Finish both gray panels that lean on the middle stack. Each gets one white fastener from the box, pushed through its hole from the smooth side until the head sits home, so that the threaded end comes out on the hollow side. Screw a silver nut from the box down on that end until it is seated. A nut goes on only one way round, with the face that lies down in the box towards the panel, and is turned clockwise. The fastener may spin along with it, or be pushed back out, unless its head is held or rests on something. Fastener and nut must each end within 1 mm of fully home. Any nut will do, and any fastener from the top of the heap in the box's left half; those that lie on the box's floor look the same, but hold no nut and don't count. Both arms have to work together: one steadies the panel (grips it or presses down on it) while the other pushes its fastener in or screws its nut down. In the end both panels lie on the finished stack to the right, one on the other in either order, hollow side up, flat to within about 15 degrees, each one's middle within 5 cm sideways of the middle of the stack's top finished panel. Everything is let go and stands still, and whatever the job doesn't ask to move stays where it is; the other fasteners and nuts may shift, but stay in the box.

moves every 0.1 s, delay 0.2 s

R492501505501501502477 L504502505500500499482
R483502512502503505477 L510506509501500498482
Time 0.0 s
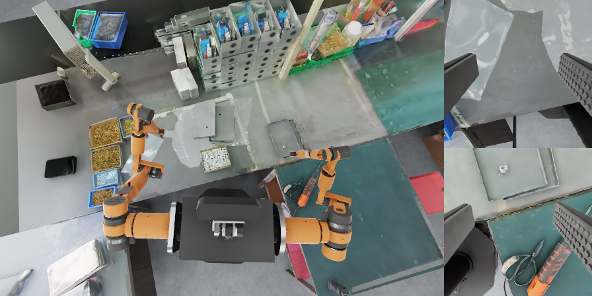C573 R597806340497596528600503501074e618790278 L401802360502600499600498500073e395776310

R470504521503505510484 L517511517502500497488
R458505529504507513500 L523515524502500495500
R451506532504507514500 L525516527502500495500
R448506534504507516500 L527516528502500495500
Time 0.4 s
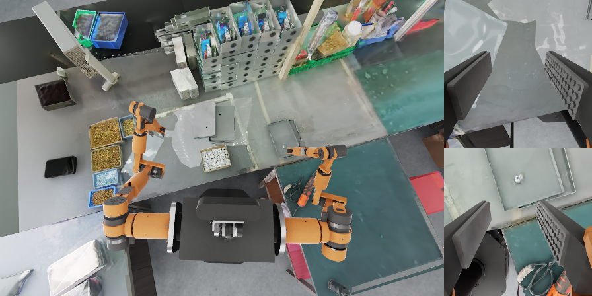C573 R588808347490594532599512496048e612791278 L405805365505600501600495500053e397775310

R449506534503507516500 L527517528502500494500
R449506534502507516500 L528517529502499494500
R448506534502507517500 L528517529502499495500
R447506534502507517500 L527517528502500495500
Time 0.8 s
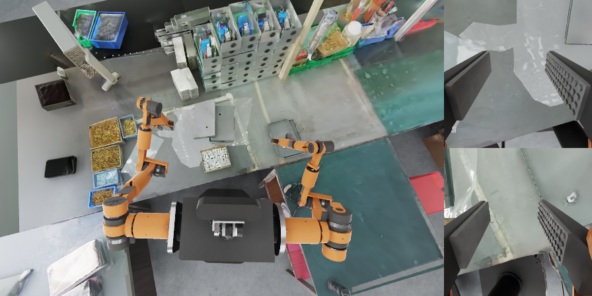C573 R567811361473588539593534487049e597794277 L415812378512599504599488500054e401774312

R449505534502507516500 L527517528502500494500
R447505534501506517500 L528517529503500494500
R448505534500505517500 L528517529503499495500
R448505534500505517500 L528517528502499494500
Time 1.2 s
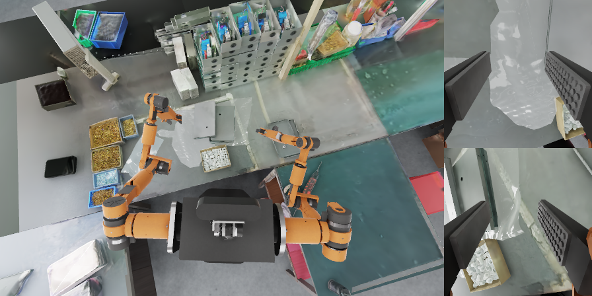C573 R545814376457578545580556479049e582794276 L426819391520598508598480502054e405771315

R448506533499505518500 L528516529502500494500
R449504534499505518500e483493509 L528515529502500495500
R451505532499504516500e488492512 L527515528503500495500e503485512
R454503531499504515500 L525515525502500495500e501484512
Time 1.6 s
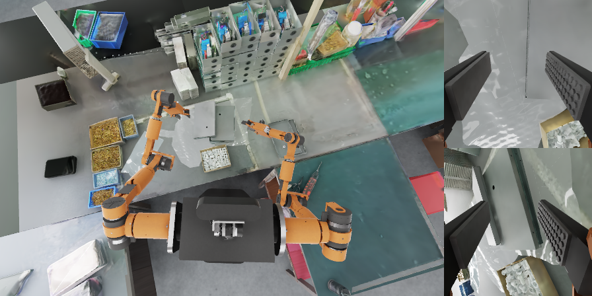C573 R524818389442565549561574473049e570792277 L437826403527596512596473502054e408766319

R466503523499503512500 L520510519502500496500
R477500515499502508500 L513508511501500497500
R487500507499501504500e503498506 L508506504
R495498502e506501503 L504502500
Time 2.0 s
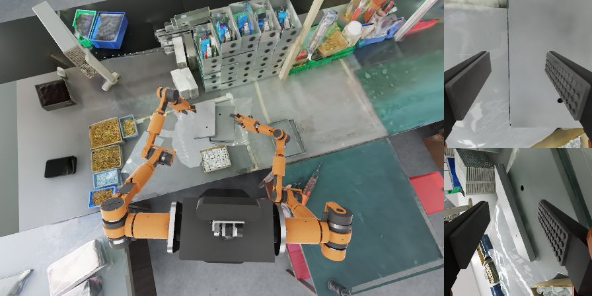C573 R507820400433554551544584469049e565789281 L445831413532593515594467501054e410760324

R498498501 L503501499
R499498502 L503502499
R498498501 L503502499
L503502499
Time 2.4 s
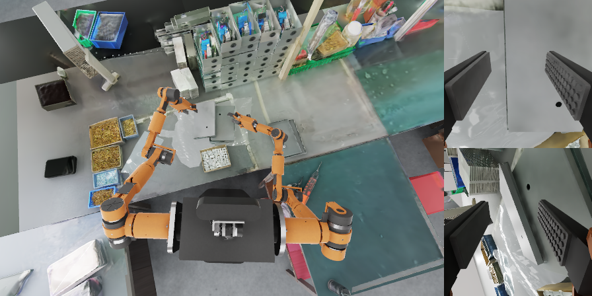C573 R505820401432553551543585469049e566788283 L446831414533593514594466501054e410759325

L502501500
hold
hold
hold
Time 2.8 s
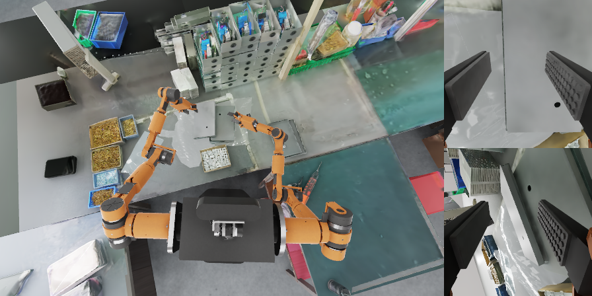C573 R505819402432552551542585469049e566788283 L447831414533593515594466501054e410759325

L499503497500499500460
L497507494500499500460
L494513489500500499460
Re509502501 L492516486500500498477
R499502500e511502503 L492518485
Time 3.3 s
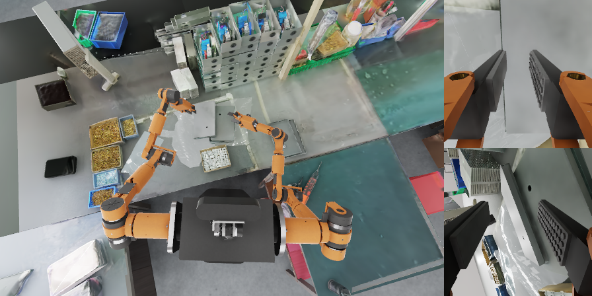C573 R505819402432552551542585469049e566788283 L447833413534593516594465501013e410762323

R499504500500498500500 L492518485500500499500
R494508499499497499479 L494517487e489517485
R490512498499496498479 L495517489500500499500e490514487
R488515497499494499486 L500516494
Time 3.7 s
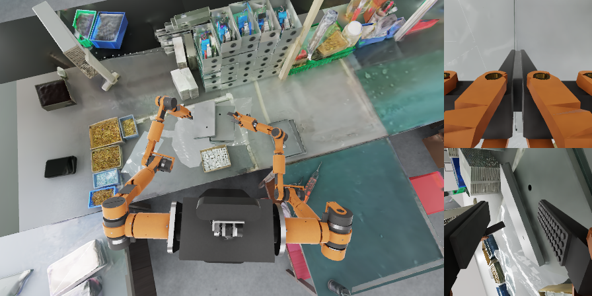C573 R504820402431552550542585469045e568788284 L443840406536592516593463501000e408769317

R487517497499494499500 L505515498
R486517498499495498500 L508509499
R487517498498495498500e506495513 L508504500
R489512500499496499500e507495512 L509500500
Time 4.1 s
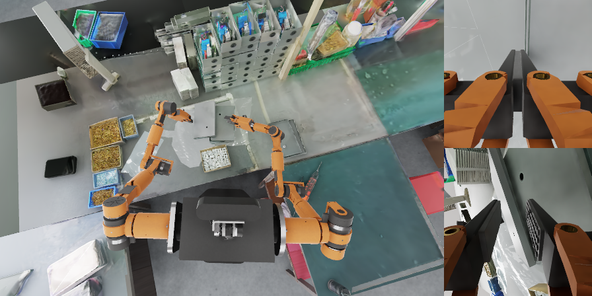C573 R499828400428555543547584472026e569787288 L443846404537592516593463501000e406772314

R491509503500497499500 L510497500
R492506504 L510496500
R493503504 L510496500e499500500
R495502503 L510498500e498500501
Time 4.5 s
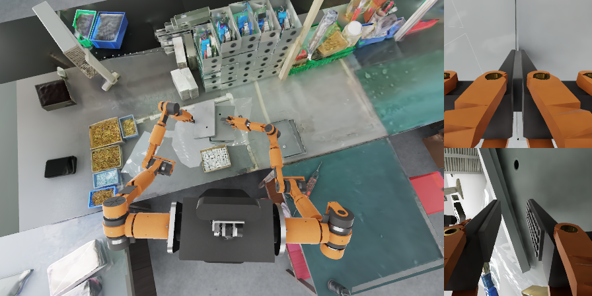C573 R494832401427557538550582474026e569784293 L447846404536592516593463501000e408772314

R497501502 L508500500
L506500501
L505500501
L503500500
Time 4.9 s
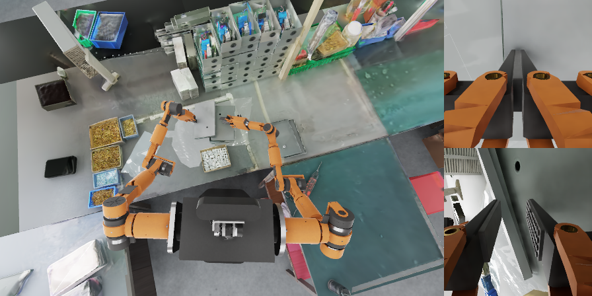C573 R492833402427557538550582473026e569783294 L450845404536592516593463500000e408772315

hold
hold
hold
hold
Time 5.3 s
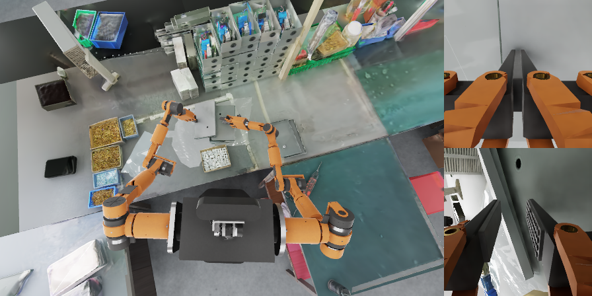C573 R492833402427557538550582474026e569783294 L451845405536592516593463500000e409771315

hold
L499496500
L497492500
L490494499
L482497500
L477504500
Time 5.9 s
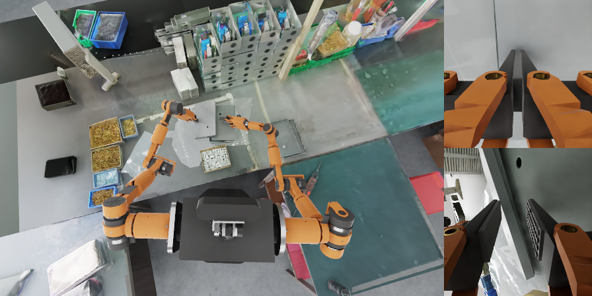C573 R492833402427557538550582474026e569783294 L452843404537591516593462500000e408771315

L476510500
L486513500
L496513500
L503507500
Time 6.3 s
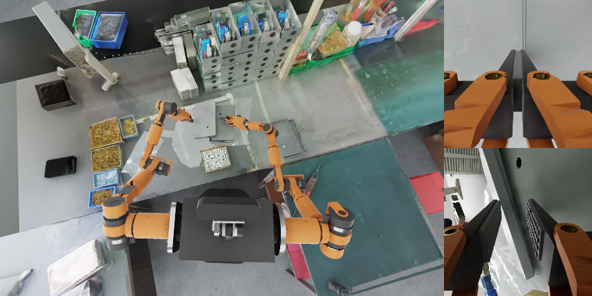C573 R492833402427557538550582474026e569783294 L443845404537592516593463501000e404772315

L507501500
L507499500e500502498
L505498500
hold
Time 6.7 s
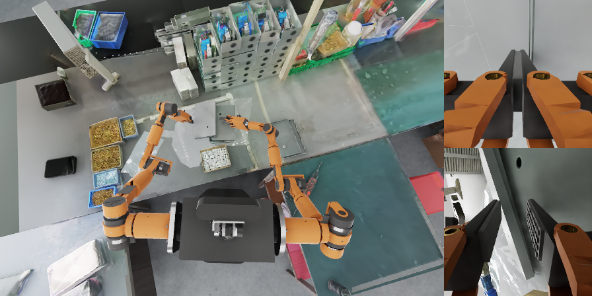C573 R492833402427557538550582474026e569783294 L444848404537592515593463501000e404772314

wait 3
L500501500
L501502500
L505501501
L508499501
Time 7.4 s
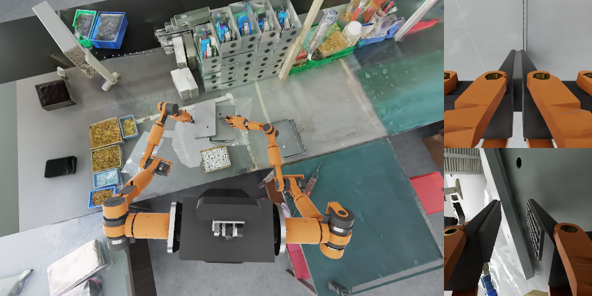C573 R492833402427557538550582474026e569783294 L445848404537592516593463501000e405772315

L509497500
L511496500
L511497500
L511498500
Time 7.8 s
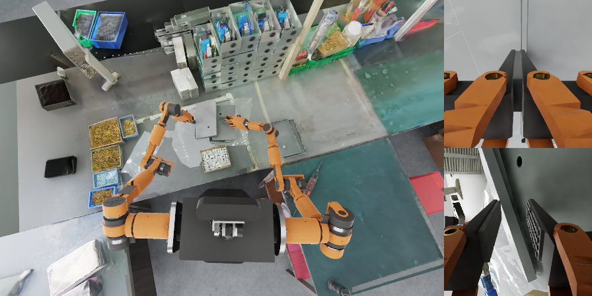C573 R492833402427557538550582474026e569783294 L448848404536592515593463502000e406772315

L508499500
L506500500e497501499
L503500500e496501499
hold
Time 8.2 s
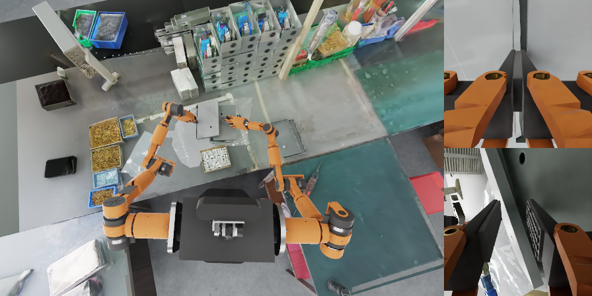C573 R492833402427557538550582474026e569783294 L451848404536592515593463502000e408772315

hold
hold
R499501501
R498502501500500501500
R496503501
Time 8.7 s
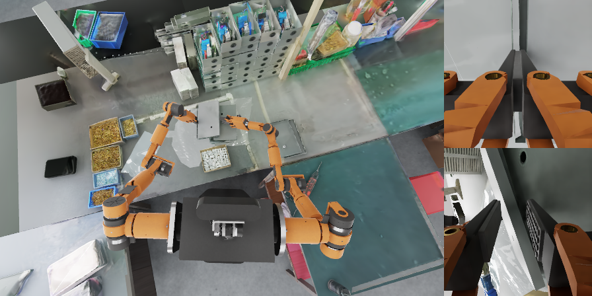C573 R492833402427557538550582474026e569783294 L452848404536592515593463502000e407771315

R494503502501499501500
R494501503
R493500504
R492499504
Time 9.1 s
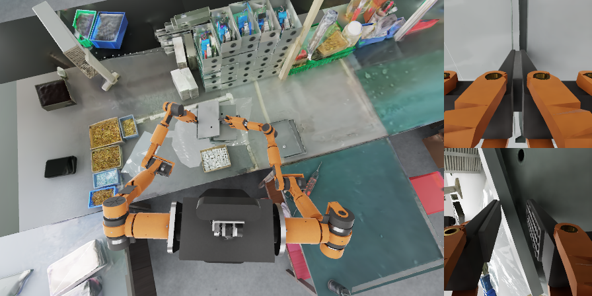C573 R490835402426556538550583475026e568782295 L452848404536592515593463502000e407771315

R492499503501499500500
R494496502505496500500e504499504
R495492500508494501500e506501502
R496491498510493501500
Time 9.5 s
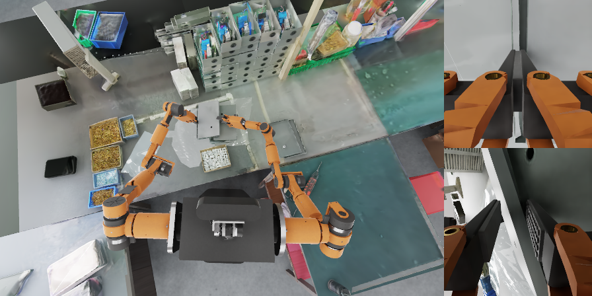C573 R487835404426555538550583477026e567781297 L452848404536592515593463502000e407771315

R495490498512492501500
R495491498511493500500
R495492499509494499500
R494497500505496497500
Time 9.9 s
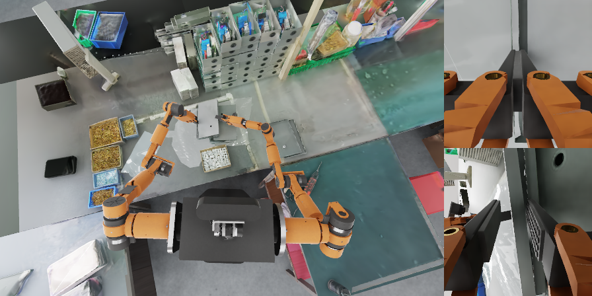C573 R485830404421548538551586497026e569781298 L452848404536592515593463502000e407771315

R493500501502499496500
R494500502501500497500
R496501501500500497500
R498500501500500498474
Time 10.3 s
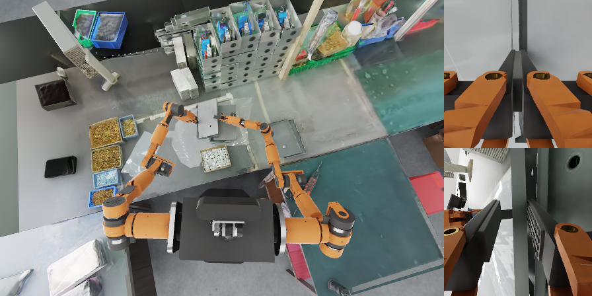C573 R483830404421549538554584505026e568780298 L452848404536592515593463502000e407771315

R500500500500500500474
R500500500500500500485
R500500500500500500488
R500500500500500500488
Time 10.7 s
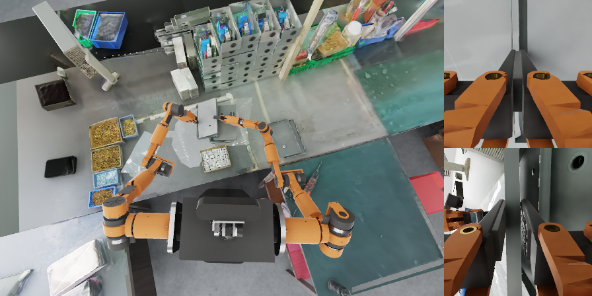C573 R482830404422551538556582506013e567780299 L452848404536592515593463502000e407771315

R500500500500500500488
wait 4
R500497500 L496499500
R500494500 L492497500
R503486499 L482490494501500500520
R506480498 L474483490501500500520
R513475494499501501490 L476477481501503502540
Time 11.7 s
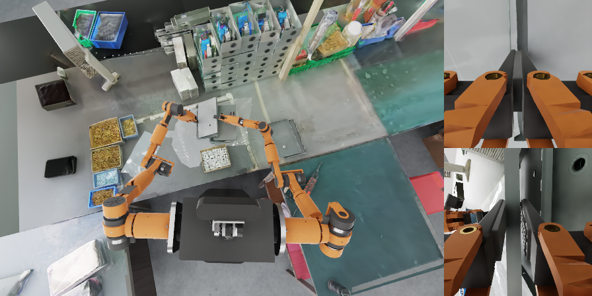C573 R482828404423551538556582505013e568780298 L451845404537591516593462500001e406772314

R519471490498502502490 L482472474501506503528
R526476485494505505490 L501476468504515507518
R532480482490509508490 L518482462505523511500
R536485478486512511490e518519472 L530485460505528512500
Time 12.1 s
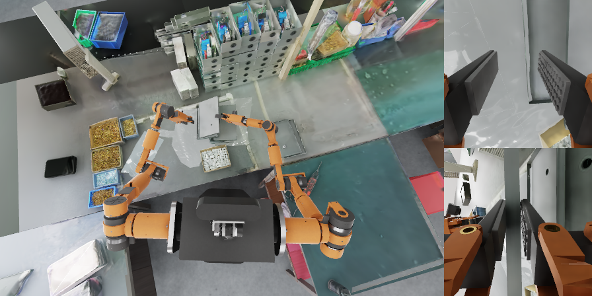C573 R487816400422549537553585500013e571784294 L442834395535592516594466492042e399777309

R537488477483513513490e516518469 L535486459505531512500
R537489477483513514490 L537487458505532512500
R537489477483513514490 L537488459504533512500
R537488476483512515490 L538487459502533512500
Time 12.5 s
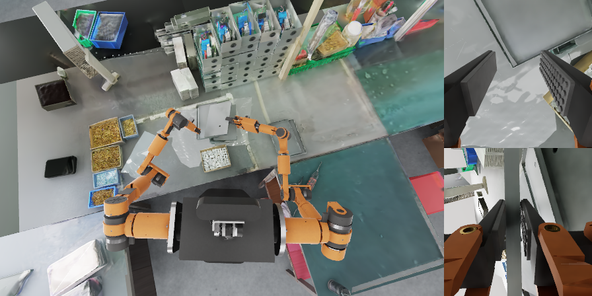C573 R503809391421545542535589471013e577791282 L455828378523597510585485450044e402778308

R537488476483512515490 L537487458501532512500
R535489478484511514490 L535491463500530509500
R533489479485510514490 L531497466499528508500
R524492485489507510490 L526505470499523507500
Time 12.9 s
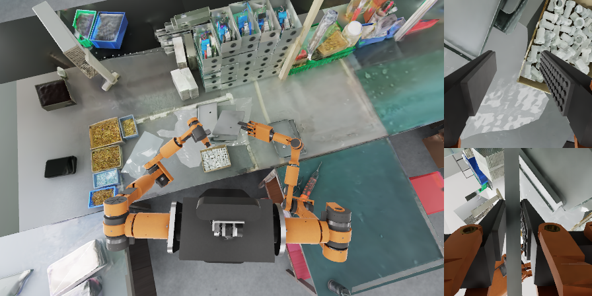C573 R519803381420539546507582443013e579796270 L471823359510599505552499414044e410776312

R516496490494504506490 L521511475499518506500
R508497496497502503490 L514510483499512504500
R502499499 L509507489500507502500e514507490
L503504494500503501500e510507490
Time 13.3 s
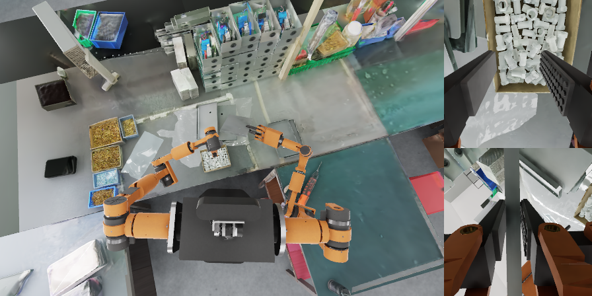C573 R528800375420535549490573432013e580797264 L482825347501600502521501402044e419774313

L501502497
hold
hold
hold
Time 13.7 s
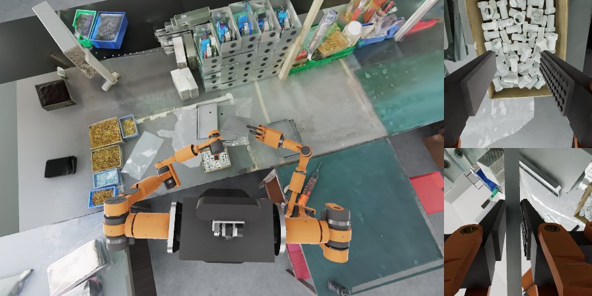C573 R528800375420535549490572432013e580797264 L484827344500600501516501401044e422775311

L498503501500500500479
L497507502500500500479
L496514502500500500486
L494519502e498510489
L494519502499499500500e500510488
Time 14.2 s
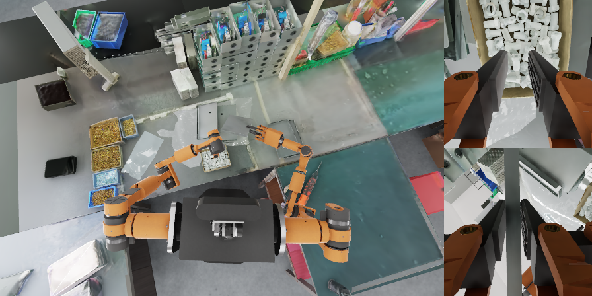C573 R528800375420535549490572432013e580797264 L483828345500600501516501401020e421776310

L496518501
L498512500
L500507500
L500504500
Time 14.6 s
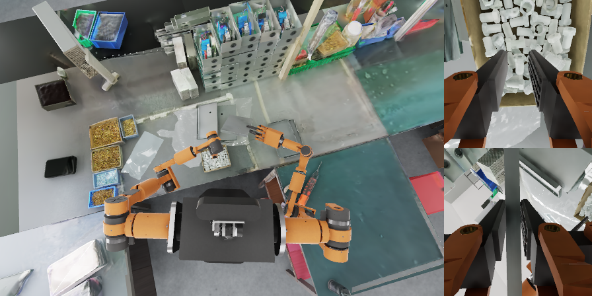C573 R528800375420535549490572432013e580797264 L481836346500600501517501401021e420779307

Le503503496
Le503502496
hold
hold
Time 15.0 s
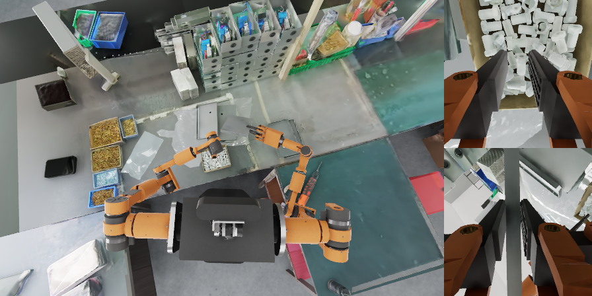C573 R528800375420535549490572432014e580797264 L481838347500600501517501402021e420780306

hold
L500502500
L501504499
L502507498
L502510498
L501509499
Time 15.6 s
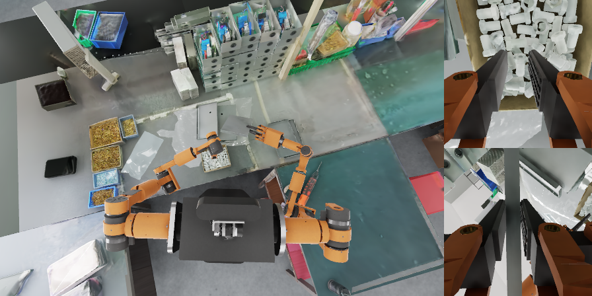C573 R528800375420535549490572432014e580797264 L481839346500600501518501402021e420780305

L500508499e505505492
L500506500e505505492
L501504499
L500502500500500500488
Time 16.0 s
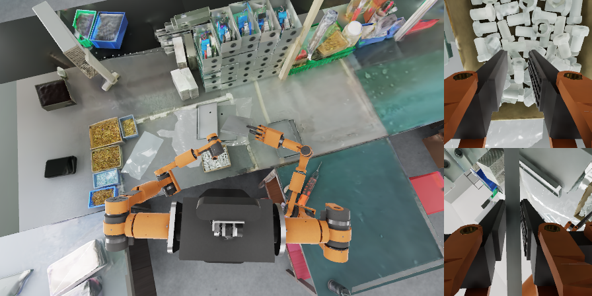C573 R528800375420535549490572432014e580797264 L481843346500600501517501401021e421782303

L500501500500500500488
L500500500500500500492
L500500500500500500495
L500500500500500500495
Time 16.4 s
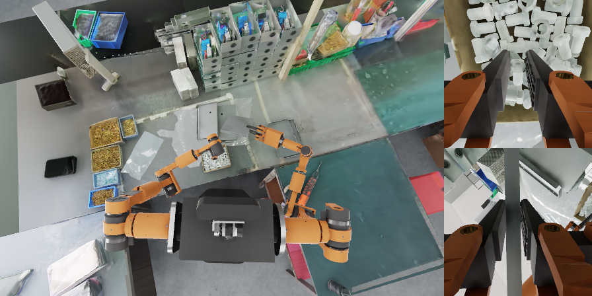C573 R528800375420535549490572432014e580797264 L481843346500600501517501402015e421782303

L500500500500500500495
L500500500500500500504
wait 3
L500497500
L500494500
L499483500501499500500
L498474500
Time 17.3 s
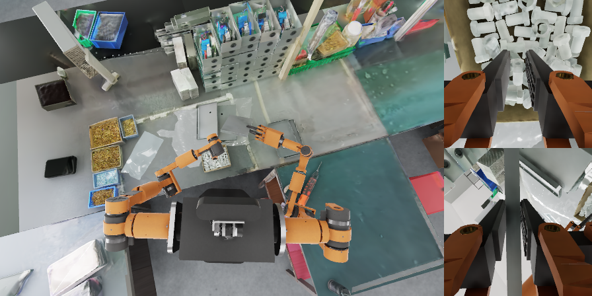C573 R528800375420535549490572432014e580797264 L481843346500600500517501402015e421782303

L491465500502493499500
L484458501504486498500
L480456506506482496500
L480456511507479495500
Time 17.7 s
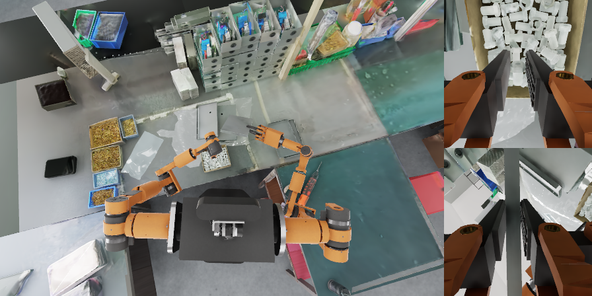C573 R528800375420535549490572432014e580797264 L479830345501600503525503403015e422781304

L488459524506478495500
L498462535506479494500
L503463541506480494500e503477526
L506463544505480494500e500473529
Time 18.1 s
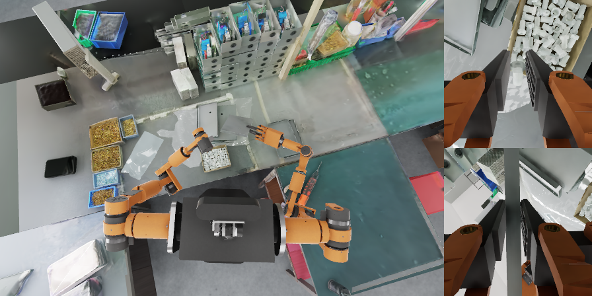C573 R528800375420535549490572432014e580797264 L472812353506599513555508417015e422780305

R497500499 L506462546505481493500
R494500499 L505464545505481492500
R491501498 L509465542505481492500
R489500497 L512466538504482492500e500471523
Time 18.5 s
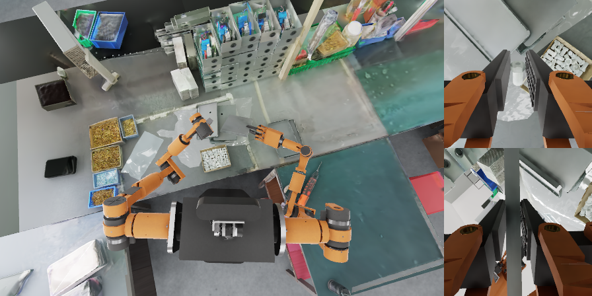C573 R528800375420535549489572432014e580797263 L474797372510597523578507438015e425769315

R488500497 L524473524504485493500e501474520
R488500497 L535480512503488494500
R488500497 L546488500502490495500
R488500498 L553492492502491496500e526487501
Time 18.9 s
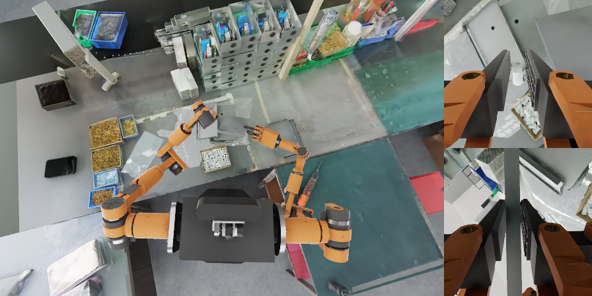C573 R524800374420534549489573432014e577797262 L482784385513594532592500462015e429759323

R491500498 L548495489502494496500e516487503
R494500498 L536499490501496498500
R498500499 L523504492500497499500
L514507491e496498504
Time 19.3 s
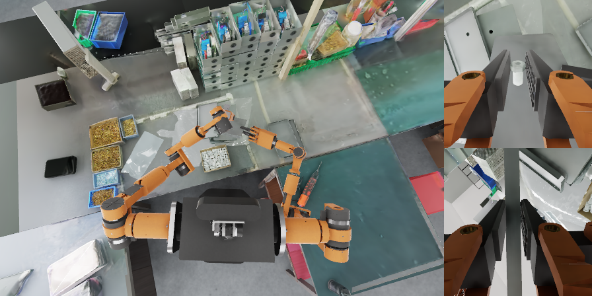C573 R519800373420534549489573432014e574797261 L502781382515592536596495473015e438755322

L507506494e487496508
Re507502498 L503504496
Re507502498
Le496500502
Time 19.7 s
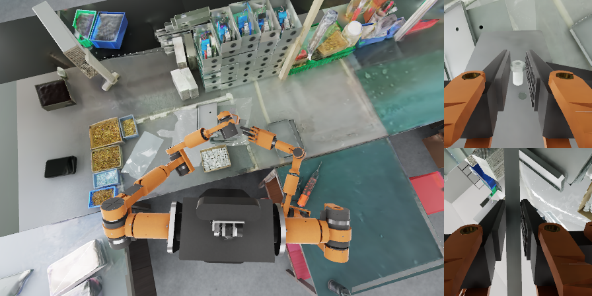C573 R519799373420534549489572432014e574797260 L508784379515592536597494475015e439753323

Le496499502
hold
hold
hold
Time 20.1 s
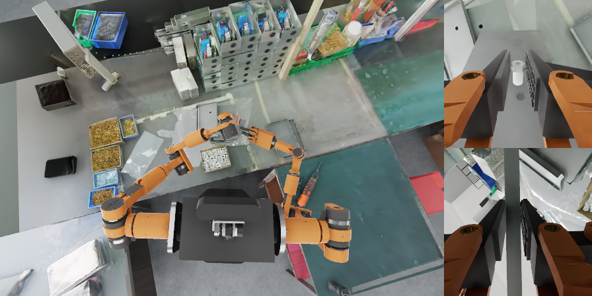C573 R518800373420535549489572432014e575797260 L508784379515592536597494475015e439753324

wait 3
L500500499
L500501497500499499500
L501502495
L501502493499499499500e494496505
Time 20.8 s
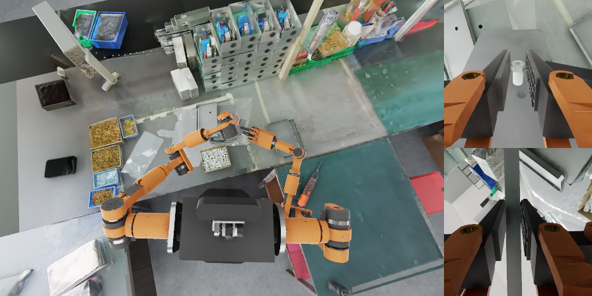C573 R519800373420535549489572432014e576797260 L508784378515592536597494475015e438753324

L500502494498498500500e492494507
L499502496
hold
hold
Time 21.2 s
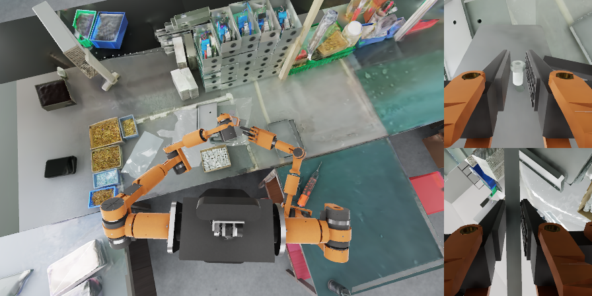C573 R519800373420535549489572432014e576797260 L508785376515592535597493477015e436753325

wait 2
L500501499
L501502497
L501504495
L500505494499500500500
L499504496e494499503
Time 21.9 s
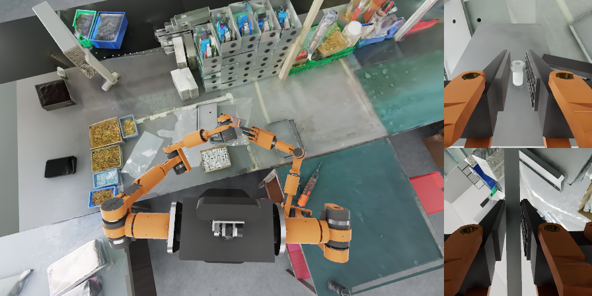C573 R519800373420535549489572432014e576797260 L508785375515592535597493477015e436753325

L499504497e493499503
L500504499
L501504500
L500503500502500499500
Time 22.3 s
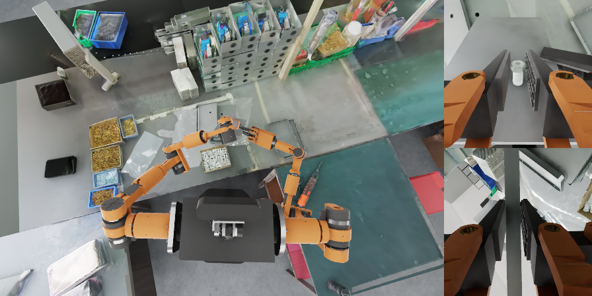C573 R519800373420535549489572432014e576797260 L508787373515593534597493477015e435753325

L500502500504500499500
L500501499508499498500
L500499497512499497500
L499499496513499498500
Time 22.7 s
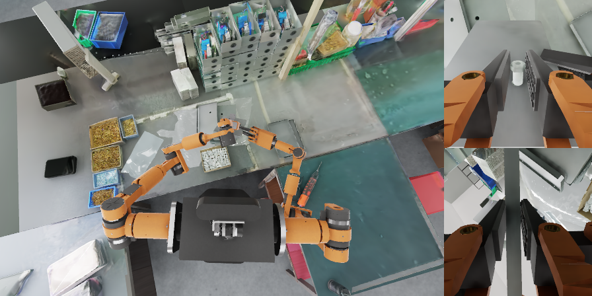C573 R519800373420535549489572432014e576797260 L508788374516591539597493477015e434756324

L498500496513499498500e495526482
L498502496508500498500e501525479
L499504495503499499500
L500504495
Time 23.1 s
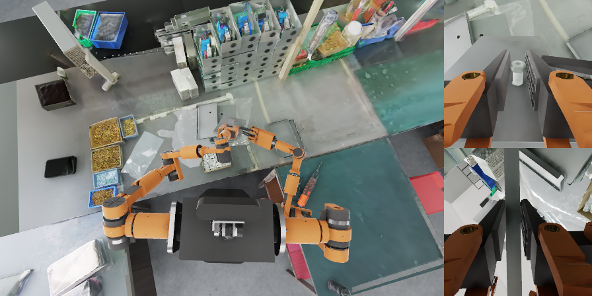C573 R519800373420535549490573432014e576797260 L508787373519581556597493478015e431764319

L500505495
L500505495e507513485
L500505495e508513484
L501504495
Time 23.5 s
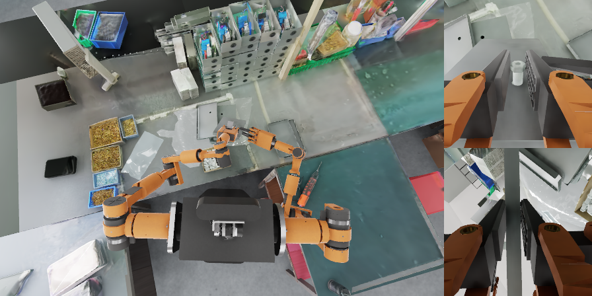C573 R518801372420535548491573432014e576797260 L507787372519579558597493478015e431768315

L501502497
L501502498
L501502498
L501502498
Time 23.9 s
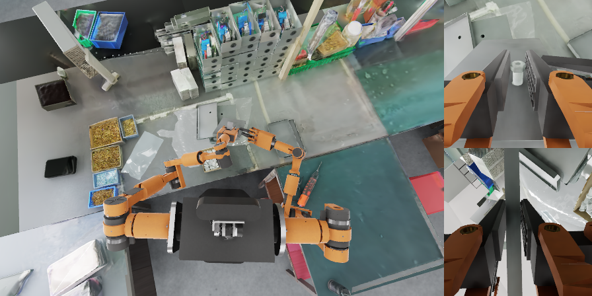C573 R518801372420536548491573432014e576797260 L507788371519579558597493478015e433771312

L501502498
L501501498
L501501498
L501502497
L501502498
L501501498
L501501498
L501502498
L500502498499499498500
L499501499498497496500
L499501499498495494500
L498501500497494493500e504510487
L498502499497496495500e504509489
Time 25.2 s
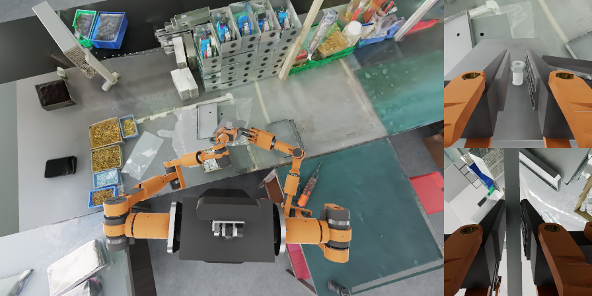C573 R518801372420535548491572432013e576797260 L507788371520579558598488482015e433772311

L498501499499498497500
L498501500
L497501500
L499501499501502502500
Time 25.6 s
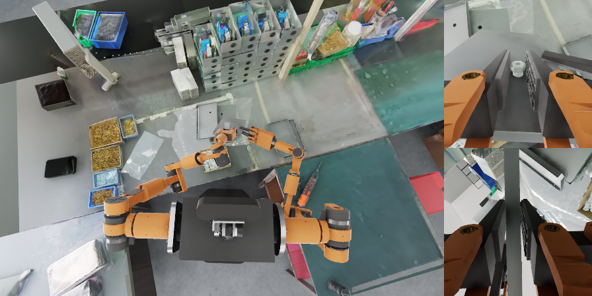C573 R518800373420535549489572432013e576797260 L506789370522580556598482487015e434775308

L501502499501503504500
L501501499501503504500
L501500499501503503500
Le503502497
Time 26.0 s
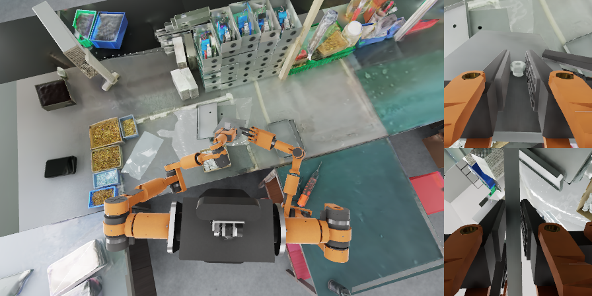C573 R518800373420535549490573432013e576797260 L506790370522580556598484485015e433775308

Le503503496
hold
hold
hold
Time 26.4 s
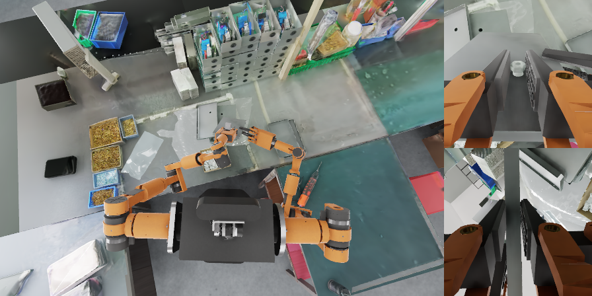C573 R518800373420535549490572432013e576797260 L506789370521580556598487482015e434775308

L499500500500500500514
L500500500500500500507
hold
hold
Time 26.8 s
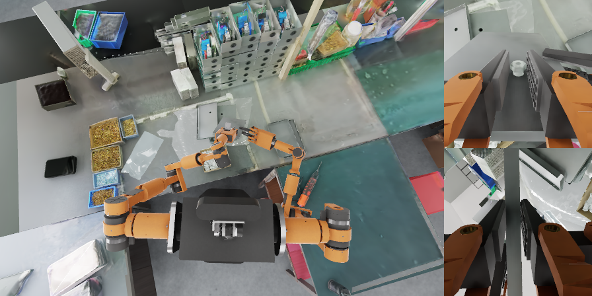C573 R518800373420535549490572432013e576797260 L506789370521580556598487482020e434775308

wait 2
L500499501501500499500
L500497503502500499500
L502493507505500500500
L502490511509500500500
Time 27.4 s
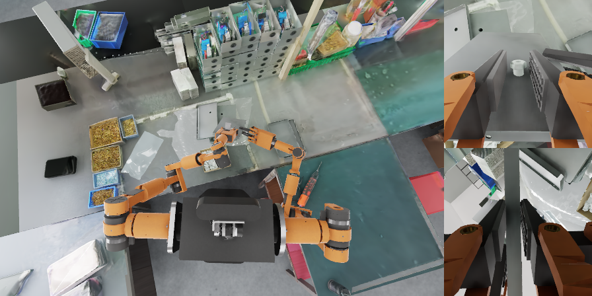C573 R518800373420535549490572432014e576797260 L506789370521580557598486483023e433775307

L502493509507500499477e500505494
L501496507503500499477e503506492
L500500504501500500489
hold
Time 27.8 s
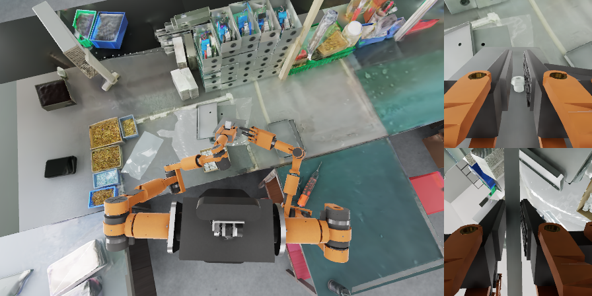C573 R518800373420535549490572432014e576797260 L507786374522574564597488481005e433776307

L500504497
L499507494
L499506493e503510486
L499504494e505510486
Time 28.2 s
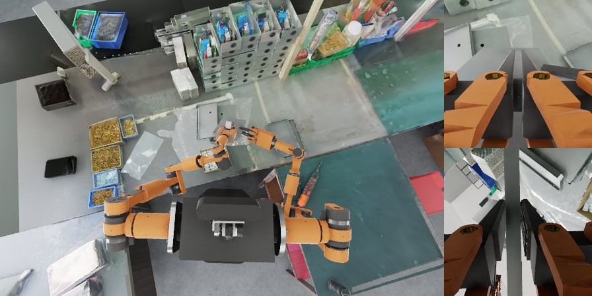C573 R518800373420535549490572432014e576797260 L507787374522574564597488481000e433777305

L500504494
L499504495
L499502498
hold
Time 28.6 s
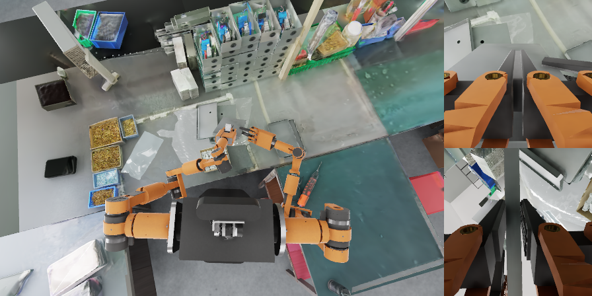C573 R518800373420535549490573432014e576797260 L507789372522573565597488481000e434780301

L500496505500500499530e506500497
L501492509500500499530e507497500
L501493507500500500524
L500495505500500500506
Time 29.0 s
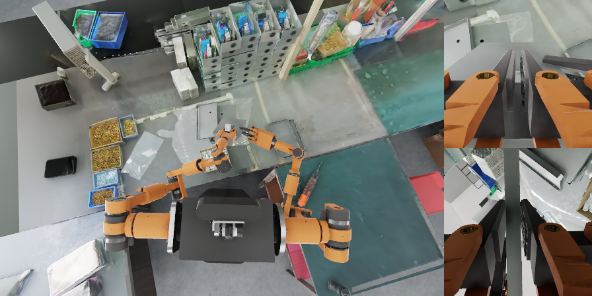C573 R518800373420535549490572432014e576797260 L506789372522574564597488481014e435780300

L500496504
L500498503
hold
hold
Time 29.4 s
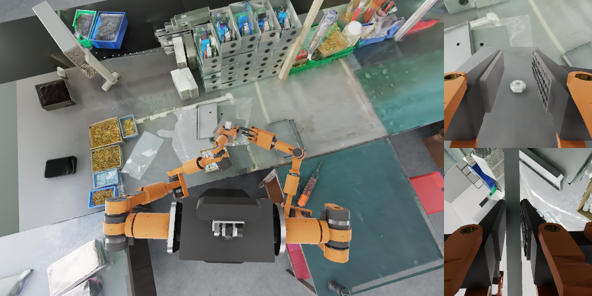C573 R518800373420535549490572432014e576797260 L507787374522574564597487481029e436779301

hold
hold
L494496506501500500526
L489492511500500500526
L475490517500500500518
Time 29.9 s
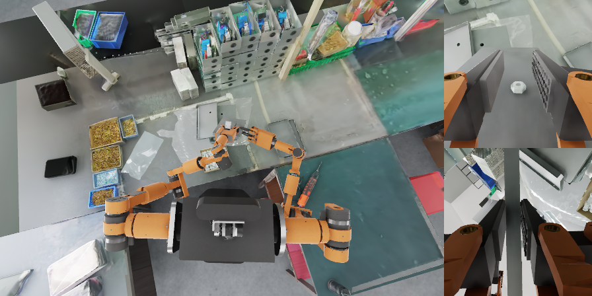C573 R518800373420535549490572432014e576797260 L506787375522574564597487481033e435779302

L461489522
L449495520
L443499518
R499500501493500505490 L440503516498501500500
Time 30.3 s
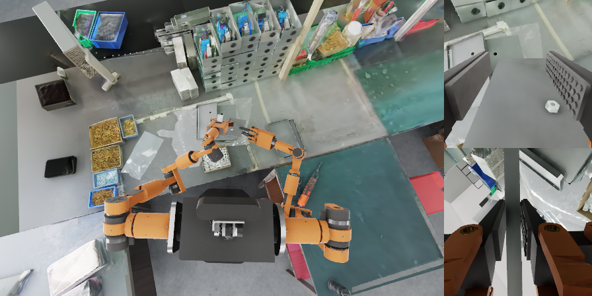C573 R518800373420535549490572432014e576797261 L494782382523573564597487480054e428778306

R498500501486501508490 L440506512496502500500
R497500500476501512490 L444509505492506498500
R496500500468501515490 L447514499488510498500e448494504
R495499501464502515490 L461511497490508498500e460492504
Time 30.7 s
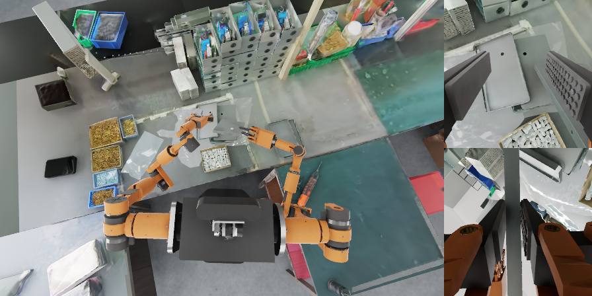C573 R518800373417535544482559421014e575796265 L469785388525577559596486478054e409779308

R495499501461502514490 L475508496492506498500
R495499501460502512490 L488504498496503499500
R495498502461502511490 L497500500
R486500503461502509490
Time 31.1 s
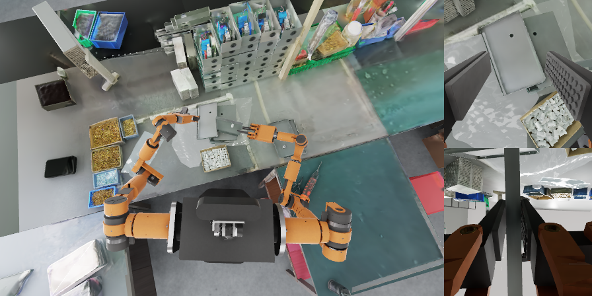C573 R516800373411536528471501404014e574792278 L454789387533583546593480469054e394777309

R478502506461501507490
R465503511464501505490e494477535
R454505514465502503490e491473535
R451505515466502501490
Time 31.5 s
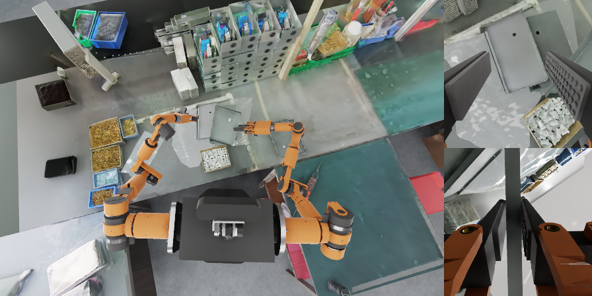C573 R509800376407536509470442424014e572783294 L453789387533583545593480469054e393777309

R452503515468501501490
R465502511478500501490
R477502506486500500490
R490501504493500499490
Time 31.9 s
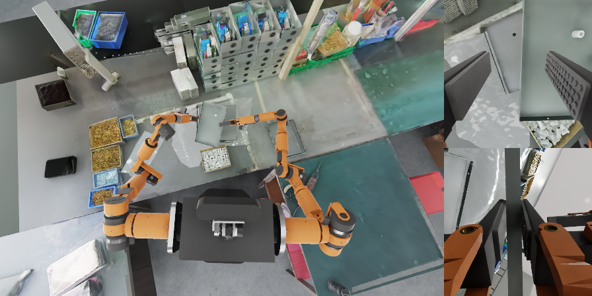C573 R489803382406534495470412462014e569771309 L453789387533583545593480469054e393777309

R498499501
hold
hold
hold
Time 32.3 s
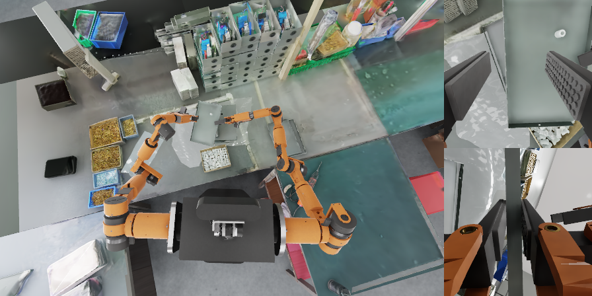C573 R484803383406534492470410470014e569765314 L453789387533583545593480469054e393777309

hold
hold
hold
hold
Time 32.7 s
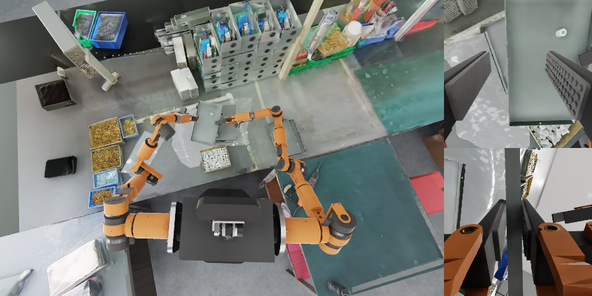C573 R485804384406534492469410470014e569765314 L453789387533583545593480469054e393777309

hold
L499508497500500500464
L497517494500499501464
L495528491500499501475
L494535488501499501494
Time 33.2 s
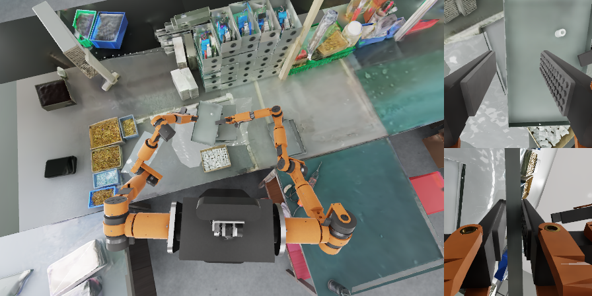C573 R485804384406534492469410470014e569765314 L454790386533583546593480469034e393778307

L496535490
L498531493500499501500
L500523498500499501494
L503517503500500500494
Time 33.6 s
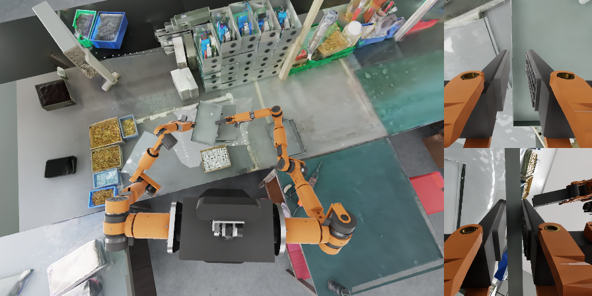C573 R485804384406534492469410470014e569765314 L452804382531583547594481470016e391785297

L503511503500500500493
L502508502
L502506502
L501504501
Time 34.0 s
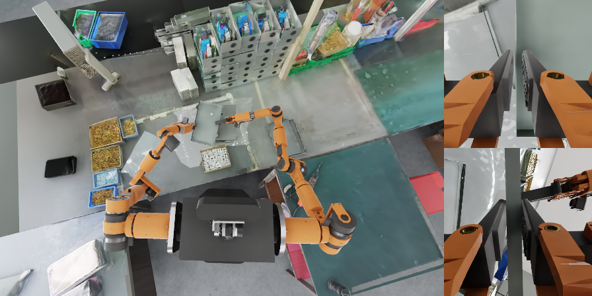C573 R485804384406534492469410470014e569765314 L452810383530583547594482471008e390787294

L500501501500500500494
L500500500500500500494
hold
hold
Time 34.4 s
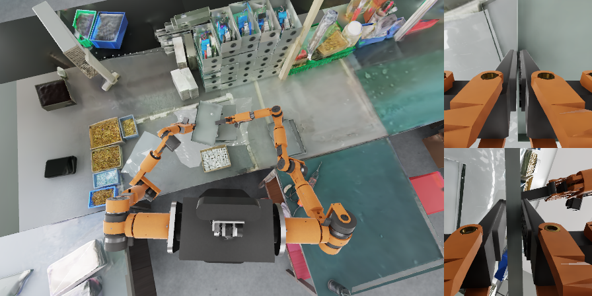C573 R485804384406534492469410470014e569765314 L452812384530583547594483471002e390787293

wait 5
R500500500500500500520
R500500500500500500520
R500500500500500500518
hold
hold
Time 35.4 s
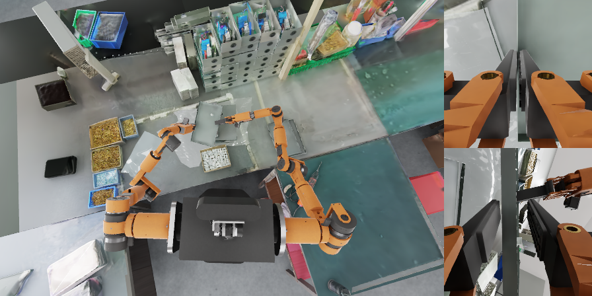C573 R485803384406534492470410470030e569765314 L452813383529583547594483470002e390787293

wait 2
R502500500
R503500500
R510499497501500500500
R517497493503499500500
R521498487513495496514 L494500500498500502498
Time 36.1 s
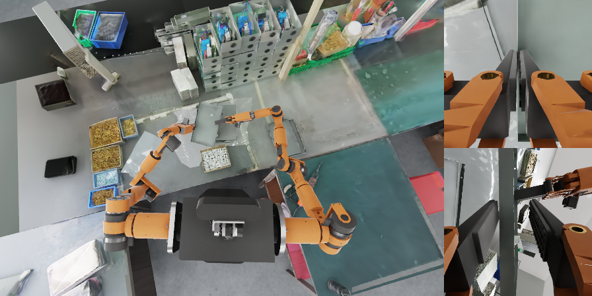C573 R486802383406534492470410469032e569766313 L453813383530583547594483471002e390787293

R523502482522491493514 L489500500496498504498
R522504478532484490509 L484499499494497506498
R521506475540479487500 L480498500492496507498
R520507473540476487500 L478497500492496508498
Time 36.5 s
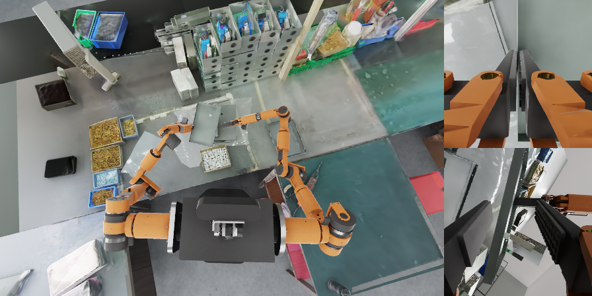C573 R495801378410542492469424443044e569772308 L449813383525587543595486473002e391786296

R520506473539474487500 L477497499492496508498
R521507473537470486500 L478497499492496508498
R521508473535468486500 L479497500493496508498
R519508474533467486500 L485498501495497506498
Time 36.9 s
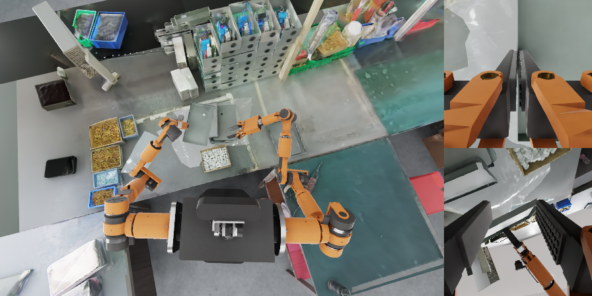C573 R503804366424565492491478403045e572779301 L439812382512594533598495480002e392780305

R518508474531465485500 L491499500496498504498
R509512476528462485500 L496499500
R500516479525460485500
R491521481522458485500
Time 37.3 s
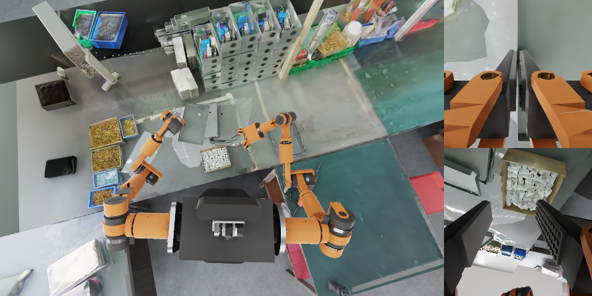C573 R511808354445583494544523413045e578782300 L434811383503596527599501485002e393776310

R485522483520458485500
R482521484517457484500
R482522484515455484500
R482522485511455485500
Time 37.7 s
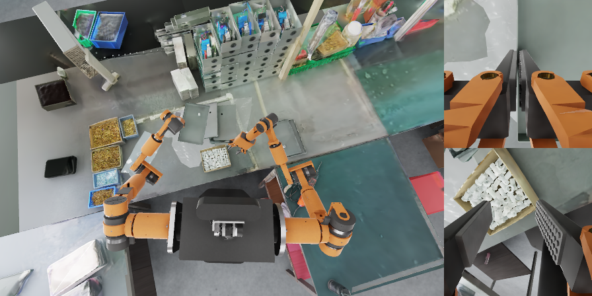C573 R508817345470595495591528469045e579779304 L433811383503596527599501485002e393775310

R482523485508457484500
R485523488506467488500e473491501
R489524491503477492500e479498495
R494519494501488496500
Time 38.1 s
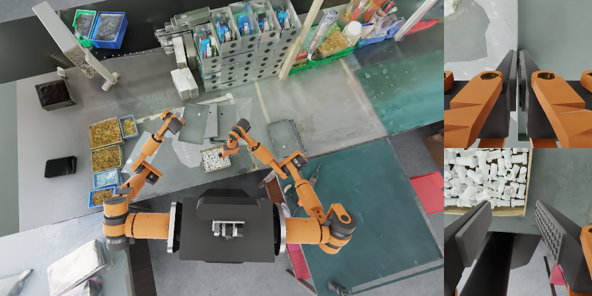C573 R500826339494600499593506536045e570773310 L433811383503596527599501485002e393775310

R498513498500497498500
R500507500
hold
hold
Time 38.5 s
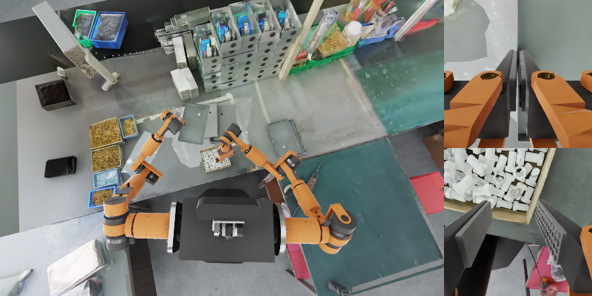C573 R498833338500600500587500550045e565772309 L433811383503596527599501485002e393775310

hold
R500503501500500501481
R499506501500500501481
R499512501501500500488
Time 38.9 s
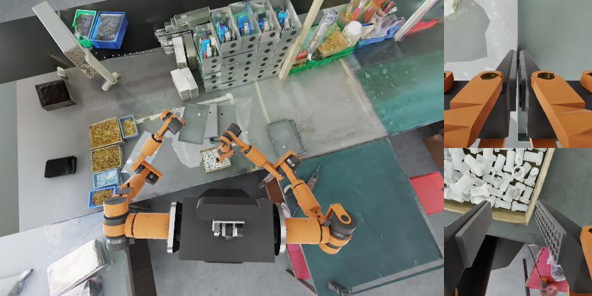C573 R498834338500600500587500550041e565772308 L433811383503596527599501485002e393775310

R499516502
R499516502500499500500
R500515502
R500510501
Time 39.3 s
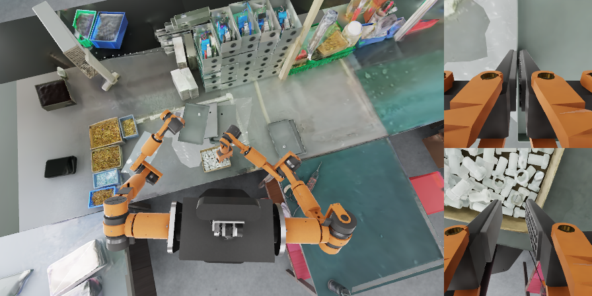C573 R497839339500600501586500551024e565774307 L433811383503596527599501485002e393775310

R500505500
hold
hold
hold
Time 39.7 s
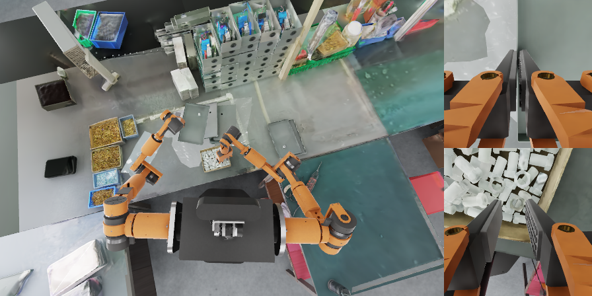C573 R497842339499600500586500551024e565775306 L433811383503596527599501485002e393775310

hold
R501502500
R501504500
R502507500
R503509501500501499500
R502508501
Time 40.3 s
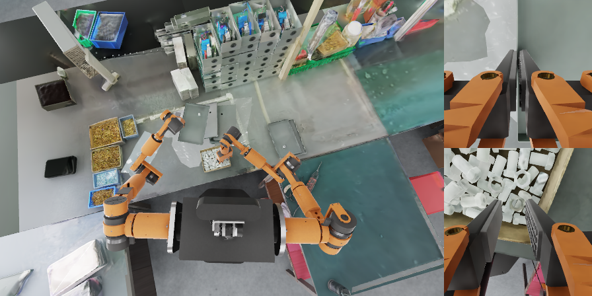C573 R497844339499600500586500551024e565775306 L433811383503596527599501485002e393775310

R500506500
R500505500
R500504500
R500502500500500500495
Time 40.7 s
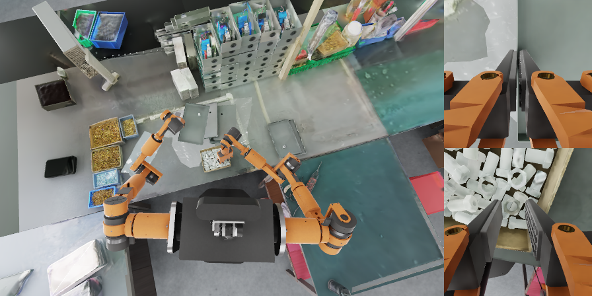C573 R498847339500600500586499550024e566776305 L433811383503596527599501485002e393775310

R500500500500500500495
R500500500500500500491
R500500500500500500491
R500500500500500500491
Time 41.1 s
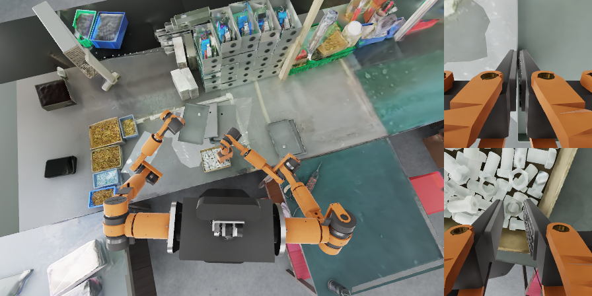C573 R498847339500600500586499550020e565776305 L433811383503596527599501485002e393775310

R500500500500500500495
R500500500500500500495
R500500500500500500495
R500500500500500500505
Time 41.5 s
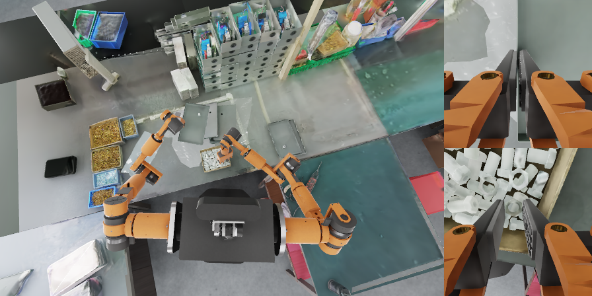C573 R498847339500600500586499550019e565776305 L433811383503596527599501485002e393775310

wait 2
R500497500
R500494500
R500482500 L502501498
R500471501 L504501496
R508465504500492500500 L515504487499498499498
R515462507500486500500 L526507480499496499498
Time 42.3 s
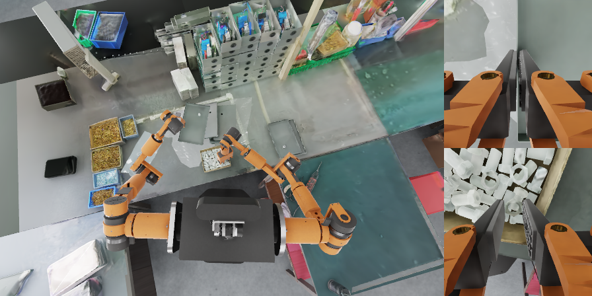C573 R498844339501600500586499551019e566775306 L434811382503596527599501485002e394776310

R526468512500477500500 L537509473499496499498
R535475516500468500500e528493515 L543512467498496499498
R541478518500466500500e532494513 L545512465497496499498
R542479519500465500500 L545512464497495499498
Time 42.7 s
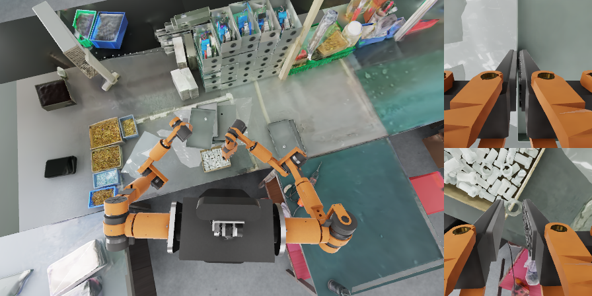C573 R506829342500600500567500574019e573770313 L446814373503597526600500491002e403780306

R543480519500465500500 L545511465498495499498
R543479519500465500500 L545512465498495499498
R536482516500466500500e525493506 L545512465497495499498
R529486513500467500500e517497501 L546512464497496500498
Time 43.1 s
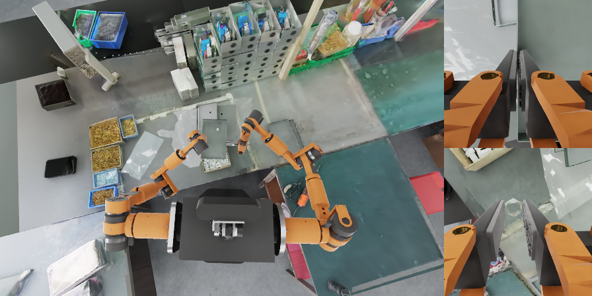C573 R523820350499600500517500599019e587765320 L466820358502597522600498499002e418785299

R517494508500471500500 L546511464498495500498e529502485
R507499504500473500500 L545511465498495499498e528501485
R502502501500473500500e499502498 L544512467498497499498
R499504501500473500500e495506496 L543513468498496500498
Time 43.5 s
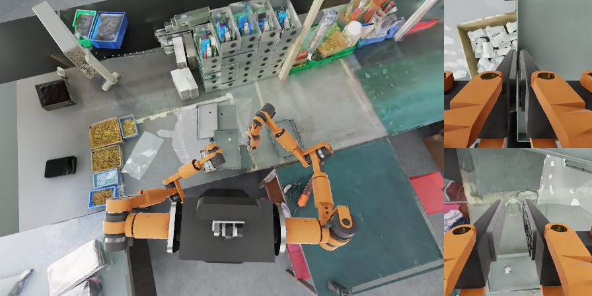C573 R534815354500600499467501595019e596763322 L485825342501598519600498508002e432787291

R497504500500474500500 L539515473
R497504500500474500500 L536518477
R498505500500474500500 L526522483
R498505500500475500500e495507495 L518526489
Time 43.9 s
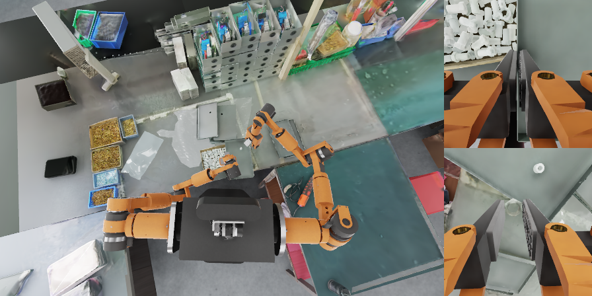C573 R534817355500600499431501573019e596763322 L503831330500599517599498512002e443786284

R498508499500481500500e492513490 L509529495
R497513497500488500500 L502531498
R498517496500494500500 L501525499
R498520496 L500520500e501505487
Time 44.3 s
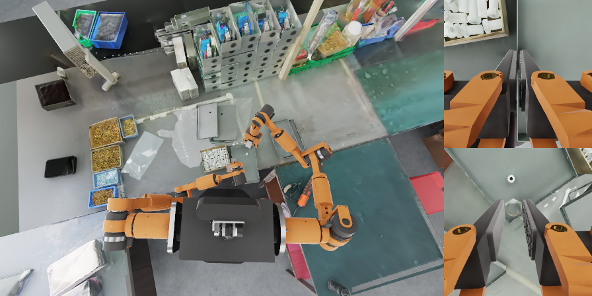C573 R533820355500600500411500546019e595764320 L510842326501598517599497512002e444787282

R498521496e494517485 L500513500e503504486
R499519496e493518484 L500509498
R499515494 L500505499
R499510497 L500503500
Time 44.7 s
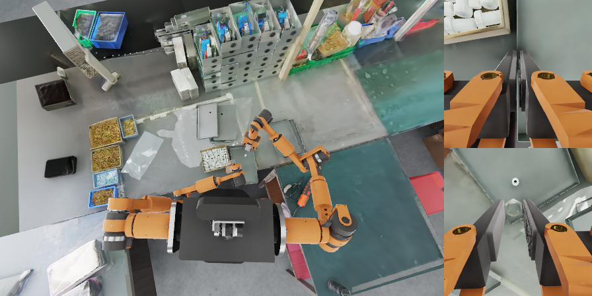C573 R532828353501600500410501543019e594769317 L510849326501598518599497512002e443789278

R500504499 L500502500
Le502501495
Le502501495
hold
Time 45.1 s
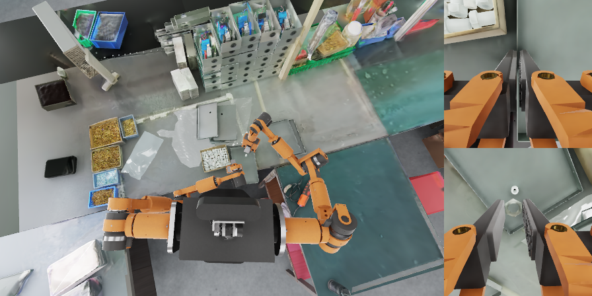C573 R532832352500600499410500543019e594772314 L510850326501598518599497512002e443789278

hold
hold
R499504500
R499508499501499499500
R498514497
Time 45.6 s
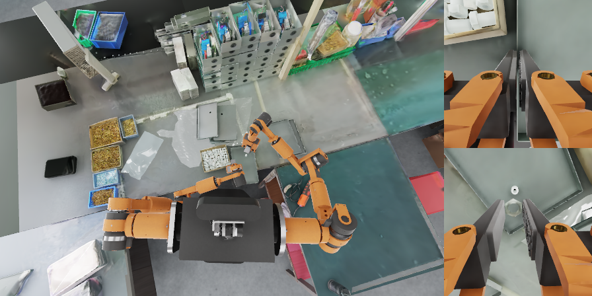C573 R532832352500600499410500543019e594772314 L510850327501598518599497512002e444789277

R497519497502500498500
R497519497e492512488
R497518497501500499500e492512487
R499515496
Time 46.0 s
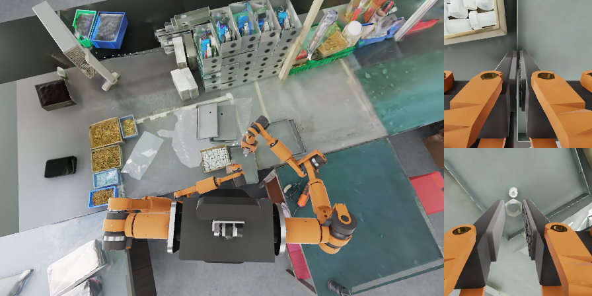C573 R531838352503600502409502542019e593774312 L510850327501598518599497512002e444789277

R499511497
R500508499
R500505500
hold
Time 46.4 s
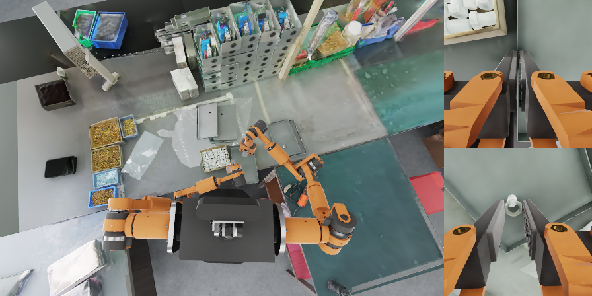C573 R530843351503600503410502543019e591777308 L510850327501598518599497512002e444789277

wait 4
R500501499
R500502499
R500502499
R501501498
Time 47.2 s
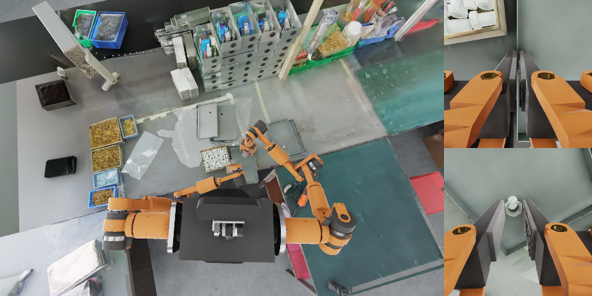C573 R530845351503600503410502543019e591778308 L510850327501598518599497512002e444789277

R500501499
R500501499
hold
hold
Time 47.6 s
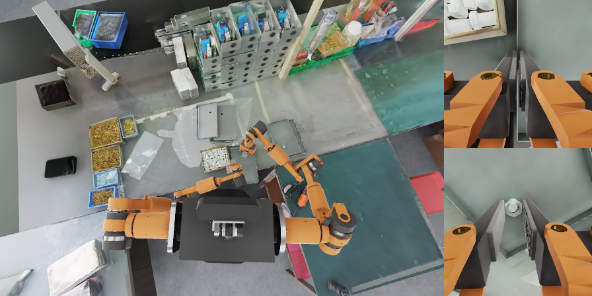C573 R530845350503600502410502543019e591778307 L510850327501598518599497512002e444789277

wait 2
R501501501
hold
R500502500499500500500
R500502500
R500502500
R500503500
R500504500
R501504500
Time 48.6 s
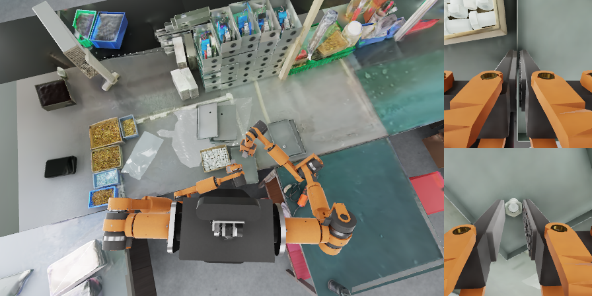C573 R531846350503600502410502543019e591778307 L510850327501598518599497512002e444789277

R500504500
R500503500e497504496
Re497503496
hold
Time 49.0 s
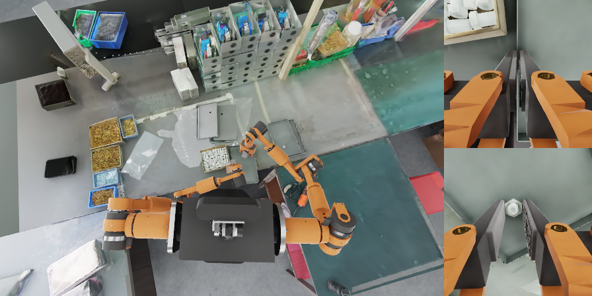C573 R531848350503600502409502542019e591779307 L510850327501598518599496512002e444789277

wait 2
R500501500
R500503500
R500504500500506500500
R500504500500511500500
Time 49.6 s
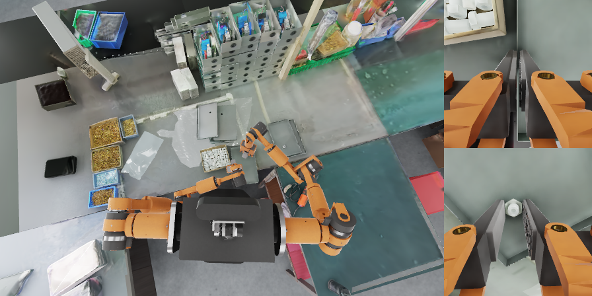C573 R531849350503600502409502542019e590780306 L511850327501598518599496512002e444789277

R500503500500521500500
R500501500501530500500
R500501500501533501500
R500502499501535501500
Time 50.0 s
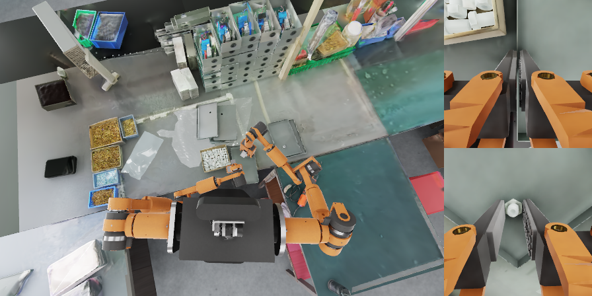C573 R531849350503600501423502564019e588781304 L511850327501598518599496512002e444789277

R500501499501537500500
R500501499501538500500
R499500499501538501500
R500500499501539501500
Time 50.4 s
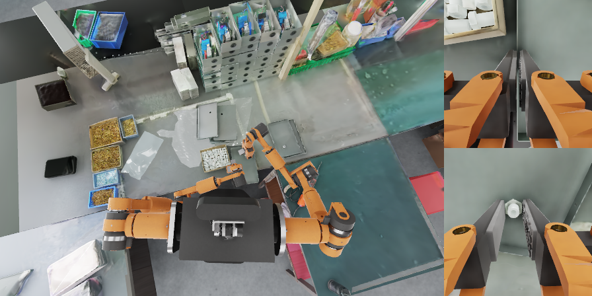C573 R531850350504600501470500595019e584784299 L511850327501598518599496512002e444789277

R500501499501539500500
R499501498501539500500
R499500498501538500500
R499500499501538501500
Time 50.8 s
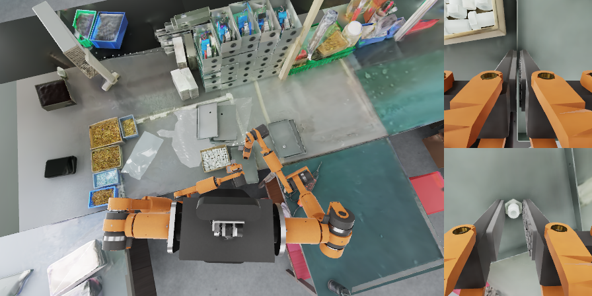C573 R531850350504600501530497595019e578786294 L511850327501598518599496512002e444789277

R499501499501539501500
R499501498501539500500
R499500498501538500500
R499500499501539501500
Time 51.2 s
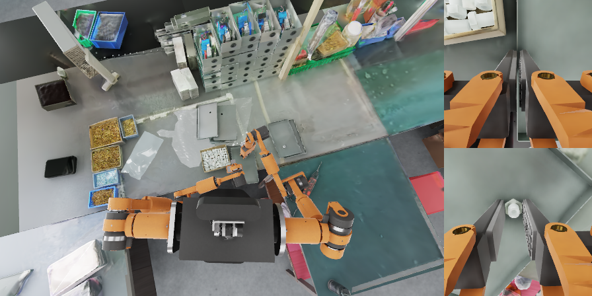C573 R531850350504600501580496560019e572788289 L511850327501598518599496512002e444789277

R499500499501539501500e491500494
R498500499501538500500e492499496
R499500500501538500500
R499500500501539501500
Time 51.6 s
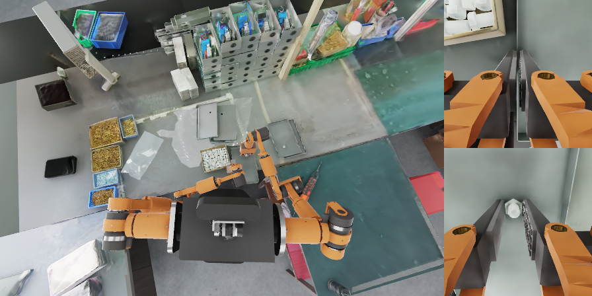C573 R531850349504600501600496502019e566788285 L511850327502598518599496511002e444789277

R498500499501539501500
R498500499501538500500
R499500500501539500500e495499498
R499501499501539501500e499500499
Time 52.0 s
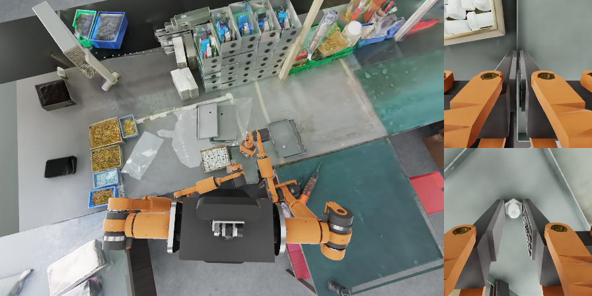C573 R531850349504600501583497444019e561787282 L511850327502598518599496511002e444789277

R500500500501538501500
R500500500501539500500
R499501500501530500500
R499501500500520501500e505501502
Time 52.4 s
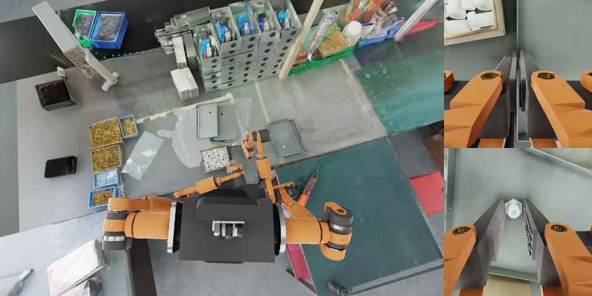C573 R531850349503600501534500406019e558787281 L511850327502598518599496511002e444789277

R500500500500510501500e509502505
hold
hold
hold
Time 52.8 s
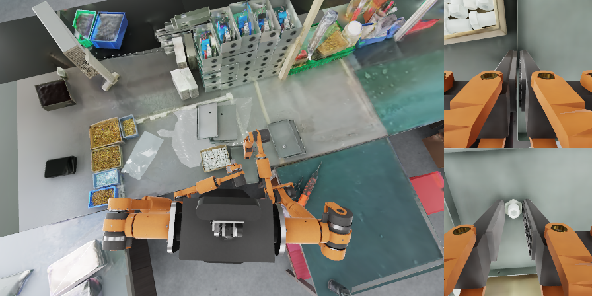C573 R530850350502600501508501400019e557787280 L510850327501598518599496513002e444789277

R500498500
R500496499
R500496500
R500496500e511501508
R500497500e511502508
hold
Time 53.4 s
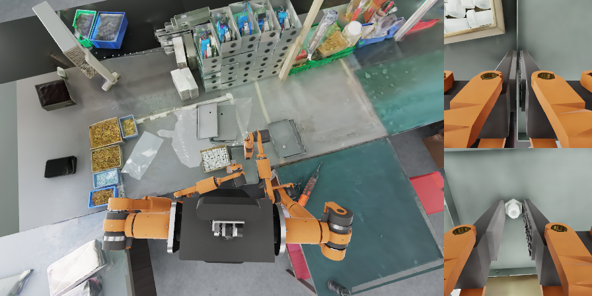C573 R531850349502600500508500400019e557787280 L511850326501598518599497511002e444789277

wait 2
R499499499
R499498499
R500498500
R500497500e510501507
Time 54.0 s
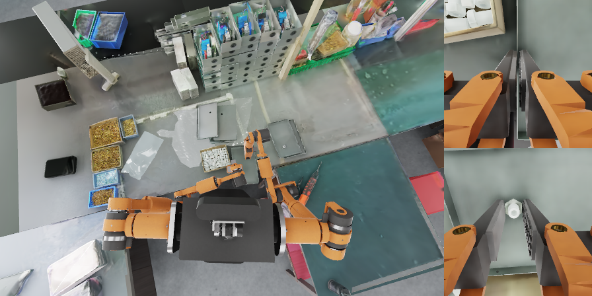C573 R531849349502600500508500400019e560787282 L511850326501598518599496511002e444789277

R500498500e510501507
hold
hold
hold
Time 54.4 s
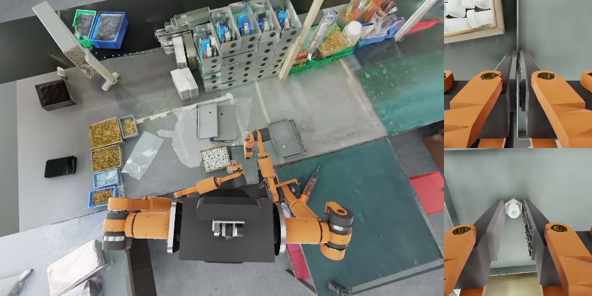C573 R531848349503600500508500400019e562788283 L511850326502598518599496512002e444789277

hold
hold
R500500500500500500514
R500501500500500500510
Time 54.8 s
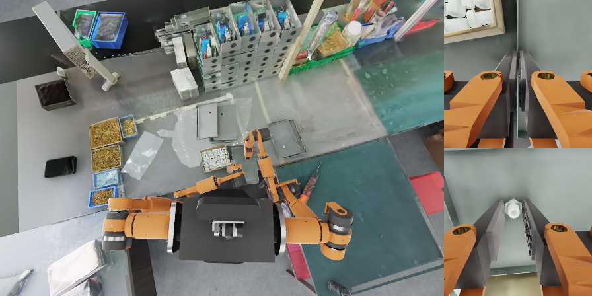C573 R531848349503600500508500400019e562788283 L511850326501598518599496512002e444789277

R500501500500500500506
R500502500
R500496500e510500507
R500491500e511499510
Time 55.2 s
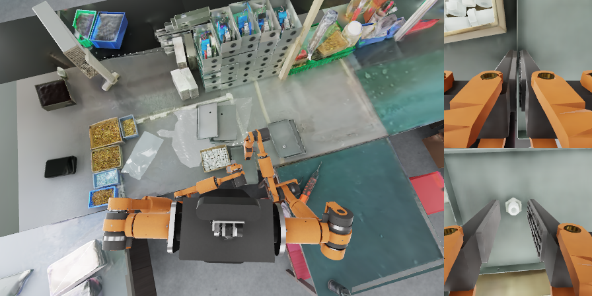C573 R530848349502600500508500400028e562787284 L510850326501598518599497511002e444789277

R502488498500491500500
R506486496500484499500
R510491493499472499500
R513496490499461500500
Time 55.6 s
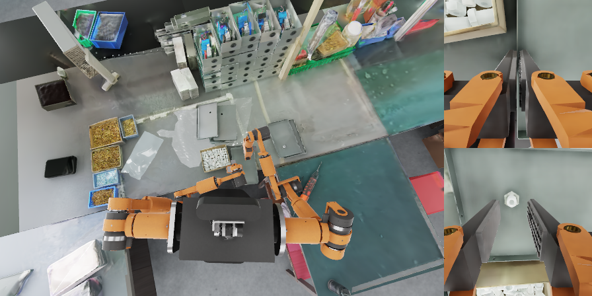C573 R530843348502600500518500402028e566788286 L510850326501598518599497511002e444789277

R516498489499458500500
R517499488499457499500
R517499488499456499500
R517500488499456499500
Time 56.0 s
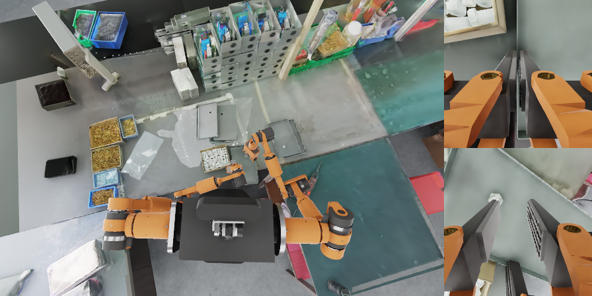C573 R535841343502600500571499429028e576789288 L510850326501598518599497511002e444789277

R516500489499458499500
R515500490499460499500
R512500493500471500500
R508500495500482500500
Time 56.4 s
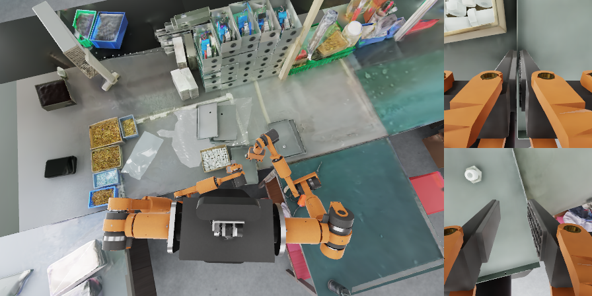C573 R541841338503600500599497489028e589790290 L510850326501598518599497511002e444789277

R504500498500492500500
hold
hold
hold
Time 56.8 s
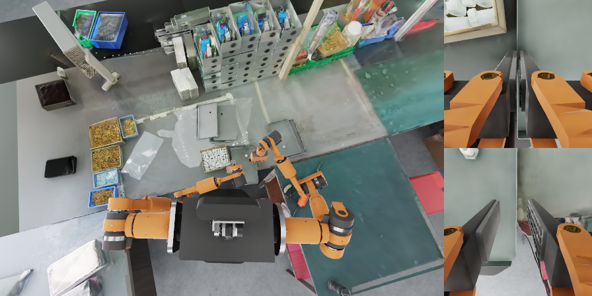C573 R544840336503600501599497513028e596789291 L510850326501598518599497511002e444789277

hold
R501507500501501500491
R503514500502501500491
R502517500502501500487
R502519500501501500493
R501515500501500500493
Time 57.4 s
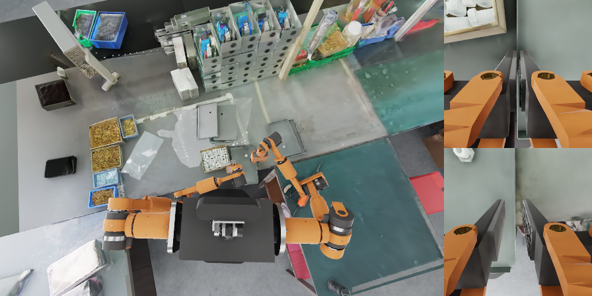C573 R545843337502600503599497512017e597790289 L510850326501598518599497511002e444789277

R501511500
R500507500
R500504500
R500502500500500500495
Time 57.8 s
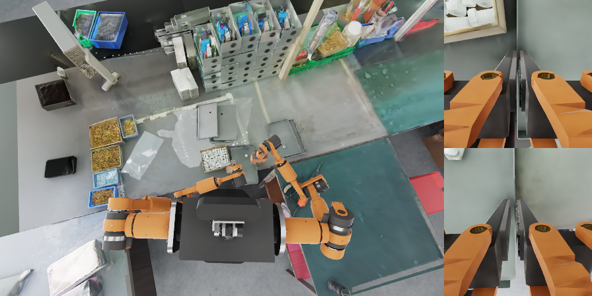C573 R545849337502600504599497512006e598791286 L510850326501598518599497511002e444789277

R500501500500500500495
hold
hold
hold
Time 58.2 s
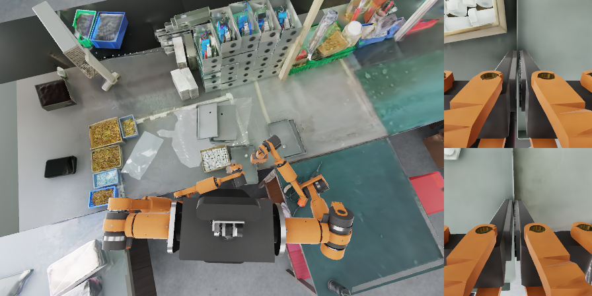C573 R545850337502600504599497511002e598792286 L510850326501598518599497512002e444789277

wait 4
L500500500500499499514
L500499500500499499511
L500496500500500500509
L500493500
L500482500
R500499500 L500474500
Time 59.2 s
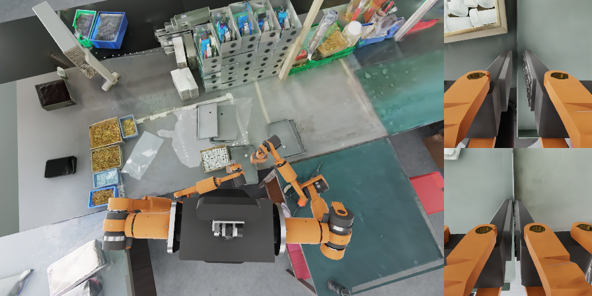C573 R545850337502600504599497512002e598792286 L510850326501598517599497512012e444789277

R500493500 L497466502
R500488500 L494461504
R501479502 L488460511
R502472503 L481460516
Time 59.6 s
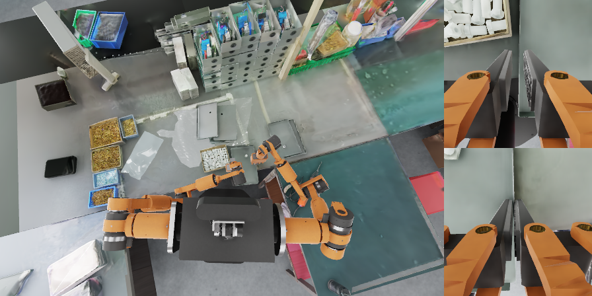C573 R546849336503600504599497512002e598791286 L509838326501599517599497512012e444787281

R510473508 L476473526500501497540
R517476514499499500499 L473485536500501495540
R526484522498498500499 L470495543500501495531
R534492528498498500499 L468503546500501495512
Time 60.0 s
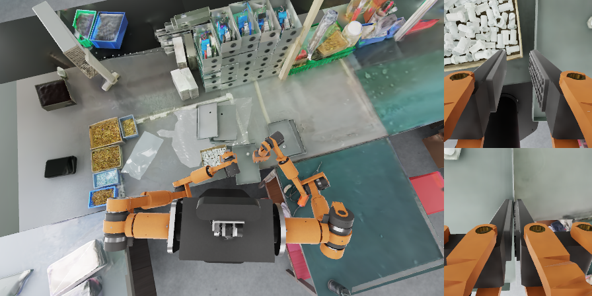C573 R548839338503600503599497513002e599789291 L501824335504598517599494511033e441784290

R538496530498499500499 L468504547500501494500e459496525
R539498533498499500499 L469504547501501494500e456493526
R539498533498499500499 L467504548501501495500
R539498533498499500499 L468504547500501495500
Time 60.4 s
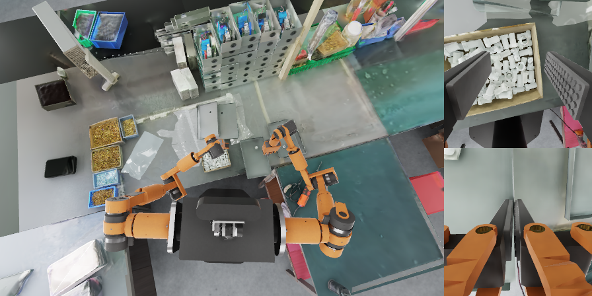C573 R563836349503600499598497519002e607783298 L488824354513598517599486508053e427783299

R539499533497498500499 L468504547500501494500
R539499532497498500499 L469504547501501494500e467486519
R538497533498497500499 L468503548501501494500e470484519
R538498533498498500499 L469503547500501494500
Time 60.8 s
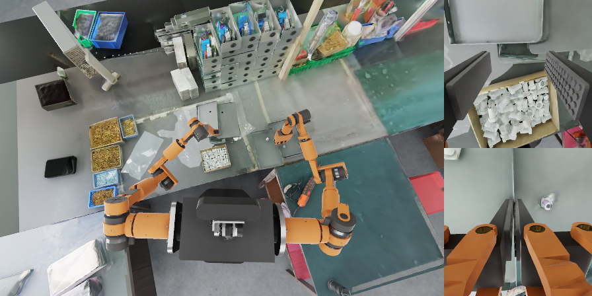C573 R580836363503600495598498522002e615776305 L475826375522596517597477505053e413779308

R539498532497498500499e501480519 L468504547500501494500
R539498532497498500499e497478521 L469503547501501494500
R531501528499499500499 L470501546501501495500
R525505523499499500499 L471503543500501495500
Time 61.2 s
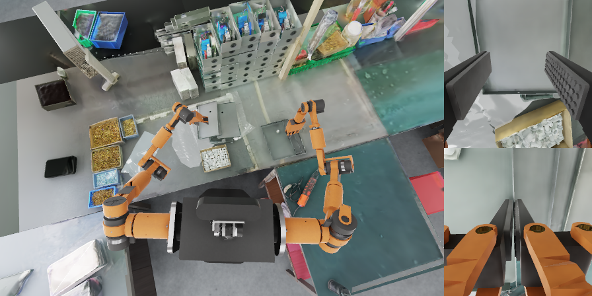C573 R598836377504600491596499526002e618767313 L462829395530594516595469502053e403771316

R515510513 L479502531500500496500
R507513505 L486500521
R502512502 L493499511
R500509501e491503500 L499498503
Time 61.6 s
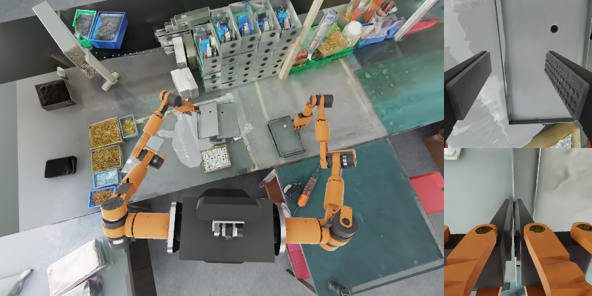C573 R608839386504599490596499527002e617761318 L451830411536592516593464501053e399761324

R499505499e492503500
R498503499
hold
hold
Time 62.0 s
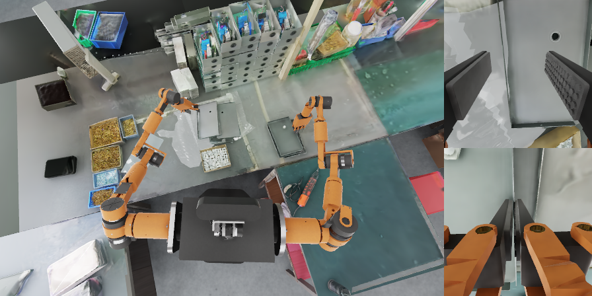C573 R608842386504599490596499528002e615762318 L450830413536592516593464501053e399758326

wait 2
R500500501500500500514 L500507495500499499465
R500500501500500500512 L500514490500498499465
R500497500500500500510 L501523483499497499475
R500494500 L500530478499497500495
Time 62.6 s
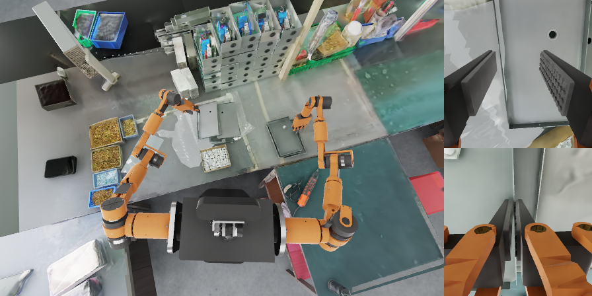C573 R608842386504599490596499528007e615762318 L451831412537591517593462501033e399761324

R499487501 L501531480499497500500
R498482502 L502529484
R496478502500500500538e494496505 L504521492500499500493
R495476501500500500538e492496505 L505516498500499500493
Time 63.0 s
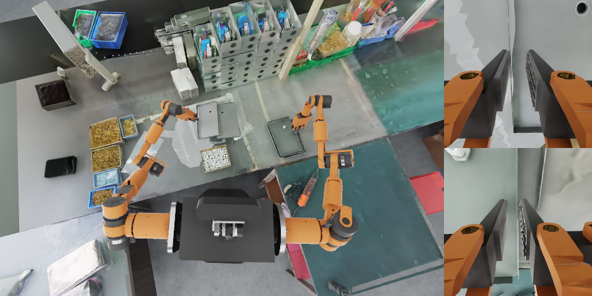C573 R607839386504599490596499528012e615761318 L451843404537591517592462506016e398770317

R494482500500500500527 L504511500500499500493
R495487501500500500508 L504507500
R498494501 L502506500
L501504500
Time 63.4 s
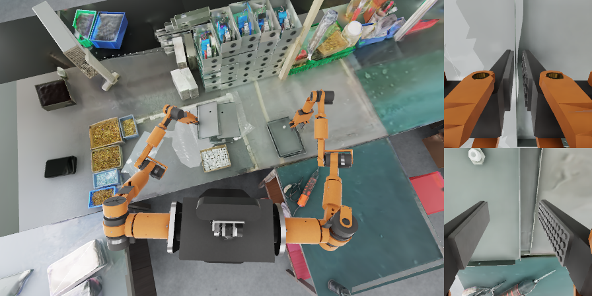C573 R605830386504599490596499528050e614760320 L452849403536591518592462507007e399772314

L501502500500500500494
L501500500500500500494
hold
hold
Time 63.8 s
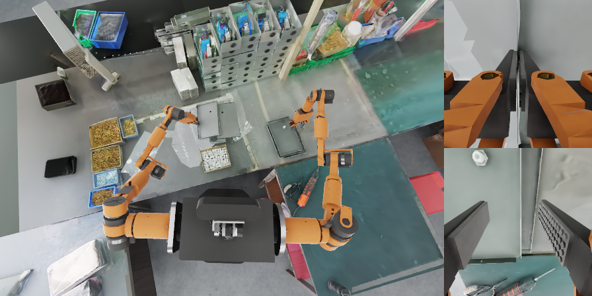C573 R605829387504599490596499528050e613759320 L453850403536591518592462508002e399772314

hold
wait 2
L499498500
L499495500
L499492500
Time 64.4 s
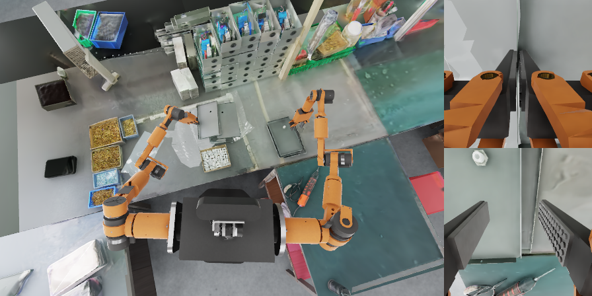C573 R605829387504599490596499528050e613759320 L453850403536591518592462508002e399772314

Re493502500 L499490500
Re492503500 L499490500
L499489500
L499491500
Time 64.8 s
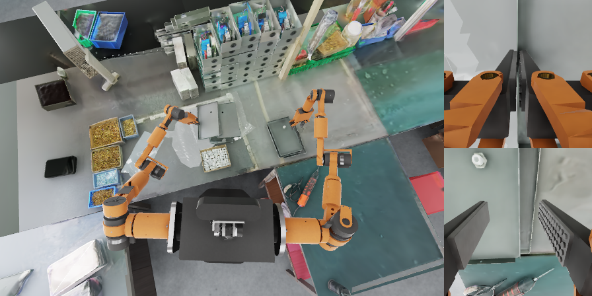C573 R605828388504600491596499528050e612759320 L453848402536592517592462507002e399772314

L499494501
L500497501
hold
hold
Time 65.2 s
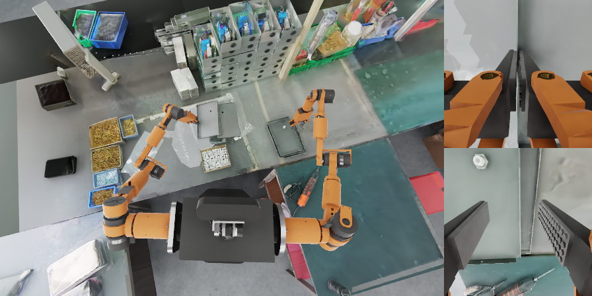C573 R605828388504600491596499528050e612760320 L453845402536592517592462507002e398772314

hold
R491497499501501503510 L500496500
R483495499502503505510 L500493499
R468491499504506510508 L500489499
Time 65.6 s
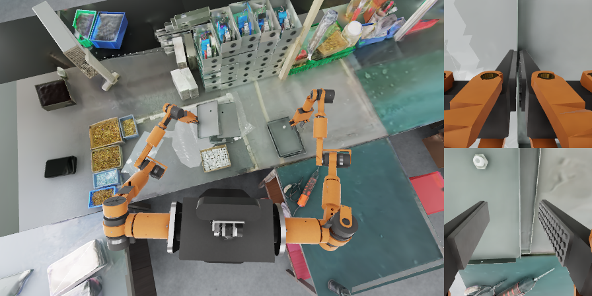C573 R604828388503600491596499527051e611760320 L453844402536592517592462507002e398772314

R455486499506509515500 L501485499500501500498
R449484499506510518500 L502486498500504501498
R446484498506510519500 L502487497500505501498
R445483498505510519500 L503488497500507501498
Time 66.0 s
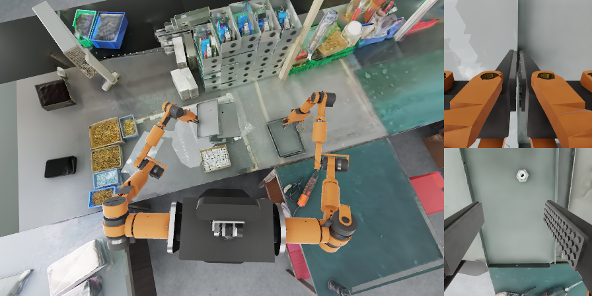C573 R589823388485599499597515517059e610765316 L453839401536592516592462506002e398771315

R446484498504510519500e476520483 L503490498500509502498
R446483499504509519500e473520482 L503490498500509502498
R445484498503509520500 L503490497500508502498
R444484498503509520500 L503491497500508502498
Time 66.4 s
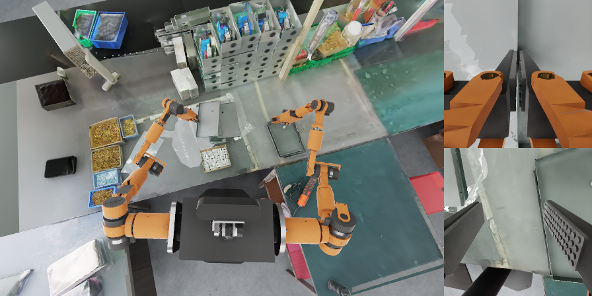C573 R565815387458590510591542505059e602774309 L454835400536593512593465496002e397768318

R444483498503509520500 L503491497500509502498
R444482498502508521500 L503490497501509501498
R444483497501507521500 L503490497501509501498
R445483497500507521500 L503491497500509501498
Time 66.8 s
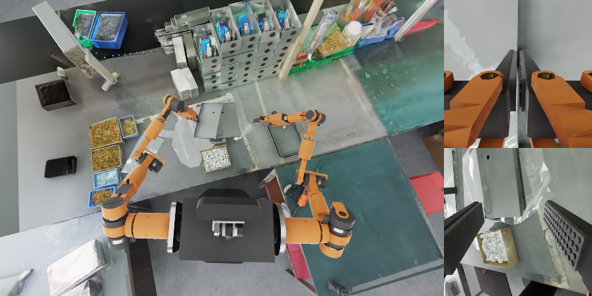C573 R541808387435573522574567496059e590782300 L455831398534594508593467483002e398764321

R445483498500507521500 L504490498500509501498
R447483498500506521500 L503490498500508501498
R450484498500505520500 L503491497500508501498
R464488498500504514500 L502494498500506501498
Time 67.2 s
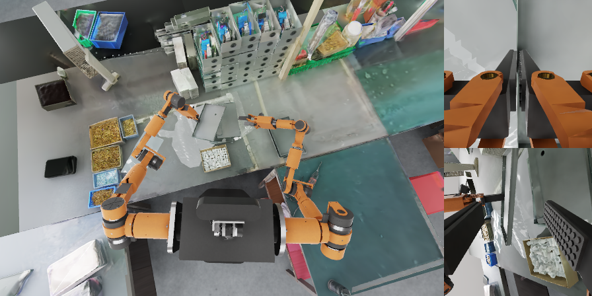C573 R517799386418549531548587490059e576787290 L456827397533594503590469470002e398760324

R476492498500502509500 L502496499500503500498
R488496499500501505500e500503495 L501497499
R497499499e506503498
hold
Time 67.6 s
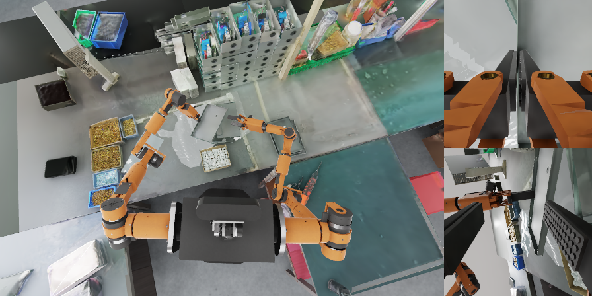C573 R502794385412532535530595489059e565788283 L457825396533594501588470463002e399758326

hold
hold
R498506500500500500475
R496512499499500500475
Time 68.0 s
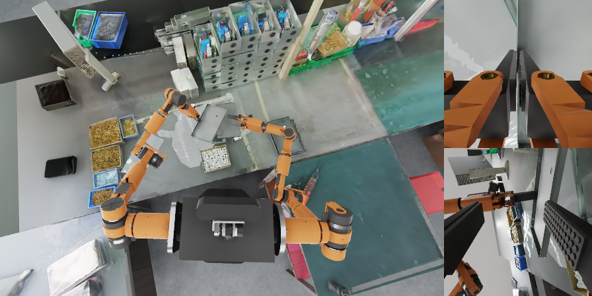C573 R502794386412531535529595489059e566788282 L457825396533594501588470463002e399758326

R493521497499501500483
R490530495499502500500
R488532495e504507487
R487531496498501501500e506506490
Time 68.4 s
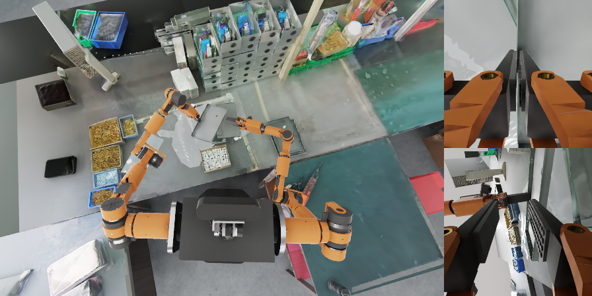C573 R501801386412532537529595488032e566789280 L457825396533594501588470463002e399758326

R485524498
R486515502
R486509504
R486505506
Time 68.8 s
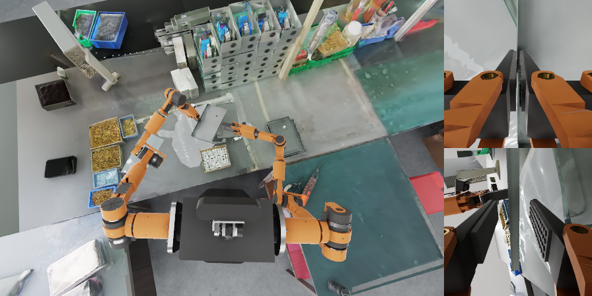C573 R495813384413532537528595485033e566791276 L457825396533594501588469463002e399758326

R490503505e504501503
R494502503e508502501
R497500501500500500468
R500500500500501500468
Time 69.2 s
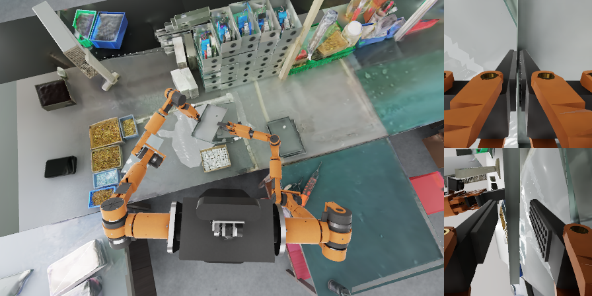C573 R488815385412531536528595485033e565790278 L457825396533594501588469463002e399758326

R500500500500501500480
R500500501500500500488
R500500501500500499488
R500500500500500499488
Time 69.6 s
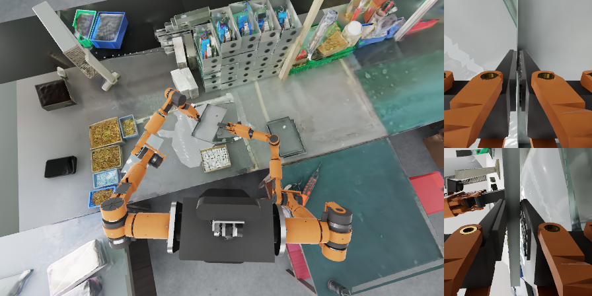C573 R488815386412531537527595485013e566790278 L458824396533594501588470463002e399758326

hold
hold
hold
hold
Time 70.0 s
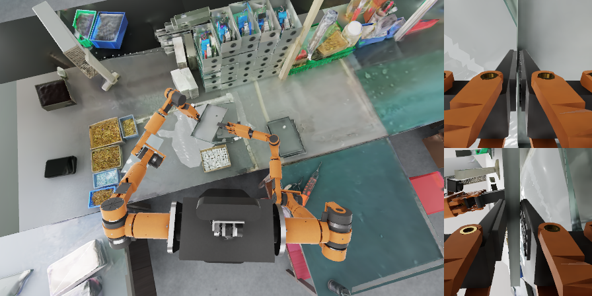C573 R488815386412531537528595485013e566790278 L457825396533594501588470463002e399758326

L500500501500500500514
L500500501500500500514
L500500500500500500512
hold
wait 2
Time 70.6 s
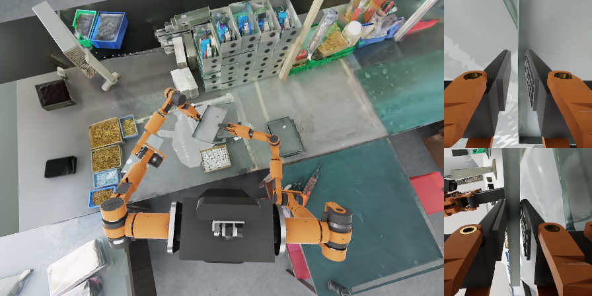C573 R489817385413533536529594484013e566790278 L457824396533594501588470463014e399758326

hold
L499498500
L499497500
L496491500
L492484500
R504497500502499500490e510503500 L483483492500501501500
R507494499503499500490e514504500 L476484483501502501500
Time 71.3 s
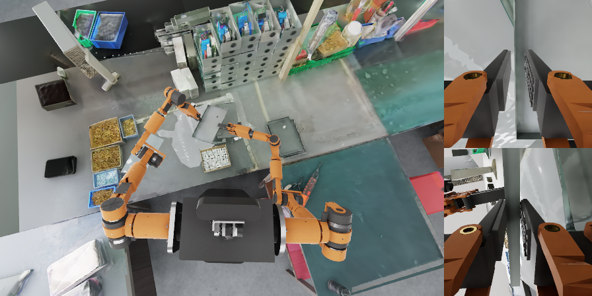C573 R489817385413533536529594484013e567791278 L457821396534594501587469462014e398758326

R518482496508497498490 L482490472504511502531
R530473494513495496490 L489499462506520504531
R535471493518493494490 L505505458509531507520
R537473492522492493490 L518508456511541509500
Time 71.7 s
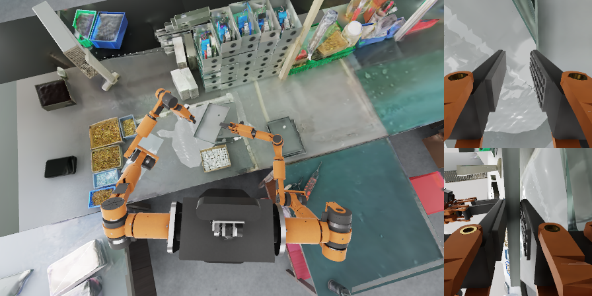C573 R494810384412531536531595494013e572792277 L449815388531595502583473452032e390760323

R531483494529490492490 L524509454510544509500
R525492496534488491490 L526509454509544510500e513507498
R522498497537487490490 L526508455507545509500e520507500
R519501497540487490490 L526508455505545509500
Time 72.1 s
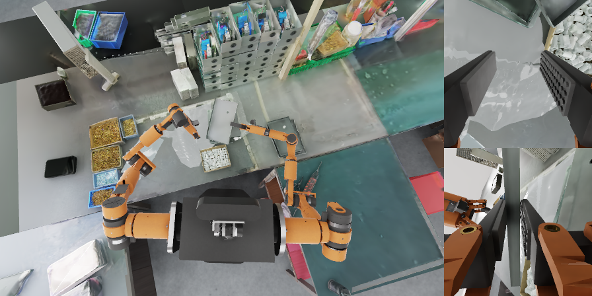C573 R508801382410527535540584537013e583794277 L457818369519598501540493409044e389764320

R518502497540489490490 L524510458504540508500
R518502498540489491490 L522512461503535507500e530515492
R519502498540490491490 L518513469502527506500e531521485
R519501498540491492490 L515515473501521505500
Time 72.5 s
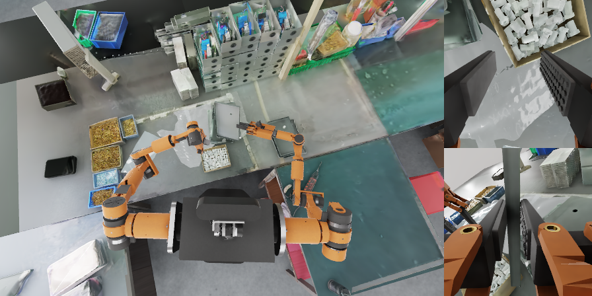C573 R516801380407520532537537585013e592794278 L467822350506600500477502403044e396766320

R518501497541491492490 L511511480500514503500
R518502497541491492490 L507507488500508501500e515515485
R517501498539493493490 L503504494500504500500e516518482
R516501498537494494490 L501502498
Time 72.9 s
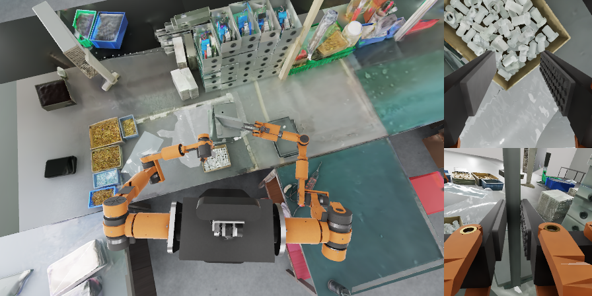C573 R523801379405513528523473593013e597793279 L473827340500600501450501413044e405772316

R512501498526495496490
R508501499517497498490 Le513511487
R504500500508499499490 Le513511487
hold
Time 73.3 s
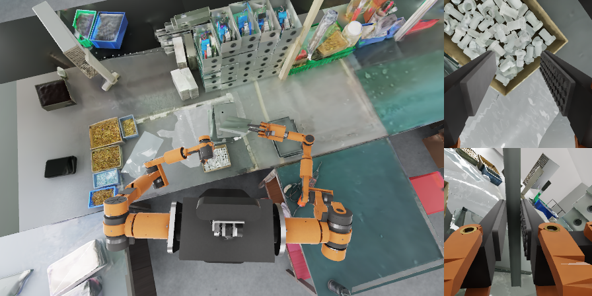C573 R529802378403509525512430571013e602792281 L473828339500600501448501414044e409776312

hold
hold
hold
hold
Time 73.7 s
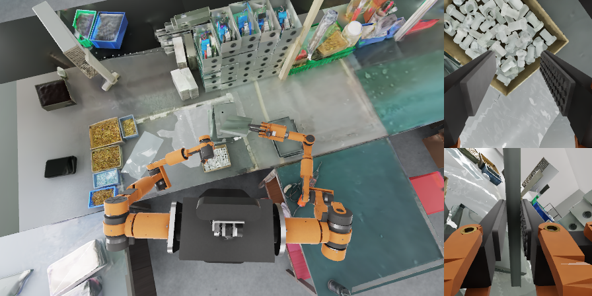C573 R530802378403508524511427568013e602792281 L474828339500600501448501414044e411778310

hold
hold
hold
hold
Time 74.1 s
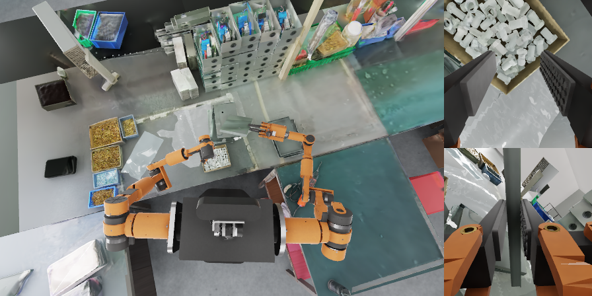C573 R530802378403508524511427568013e602792282 L474828339500600501448501414044e411778309

L500503499498501501490
L500506499497501502490
L501511499495501503493e517503495
L502516499493501504500e521502495
L502516498493500504500
L500515499495501503500
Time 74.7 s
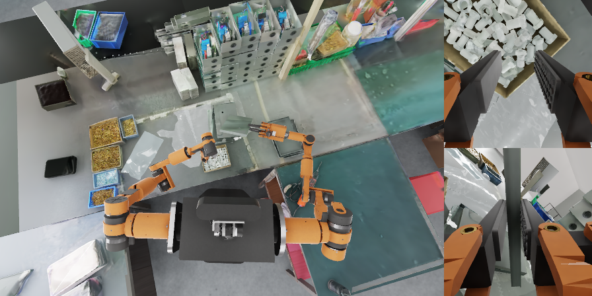C573 R530802378403508524511428568013e602792282 L474831339496600495447494415033e415779308

L500510500
L500506499e506504494
L500503499e506504494
hold
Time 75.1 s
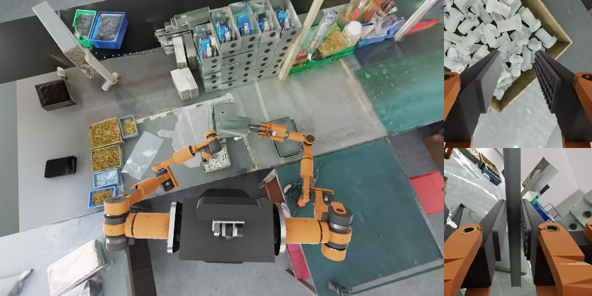C573 R530802378403508524511427568013e602792282 L474837338492599489447487417033e418778308

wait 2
L500502500
L500505500500499501500
L499509500
L499510499
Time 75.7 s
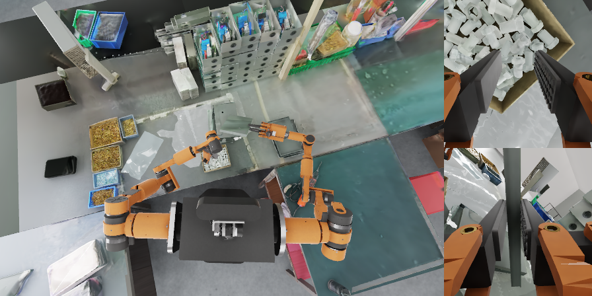C573 R530802378403508524511428568013e602792282 L474838338492599489447487416033e419779307

L499509499499499500500
L500509499e503505492
L500507499e503506492
L500504499
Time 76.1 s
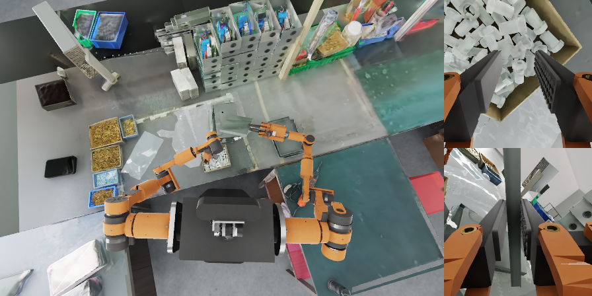C573 R530802378403508524511428568013e602792282 L474842338492599488448486416033e420780306

L499502499
L499501499
L500500499500500500476
L500500500500500500476
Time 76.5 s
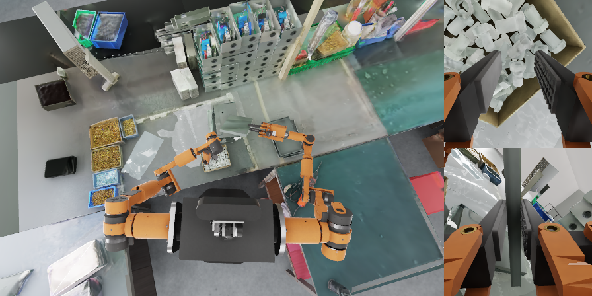C573 R530802378403508524511428568013e602792282 L473843337492599488448485416033e420781304

L500500500500500500485
L500500500500500500495
L500500500500500500495
L500500500501500500495
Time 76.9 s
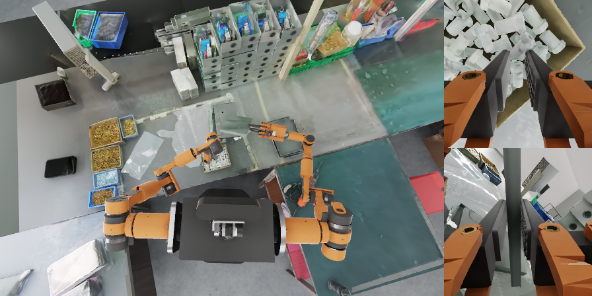C573 R530802378403508524511428568013e602792282 L473844337492599488448485416015e420782304

L500500500500500500504
hold
hold
hold
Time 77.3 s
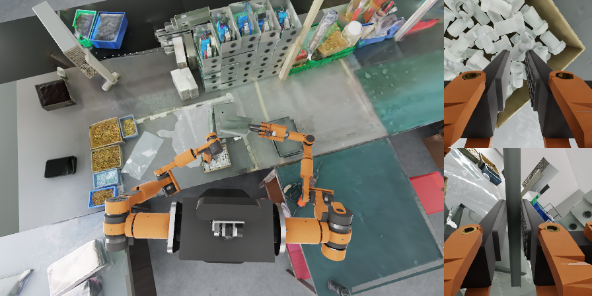C573 R530802378403508524511428568013e602792282 L473844337492599488448486416015e420782304

hold
L500495501
L500490501
L501489501
L501489501
L501493501
L501498501
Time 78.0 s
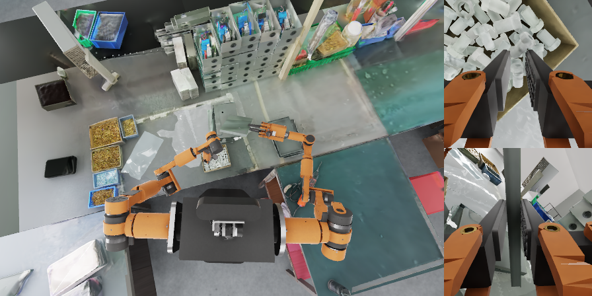C573 R530802378403508524511428568013e602792282 L473840337491599488447485416015e421781304

hold
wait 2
L500492500501498500500
L499485500502496499500
L497470501505485499500
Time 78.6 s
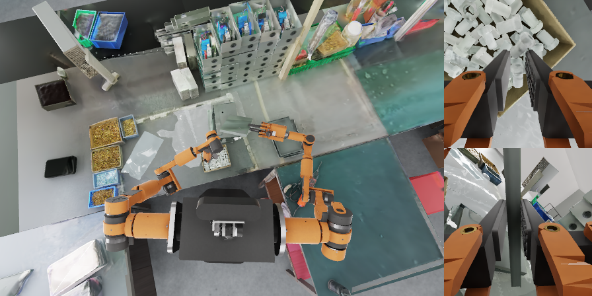C573 R530802378403508524511428568013e602792282 L473839337492599488448486416015e421781305

L494458501508475499500
L496454511511468497500
L497454519512462495500
L500460532510465494500e507489512
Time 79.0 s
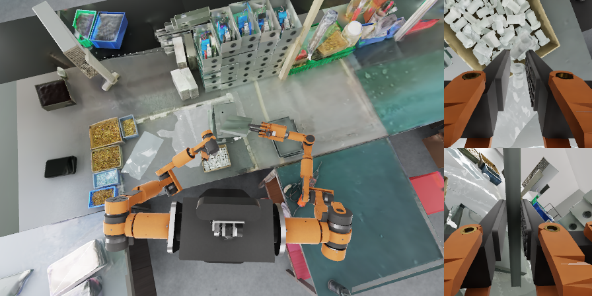C573 R530802378403508524511428568013e602792282 L472824339496600496475496403015e423781304

L504465543509469494500e503481522
L504466548508470493500
L505468549507470492500
R497500499 L506468549507470491500e502477522
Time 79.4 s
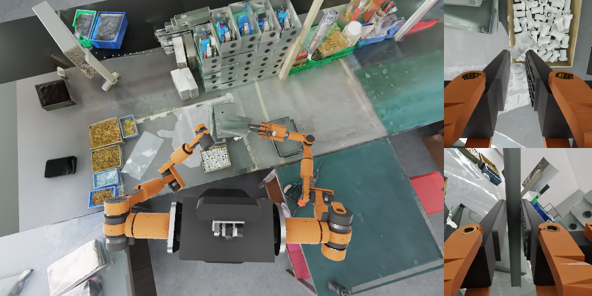C573 R530802378403508524511428568013e602792281 L472807353503599511528510404015e427777308

R494500498 L506467549507470490500e497476524
R491500497 L506468547506472490500
R489500497 L509469545506472489500
R488500497 L522475531505476489500e509482512
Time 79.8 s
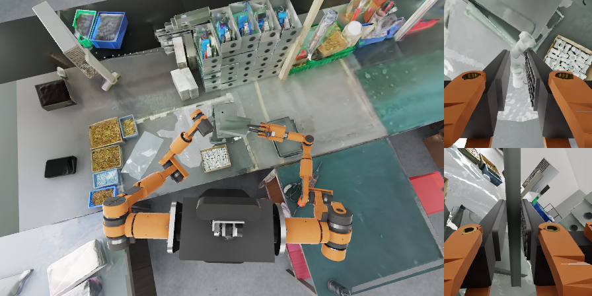C573 R528802377403508524511427568013e601792281 L475793374509597524569511429015e430768315

R487500496 L533480516504480490500e510485509
R487500496 L544487503503484492500
R489500497 L553492493502486493500
R492501498501500500490 L549495489502489494500e512489504
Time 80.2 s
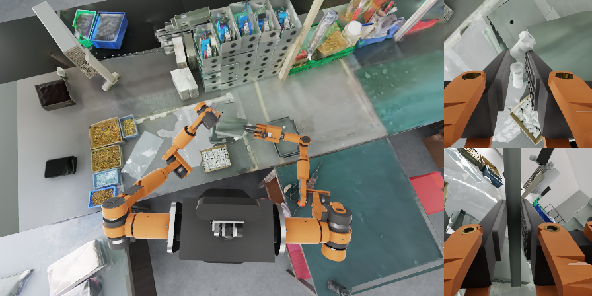C573 R523802376403508524511427568013e598793279 L486783386514593535591501459015e435761319

R494501498 L539499490501492495500e501489508
R497500499 L524503491501496497500
L513506492
L507507494e492496507
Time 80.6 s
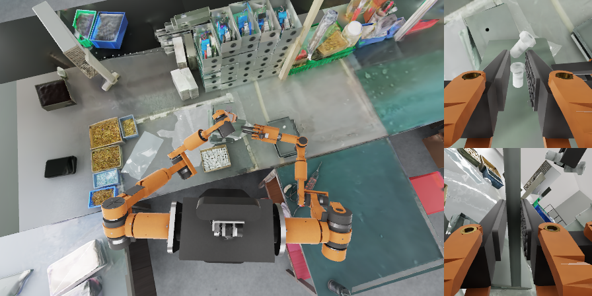C573 R520802375403508524511427568013e597794278 L505782382517590539596493474015e441757320

L504505496e486493511
L501502498
hold
hold
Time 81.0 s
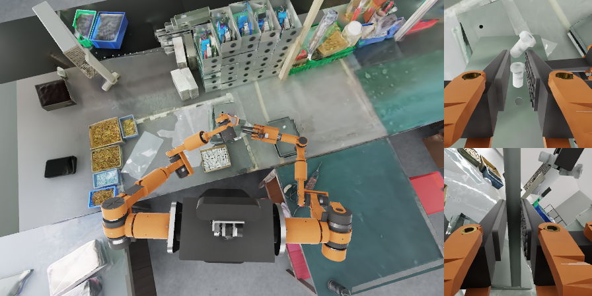C573 R520802375403508524511427568013e596794278 L508784379517590539596493474015e439757321

hold
hold
hold
hold
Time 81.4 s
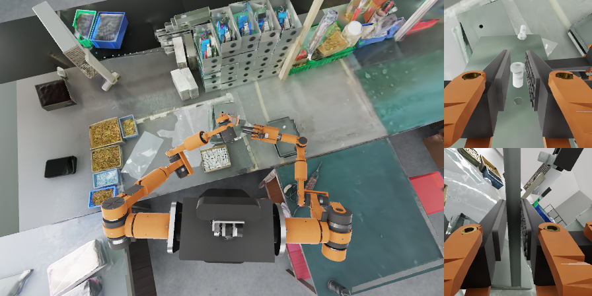C573 R520802375403508524511427568013e596794278 L508784379517590539596493474015e439757321

hold
hold
hold
hold
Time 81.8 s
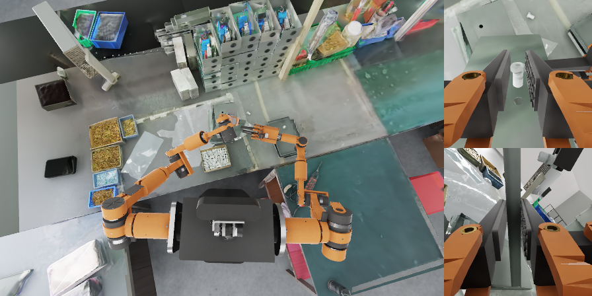C573 R520802375403508524511427568013e596794278 L508784379517590539596493474015e439757321

L499501499500499500500
L499501497
L499502493500498499500
L498503491499498498500e489501504
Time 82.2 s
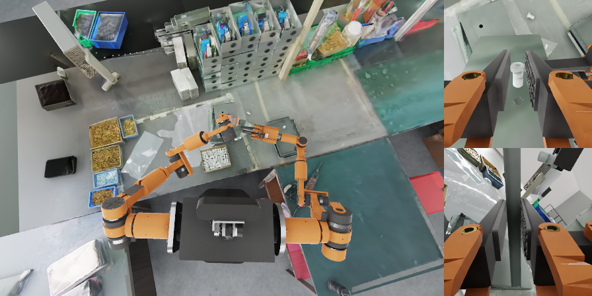C573 R520802375403508524511427568013e596794278 L508784379517590540597493475015e438757321

L498503493e487498506
L498502495500499500500
L499500498
hold
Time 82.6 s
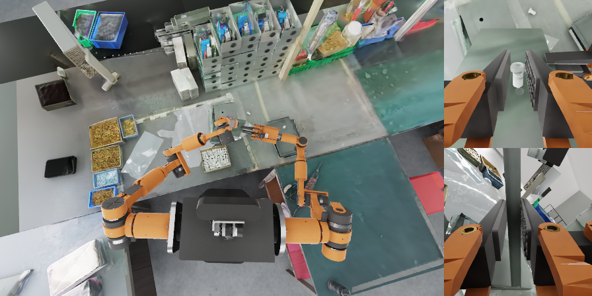C573 R520802375403508524511427568013e596794278 L507786376517590539597491478015e436757322

hold
hold
L499502498
L499504497500501499500
L499506496
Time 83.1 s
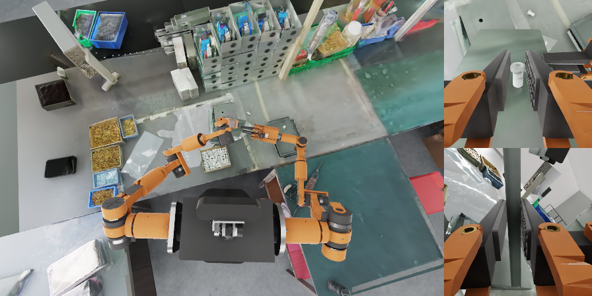C573 R520802375403508524511427568013e596794278 L507785376517590540597491478015e435758322

L498506495
L499505495e494501501
L499505496e494500502
L500504498
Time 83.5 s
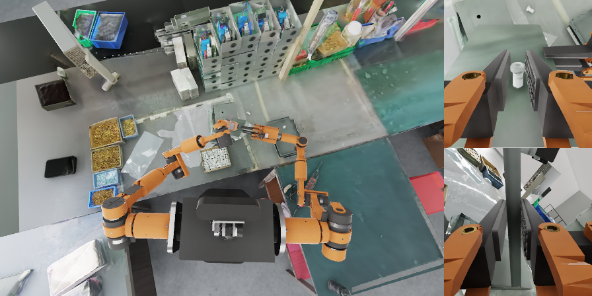C573 R520802375403508524511427568013e596794278 L507787373518590539597490477015e434760321

L500504498
L500503500
L501504500
L500502499505500499500
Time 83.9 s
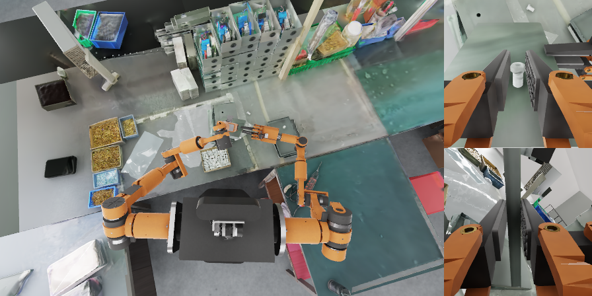C573 R520802375403508524510427567013e596794278 L507788373519590540597490477015e432761321

L499500498510499498500
L499499497512498497500
L499499497514499497500
L499500497511499498500e500527475
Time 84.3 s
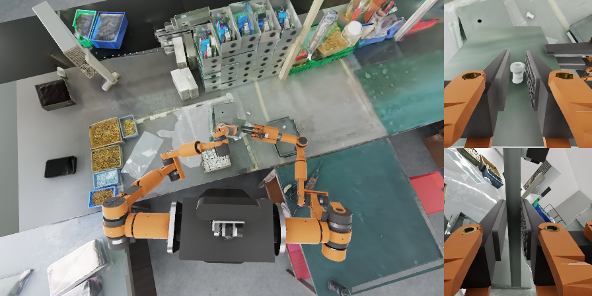C573 R520802375403508524511427567013e596794278 L507789372520585549597490477015e430765318

L499500496508499498500e509529468
L499503494504499499500
L499505495
L500504496e506510486
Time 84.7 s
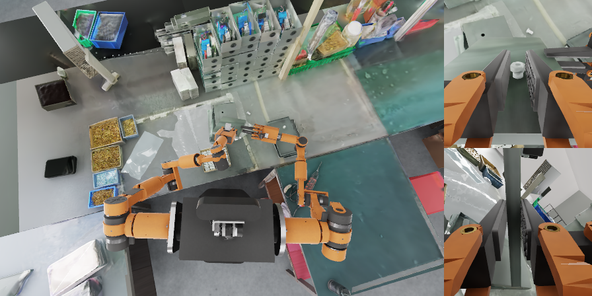C573 R520802375403508524510427567013e596794278 L506789371522576561597490478015e430774310

L500503497e508511484
L500502498
hold
hold
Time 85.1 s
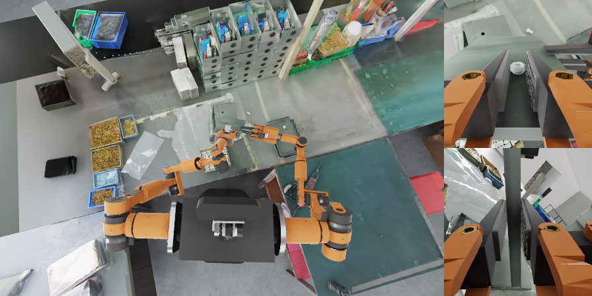C573 R520802375403508524510427567013e596794278 L506790370522576562597490478015e431778305

hold
L500500500500500500514
L500500500500500500507
hold
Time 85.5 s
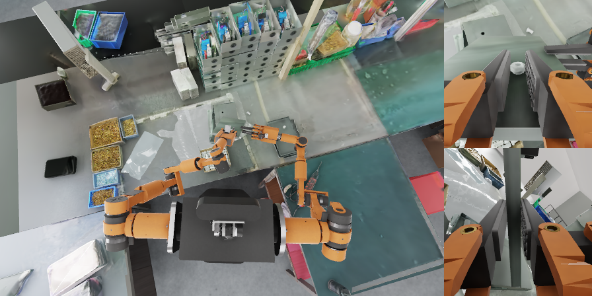C573 R520802375403508524510427567013e596794278 L506790370522576562597490478016e432778305

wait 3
L500499501
L500497503501500499500
L500493507503500499477
L501489511504499499477e506501496
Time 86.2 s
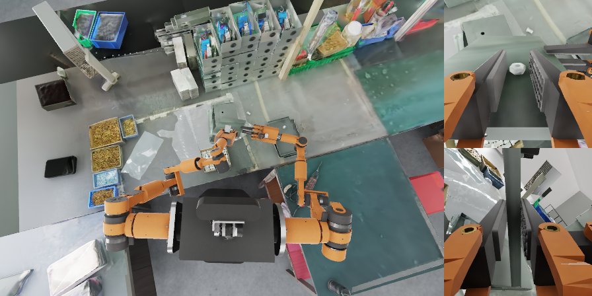C573 R520802375403508524510427567013e596794278 L506790370522576562597490478023e432778304

L501491509502499499486e508502493
L501495505501500499486
L500499503501500500486
L500502500
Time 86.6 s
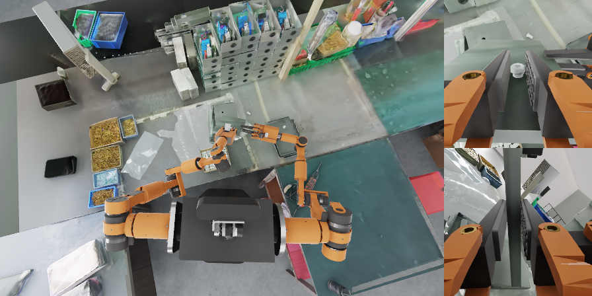C573 R520801376403508525511427568013e596794278 L506788372522574564597490478015e433779303

L500503497
L500505495e503507489
L499505494e504508487
L499504494
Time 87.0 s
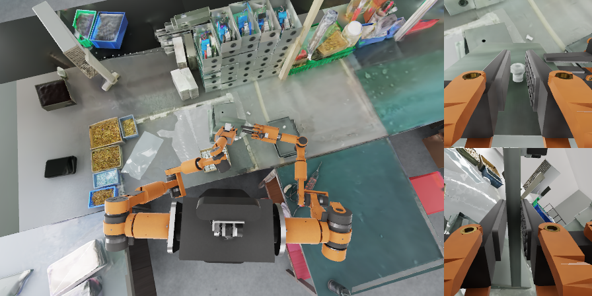C573 R520802375403508525511427567013e596794278 L506788372522573565597490478015e433779302

L500502496
L500501497
L500498503
L501494508e506498500
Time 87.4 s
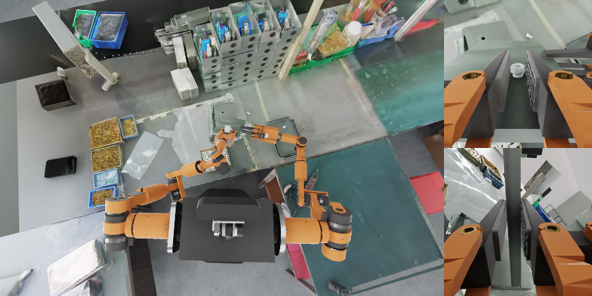C573 R520802375403508524510427567013e596794278 L506789370522573565597490478015e434781299

L502493507500500500516e507498500
L501495505500500500516
L500496504501500500514
L500497503
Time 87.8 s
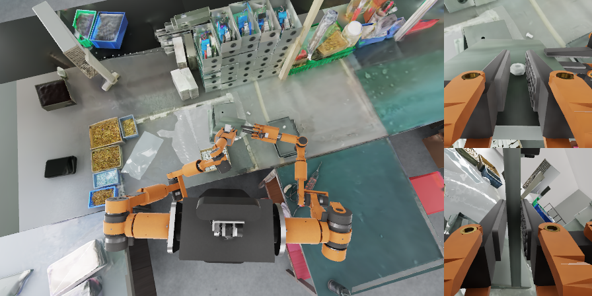C573 R520802376403508525511427568013e596794278 L506789371522574564597490478021e435781299

L500498502
hold
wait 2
L495495506500500500526
L490492511500500500526
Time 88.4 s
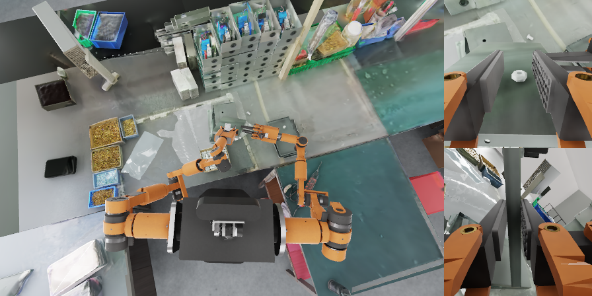C573 R520802375403508525511427568013e596794278 L506788372522573564597490478029e435780300

L476490517500500500517
L462490522
L451495521
L445500518
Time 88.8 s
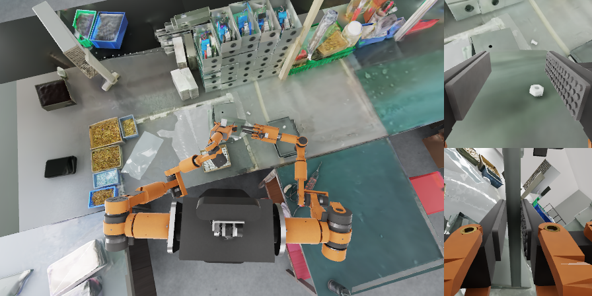C573 R520802375403508525511427568013e596794278 L499784378522573564597490478054e431779303

R499500500492501502490 L442503516498501499500
R498500501484502503490 L442504514496502499500e450500505
R498500501474503505490 L445508508491505497500e451496507
R497500501465504507490 L447511503487508496500
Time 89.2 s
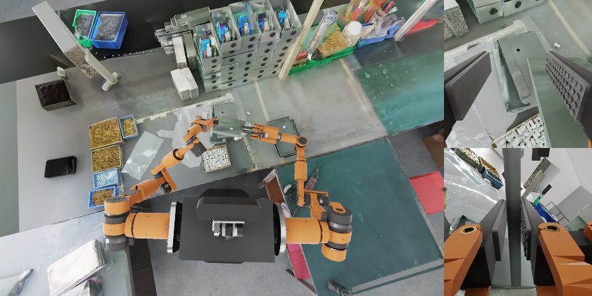C573 R520802375403508525513434574013e596794278 L475785386523575562597489477054e414781305

R496500502462505507490 L461509500488506496500
R496500502461506507490 L475506499491505497500
R495501502461506508490 L489503499496503499500
R495501502461507508490 L498500500
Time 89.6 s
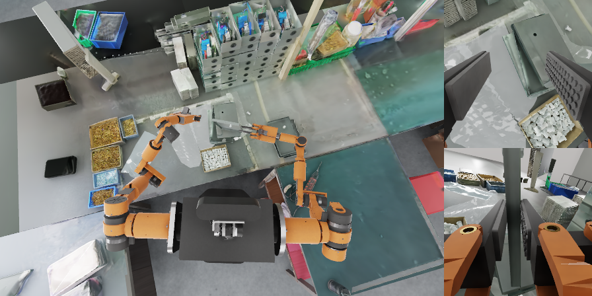C573 R518802375404512526524484596013e595794277 L456788387533582547593480470054e397778308

R486501502461507508490
R477502503463507508490
R463502504465507508490
R452503505467507508490
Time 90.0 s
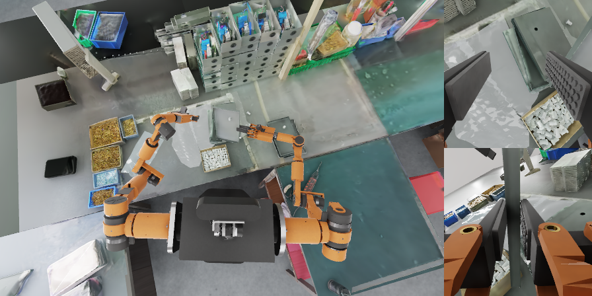C573 R514803376405517528532545583013e590794277 L454789387533583545593480469054e395777309

R448504505469507507490e460495501
R449504505471507507490e461493502
R460501502479505506490
R475501502487503503490
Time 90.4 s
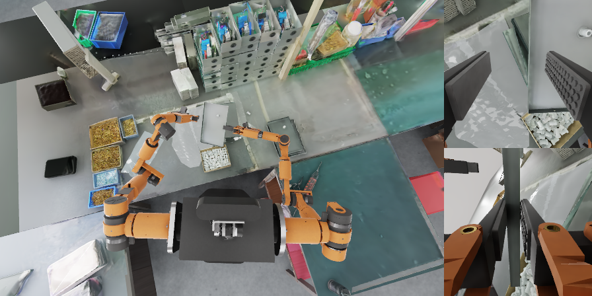C573 R494805379407521529533583546013e577793278 L454789387533583545593480469054e395777309

R488500501494501501490
hold
hold
hold
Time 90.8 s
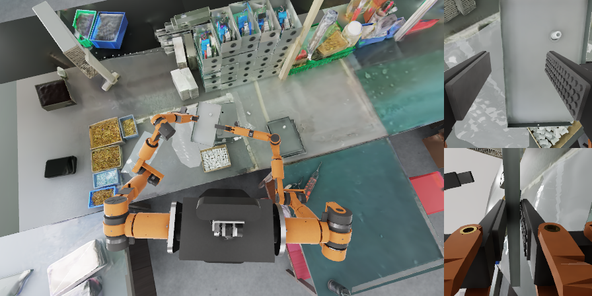C573 R485805380407522529531591529013e570791279 L454789387533583545593480469054e395777309

L498507498500500500464
L496514495500499500464
L495523492500499500475
L493530490500499500495
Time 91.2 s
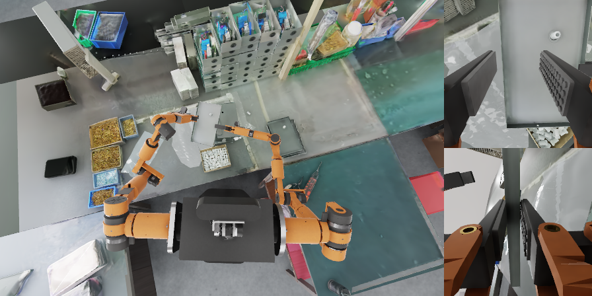C573 R485805380407522529531591529013e570791279 L454790387534583545593479469033e395778307

L493533489
L493532490500498500500
L497526494
L501521499
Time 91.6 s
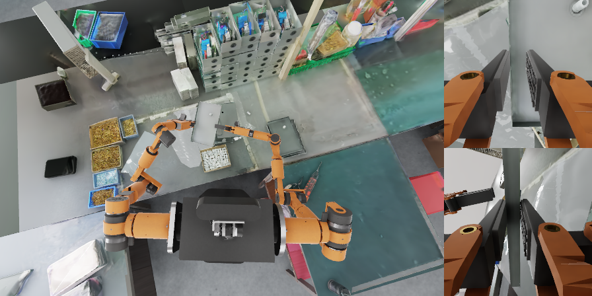C573 R485805380407522529531591529013e570791279 L451803383533583546593479471016e392785298

L502516502499500500493
L502512502499500500493
L503508502500500500493
L502506502
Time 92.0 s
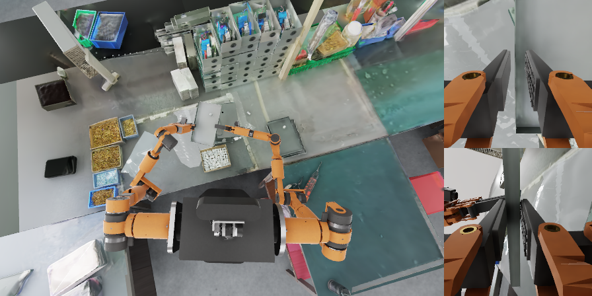C573 R485805380407522529531591529013e570791279 L451810383532583546594479472012e391788292

L501505501
L501503501e505502498
L500501501500500500494
L500500500500500500494
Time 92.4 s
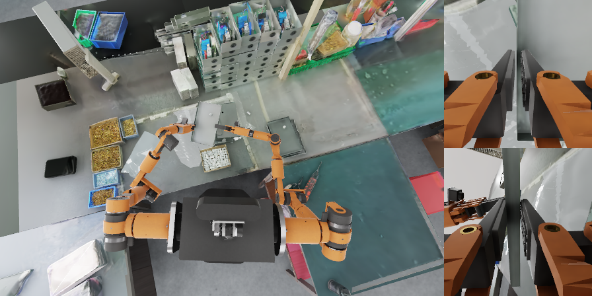C573 R485805380407522530531591529013e570791279 L452813383532583546594479472006e391788292

hold
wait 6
R500500500500500500520
R500500500500500500520
R500500500500500500518
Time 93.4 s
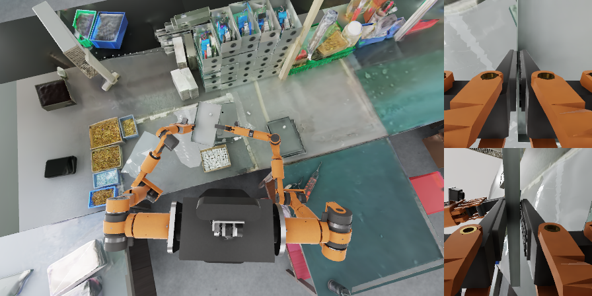C573 R485805380407522530531591529014e570791279 L452813384532583546594479472002e392789291

hold
hold
hold
hold
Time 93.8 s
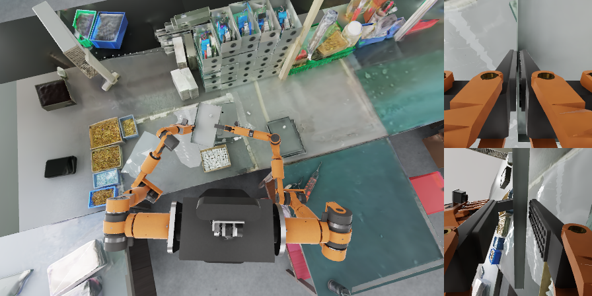C573 R485805380407522530531591529032e570792278 L451815383532584545594480471002e392789291

R501500500
R502500500
R509498497
R515497495499501499500
R524499487493502492514 L495500500498499502498
R532502480487503485513 L490499500497498504498
R536508471480506475509 L484497500495498507498
R539511467474509467500 L480496500493497509498
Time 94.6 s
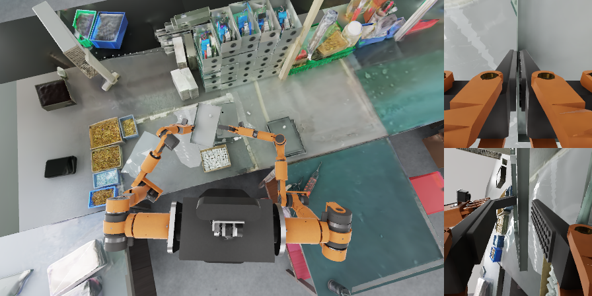C573 R493802376410531530537590521040e574793278 L450815383530585544594481473002e393788293

R530515467476510465500e502486535 L479495501492496509498
R521520468478512465500e486481537 L478495501492496509498
R500523471482512468500 L479495500493496509498
R483530471484512471500 L480495500493496508498
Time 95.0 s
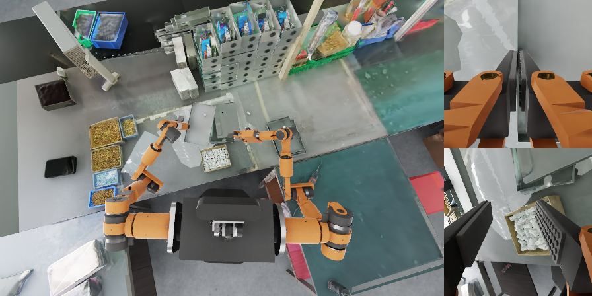C573 R507809362440578520575563481044e577790286 L441813383516592535597491479002e394783301

R473531472487511473500 L486496501495497506498
R471534474489511474500 L491497501497499504498
R479533480492508480500e466478510 L495499500
R483527487495505486500e479483509
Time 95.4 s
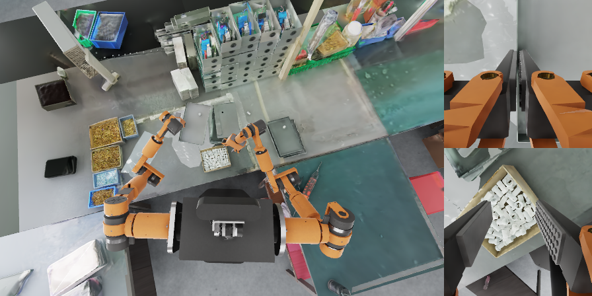C573 R501823350482598506587518454044e560781294 L434812383504596528599500485002e395777308

R493520495498503493500
R498513498
R500507499
Re503499504
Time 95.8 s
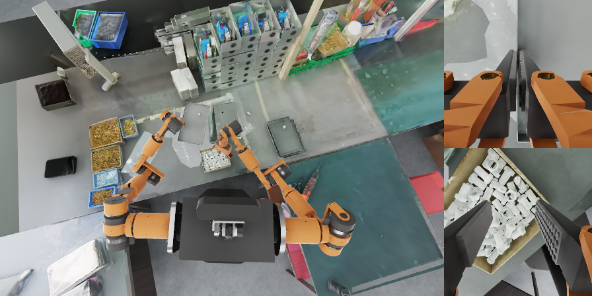C573 R495833345500600500585500447044e550774297 L433811383503596527599501485002e395777309

Re503499504
hold
hold
hold
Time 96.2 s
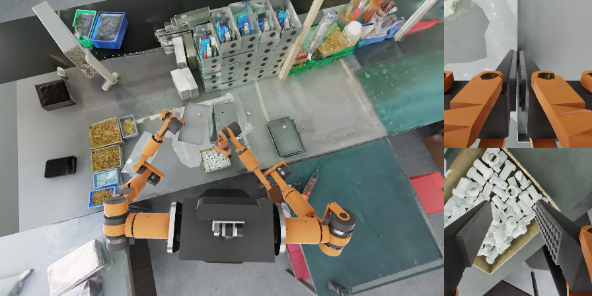C573 R495834344500600500585500448044e551775297 L433811383504596527599501485002e395777309

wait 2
R501504502500499500481
R501509504500498500481
R501515505500498499488
R501518505499497499500
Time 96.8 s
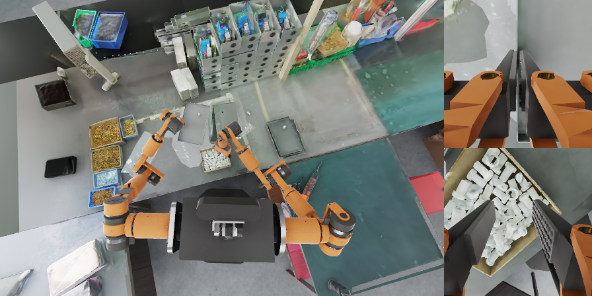C573 R495835345500600500585500448030e551775297 L433811383504596527599501485002e395777309

R501514503e508499508
R501509502e510500508
R501504502
hold
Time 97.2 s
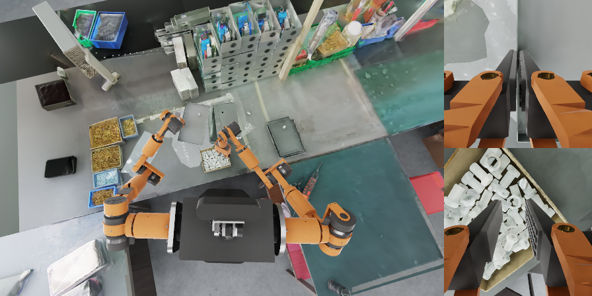C573 R495842346501600499587499451024e552774299 L433811383504596527599501485002e395777309

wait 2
R500502499
R500504499501500501500
R499507499
R500509499
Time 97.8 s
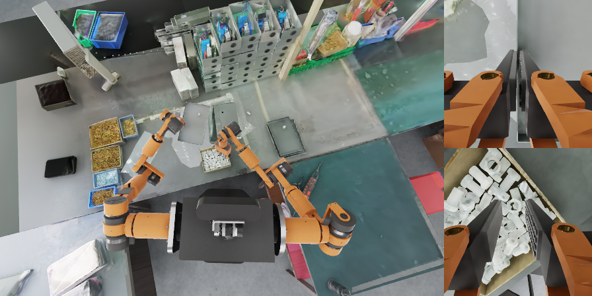C573 R495842347501600500587499451024e553774300 L433811383504596527599501485002e395777309

R500507500e506500504
R500507500e507500505
R500506499
R500503500
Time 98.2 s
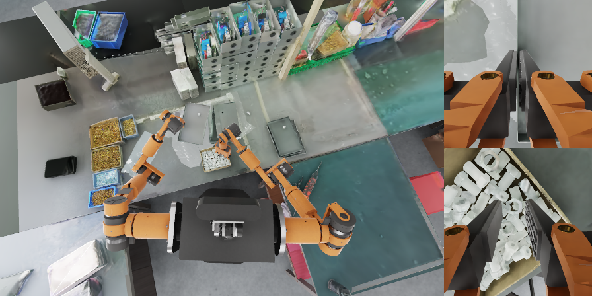C573 R495846346500600500587500451024e555775299 L433811383504596527599501485002e395777309

R500502500500500500495
R500500500500500500495
R500500500500500500491
R500500500500500500491
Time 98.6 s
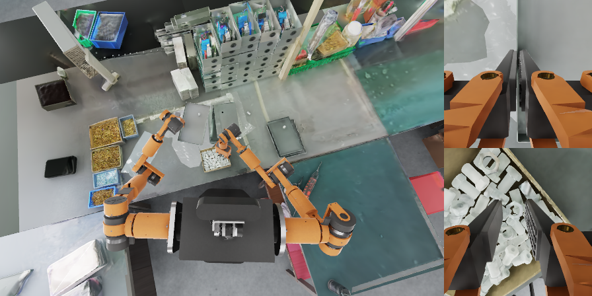C573 R495847346500600500587500451022e555775300 L433811383504596527599501485002e395777309

R500500500500500500491
R500500500500500500495
R500500500500500500495
R500500500500500500495
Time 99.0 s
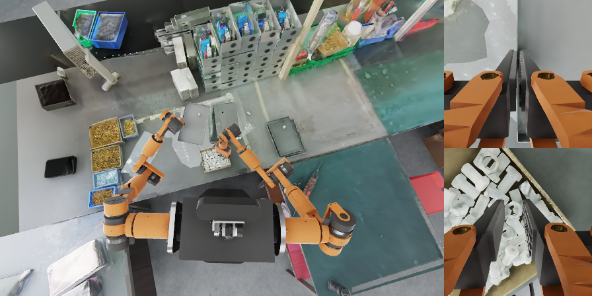C573 R495847346500600500587500451019e555775300 L433811383504596527599501485002e395777309

R500500500500500500505
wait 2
R500497500
R500493500
R501482500 L503500499
R501472500500499500500 L505501497
R508467502500489500500 L516504488499498500498
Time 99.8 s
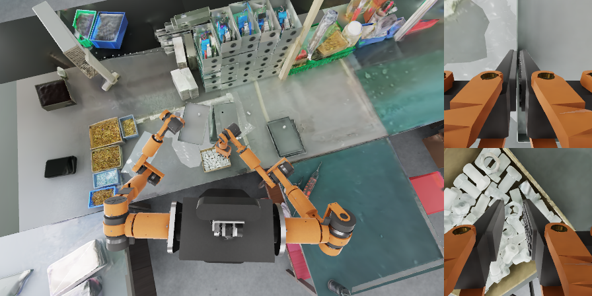C573 R495845346500600500587500451019e556775300 L434811383504596527599501485002e396777309

R516465503500479500500 L526506480498496500498
R528471506500466500500e531494523 L536509472498496499498
R537477508501454500500e541495524 L543512467498495499498
R543478510501451500500 L546513464497495499498
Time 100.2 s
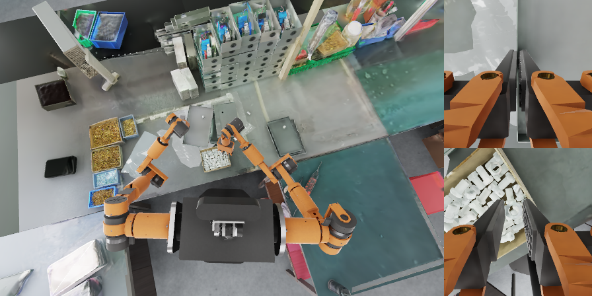C573 R500831347499600500597500474019e561772306 L442813377503597526599500489002e402779307

R543480509500449500500 L545512465497495499498
R545481510500449500500 L545511465498495499498
R544481509501449500500e539492512 L546511465498495499498
R538483508501450500500e532493508 L546512465497496500498e527504487
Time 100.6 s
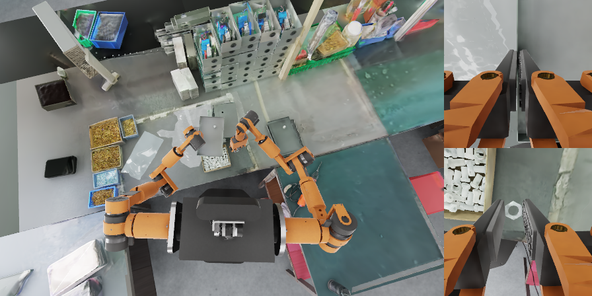C573 R517822350499600500586501551019e579769315 L461818362502597522600498497002e416784300

R532485507500452500500 L545512465497495500498e525502488
R520492505500455500500 L545511465498496500498
R510498504501458500500 L545512465498496499498
R503502502501460500500e502501499 L544513467498495499498
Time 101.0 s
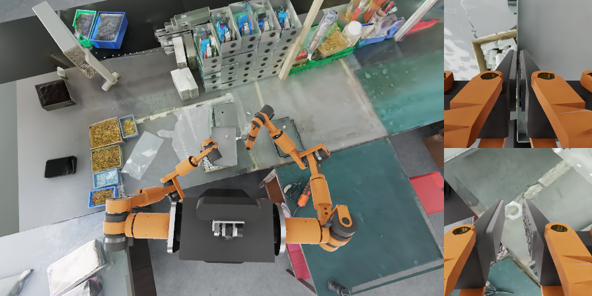C573 R533816353499600499525501597019e593765320 L480823347501598519600498506002e429786294

R499504501500461500500e496505497 L543513468498496500498
R498505500500461500500 L539515472e521498487
R498504500500460500500 L536517477499499500498e511496498
R498504501500461501500 L526522484
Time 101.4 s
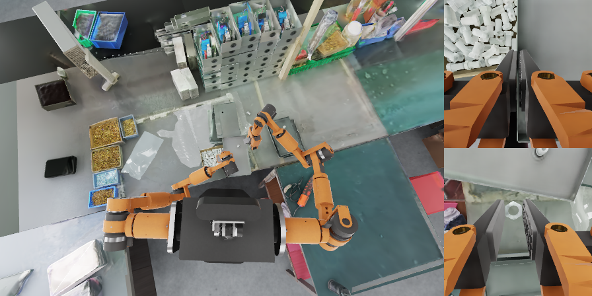C573 R534817354500600499461500592019e597763321 L499829333500599517599498512002e442786286

R498505501501462501500e497505496 L518526490
R498509499501471500500e492513491 L509529494
R496512497500481500500 L502531498
R497517496500489500500 L500526499
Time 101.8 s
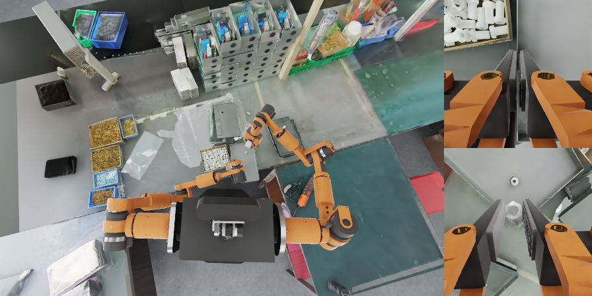C573 R533818355499600500416499555019e598762322 L510838327500599516599498513002e444786284

R498521496 L499520499e501506485
R499521496e492519485 L500513500e504505484
R499519496e491520483 L500509499
R498515496 L500506500
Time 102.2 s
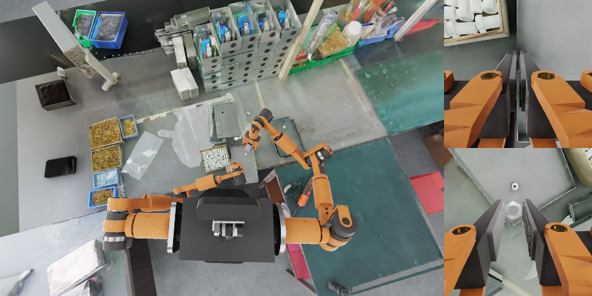C573 R532826353499600500410499543019e597766319 L510849326500599517599498513002e443788281

R498510497 L500504500
R499505499
Le502501494
Le502501494
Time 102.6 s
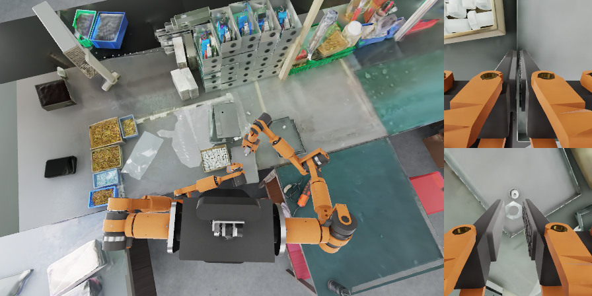C573 R531832351499600499410499543019e595771314 L511850327501599517599497513002e444788279

hold
hold
hold
R500503500
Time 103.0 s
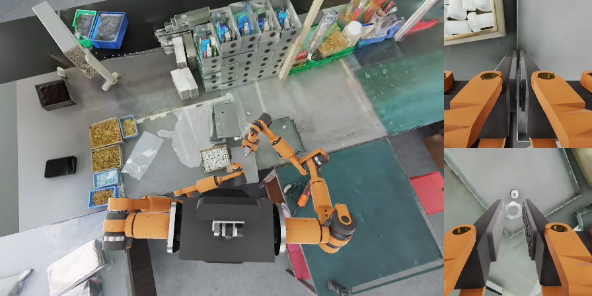C573 R531832351499600499410499543019e595772314 L511850327501599517599497513002e444788278

R500507500
R498514499499500499500
R498519498499500498500e490509491
R498519497e490511489
R498519496500500499500
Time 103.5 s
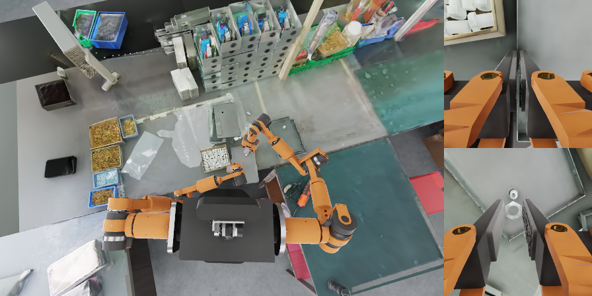C573 R531836352500600499410501543019e594772313 L511850327501599517599497513002e444788278

R499515498
R499511499
R499507499
R499504499
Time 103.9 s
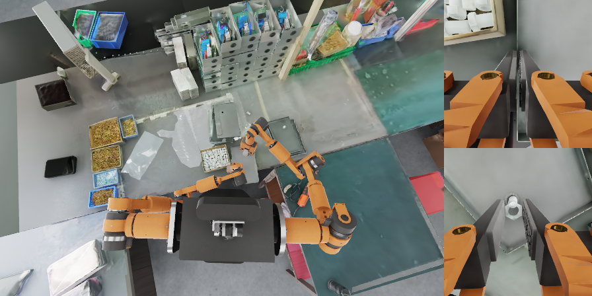C573 R531843351501600499410502543019e592776310 L511850327501599517599497513002e444788278

hold
Re496503497
Re496503497
hold
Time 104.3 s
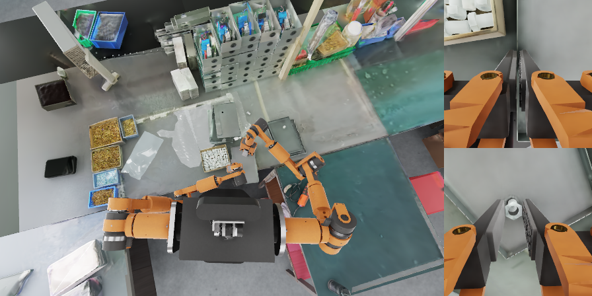C573 R530845351502600499410502543019e592776309 L511850327501599517599497513002e444788278

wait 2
R501500500
R501501499
hold
R501501499
hold
R501501499
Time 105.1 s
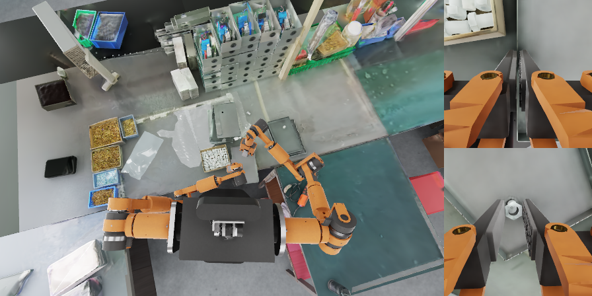C573 R530845350501600499409502542019e591777308 L511850327501599517599497513002e444788278

hold
Re495502497
Re495502498
hold
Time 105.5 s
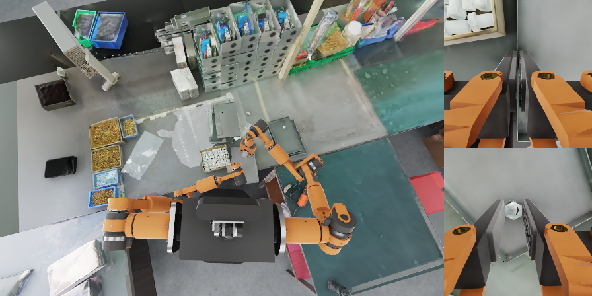C573 R530845350501600499409502542019e591778308 L511850327501599517599497513002e444788278

hold
hold
hold
hold
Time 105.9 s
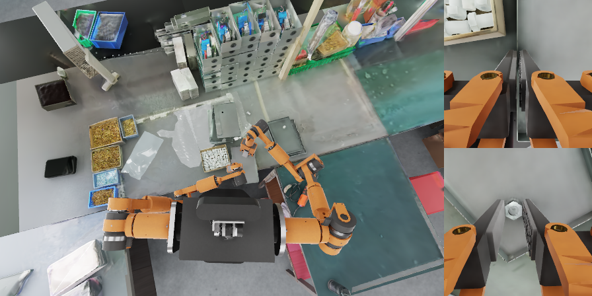C573 R531846350501600499410502543019e591778307 L511850327501599517599497513002e444788278

R500501500500500499500
R500502500
R499503500
R500504500
R500504500
R500504500
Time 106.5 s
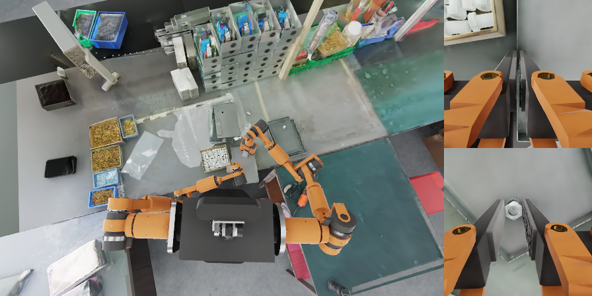C573 R531846350502600499410502543019e590778307 L511850327501599517599497513002e444788278

R500504501
R501502500
R500501500
hold
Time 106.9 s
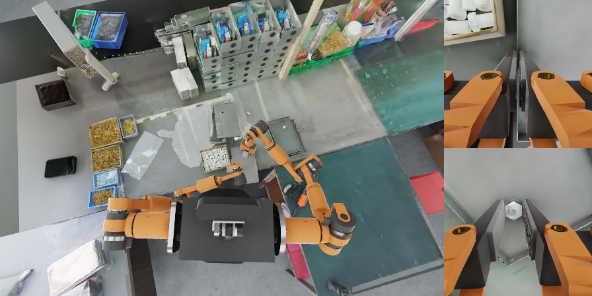C573 R531847350502600499410502543019e590779307 L511850327501599517599497513002e444788278

hold
R500501500
R500502500
R500504500500501500500
R501506500500503500500
R501504500500515500500
R500503500501525500500
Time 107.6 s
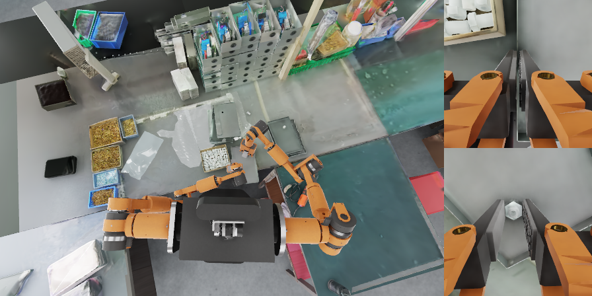C573 R531849350502600499410502544019e590779306 L511850327501598517599497513002e444788278

R500503500501530500500
R499502500501533500500
R499502500501536500500
R500501500501539500500
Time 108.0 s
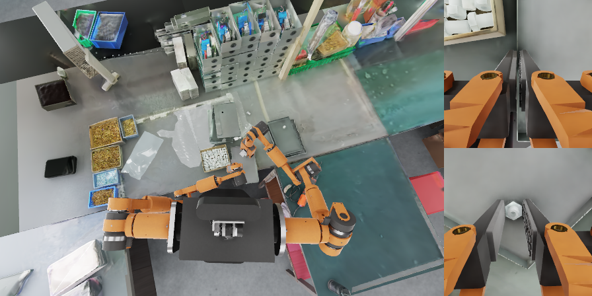C573 R530849350502600500434501576019e588781303 L511850327501598517599497513002e444788278

R499501500501539500500
R499501499502540500500
R499501499502540500500
R500501500501540501500
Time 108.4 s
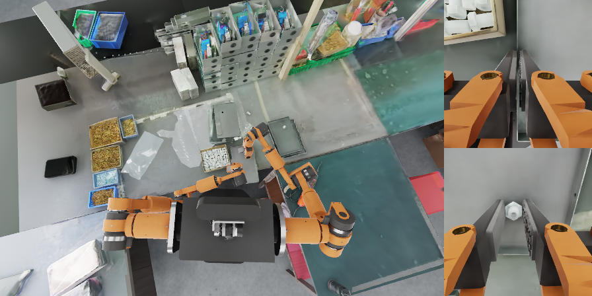C573 R530849351502600501490499599019e583784298 L511850327501598517599497513002e444788278

R499501500501540501500
R499501499501540500500
R499500499501540500500
R500501499501540500500
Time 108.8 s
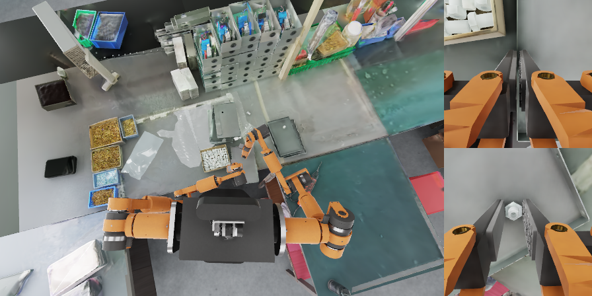C573 R530849351502600502551497586019e577787293 L511850327501598517599497513002e444788278

R500501499501540500500
R499500499502540500500
R499501498502540500500
R499501499501540501500
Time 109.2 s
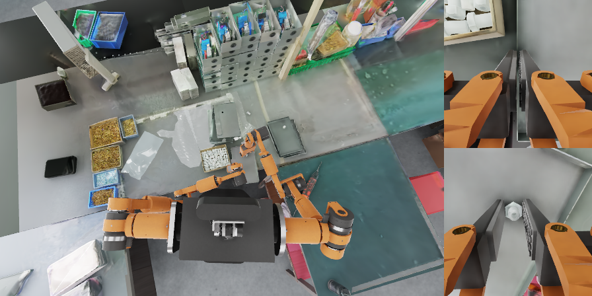C573 R531850351504600503592495539019e570788288 L511850327501598517599497513002e444788278

R499500499501541501500e491499496
R499499499501541500500e493499498
R500500499501541500500
R500500499501541500500
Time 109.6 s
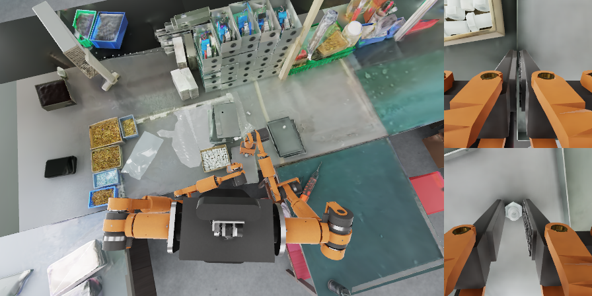C573 R531850350505600502597496476019e564788284 L511850327501599517599497512002e444788278

R500500499501541500500
R499500499502541500500e493498497
R498500499502541500500e497499499
R500501499501540500500
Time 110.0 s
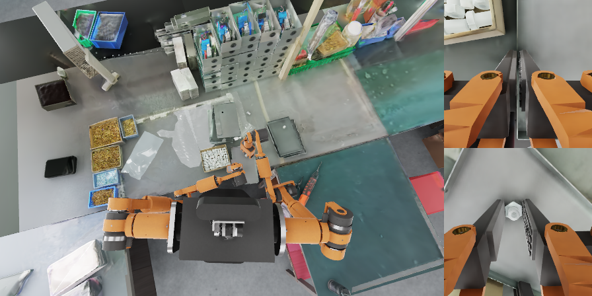C573 R531850350505600501563497422019e558787282 L511850327501599517599497512002e444788278

R500501499501531500500
R499500499501522500500
R499500499500512500500e504501503
Re508502504
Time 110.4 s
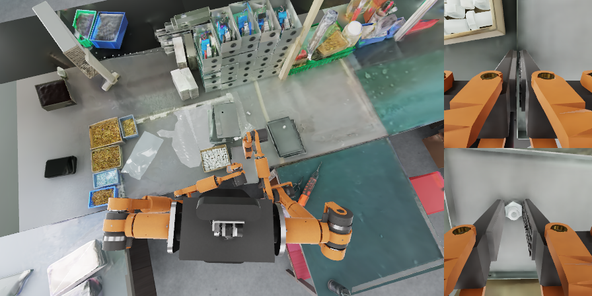C573 R531850350506600500516499401019e555786281 L511850327501599517599497512002e444788278

hold
hold
hold
R500497500
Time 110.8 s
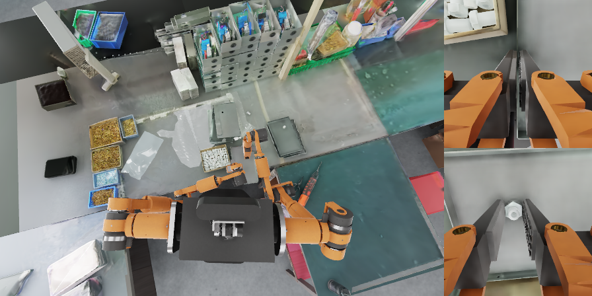C573 R531850350506600500508500400019e556786282 L510850327500599517599498513002e444788278

R500495500
R499494500
R500494500e512502507
R500496499e513503507
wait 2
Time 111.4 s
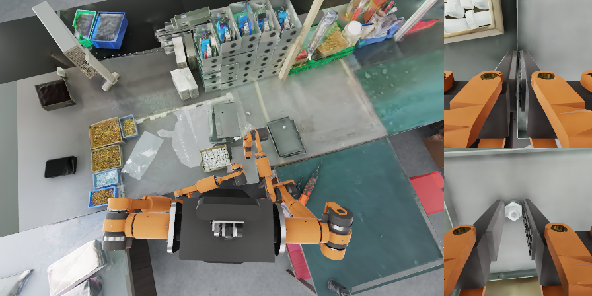C573 R532848350506600500507499400019e558786283 L511850326501599517599497512002e445788278

hold
R500500500500500501514
R500501500500500501510
R500502500500500500506
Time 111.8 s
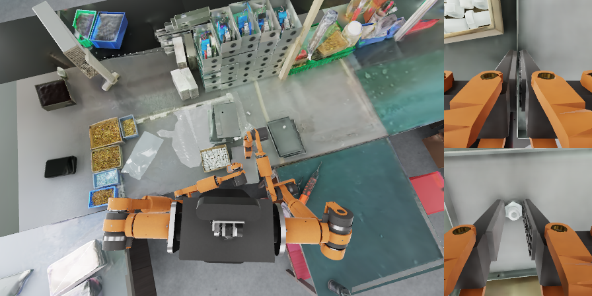C573 R532848350506600500507499400020e559786284 L511850326501599517599497512002e445788278

Re510502505
R500496500e512501508
R499490500
R503487498500491500500
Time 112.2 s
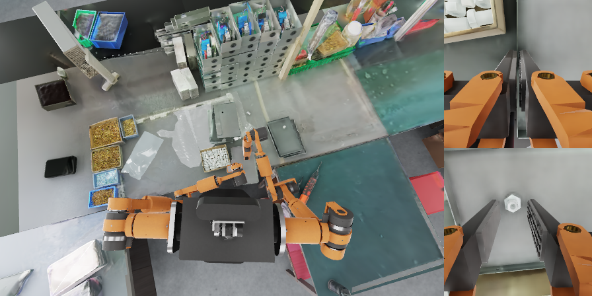C573 R530848349505600500508499400028e561786284 L511850326500599517599498512002e444788278

R505485496499483500500
R509490493499472500500
R513495491499461501500e533507507
R515498489498458501500e538506508
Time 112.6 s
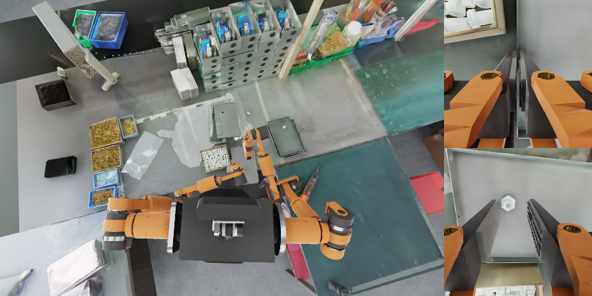C573 R531842348505600500528498404028e565787287 L511850326500599517599498512002e444788278

R517498489498456500500
R517498489498456500500
R516498488498456500500
R516498489499458500500
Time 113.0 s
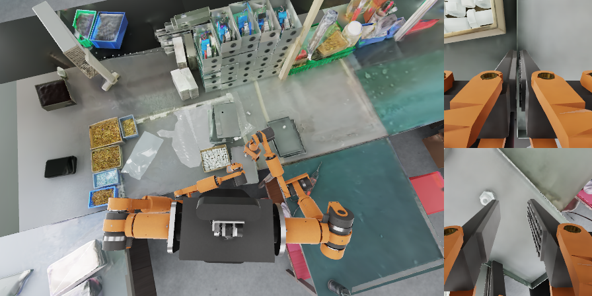C573 R537841342504600500582497443028e579789289 L511850326500599517599498512002e444788278

R515498490499460501500
R511499493499471500500
R509500496499483500500
R505500498500492500500
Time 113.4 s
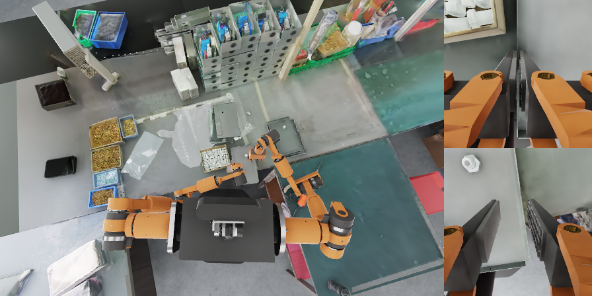C573 R544840338504600500600496501028e592789291 L511850326500599517599498512002e444788278

hold
hold
hold
hold
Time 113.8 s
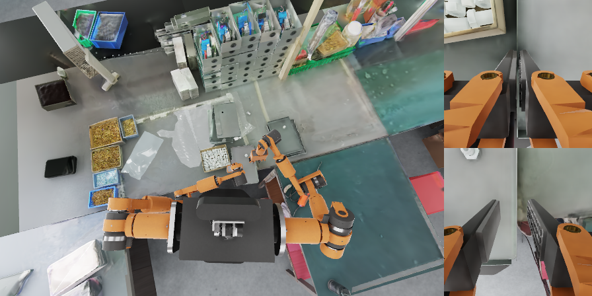C573 R544840337504600500599496514028e595789292 L511850326500599517599498512002e444788278

R500506502500500501491
R502511504500501502491
R502514504500501501495
R501517503
R501514502500500501493
R501511500500500501493
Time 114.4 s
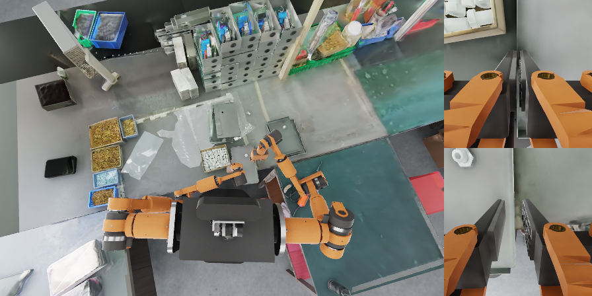C573 R545844339502600501599498512018e596789291 L511850326500599517599498512002e444788278

R500508500500500500493
R500506500
R500505500
R500504500
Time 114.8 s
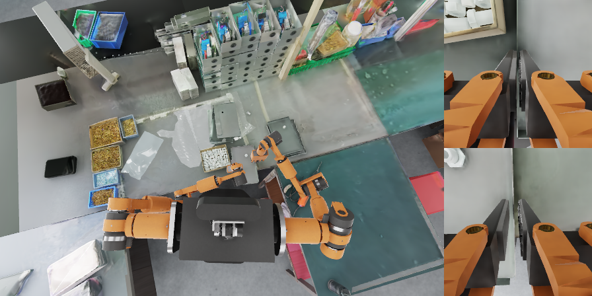C573 R545848339502600501599498512008e597790289 L511850326500599517599498512002e444788278

R500501500500500500494
R500500500500500500494
hold
hold
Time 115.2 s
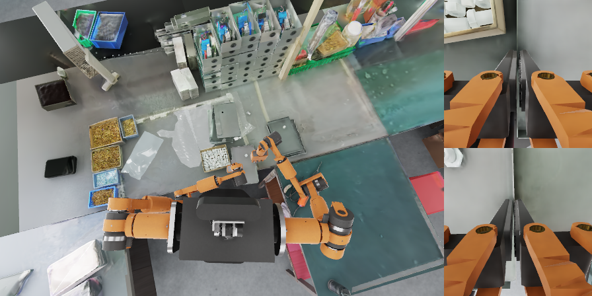C573 R545849339502600501599498512002e597790288 L511850326500599517599497512002e444788278

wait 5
L500499500500500500514
L500499500500500500511
L500495500500500500509
L499491500
L500480500
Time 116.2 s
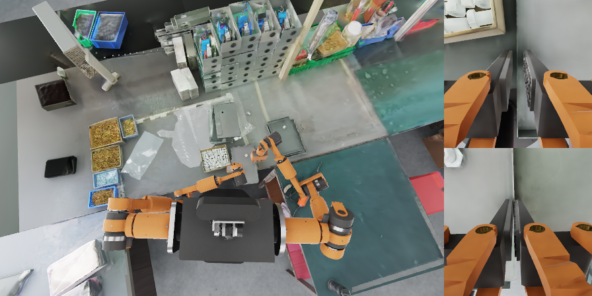C573 R545849339502600501599498512002e597790288 L511850326501599517599497512011e444788278

R500499500 L500471500
R500492500 L495463503
R500485500 L492456506
R500476500 L481457510500500500528
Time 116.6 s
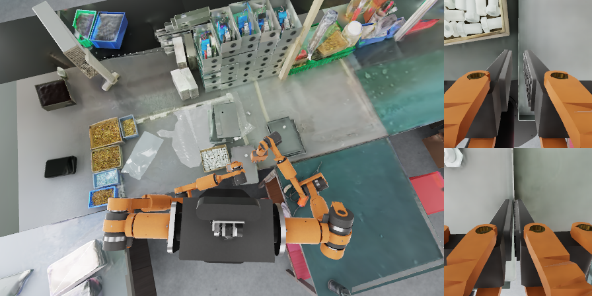C573 R545849339502600501599498512002e597790289 L510841326500599516599497513012e444787282

R500469501 L471460513499501500528
R504466504 L459471514498502500519
R507466505 L450482514498502500500
R517474512500499500499 L445487514497502500500
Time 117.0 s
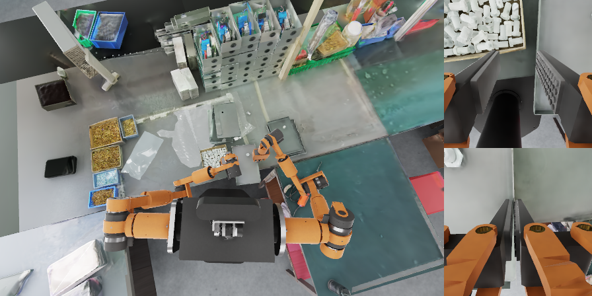C573 R547839338503600500599497512002e597788292 L501823330501599515599497512037e442784290

R526481518 L442491513497502501500
R535490524499498500499 L441492513497502501500
R541498528498496500499 L441492513497503501500
R545501529498497500499 L441491514497502501500
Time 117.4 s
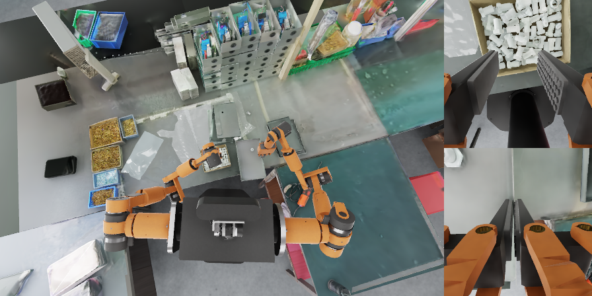C573 R555829344502600500599498515002e601784298 L477818336501599511600498508039e428785295

R544502529499498500499 L441491514497502501500
R545502530499498500499 L441491514497502500500
R544501530498497500499 L441491513497503500500
R544501529498497500499 L444491512497503501500
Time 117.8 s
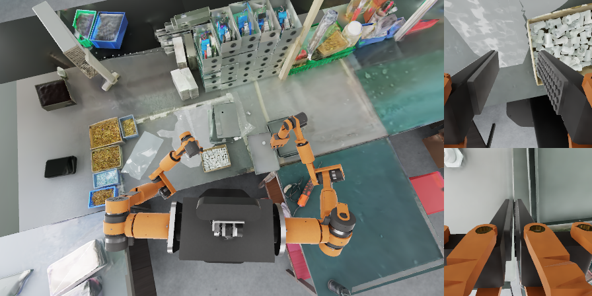C573 R573830356502600497598498521002e613778303 L451814342500600506600499504039e412785300

R544501529499497500499 L446492512497502501500
R544501530499498500499e510485511 L461494509
R543501530498498500499e506484513 L474496506498500500500
R537504525498498500499 L488498502
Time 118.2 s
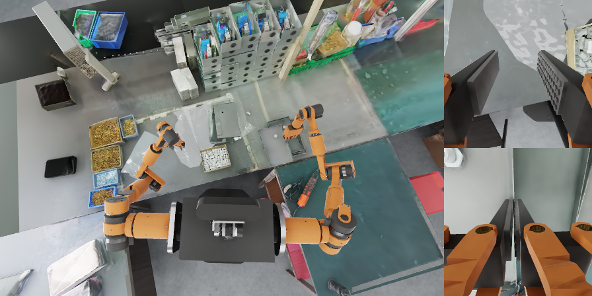C573 R592831369502600494597499526002e621771307 L428810347500600501600500500039e397782303

R532506522499498500499 L497499501
R520511513
R510514506
R504513502
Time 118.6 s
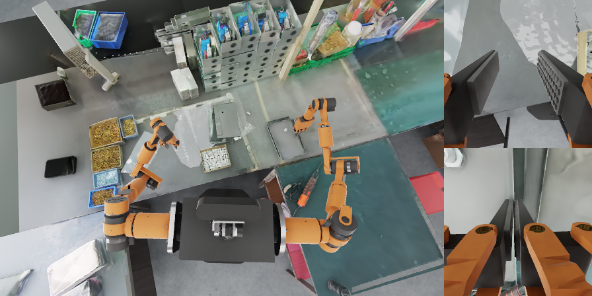C573 R608833379503600493596500529002e623765312 L423810349500600500600500500039e392780304

R500510501
R500506501e492505499
R500503500e492505499
R499502499
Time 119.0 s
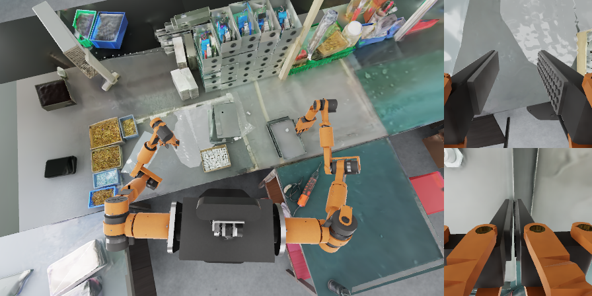C573 R610837381503600493595500530002e623765312 L423810349500600500600500500039e392780304

hold
hold
hold
hold
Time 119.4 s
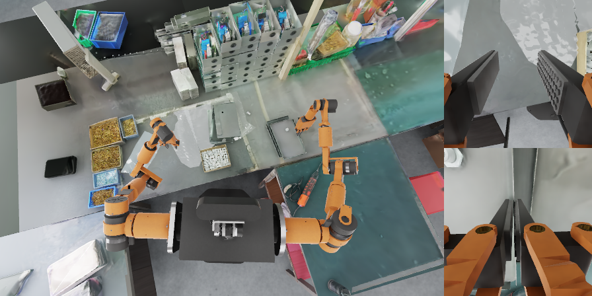C573 R610837381503600493596500530002e621766312 L423810349500600500600500500039e392780304

R500500500500500500514
R500500500500500500512
R500500500500500500510
hold
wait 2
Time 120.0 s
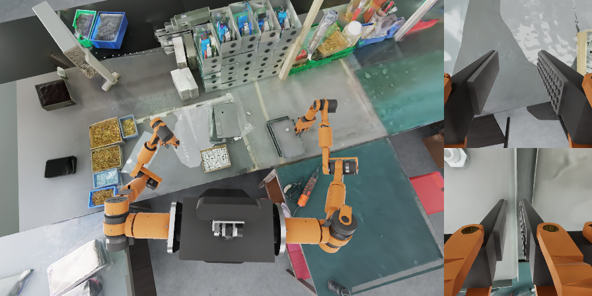C573 R610837381503600493596500529012e621766312 L423810349500600500600500500039e392780304

hold
R500497500
R500494501
R499487501
R498481501
R496478501500500500538
R495476500500500500538
R495481500500500500526
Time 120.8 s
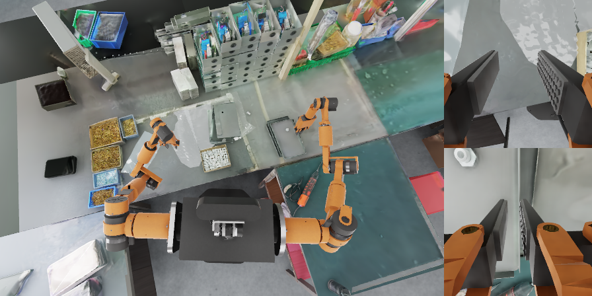C573 R609832381503600493596500530018e621765313 L423810349500600500600500500039e392780304

R496487500500500501508e492500503
R498493500e492502501
R499498501
hold
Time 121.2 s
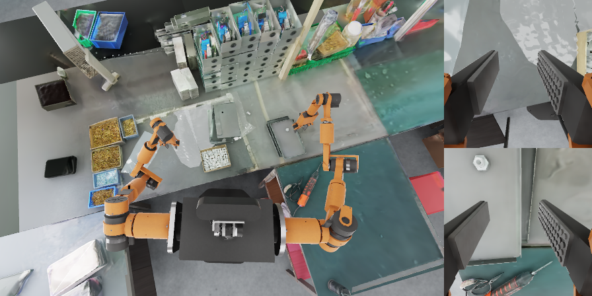C573 R608824382502600494596500529050e620763315 L423810349500600500600500500039e392780304

hold
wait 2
R492500504502498501485
R484500509503495503485
R470501517506491507490
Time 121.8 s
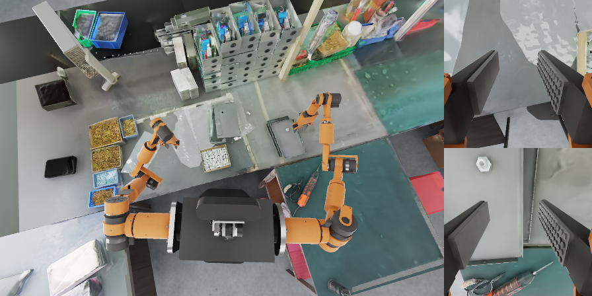C573 R607824382501600494596501529048e619763315 L423810349500600500600500500039e392780304

R458501523510489509500
R451502526511488510500
R448502527512486510500
R447501528513486509500e478511497
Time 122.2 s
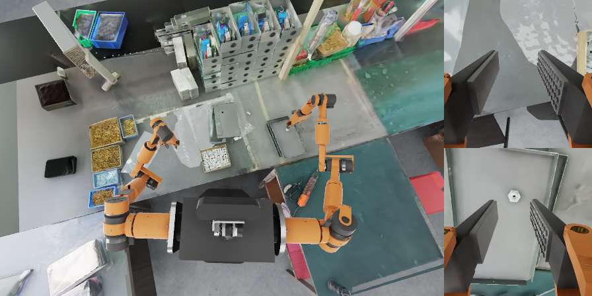C573 R593824390492600504590506543033e615765315 L423810349500600500600500500039e392780304

R449502528513487509500e477510496
R448502527514488509500
R447502527515488508500
R452504525513489506500
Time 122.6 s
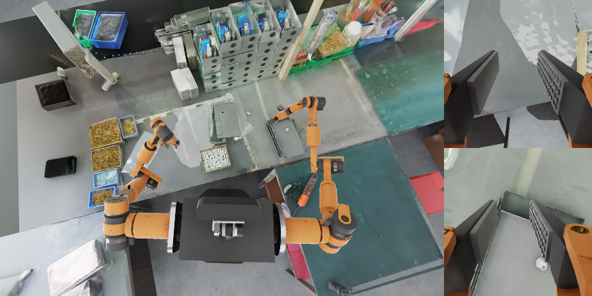C573 R570825403475595521577506563033e607769314 L423810349500600500600500500039e392780304

R455506523511490506500
R465511520508494504500
R474516515504498502500
R480517512
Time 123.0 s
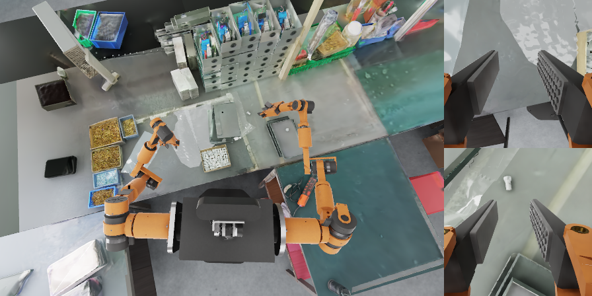C573 R551827414462587533566500575033e600771313 L423810349500600500600500500039e392780304

R484518510
R488513507
R492508504
R497504503
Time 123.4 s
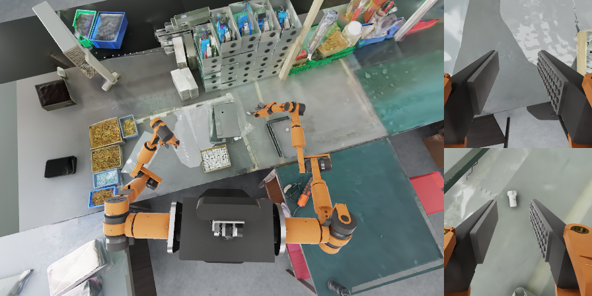C573 R543836418460585534565500576033e594770315 L423810349500600500600500500039e392780304

hold
hold
hold
hold
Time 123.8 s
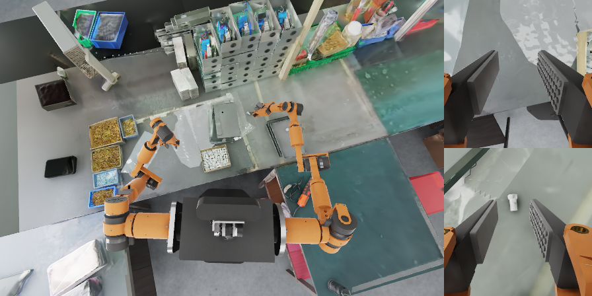C573 R541837419460585534565500576033e592769316 L423810349500600500600500500039e392780304

R498502501500499500492
R497504502500499500492
R495507504500499500494
R493511506500498500500
R491511507500497500500
R491510507
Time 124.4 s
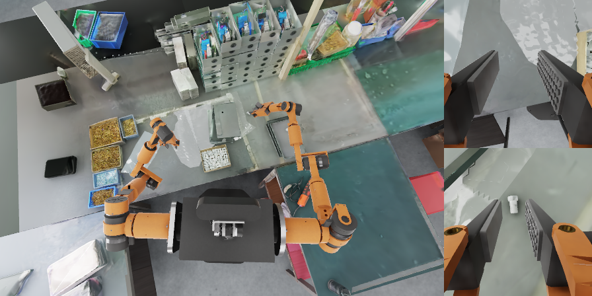C573 R540840420460585533564500577025e590767317 L423810349500600500600500500039e392780304

R494507506500499501500
R496506503
R497502502
hold
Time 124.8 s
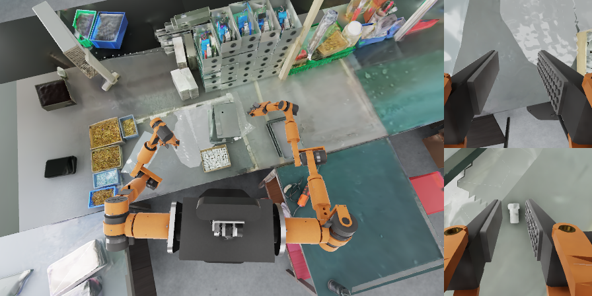C573 R537844423459585532561500579025e586762321 L423810349500600500600500500039e392780304

hold
hold
R499502500
R498504501
R496508503
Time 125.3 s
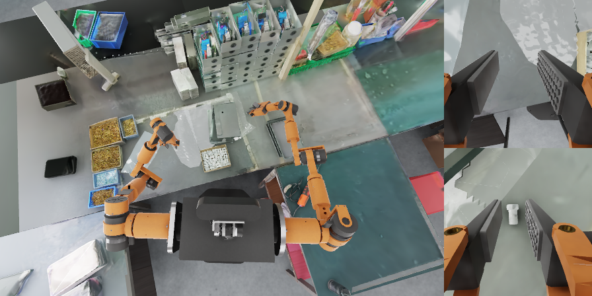C573 R537845423459585532561500579025e586761322 L423810349500600500600500500039e392780304

R494509504501499499500
R494507503
R495507503
R497505503
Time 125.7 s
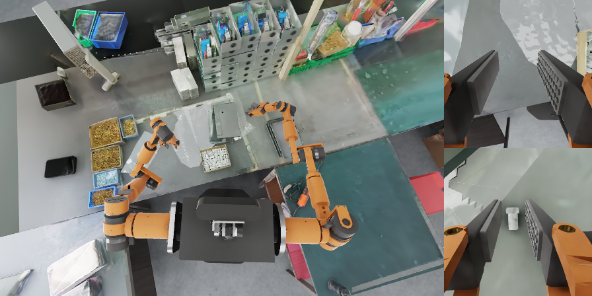C573 R535848424459585532560499580025e583758324 L423810349500600500600500500039e392780304

R498503501
R499500501500500500485
R500500500500500500485
R500500500500500500491
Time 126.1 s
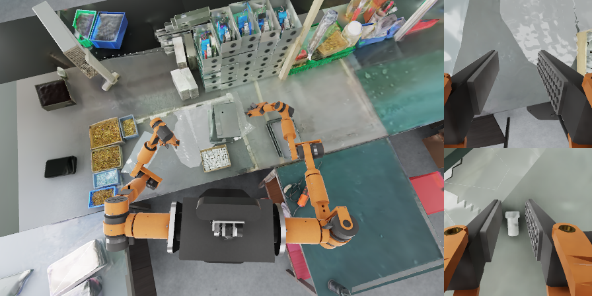C573 R534850425459585532560499580022e580753326 L423810349500600500600500500039e392780304

hold
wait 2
R501497499500500500506
R501492499
R504487496
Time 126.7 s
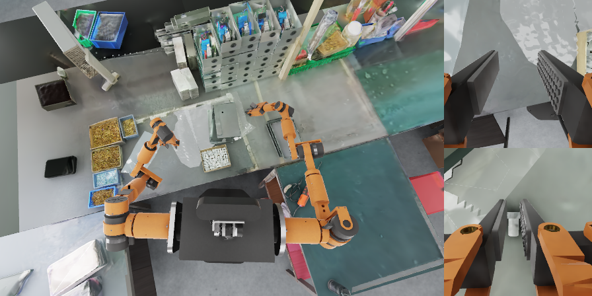C573 R533849426459585533560499580013e581754326 L423810349500600500600500500039e392780304

R505480496
R506477496
R506479495
R505486497
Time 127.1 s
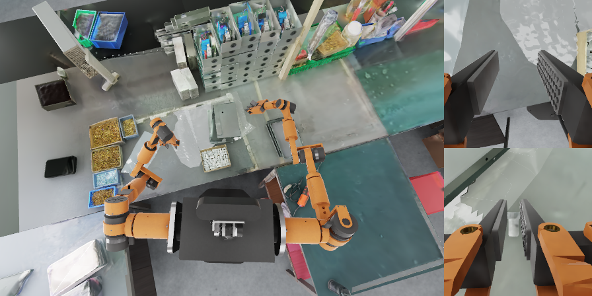C573 R533841425458585533560499580013e584760323 L423810349500600500600500500039e392780304

R503491498
R501495499
hold
hold
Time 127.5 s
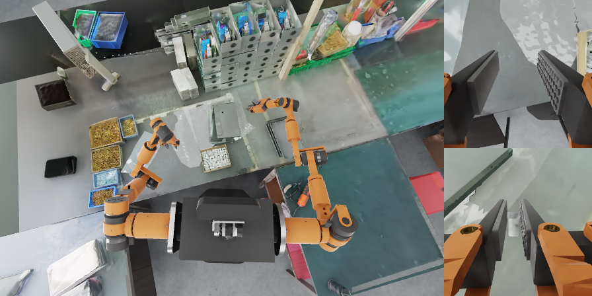C573 R535835424458585533560499580013e587762321 L423810349500600500600500500039e392780304

hold
R497495493
R493489487
R486482476499500500500
R480478466
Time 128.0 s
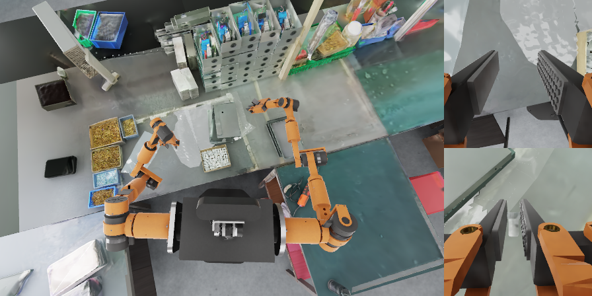C573 R534833422458585533560499580013e587765319 L423810349500600500600500500039e392780304

R474483461499500497500
R470492456497500496500
R466497454496500495500
R464500454495501495500e473511484
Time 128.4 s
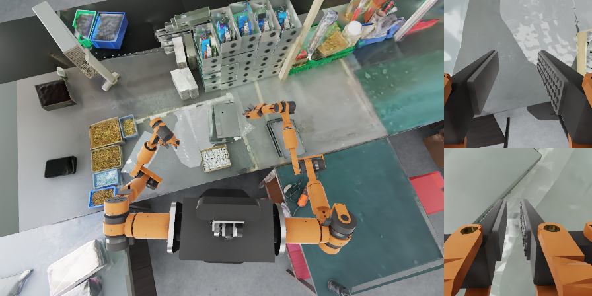C573 R526826408461587532562499579013e586772312 L423810349500600500600500500039e392780304

R463501454495500495500e470509484
R463501454496500495500
R464502454496501495500
R463501453495500495500
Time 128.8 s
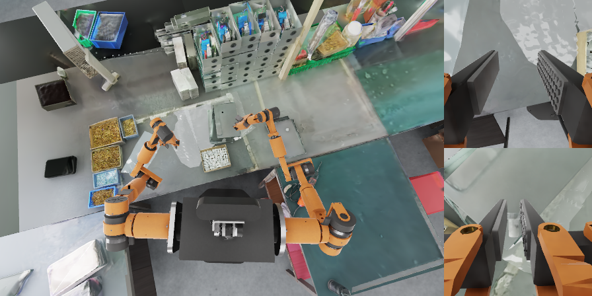C573 R510825388468591526563500578013e576777306 L423810349500600500600500500039e392780304

R464500454495500495500
R462500454496500495500
R462501453496500495500e475495494
R464501454496501495500e476493496
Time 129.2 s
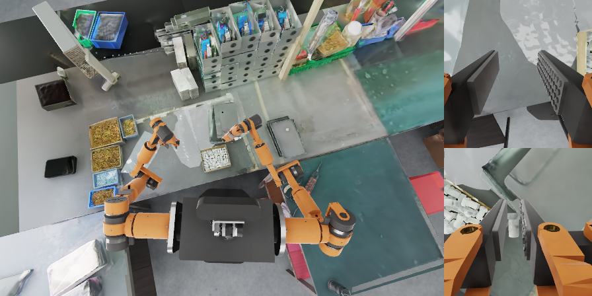C573 R495826368476595519564501577013e563778301 L423810349500600500600500500039e392780304

R470508461497500495500
R474513468498500496500
R481520477
R488525485e502505496
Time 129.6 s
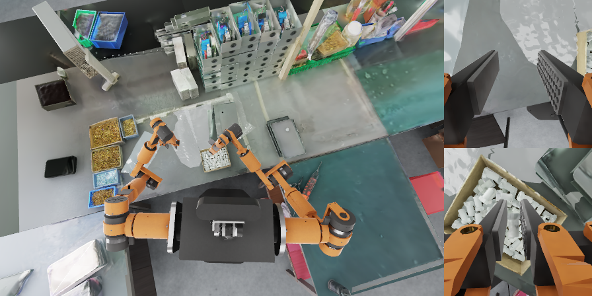C573 R480828350483597515565500576013e553776297 L423810349500600500600500500039e392780304

R495524492e508504501
R498520497
R499513499
R500508500
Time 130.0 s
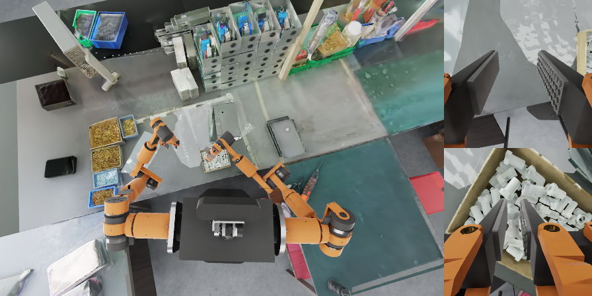C573 R475838343484598514565500576013e552778294 L423810349500600500600500500039e392780304

R500504500e504499505
Re504498506
hold
hold
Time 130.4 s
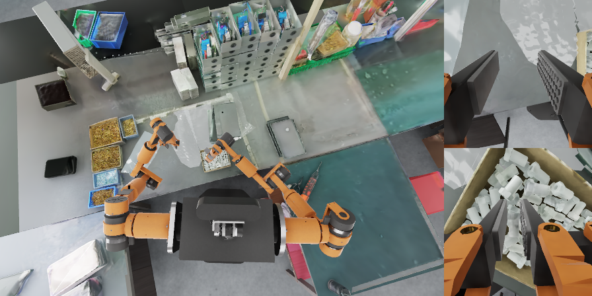C573 R475841343484598513565500576013e553779294 L423810349500600500600500500039e392780304

hold
hold
R500499500500500500514
R500500500500500500513
R500500500500500500509
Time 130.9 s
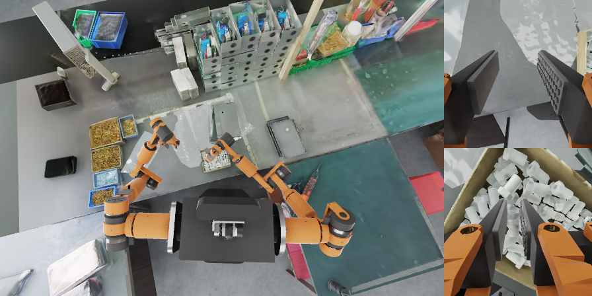C573 R475841343485598513565500576014e553778294 L423810349500600500600500500039e392780304

hold
hold
hold
hold
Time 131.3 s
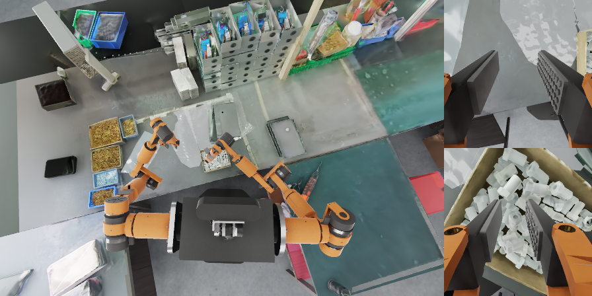C573 R475841343484598513565500576025e553778294 L423810349500600500600500500039e392780304

R500494500500500500506
R500489501500500500506
R501478501500500500505
R502469500e503490516
R507470504500500500521e507489519
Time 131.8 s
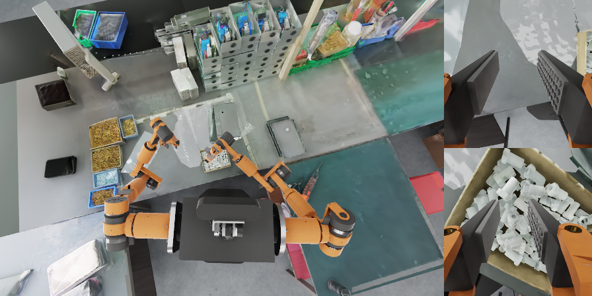C573 R476838343485598514565500576029e553777296 L423810349500600500600500500039e392780304

R511471509500500500521
R524480519500503500514
R534489526500504500500
R542496531500505500500
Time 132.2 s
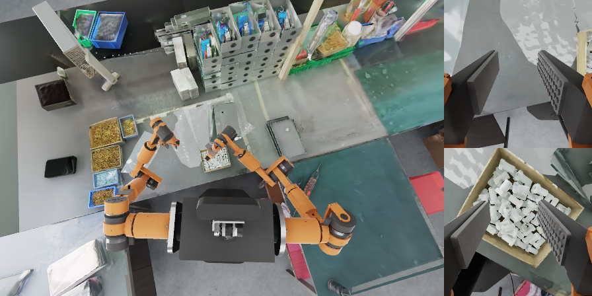C573 R479826346484598513565500576049e556774302 L423810349500600500600500500039e392780304

R546499534500505500500
R547500535500505499500
R546499535500506499500
R547499535500506500500
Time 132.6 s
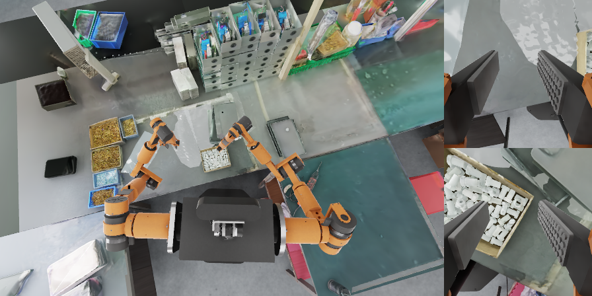C573 R497824359485598514571500571050e568774308 L423810349500600500600500500039e392780304

R547500535500506500500
R547499535500506500500
R546498535500505500500
R544499533500505500500
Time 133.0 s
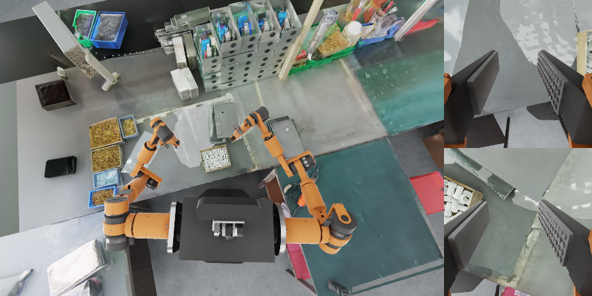C573 R517823373487598515576500564050e579772312 L423810349500600500600500500039e392780304

R541499531501505500500e514495505
R530499523501504500500e507497502
R519499514
R509500507
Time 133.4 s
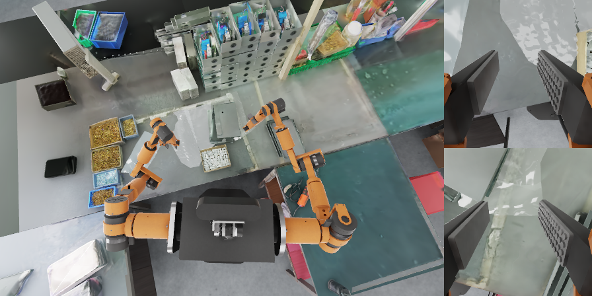C573 R535823387488598516581500559050e588769316 L423810349500600500600500500039e392780304

R503501502
hold
hold
R500501499501506502491
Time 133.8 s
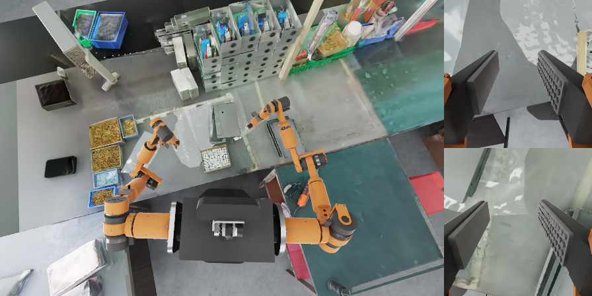C573 R540823390489598516582500557050e590769316 L423810349500600500600500500039e392780304

R501502498502511504491
R503504496504519509494
R504507494506527513500
R505509492505530515500
R505511490504530517500
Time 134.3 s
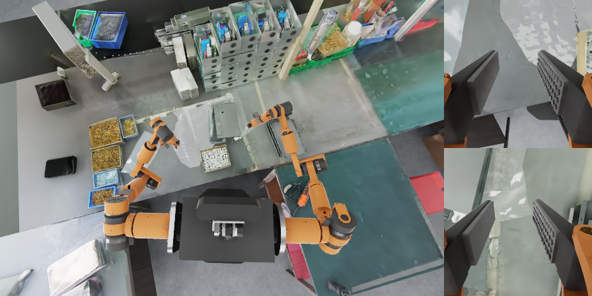C573 R539823389483595525593507537040e591775309 L423810349500600500600500500039e392780304

R505510491504530519500
R504511490503530520500e493530445
R504511490503528521500e489526443
R505510490502527523500
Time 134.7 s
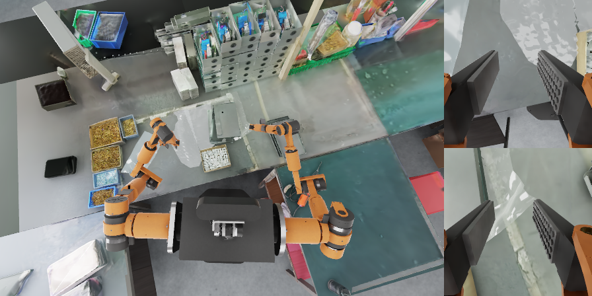C573 R541826386474587542594532493040e593789290 L423810349500600500600500500039e392780304

R505508492501525524500
R504508492501523523500
R502506493500517517500
R501505495500510511500
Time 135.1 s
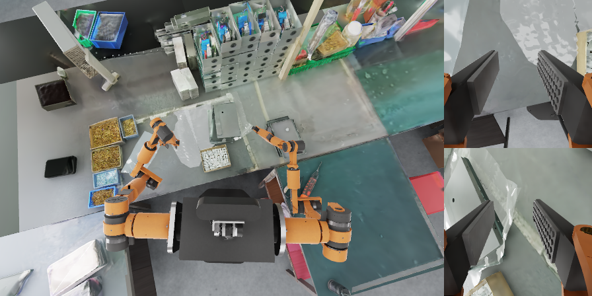C573 R543829384466574558568562460040e588797268 L423810349500600500600500500039e392780304

R501503498500505505500
R501501499
R499499500
hold
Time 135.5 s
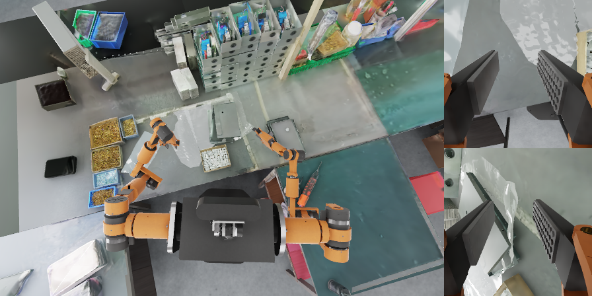C573 R543831382464569563552571452040e585799258 L423810349500600500600500500039e392780304

hold
R499504502500500500494
R497506505500500500494
R494510509500500501489
R493512512500499501493
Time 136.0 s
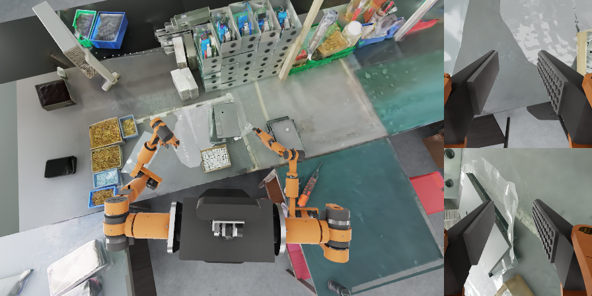C573 R543832382464569563552571452036e584799258 L423810349500600500600500500039e392780304

R493512512
R492512513
R494510510
R496507507
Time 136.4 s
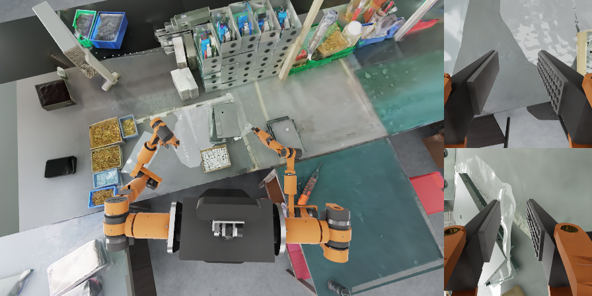C573 R541837387463569562551571452026e584799261 L423810349500600500600500500039e392780304

R498504504501500500494
R499500501501500500494
R499500499500500500489
R500500500500500500490
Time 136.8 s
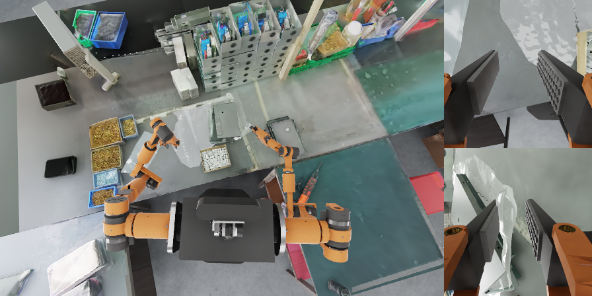C573 R540840390463568563551571452022e583798263 L423810349500600500600500500039e392780304

R500500500500500500491
R500500500500500500494
R500500500500500500495
hold
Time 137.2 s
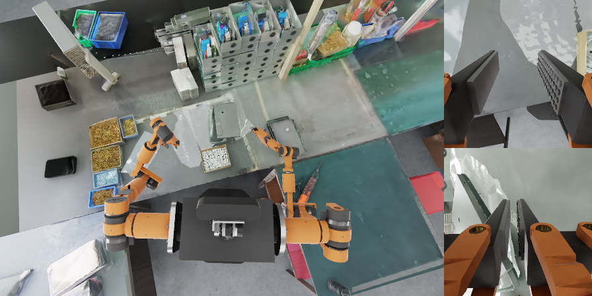C573 R539839390463568563551572452006e583798263 L423810349500600500600500500039e392780304

hold
hold
hold
R499500499500501500504
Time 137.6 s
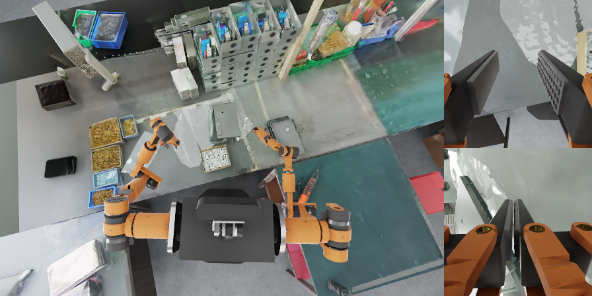C573 R539838391463568564551572453002e582798262 L423810349500600500600500500039e392780304

R499501497500502500500
R498501494500504500500
R497501491500506500500
R496502490500506500500
R495501489500506500500
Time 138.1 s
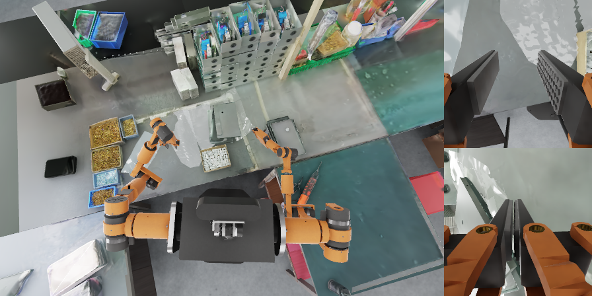C573 R539838389466567566548572451002e580798260 L423810349500600500600500500039e392780304

R495501489500507500500
R496502489499507500500
R495502490499506500500
R495502491500506500500
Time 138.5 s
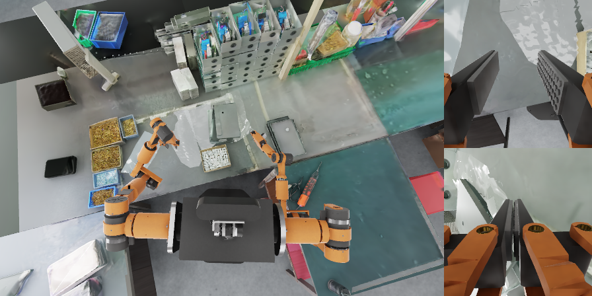C573 R537839385473567569543573446001e573798253 L423810349500600500600500500039e392780304

R496501492500504500500e499500491
R498501494500502500500e506502496
R499501497
hold
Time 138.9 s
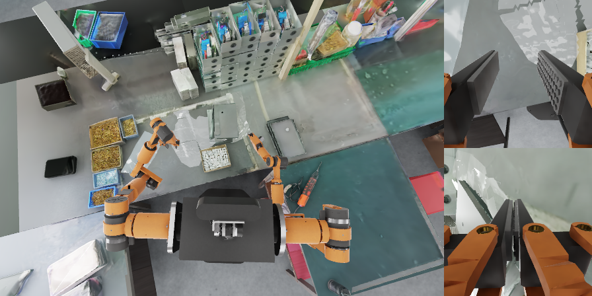C573 R534839382477567570539573443001e568798249 L423810349500600500600500500039e392780304

hold
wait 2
R499501498500501500500
R498501497500502500500
R496500494500504500500
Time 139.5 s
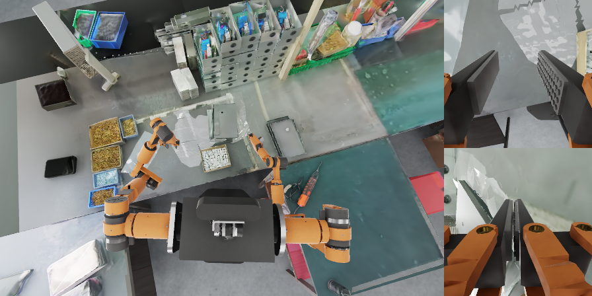C573 R534839381478567571538573443001e568798248 L423810349500600500600500500039e392780304

R495501492500506500500
R494502491499506499500e495499492
R493502490499506499500e498500493
R495502490500506499500
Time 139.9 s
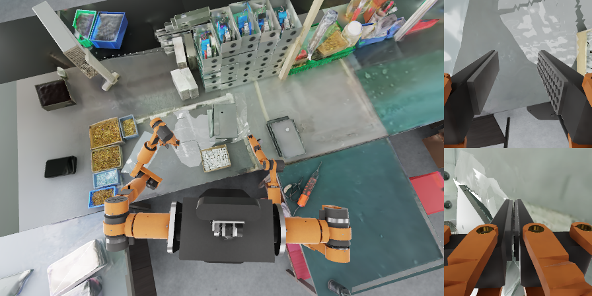C573 R533839379483567572534573440001e564797244 L423810349500600500600500500039e392780304

R493502490500506500500
R493502490500505500500e493498493
R493502491500505500500e499500496
R495502493499504499500
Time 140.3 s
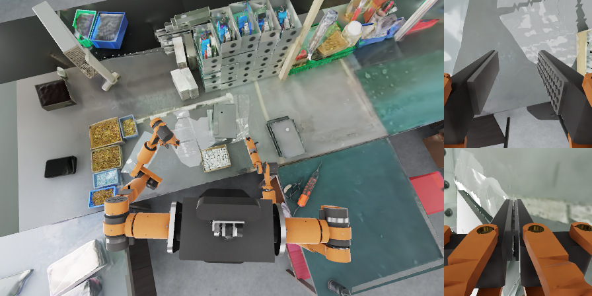C573 R531839376490567574527573438001e560795241 L423810349500600500600500500039e392780304

R497502495
R498502497e507503502
R499502498e509503503
hold
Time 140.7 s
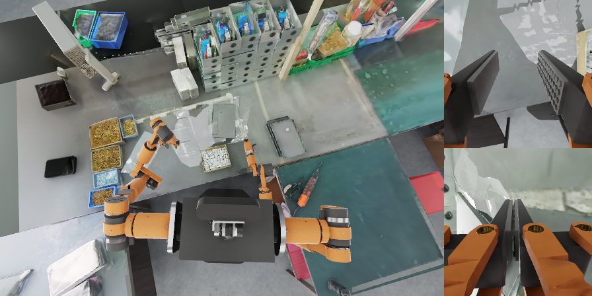C573 R529839374494567574524573436001e558795239 L423810349500600500600500500039e392780304

hold
hold
R499502497500500500490
R499502495
R499502494
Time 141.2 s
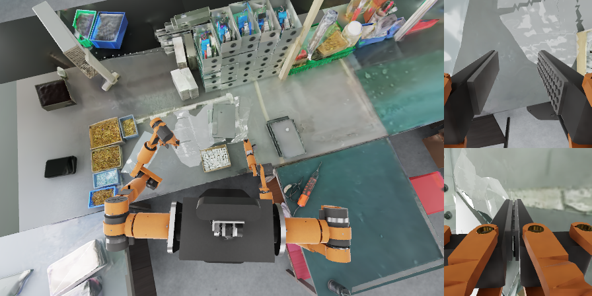C573 R529839373494567574524573436001e561796240 L423810349500600500600500500039e392780304

R499503493e516505501
R500502495500500499530e516506504
R502501499500499499530
R500500500500500501523
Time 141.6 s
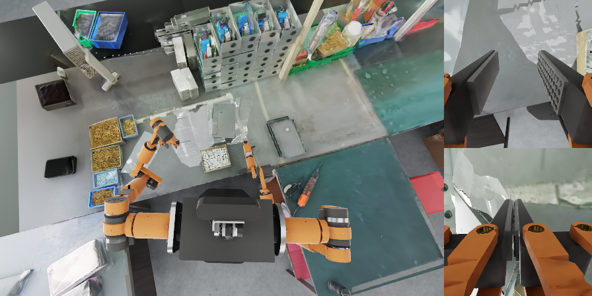C573 R528840371494567574524573436004e563796239 L423810349500600500600500500039e392780304

R500499501500501500505
hold
R500498502
hold
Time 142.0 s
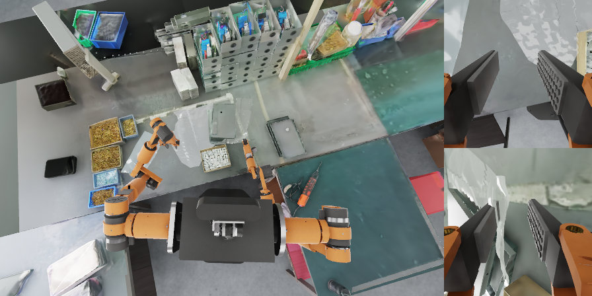C573 R529842370495568573526572435030e565797239 L423810349500600500600500500039e392780304

R500497497
R500494494
R501489489
R501485483e511503492
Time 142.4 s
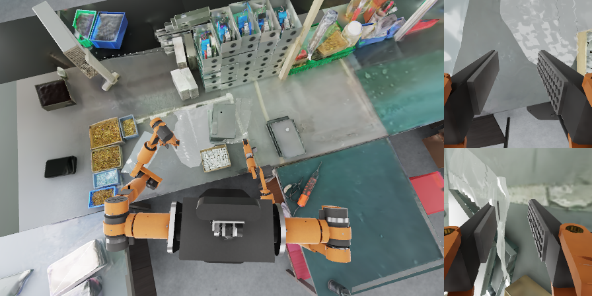C573 R529841369495568573525572435030e565797238 L423810349500600500600500500039e392780304

R505481483497498498511e513504502
R509478486494496496511
R516476490486492493507
R521472494480488489500
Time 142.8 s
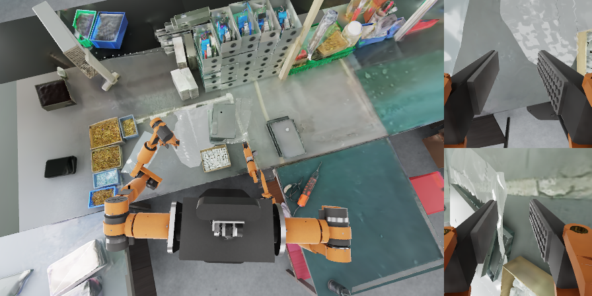C573 R529835361494571570529569433036e567797239 L423810349500600500600500500039e392780304

R524469500478488490500e502492587
R523469500477487491500e508484593
R519474502484489493500
R512482503490493496500
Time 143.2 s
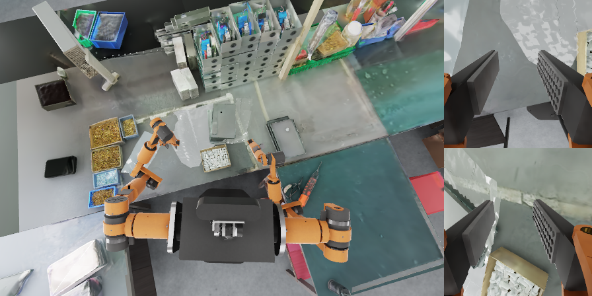C573 R538823358495589545550541424040e567796262 L423810349500600500600500500039e392780304

R506493501495497498500
hold
hold
hold
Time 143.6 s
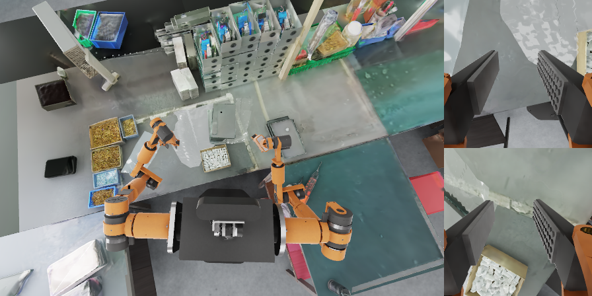C573 R543817359497595532559528424040e568791280 L423810349500600500600500500039e392780304

hold
hold
hold
hold
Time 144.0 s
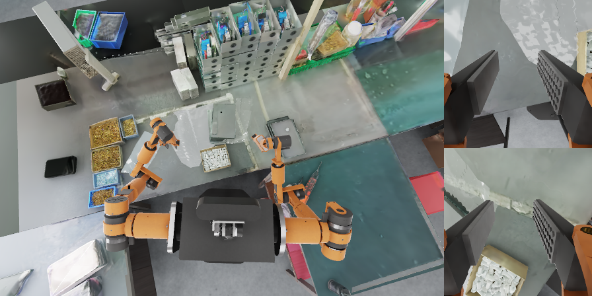C573 R543817359497595532559528424040e568791280 L423810349500600500600500500039e392780304

hold
hold
hold
hold
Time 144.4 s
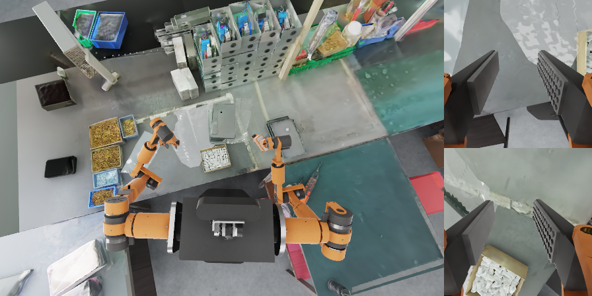C573 R543817359497595532559528424040e568791280 L423810349500600500600500500039e392780304

hold
hold
hold
hold
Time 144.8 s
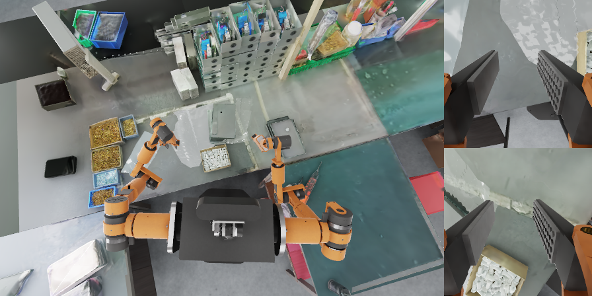C573 R543817359497595532559528424040e568791280 L423810349500600500600500500039e392780304

done
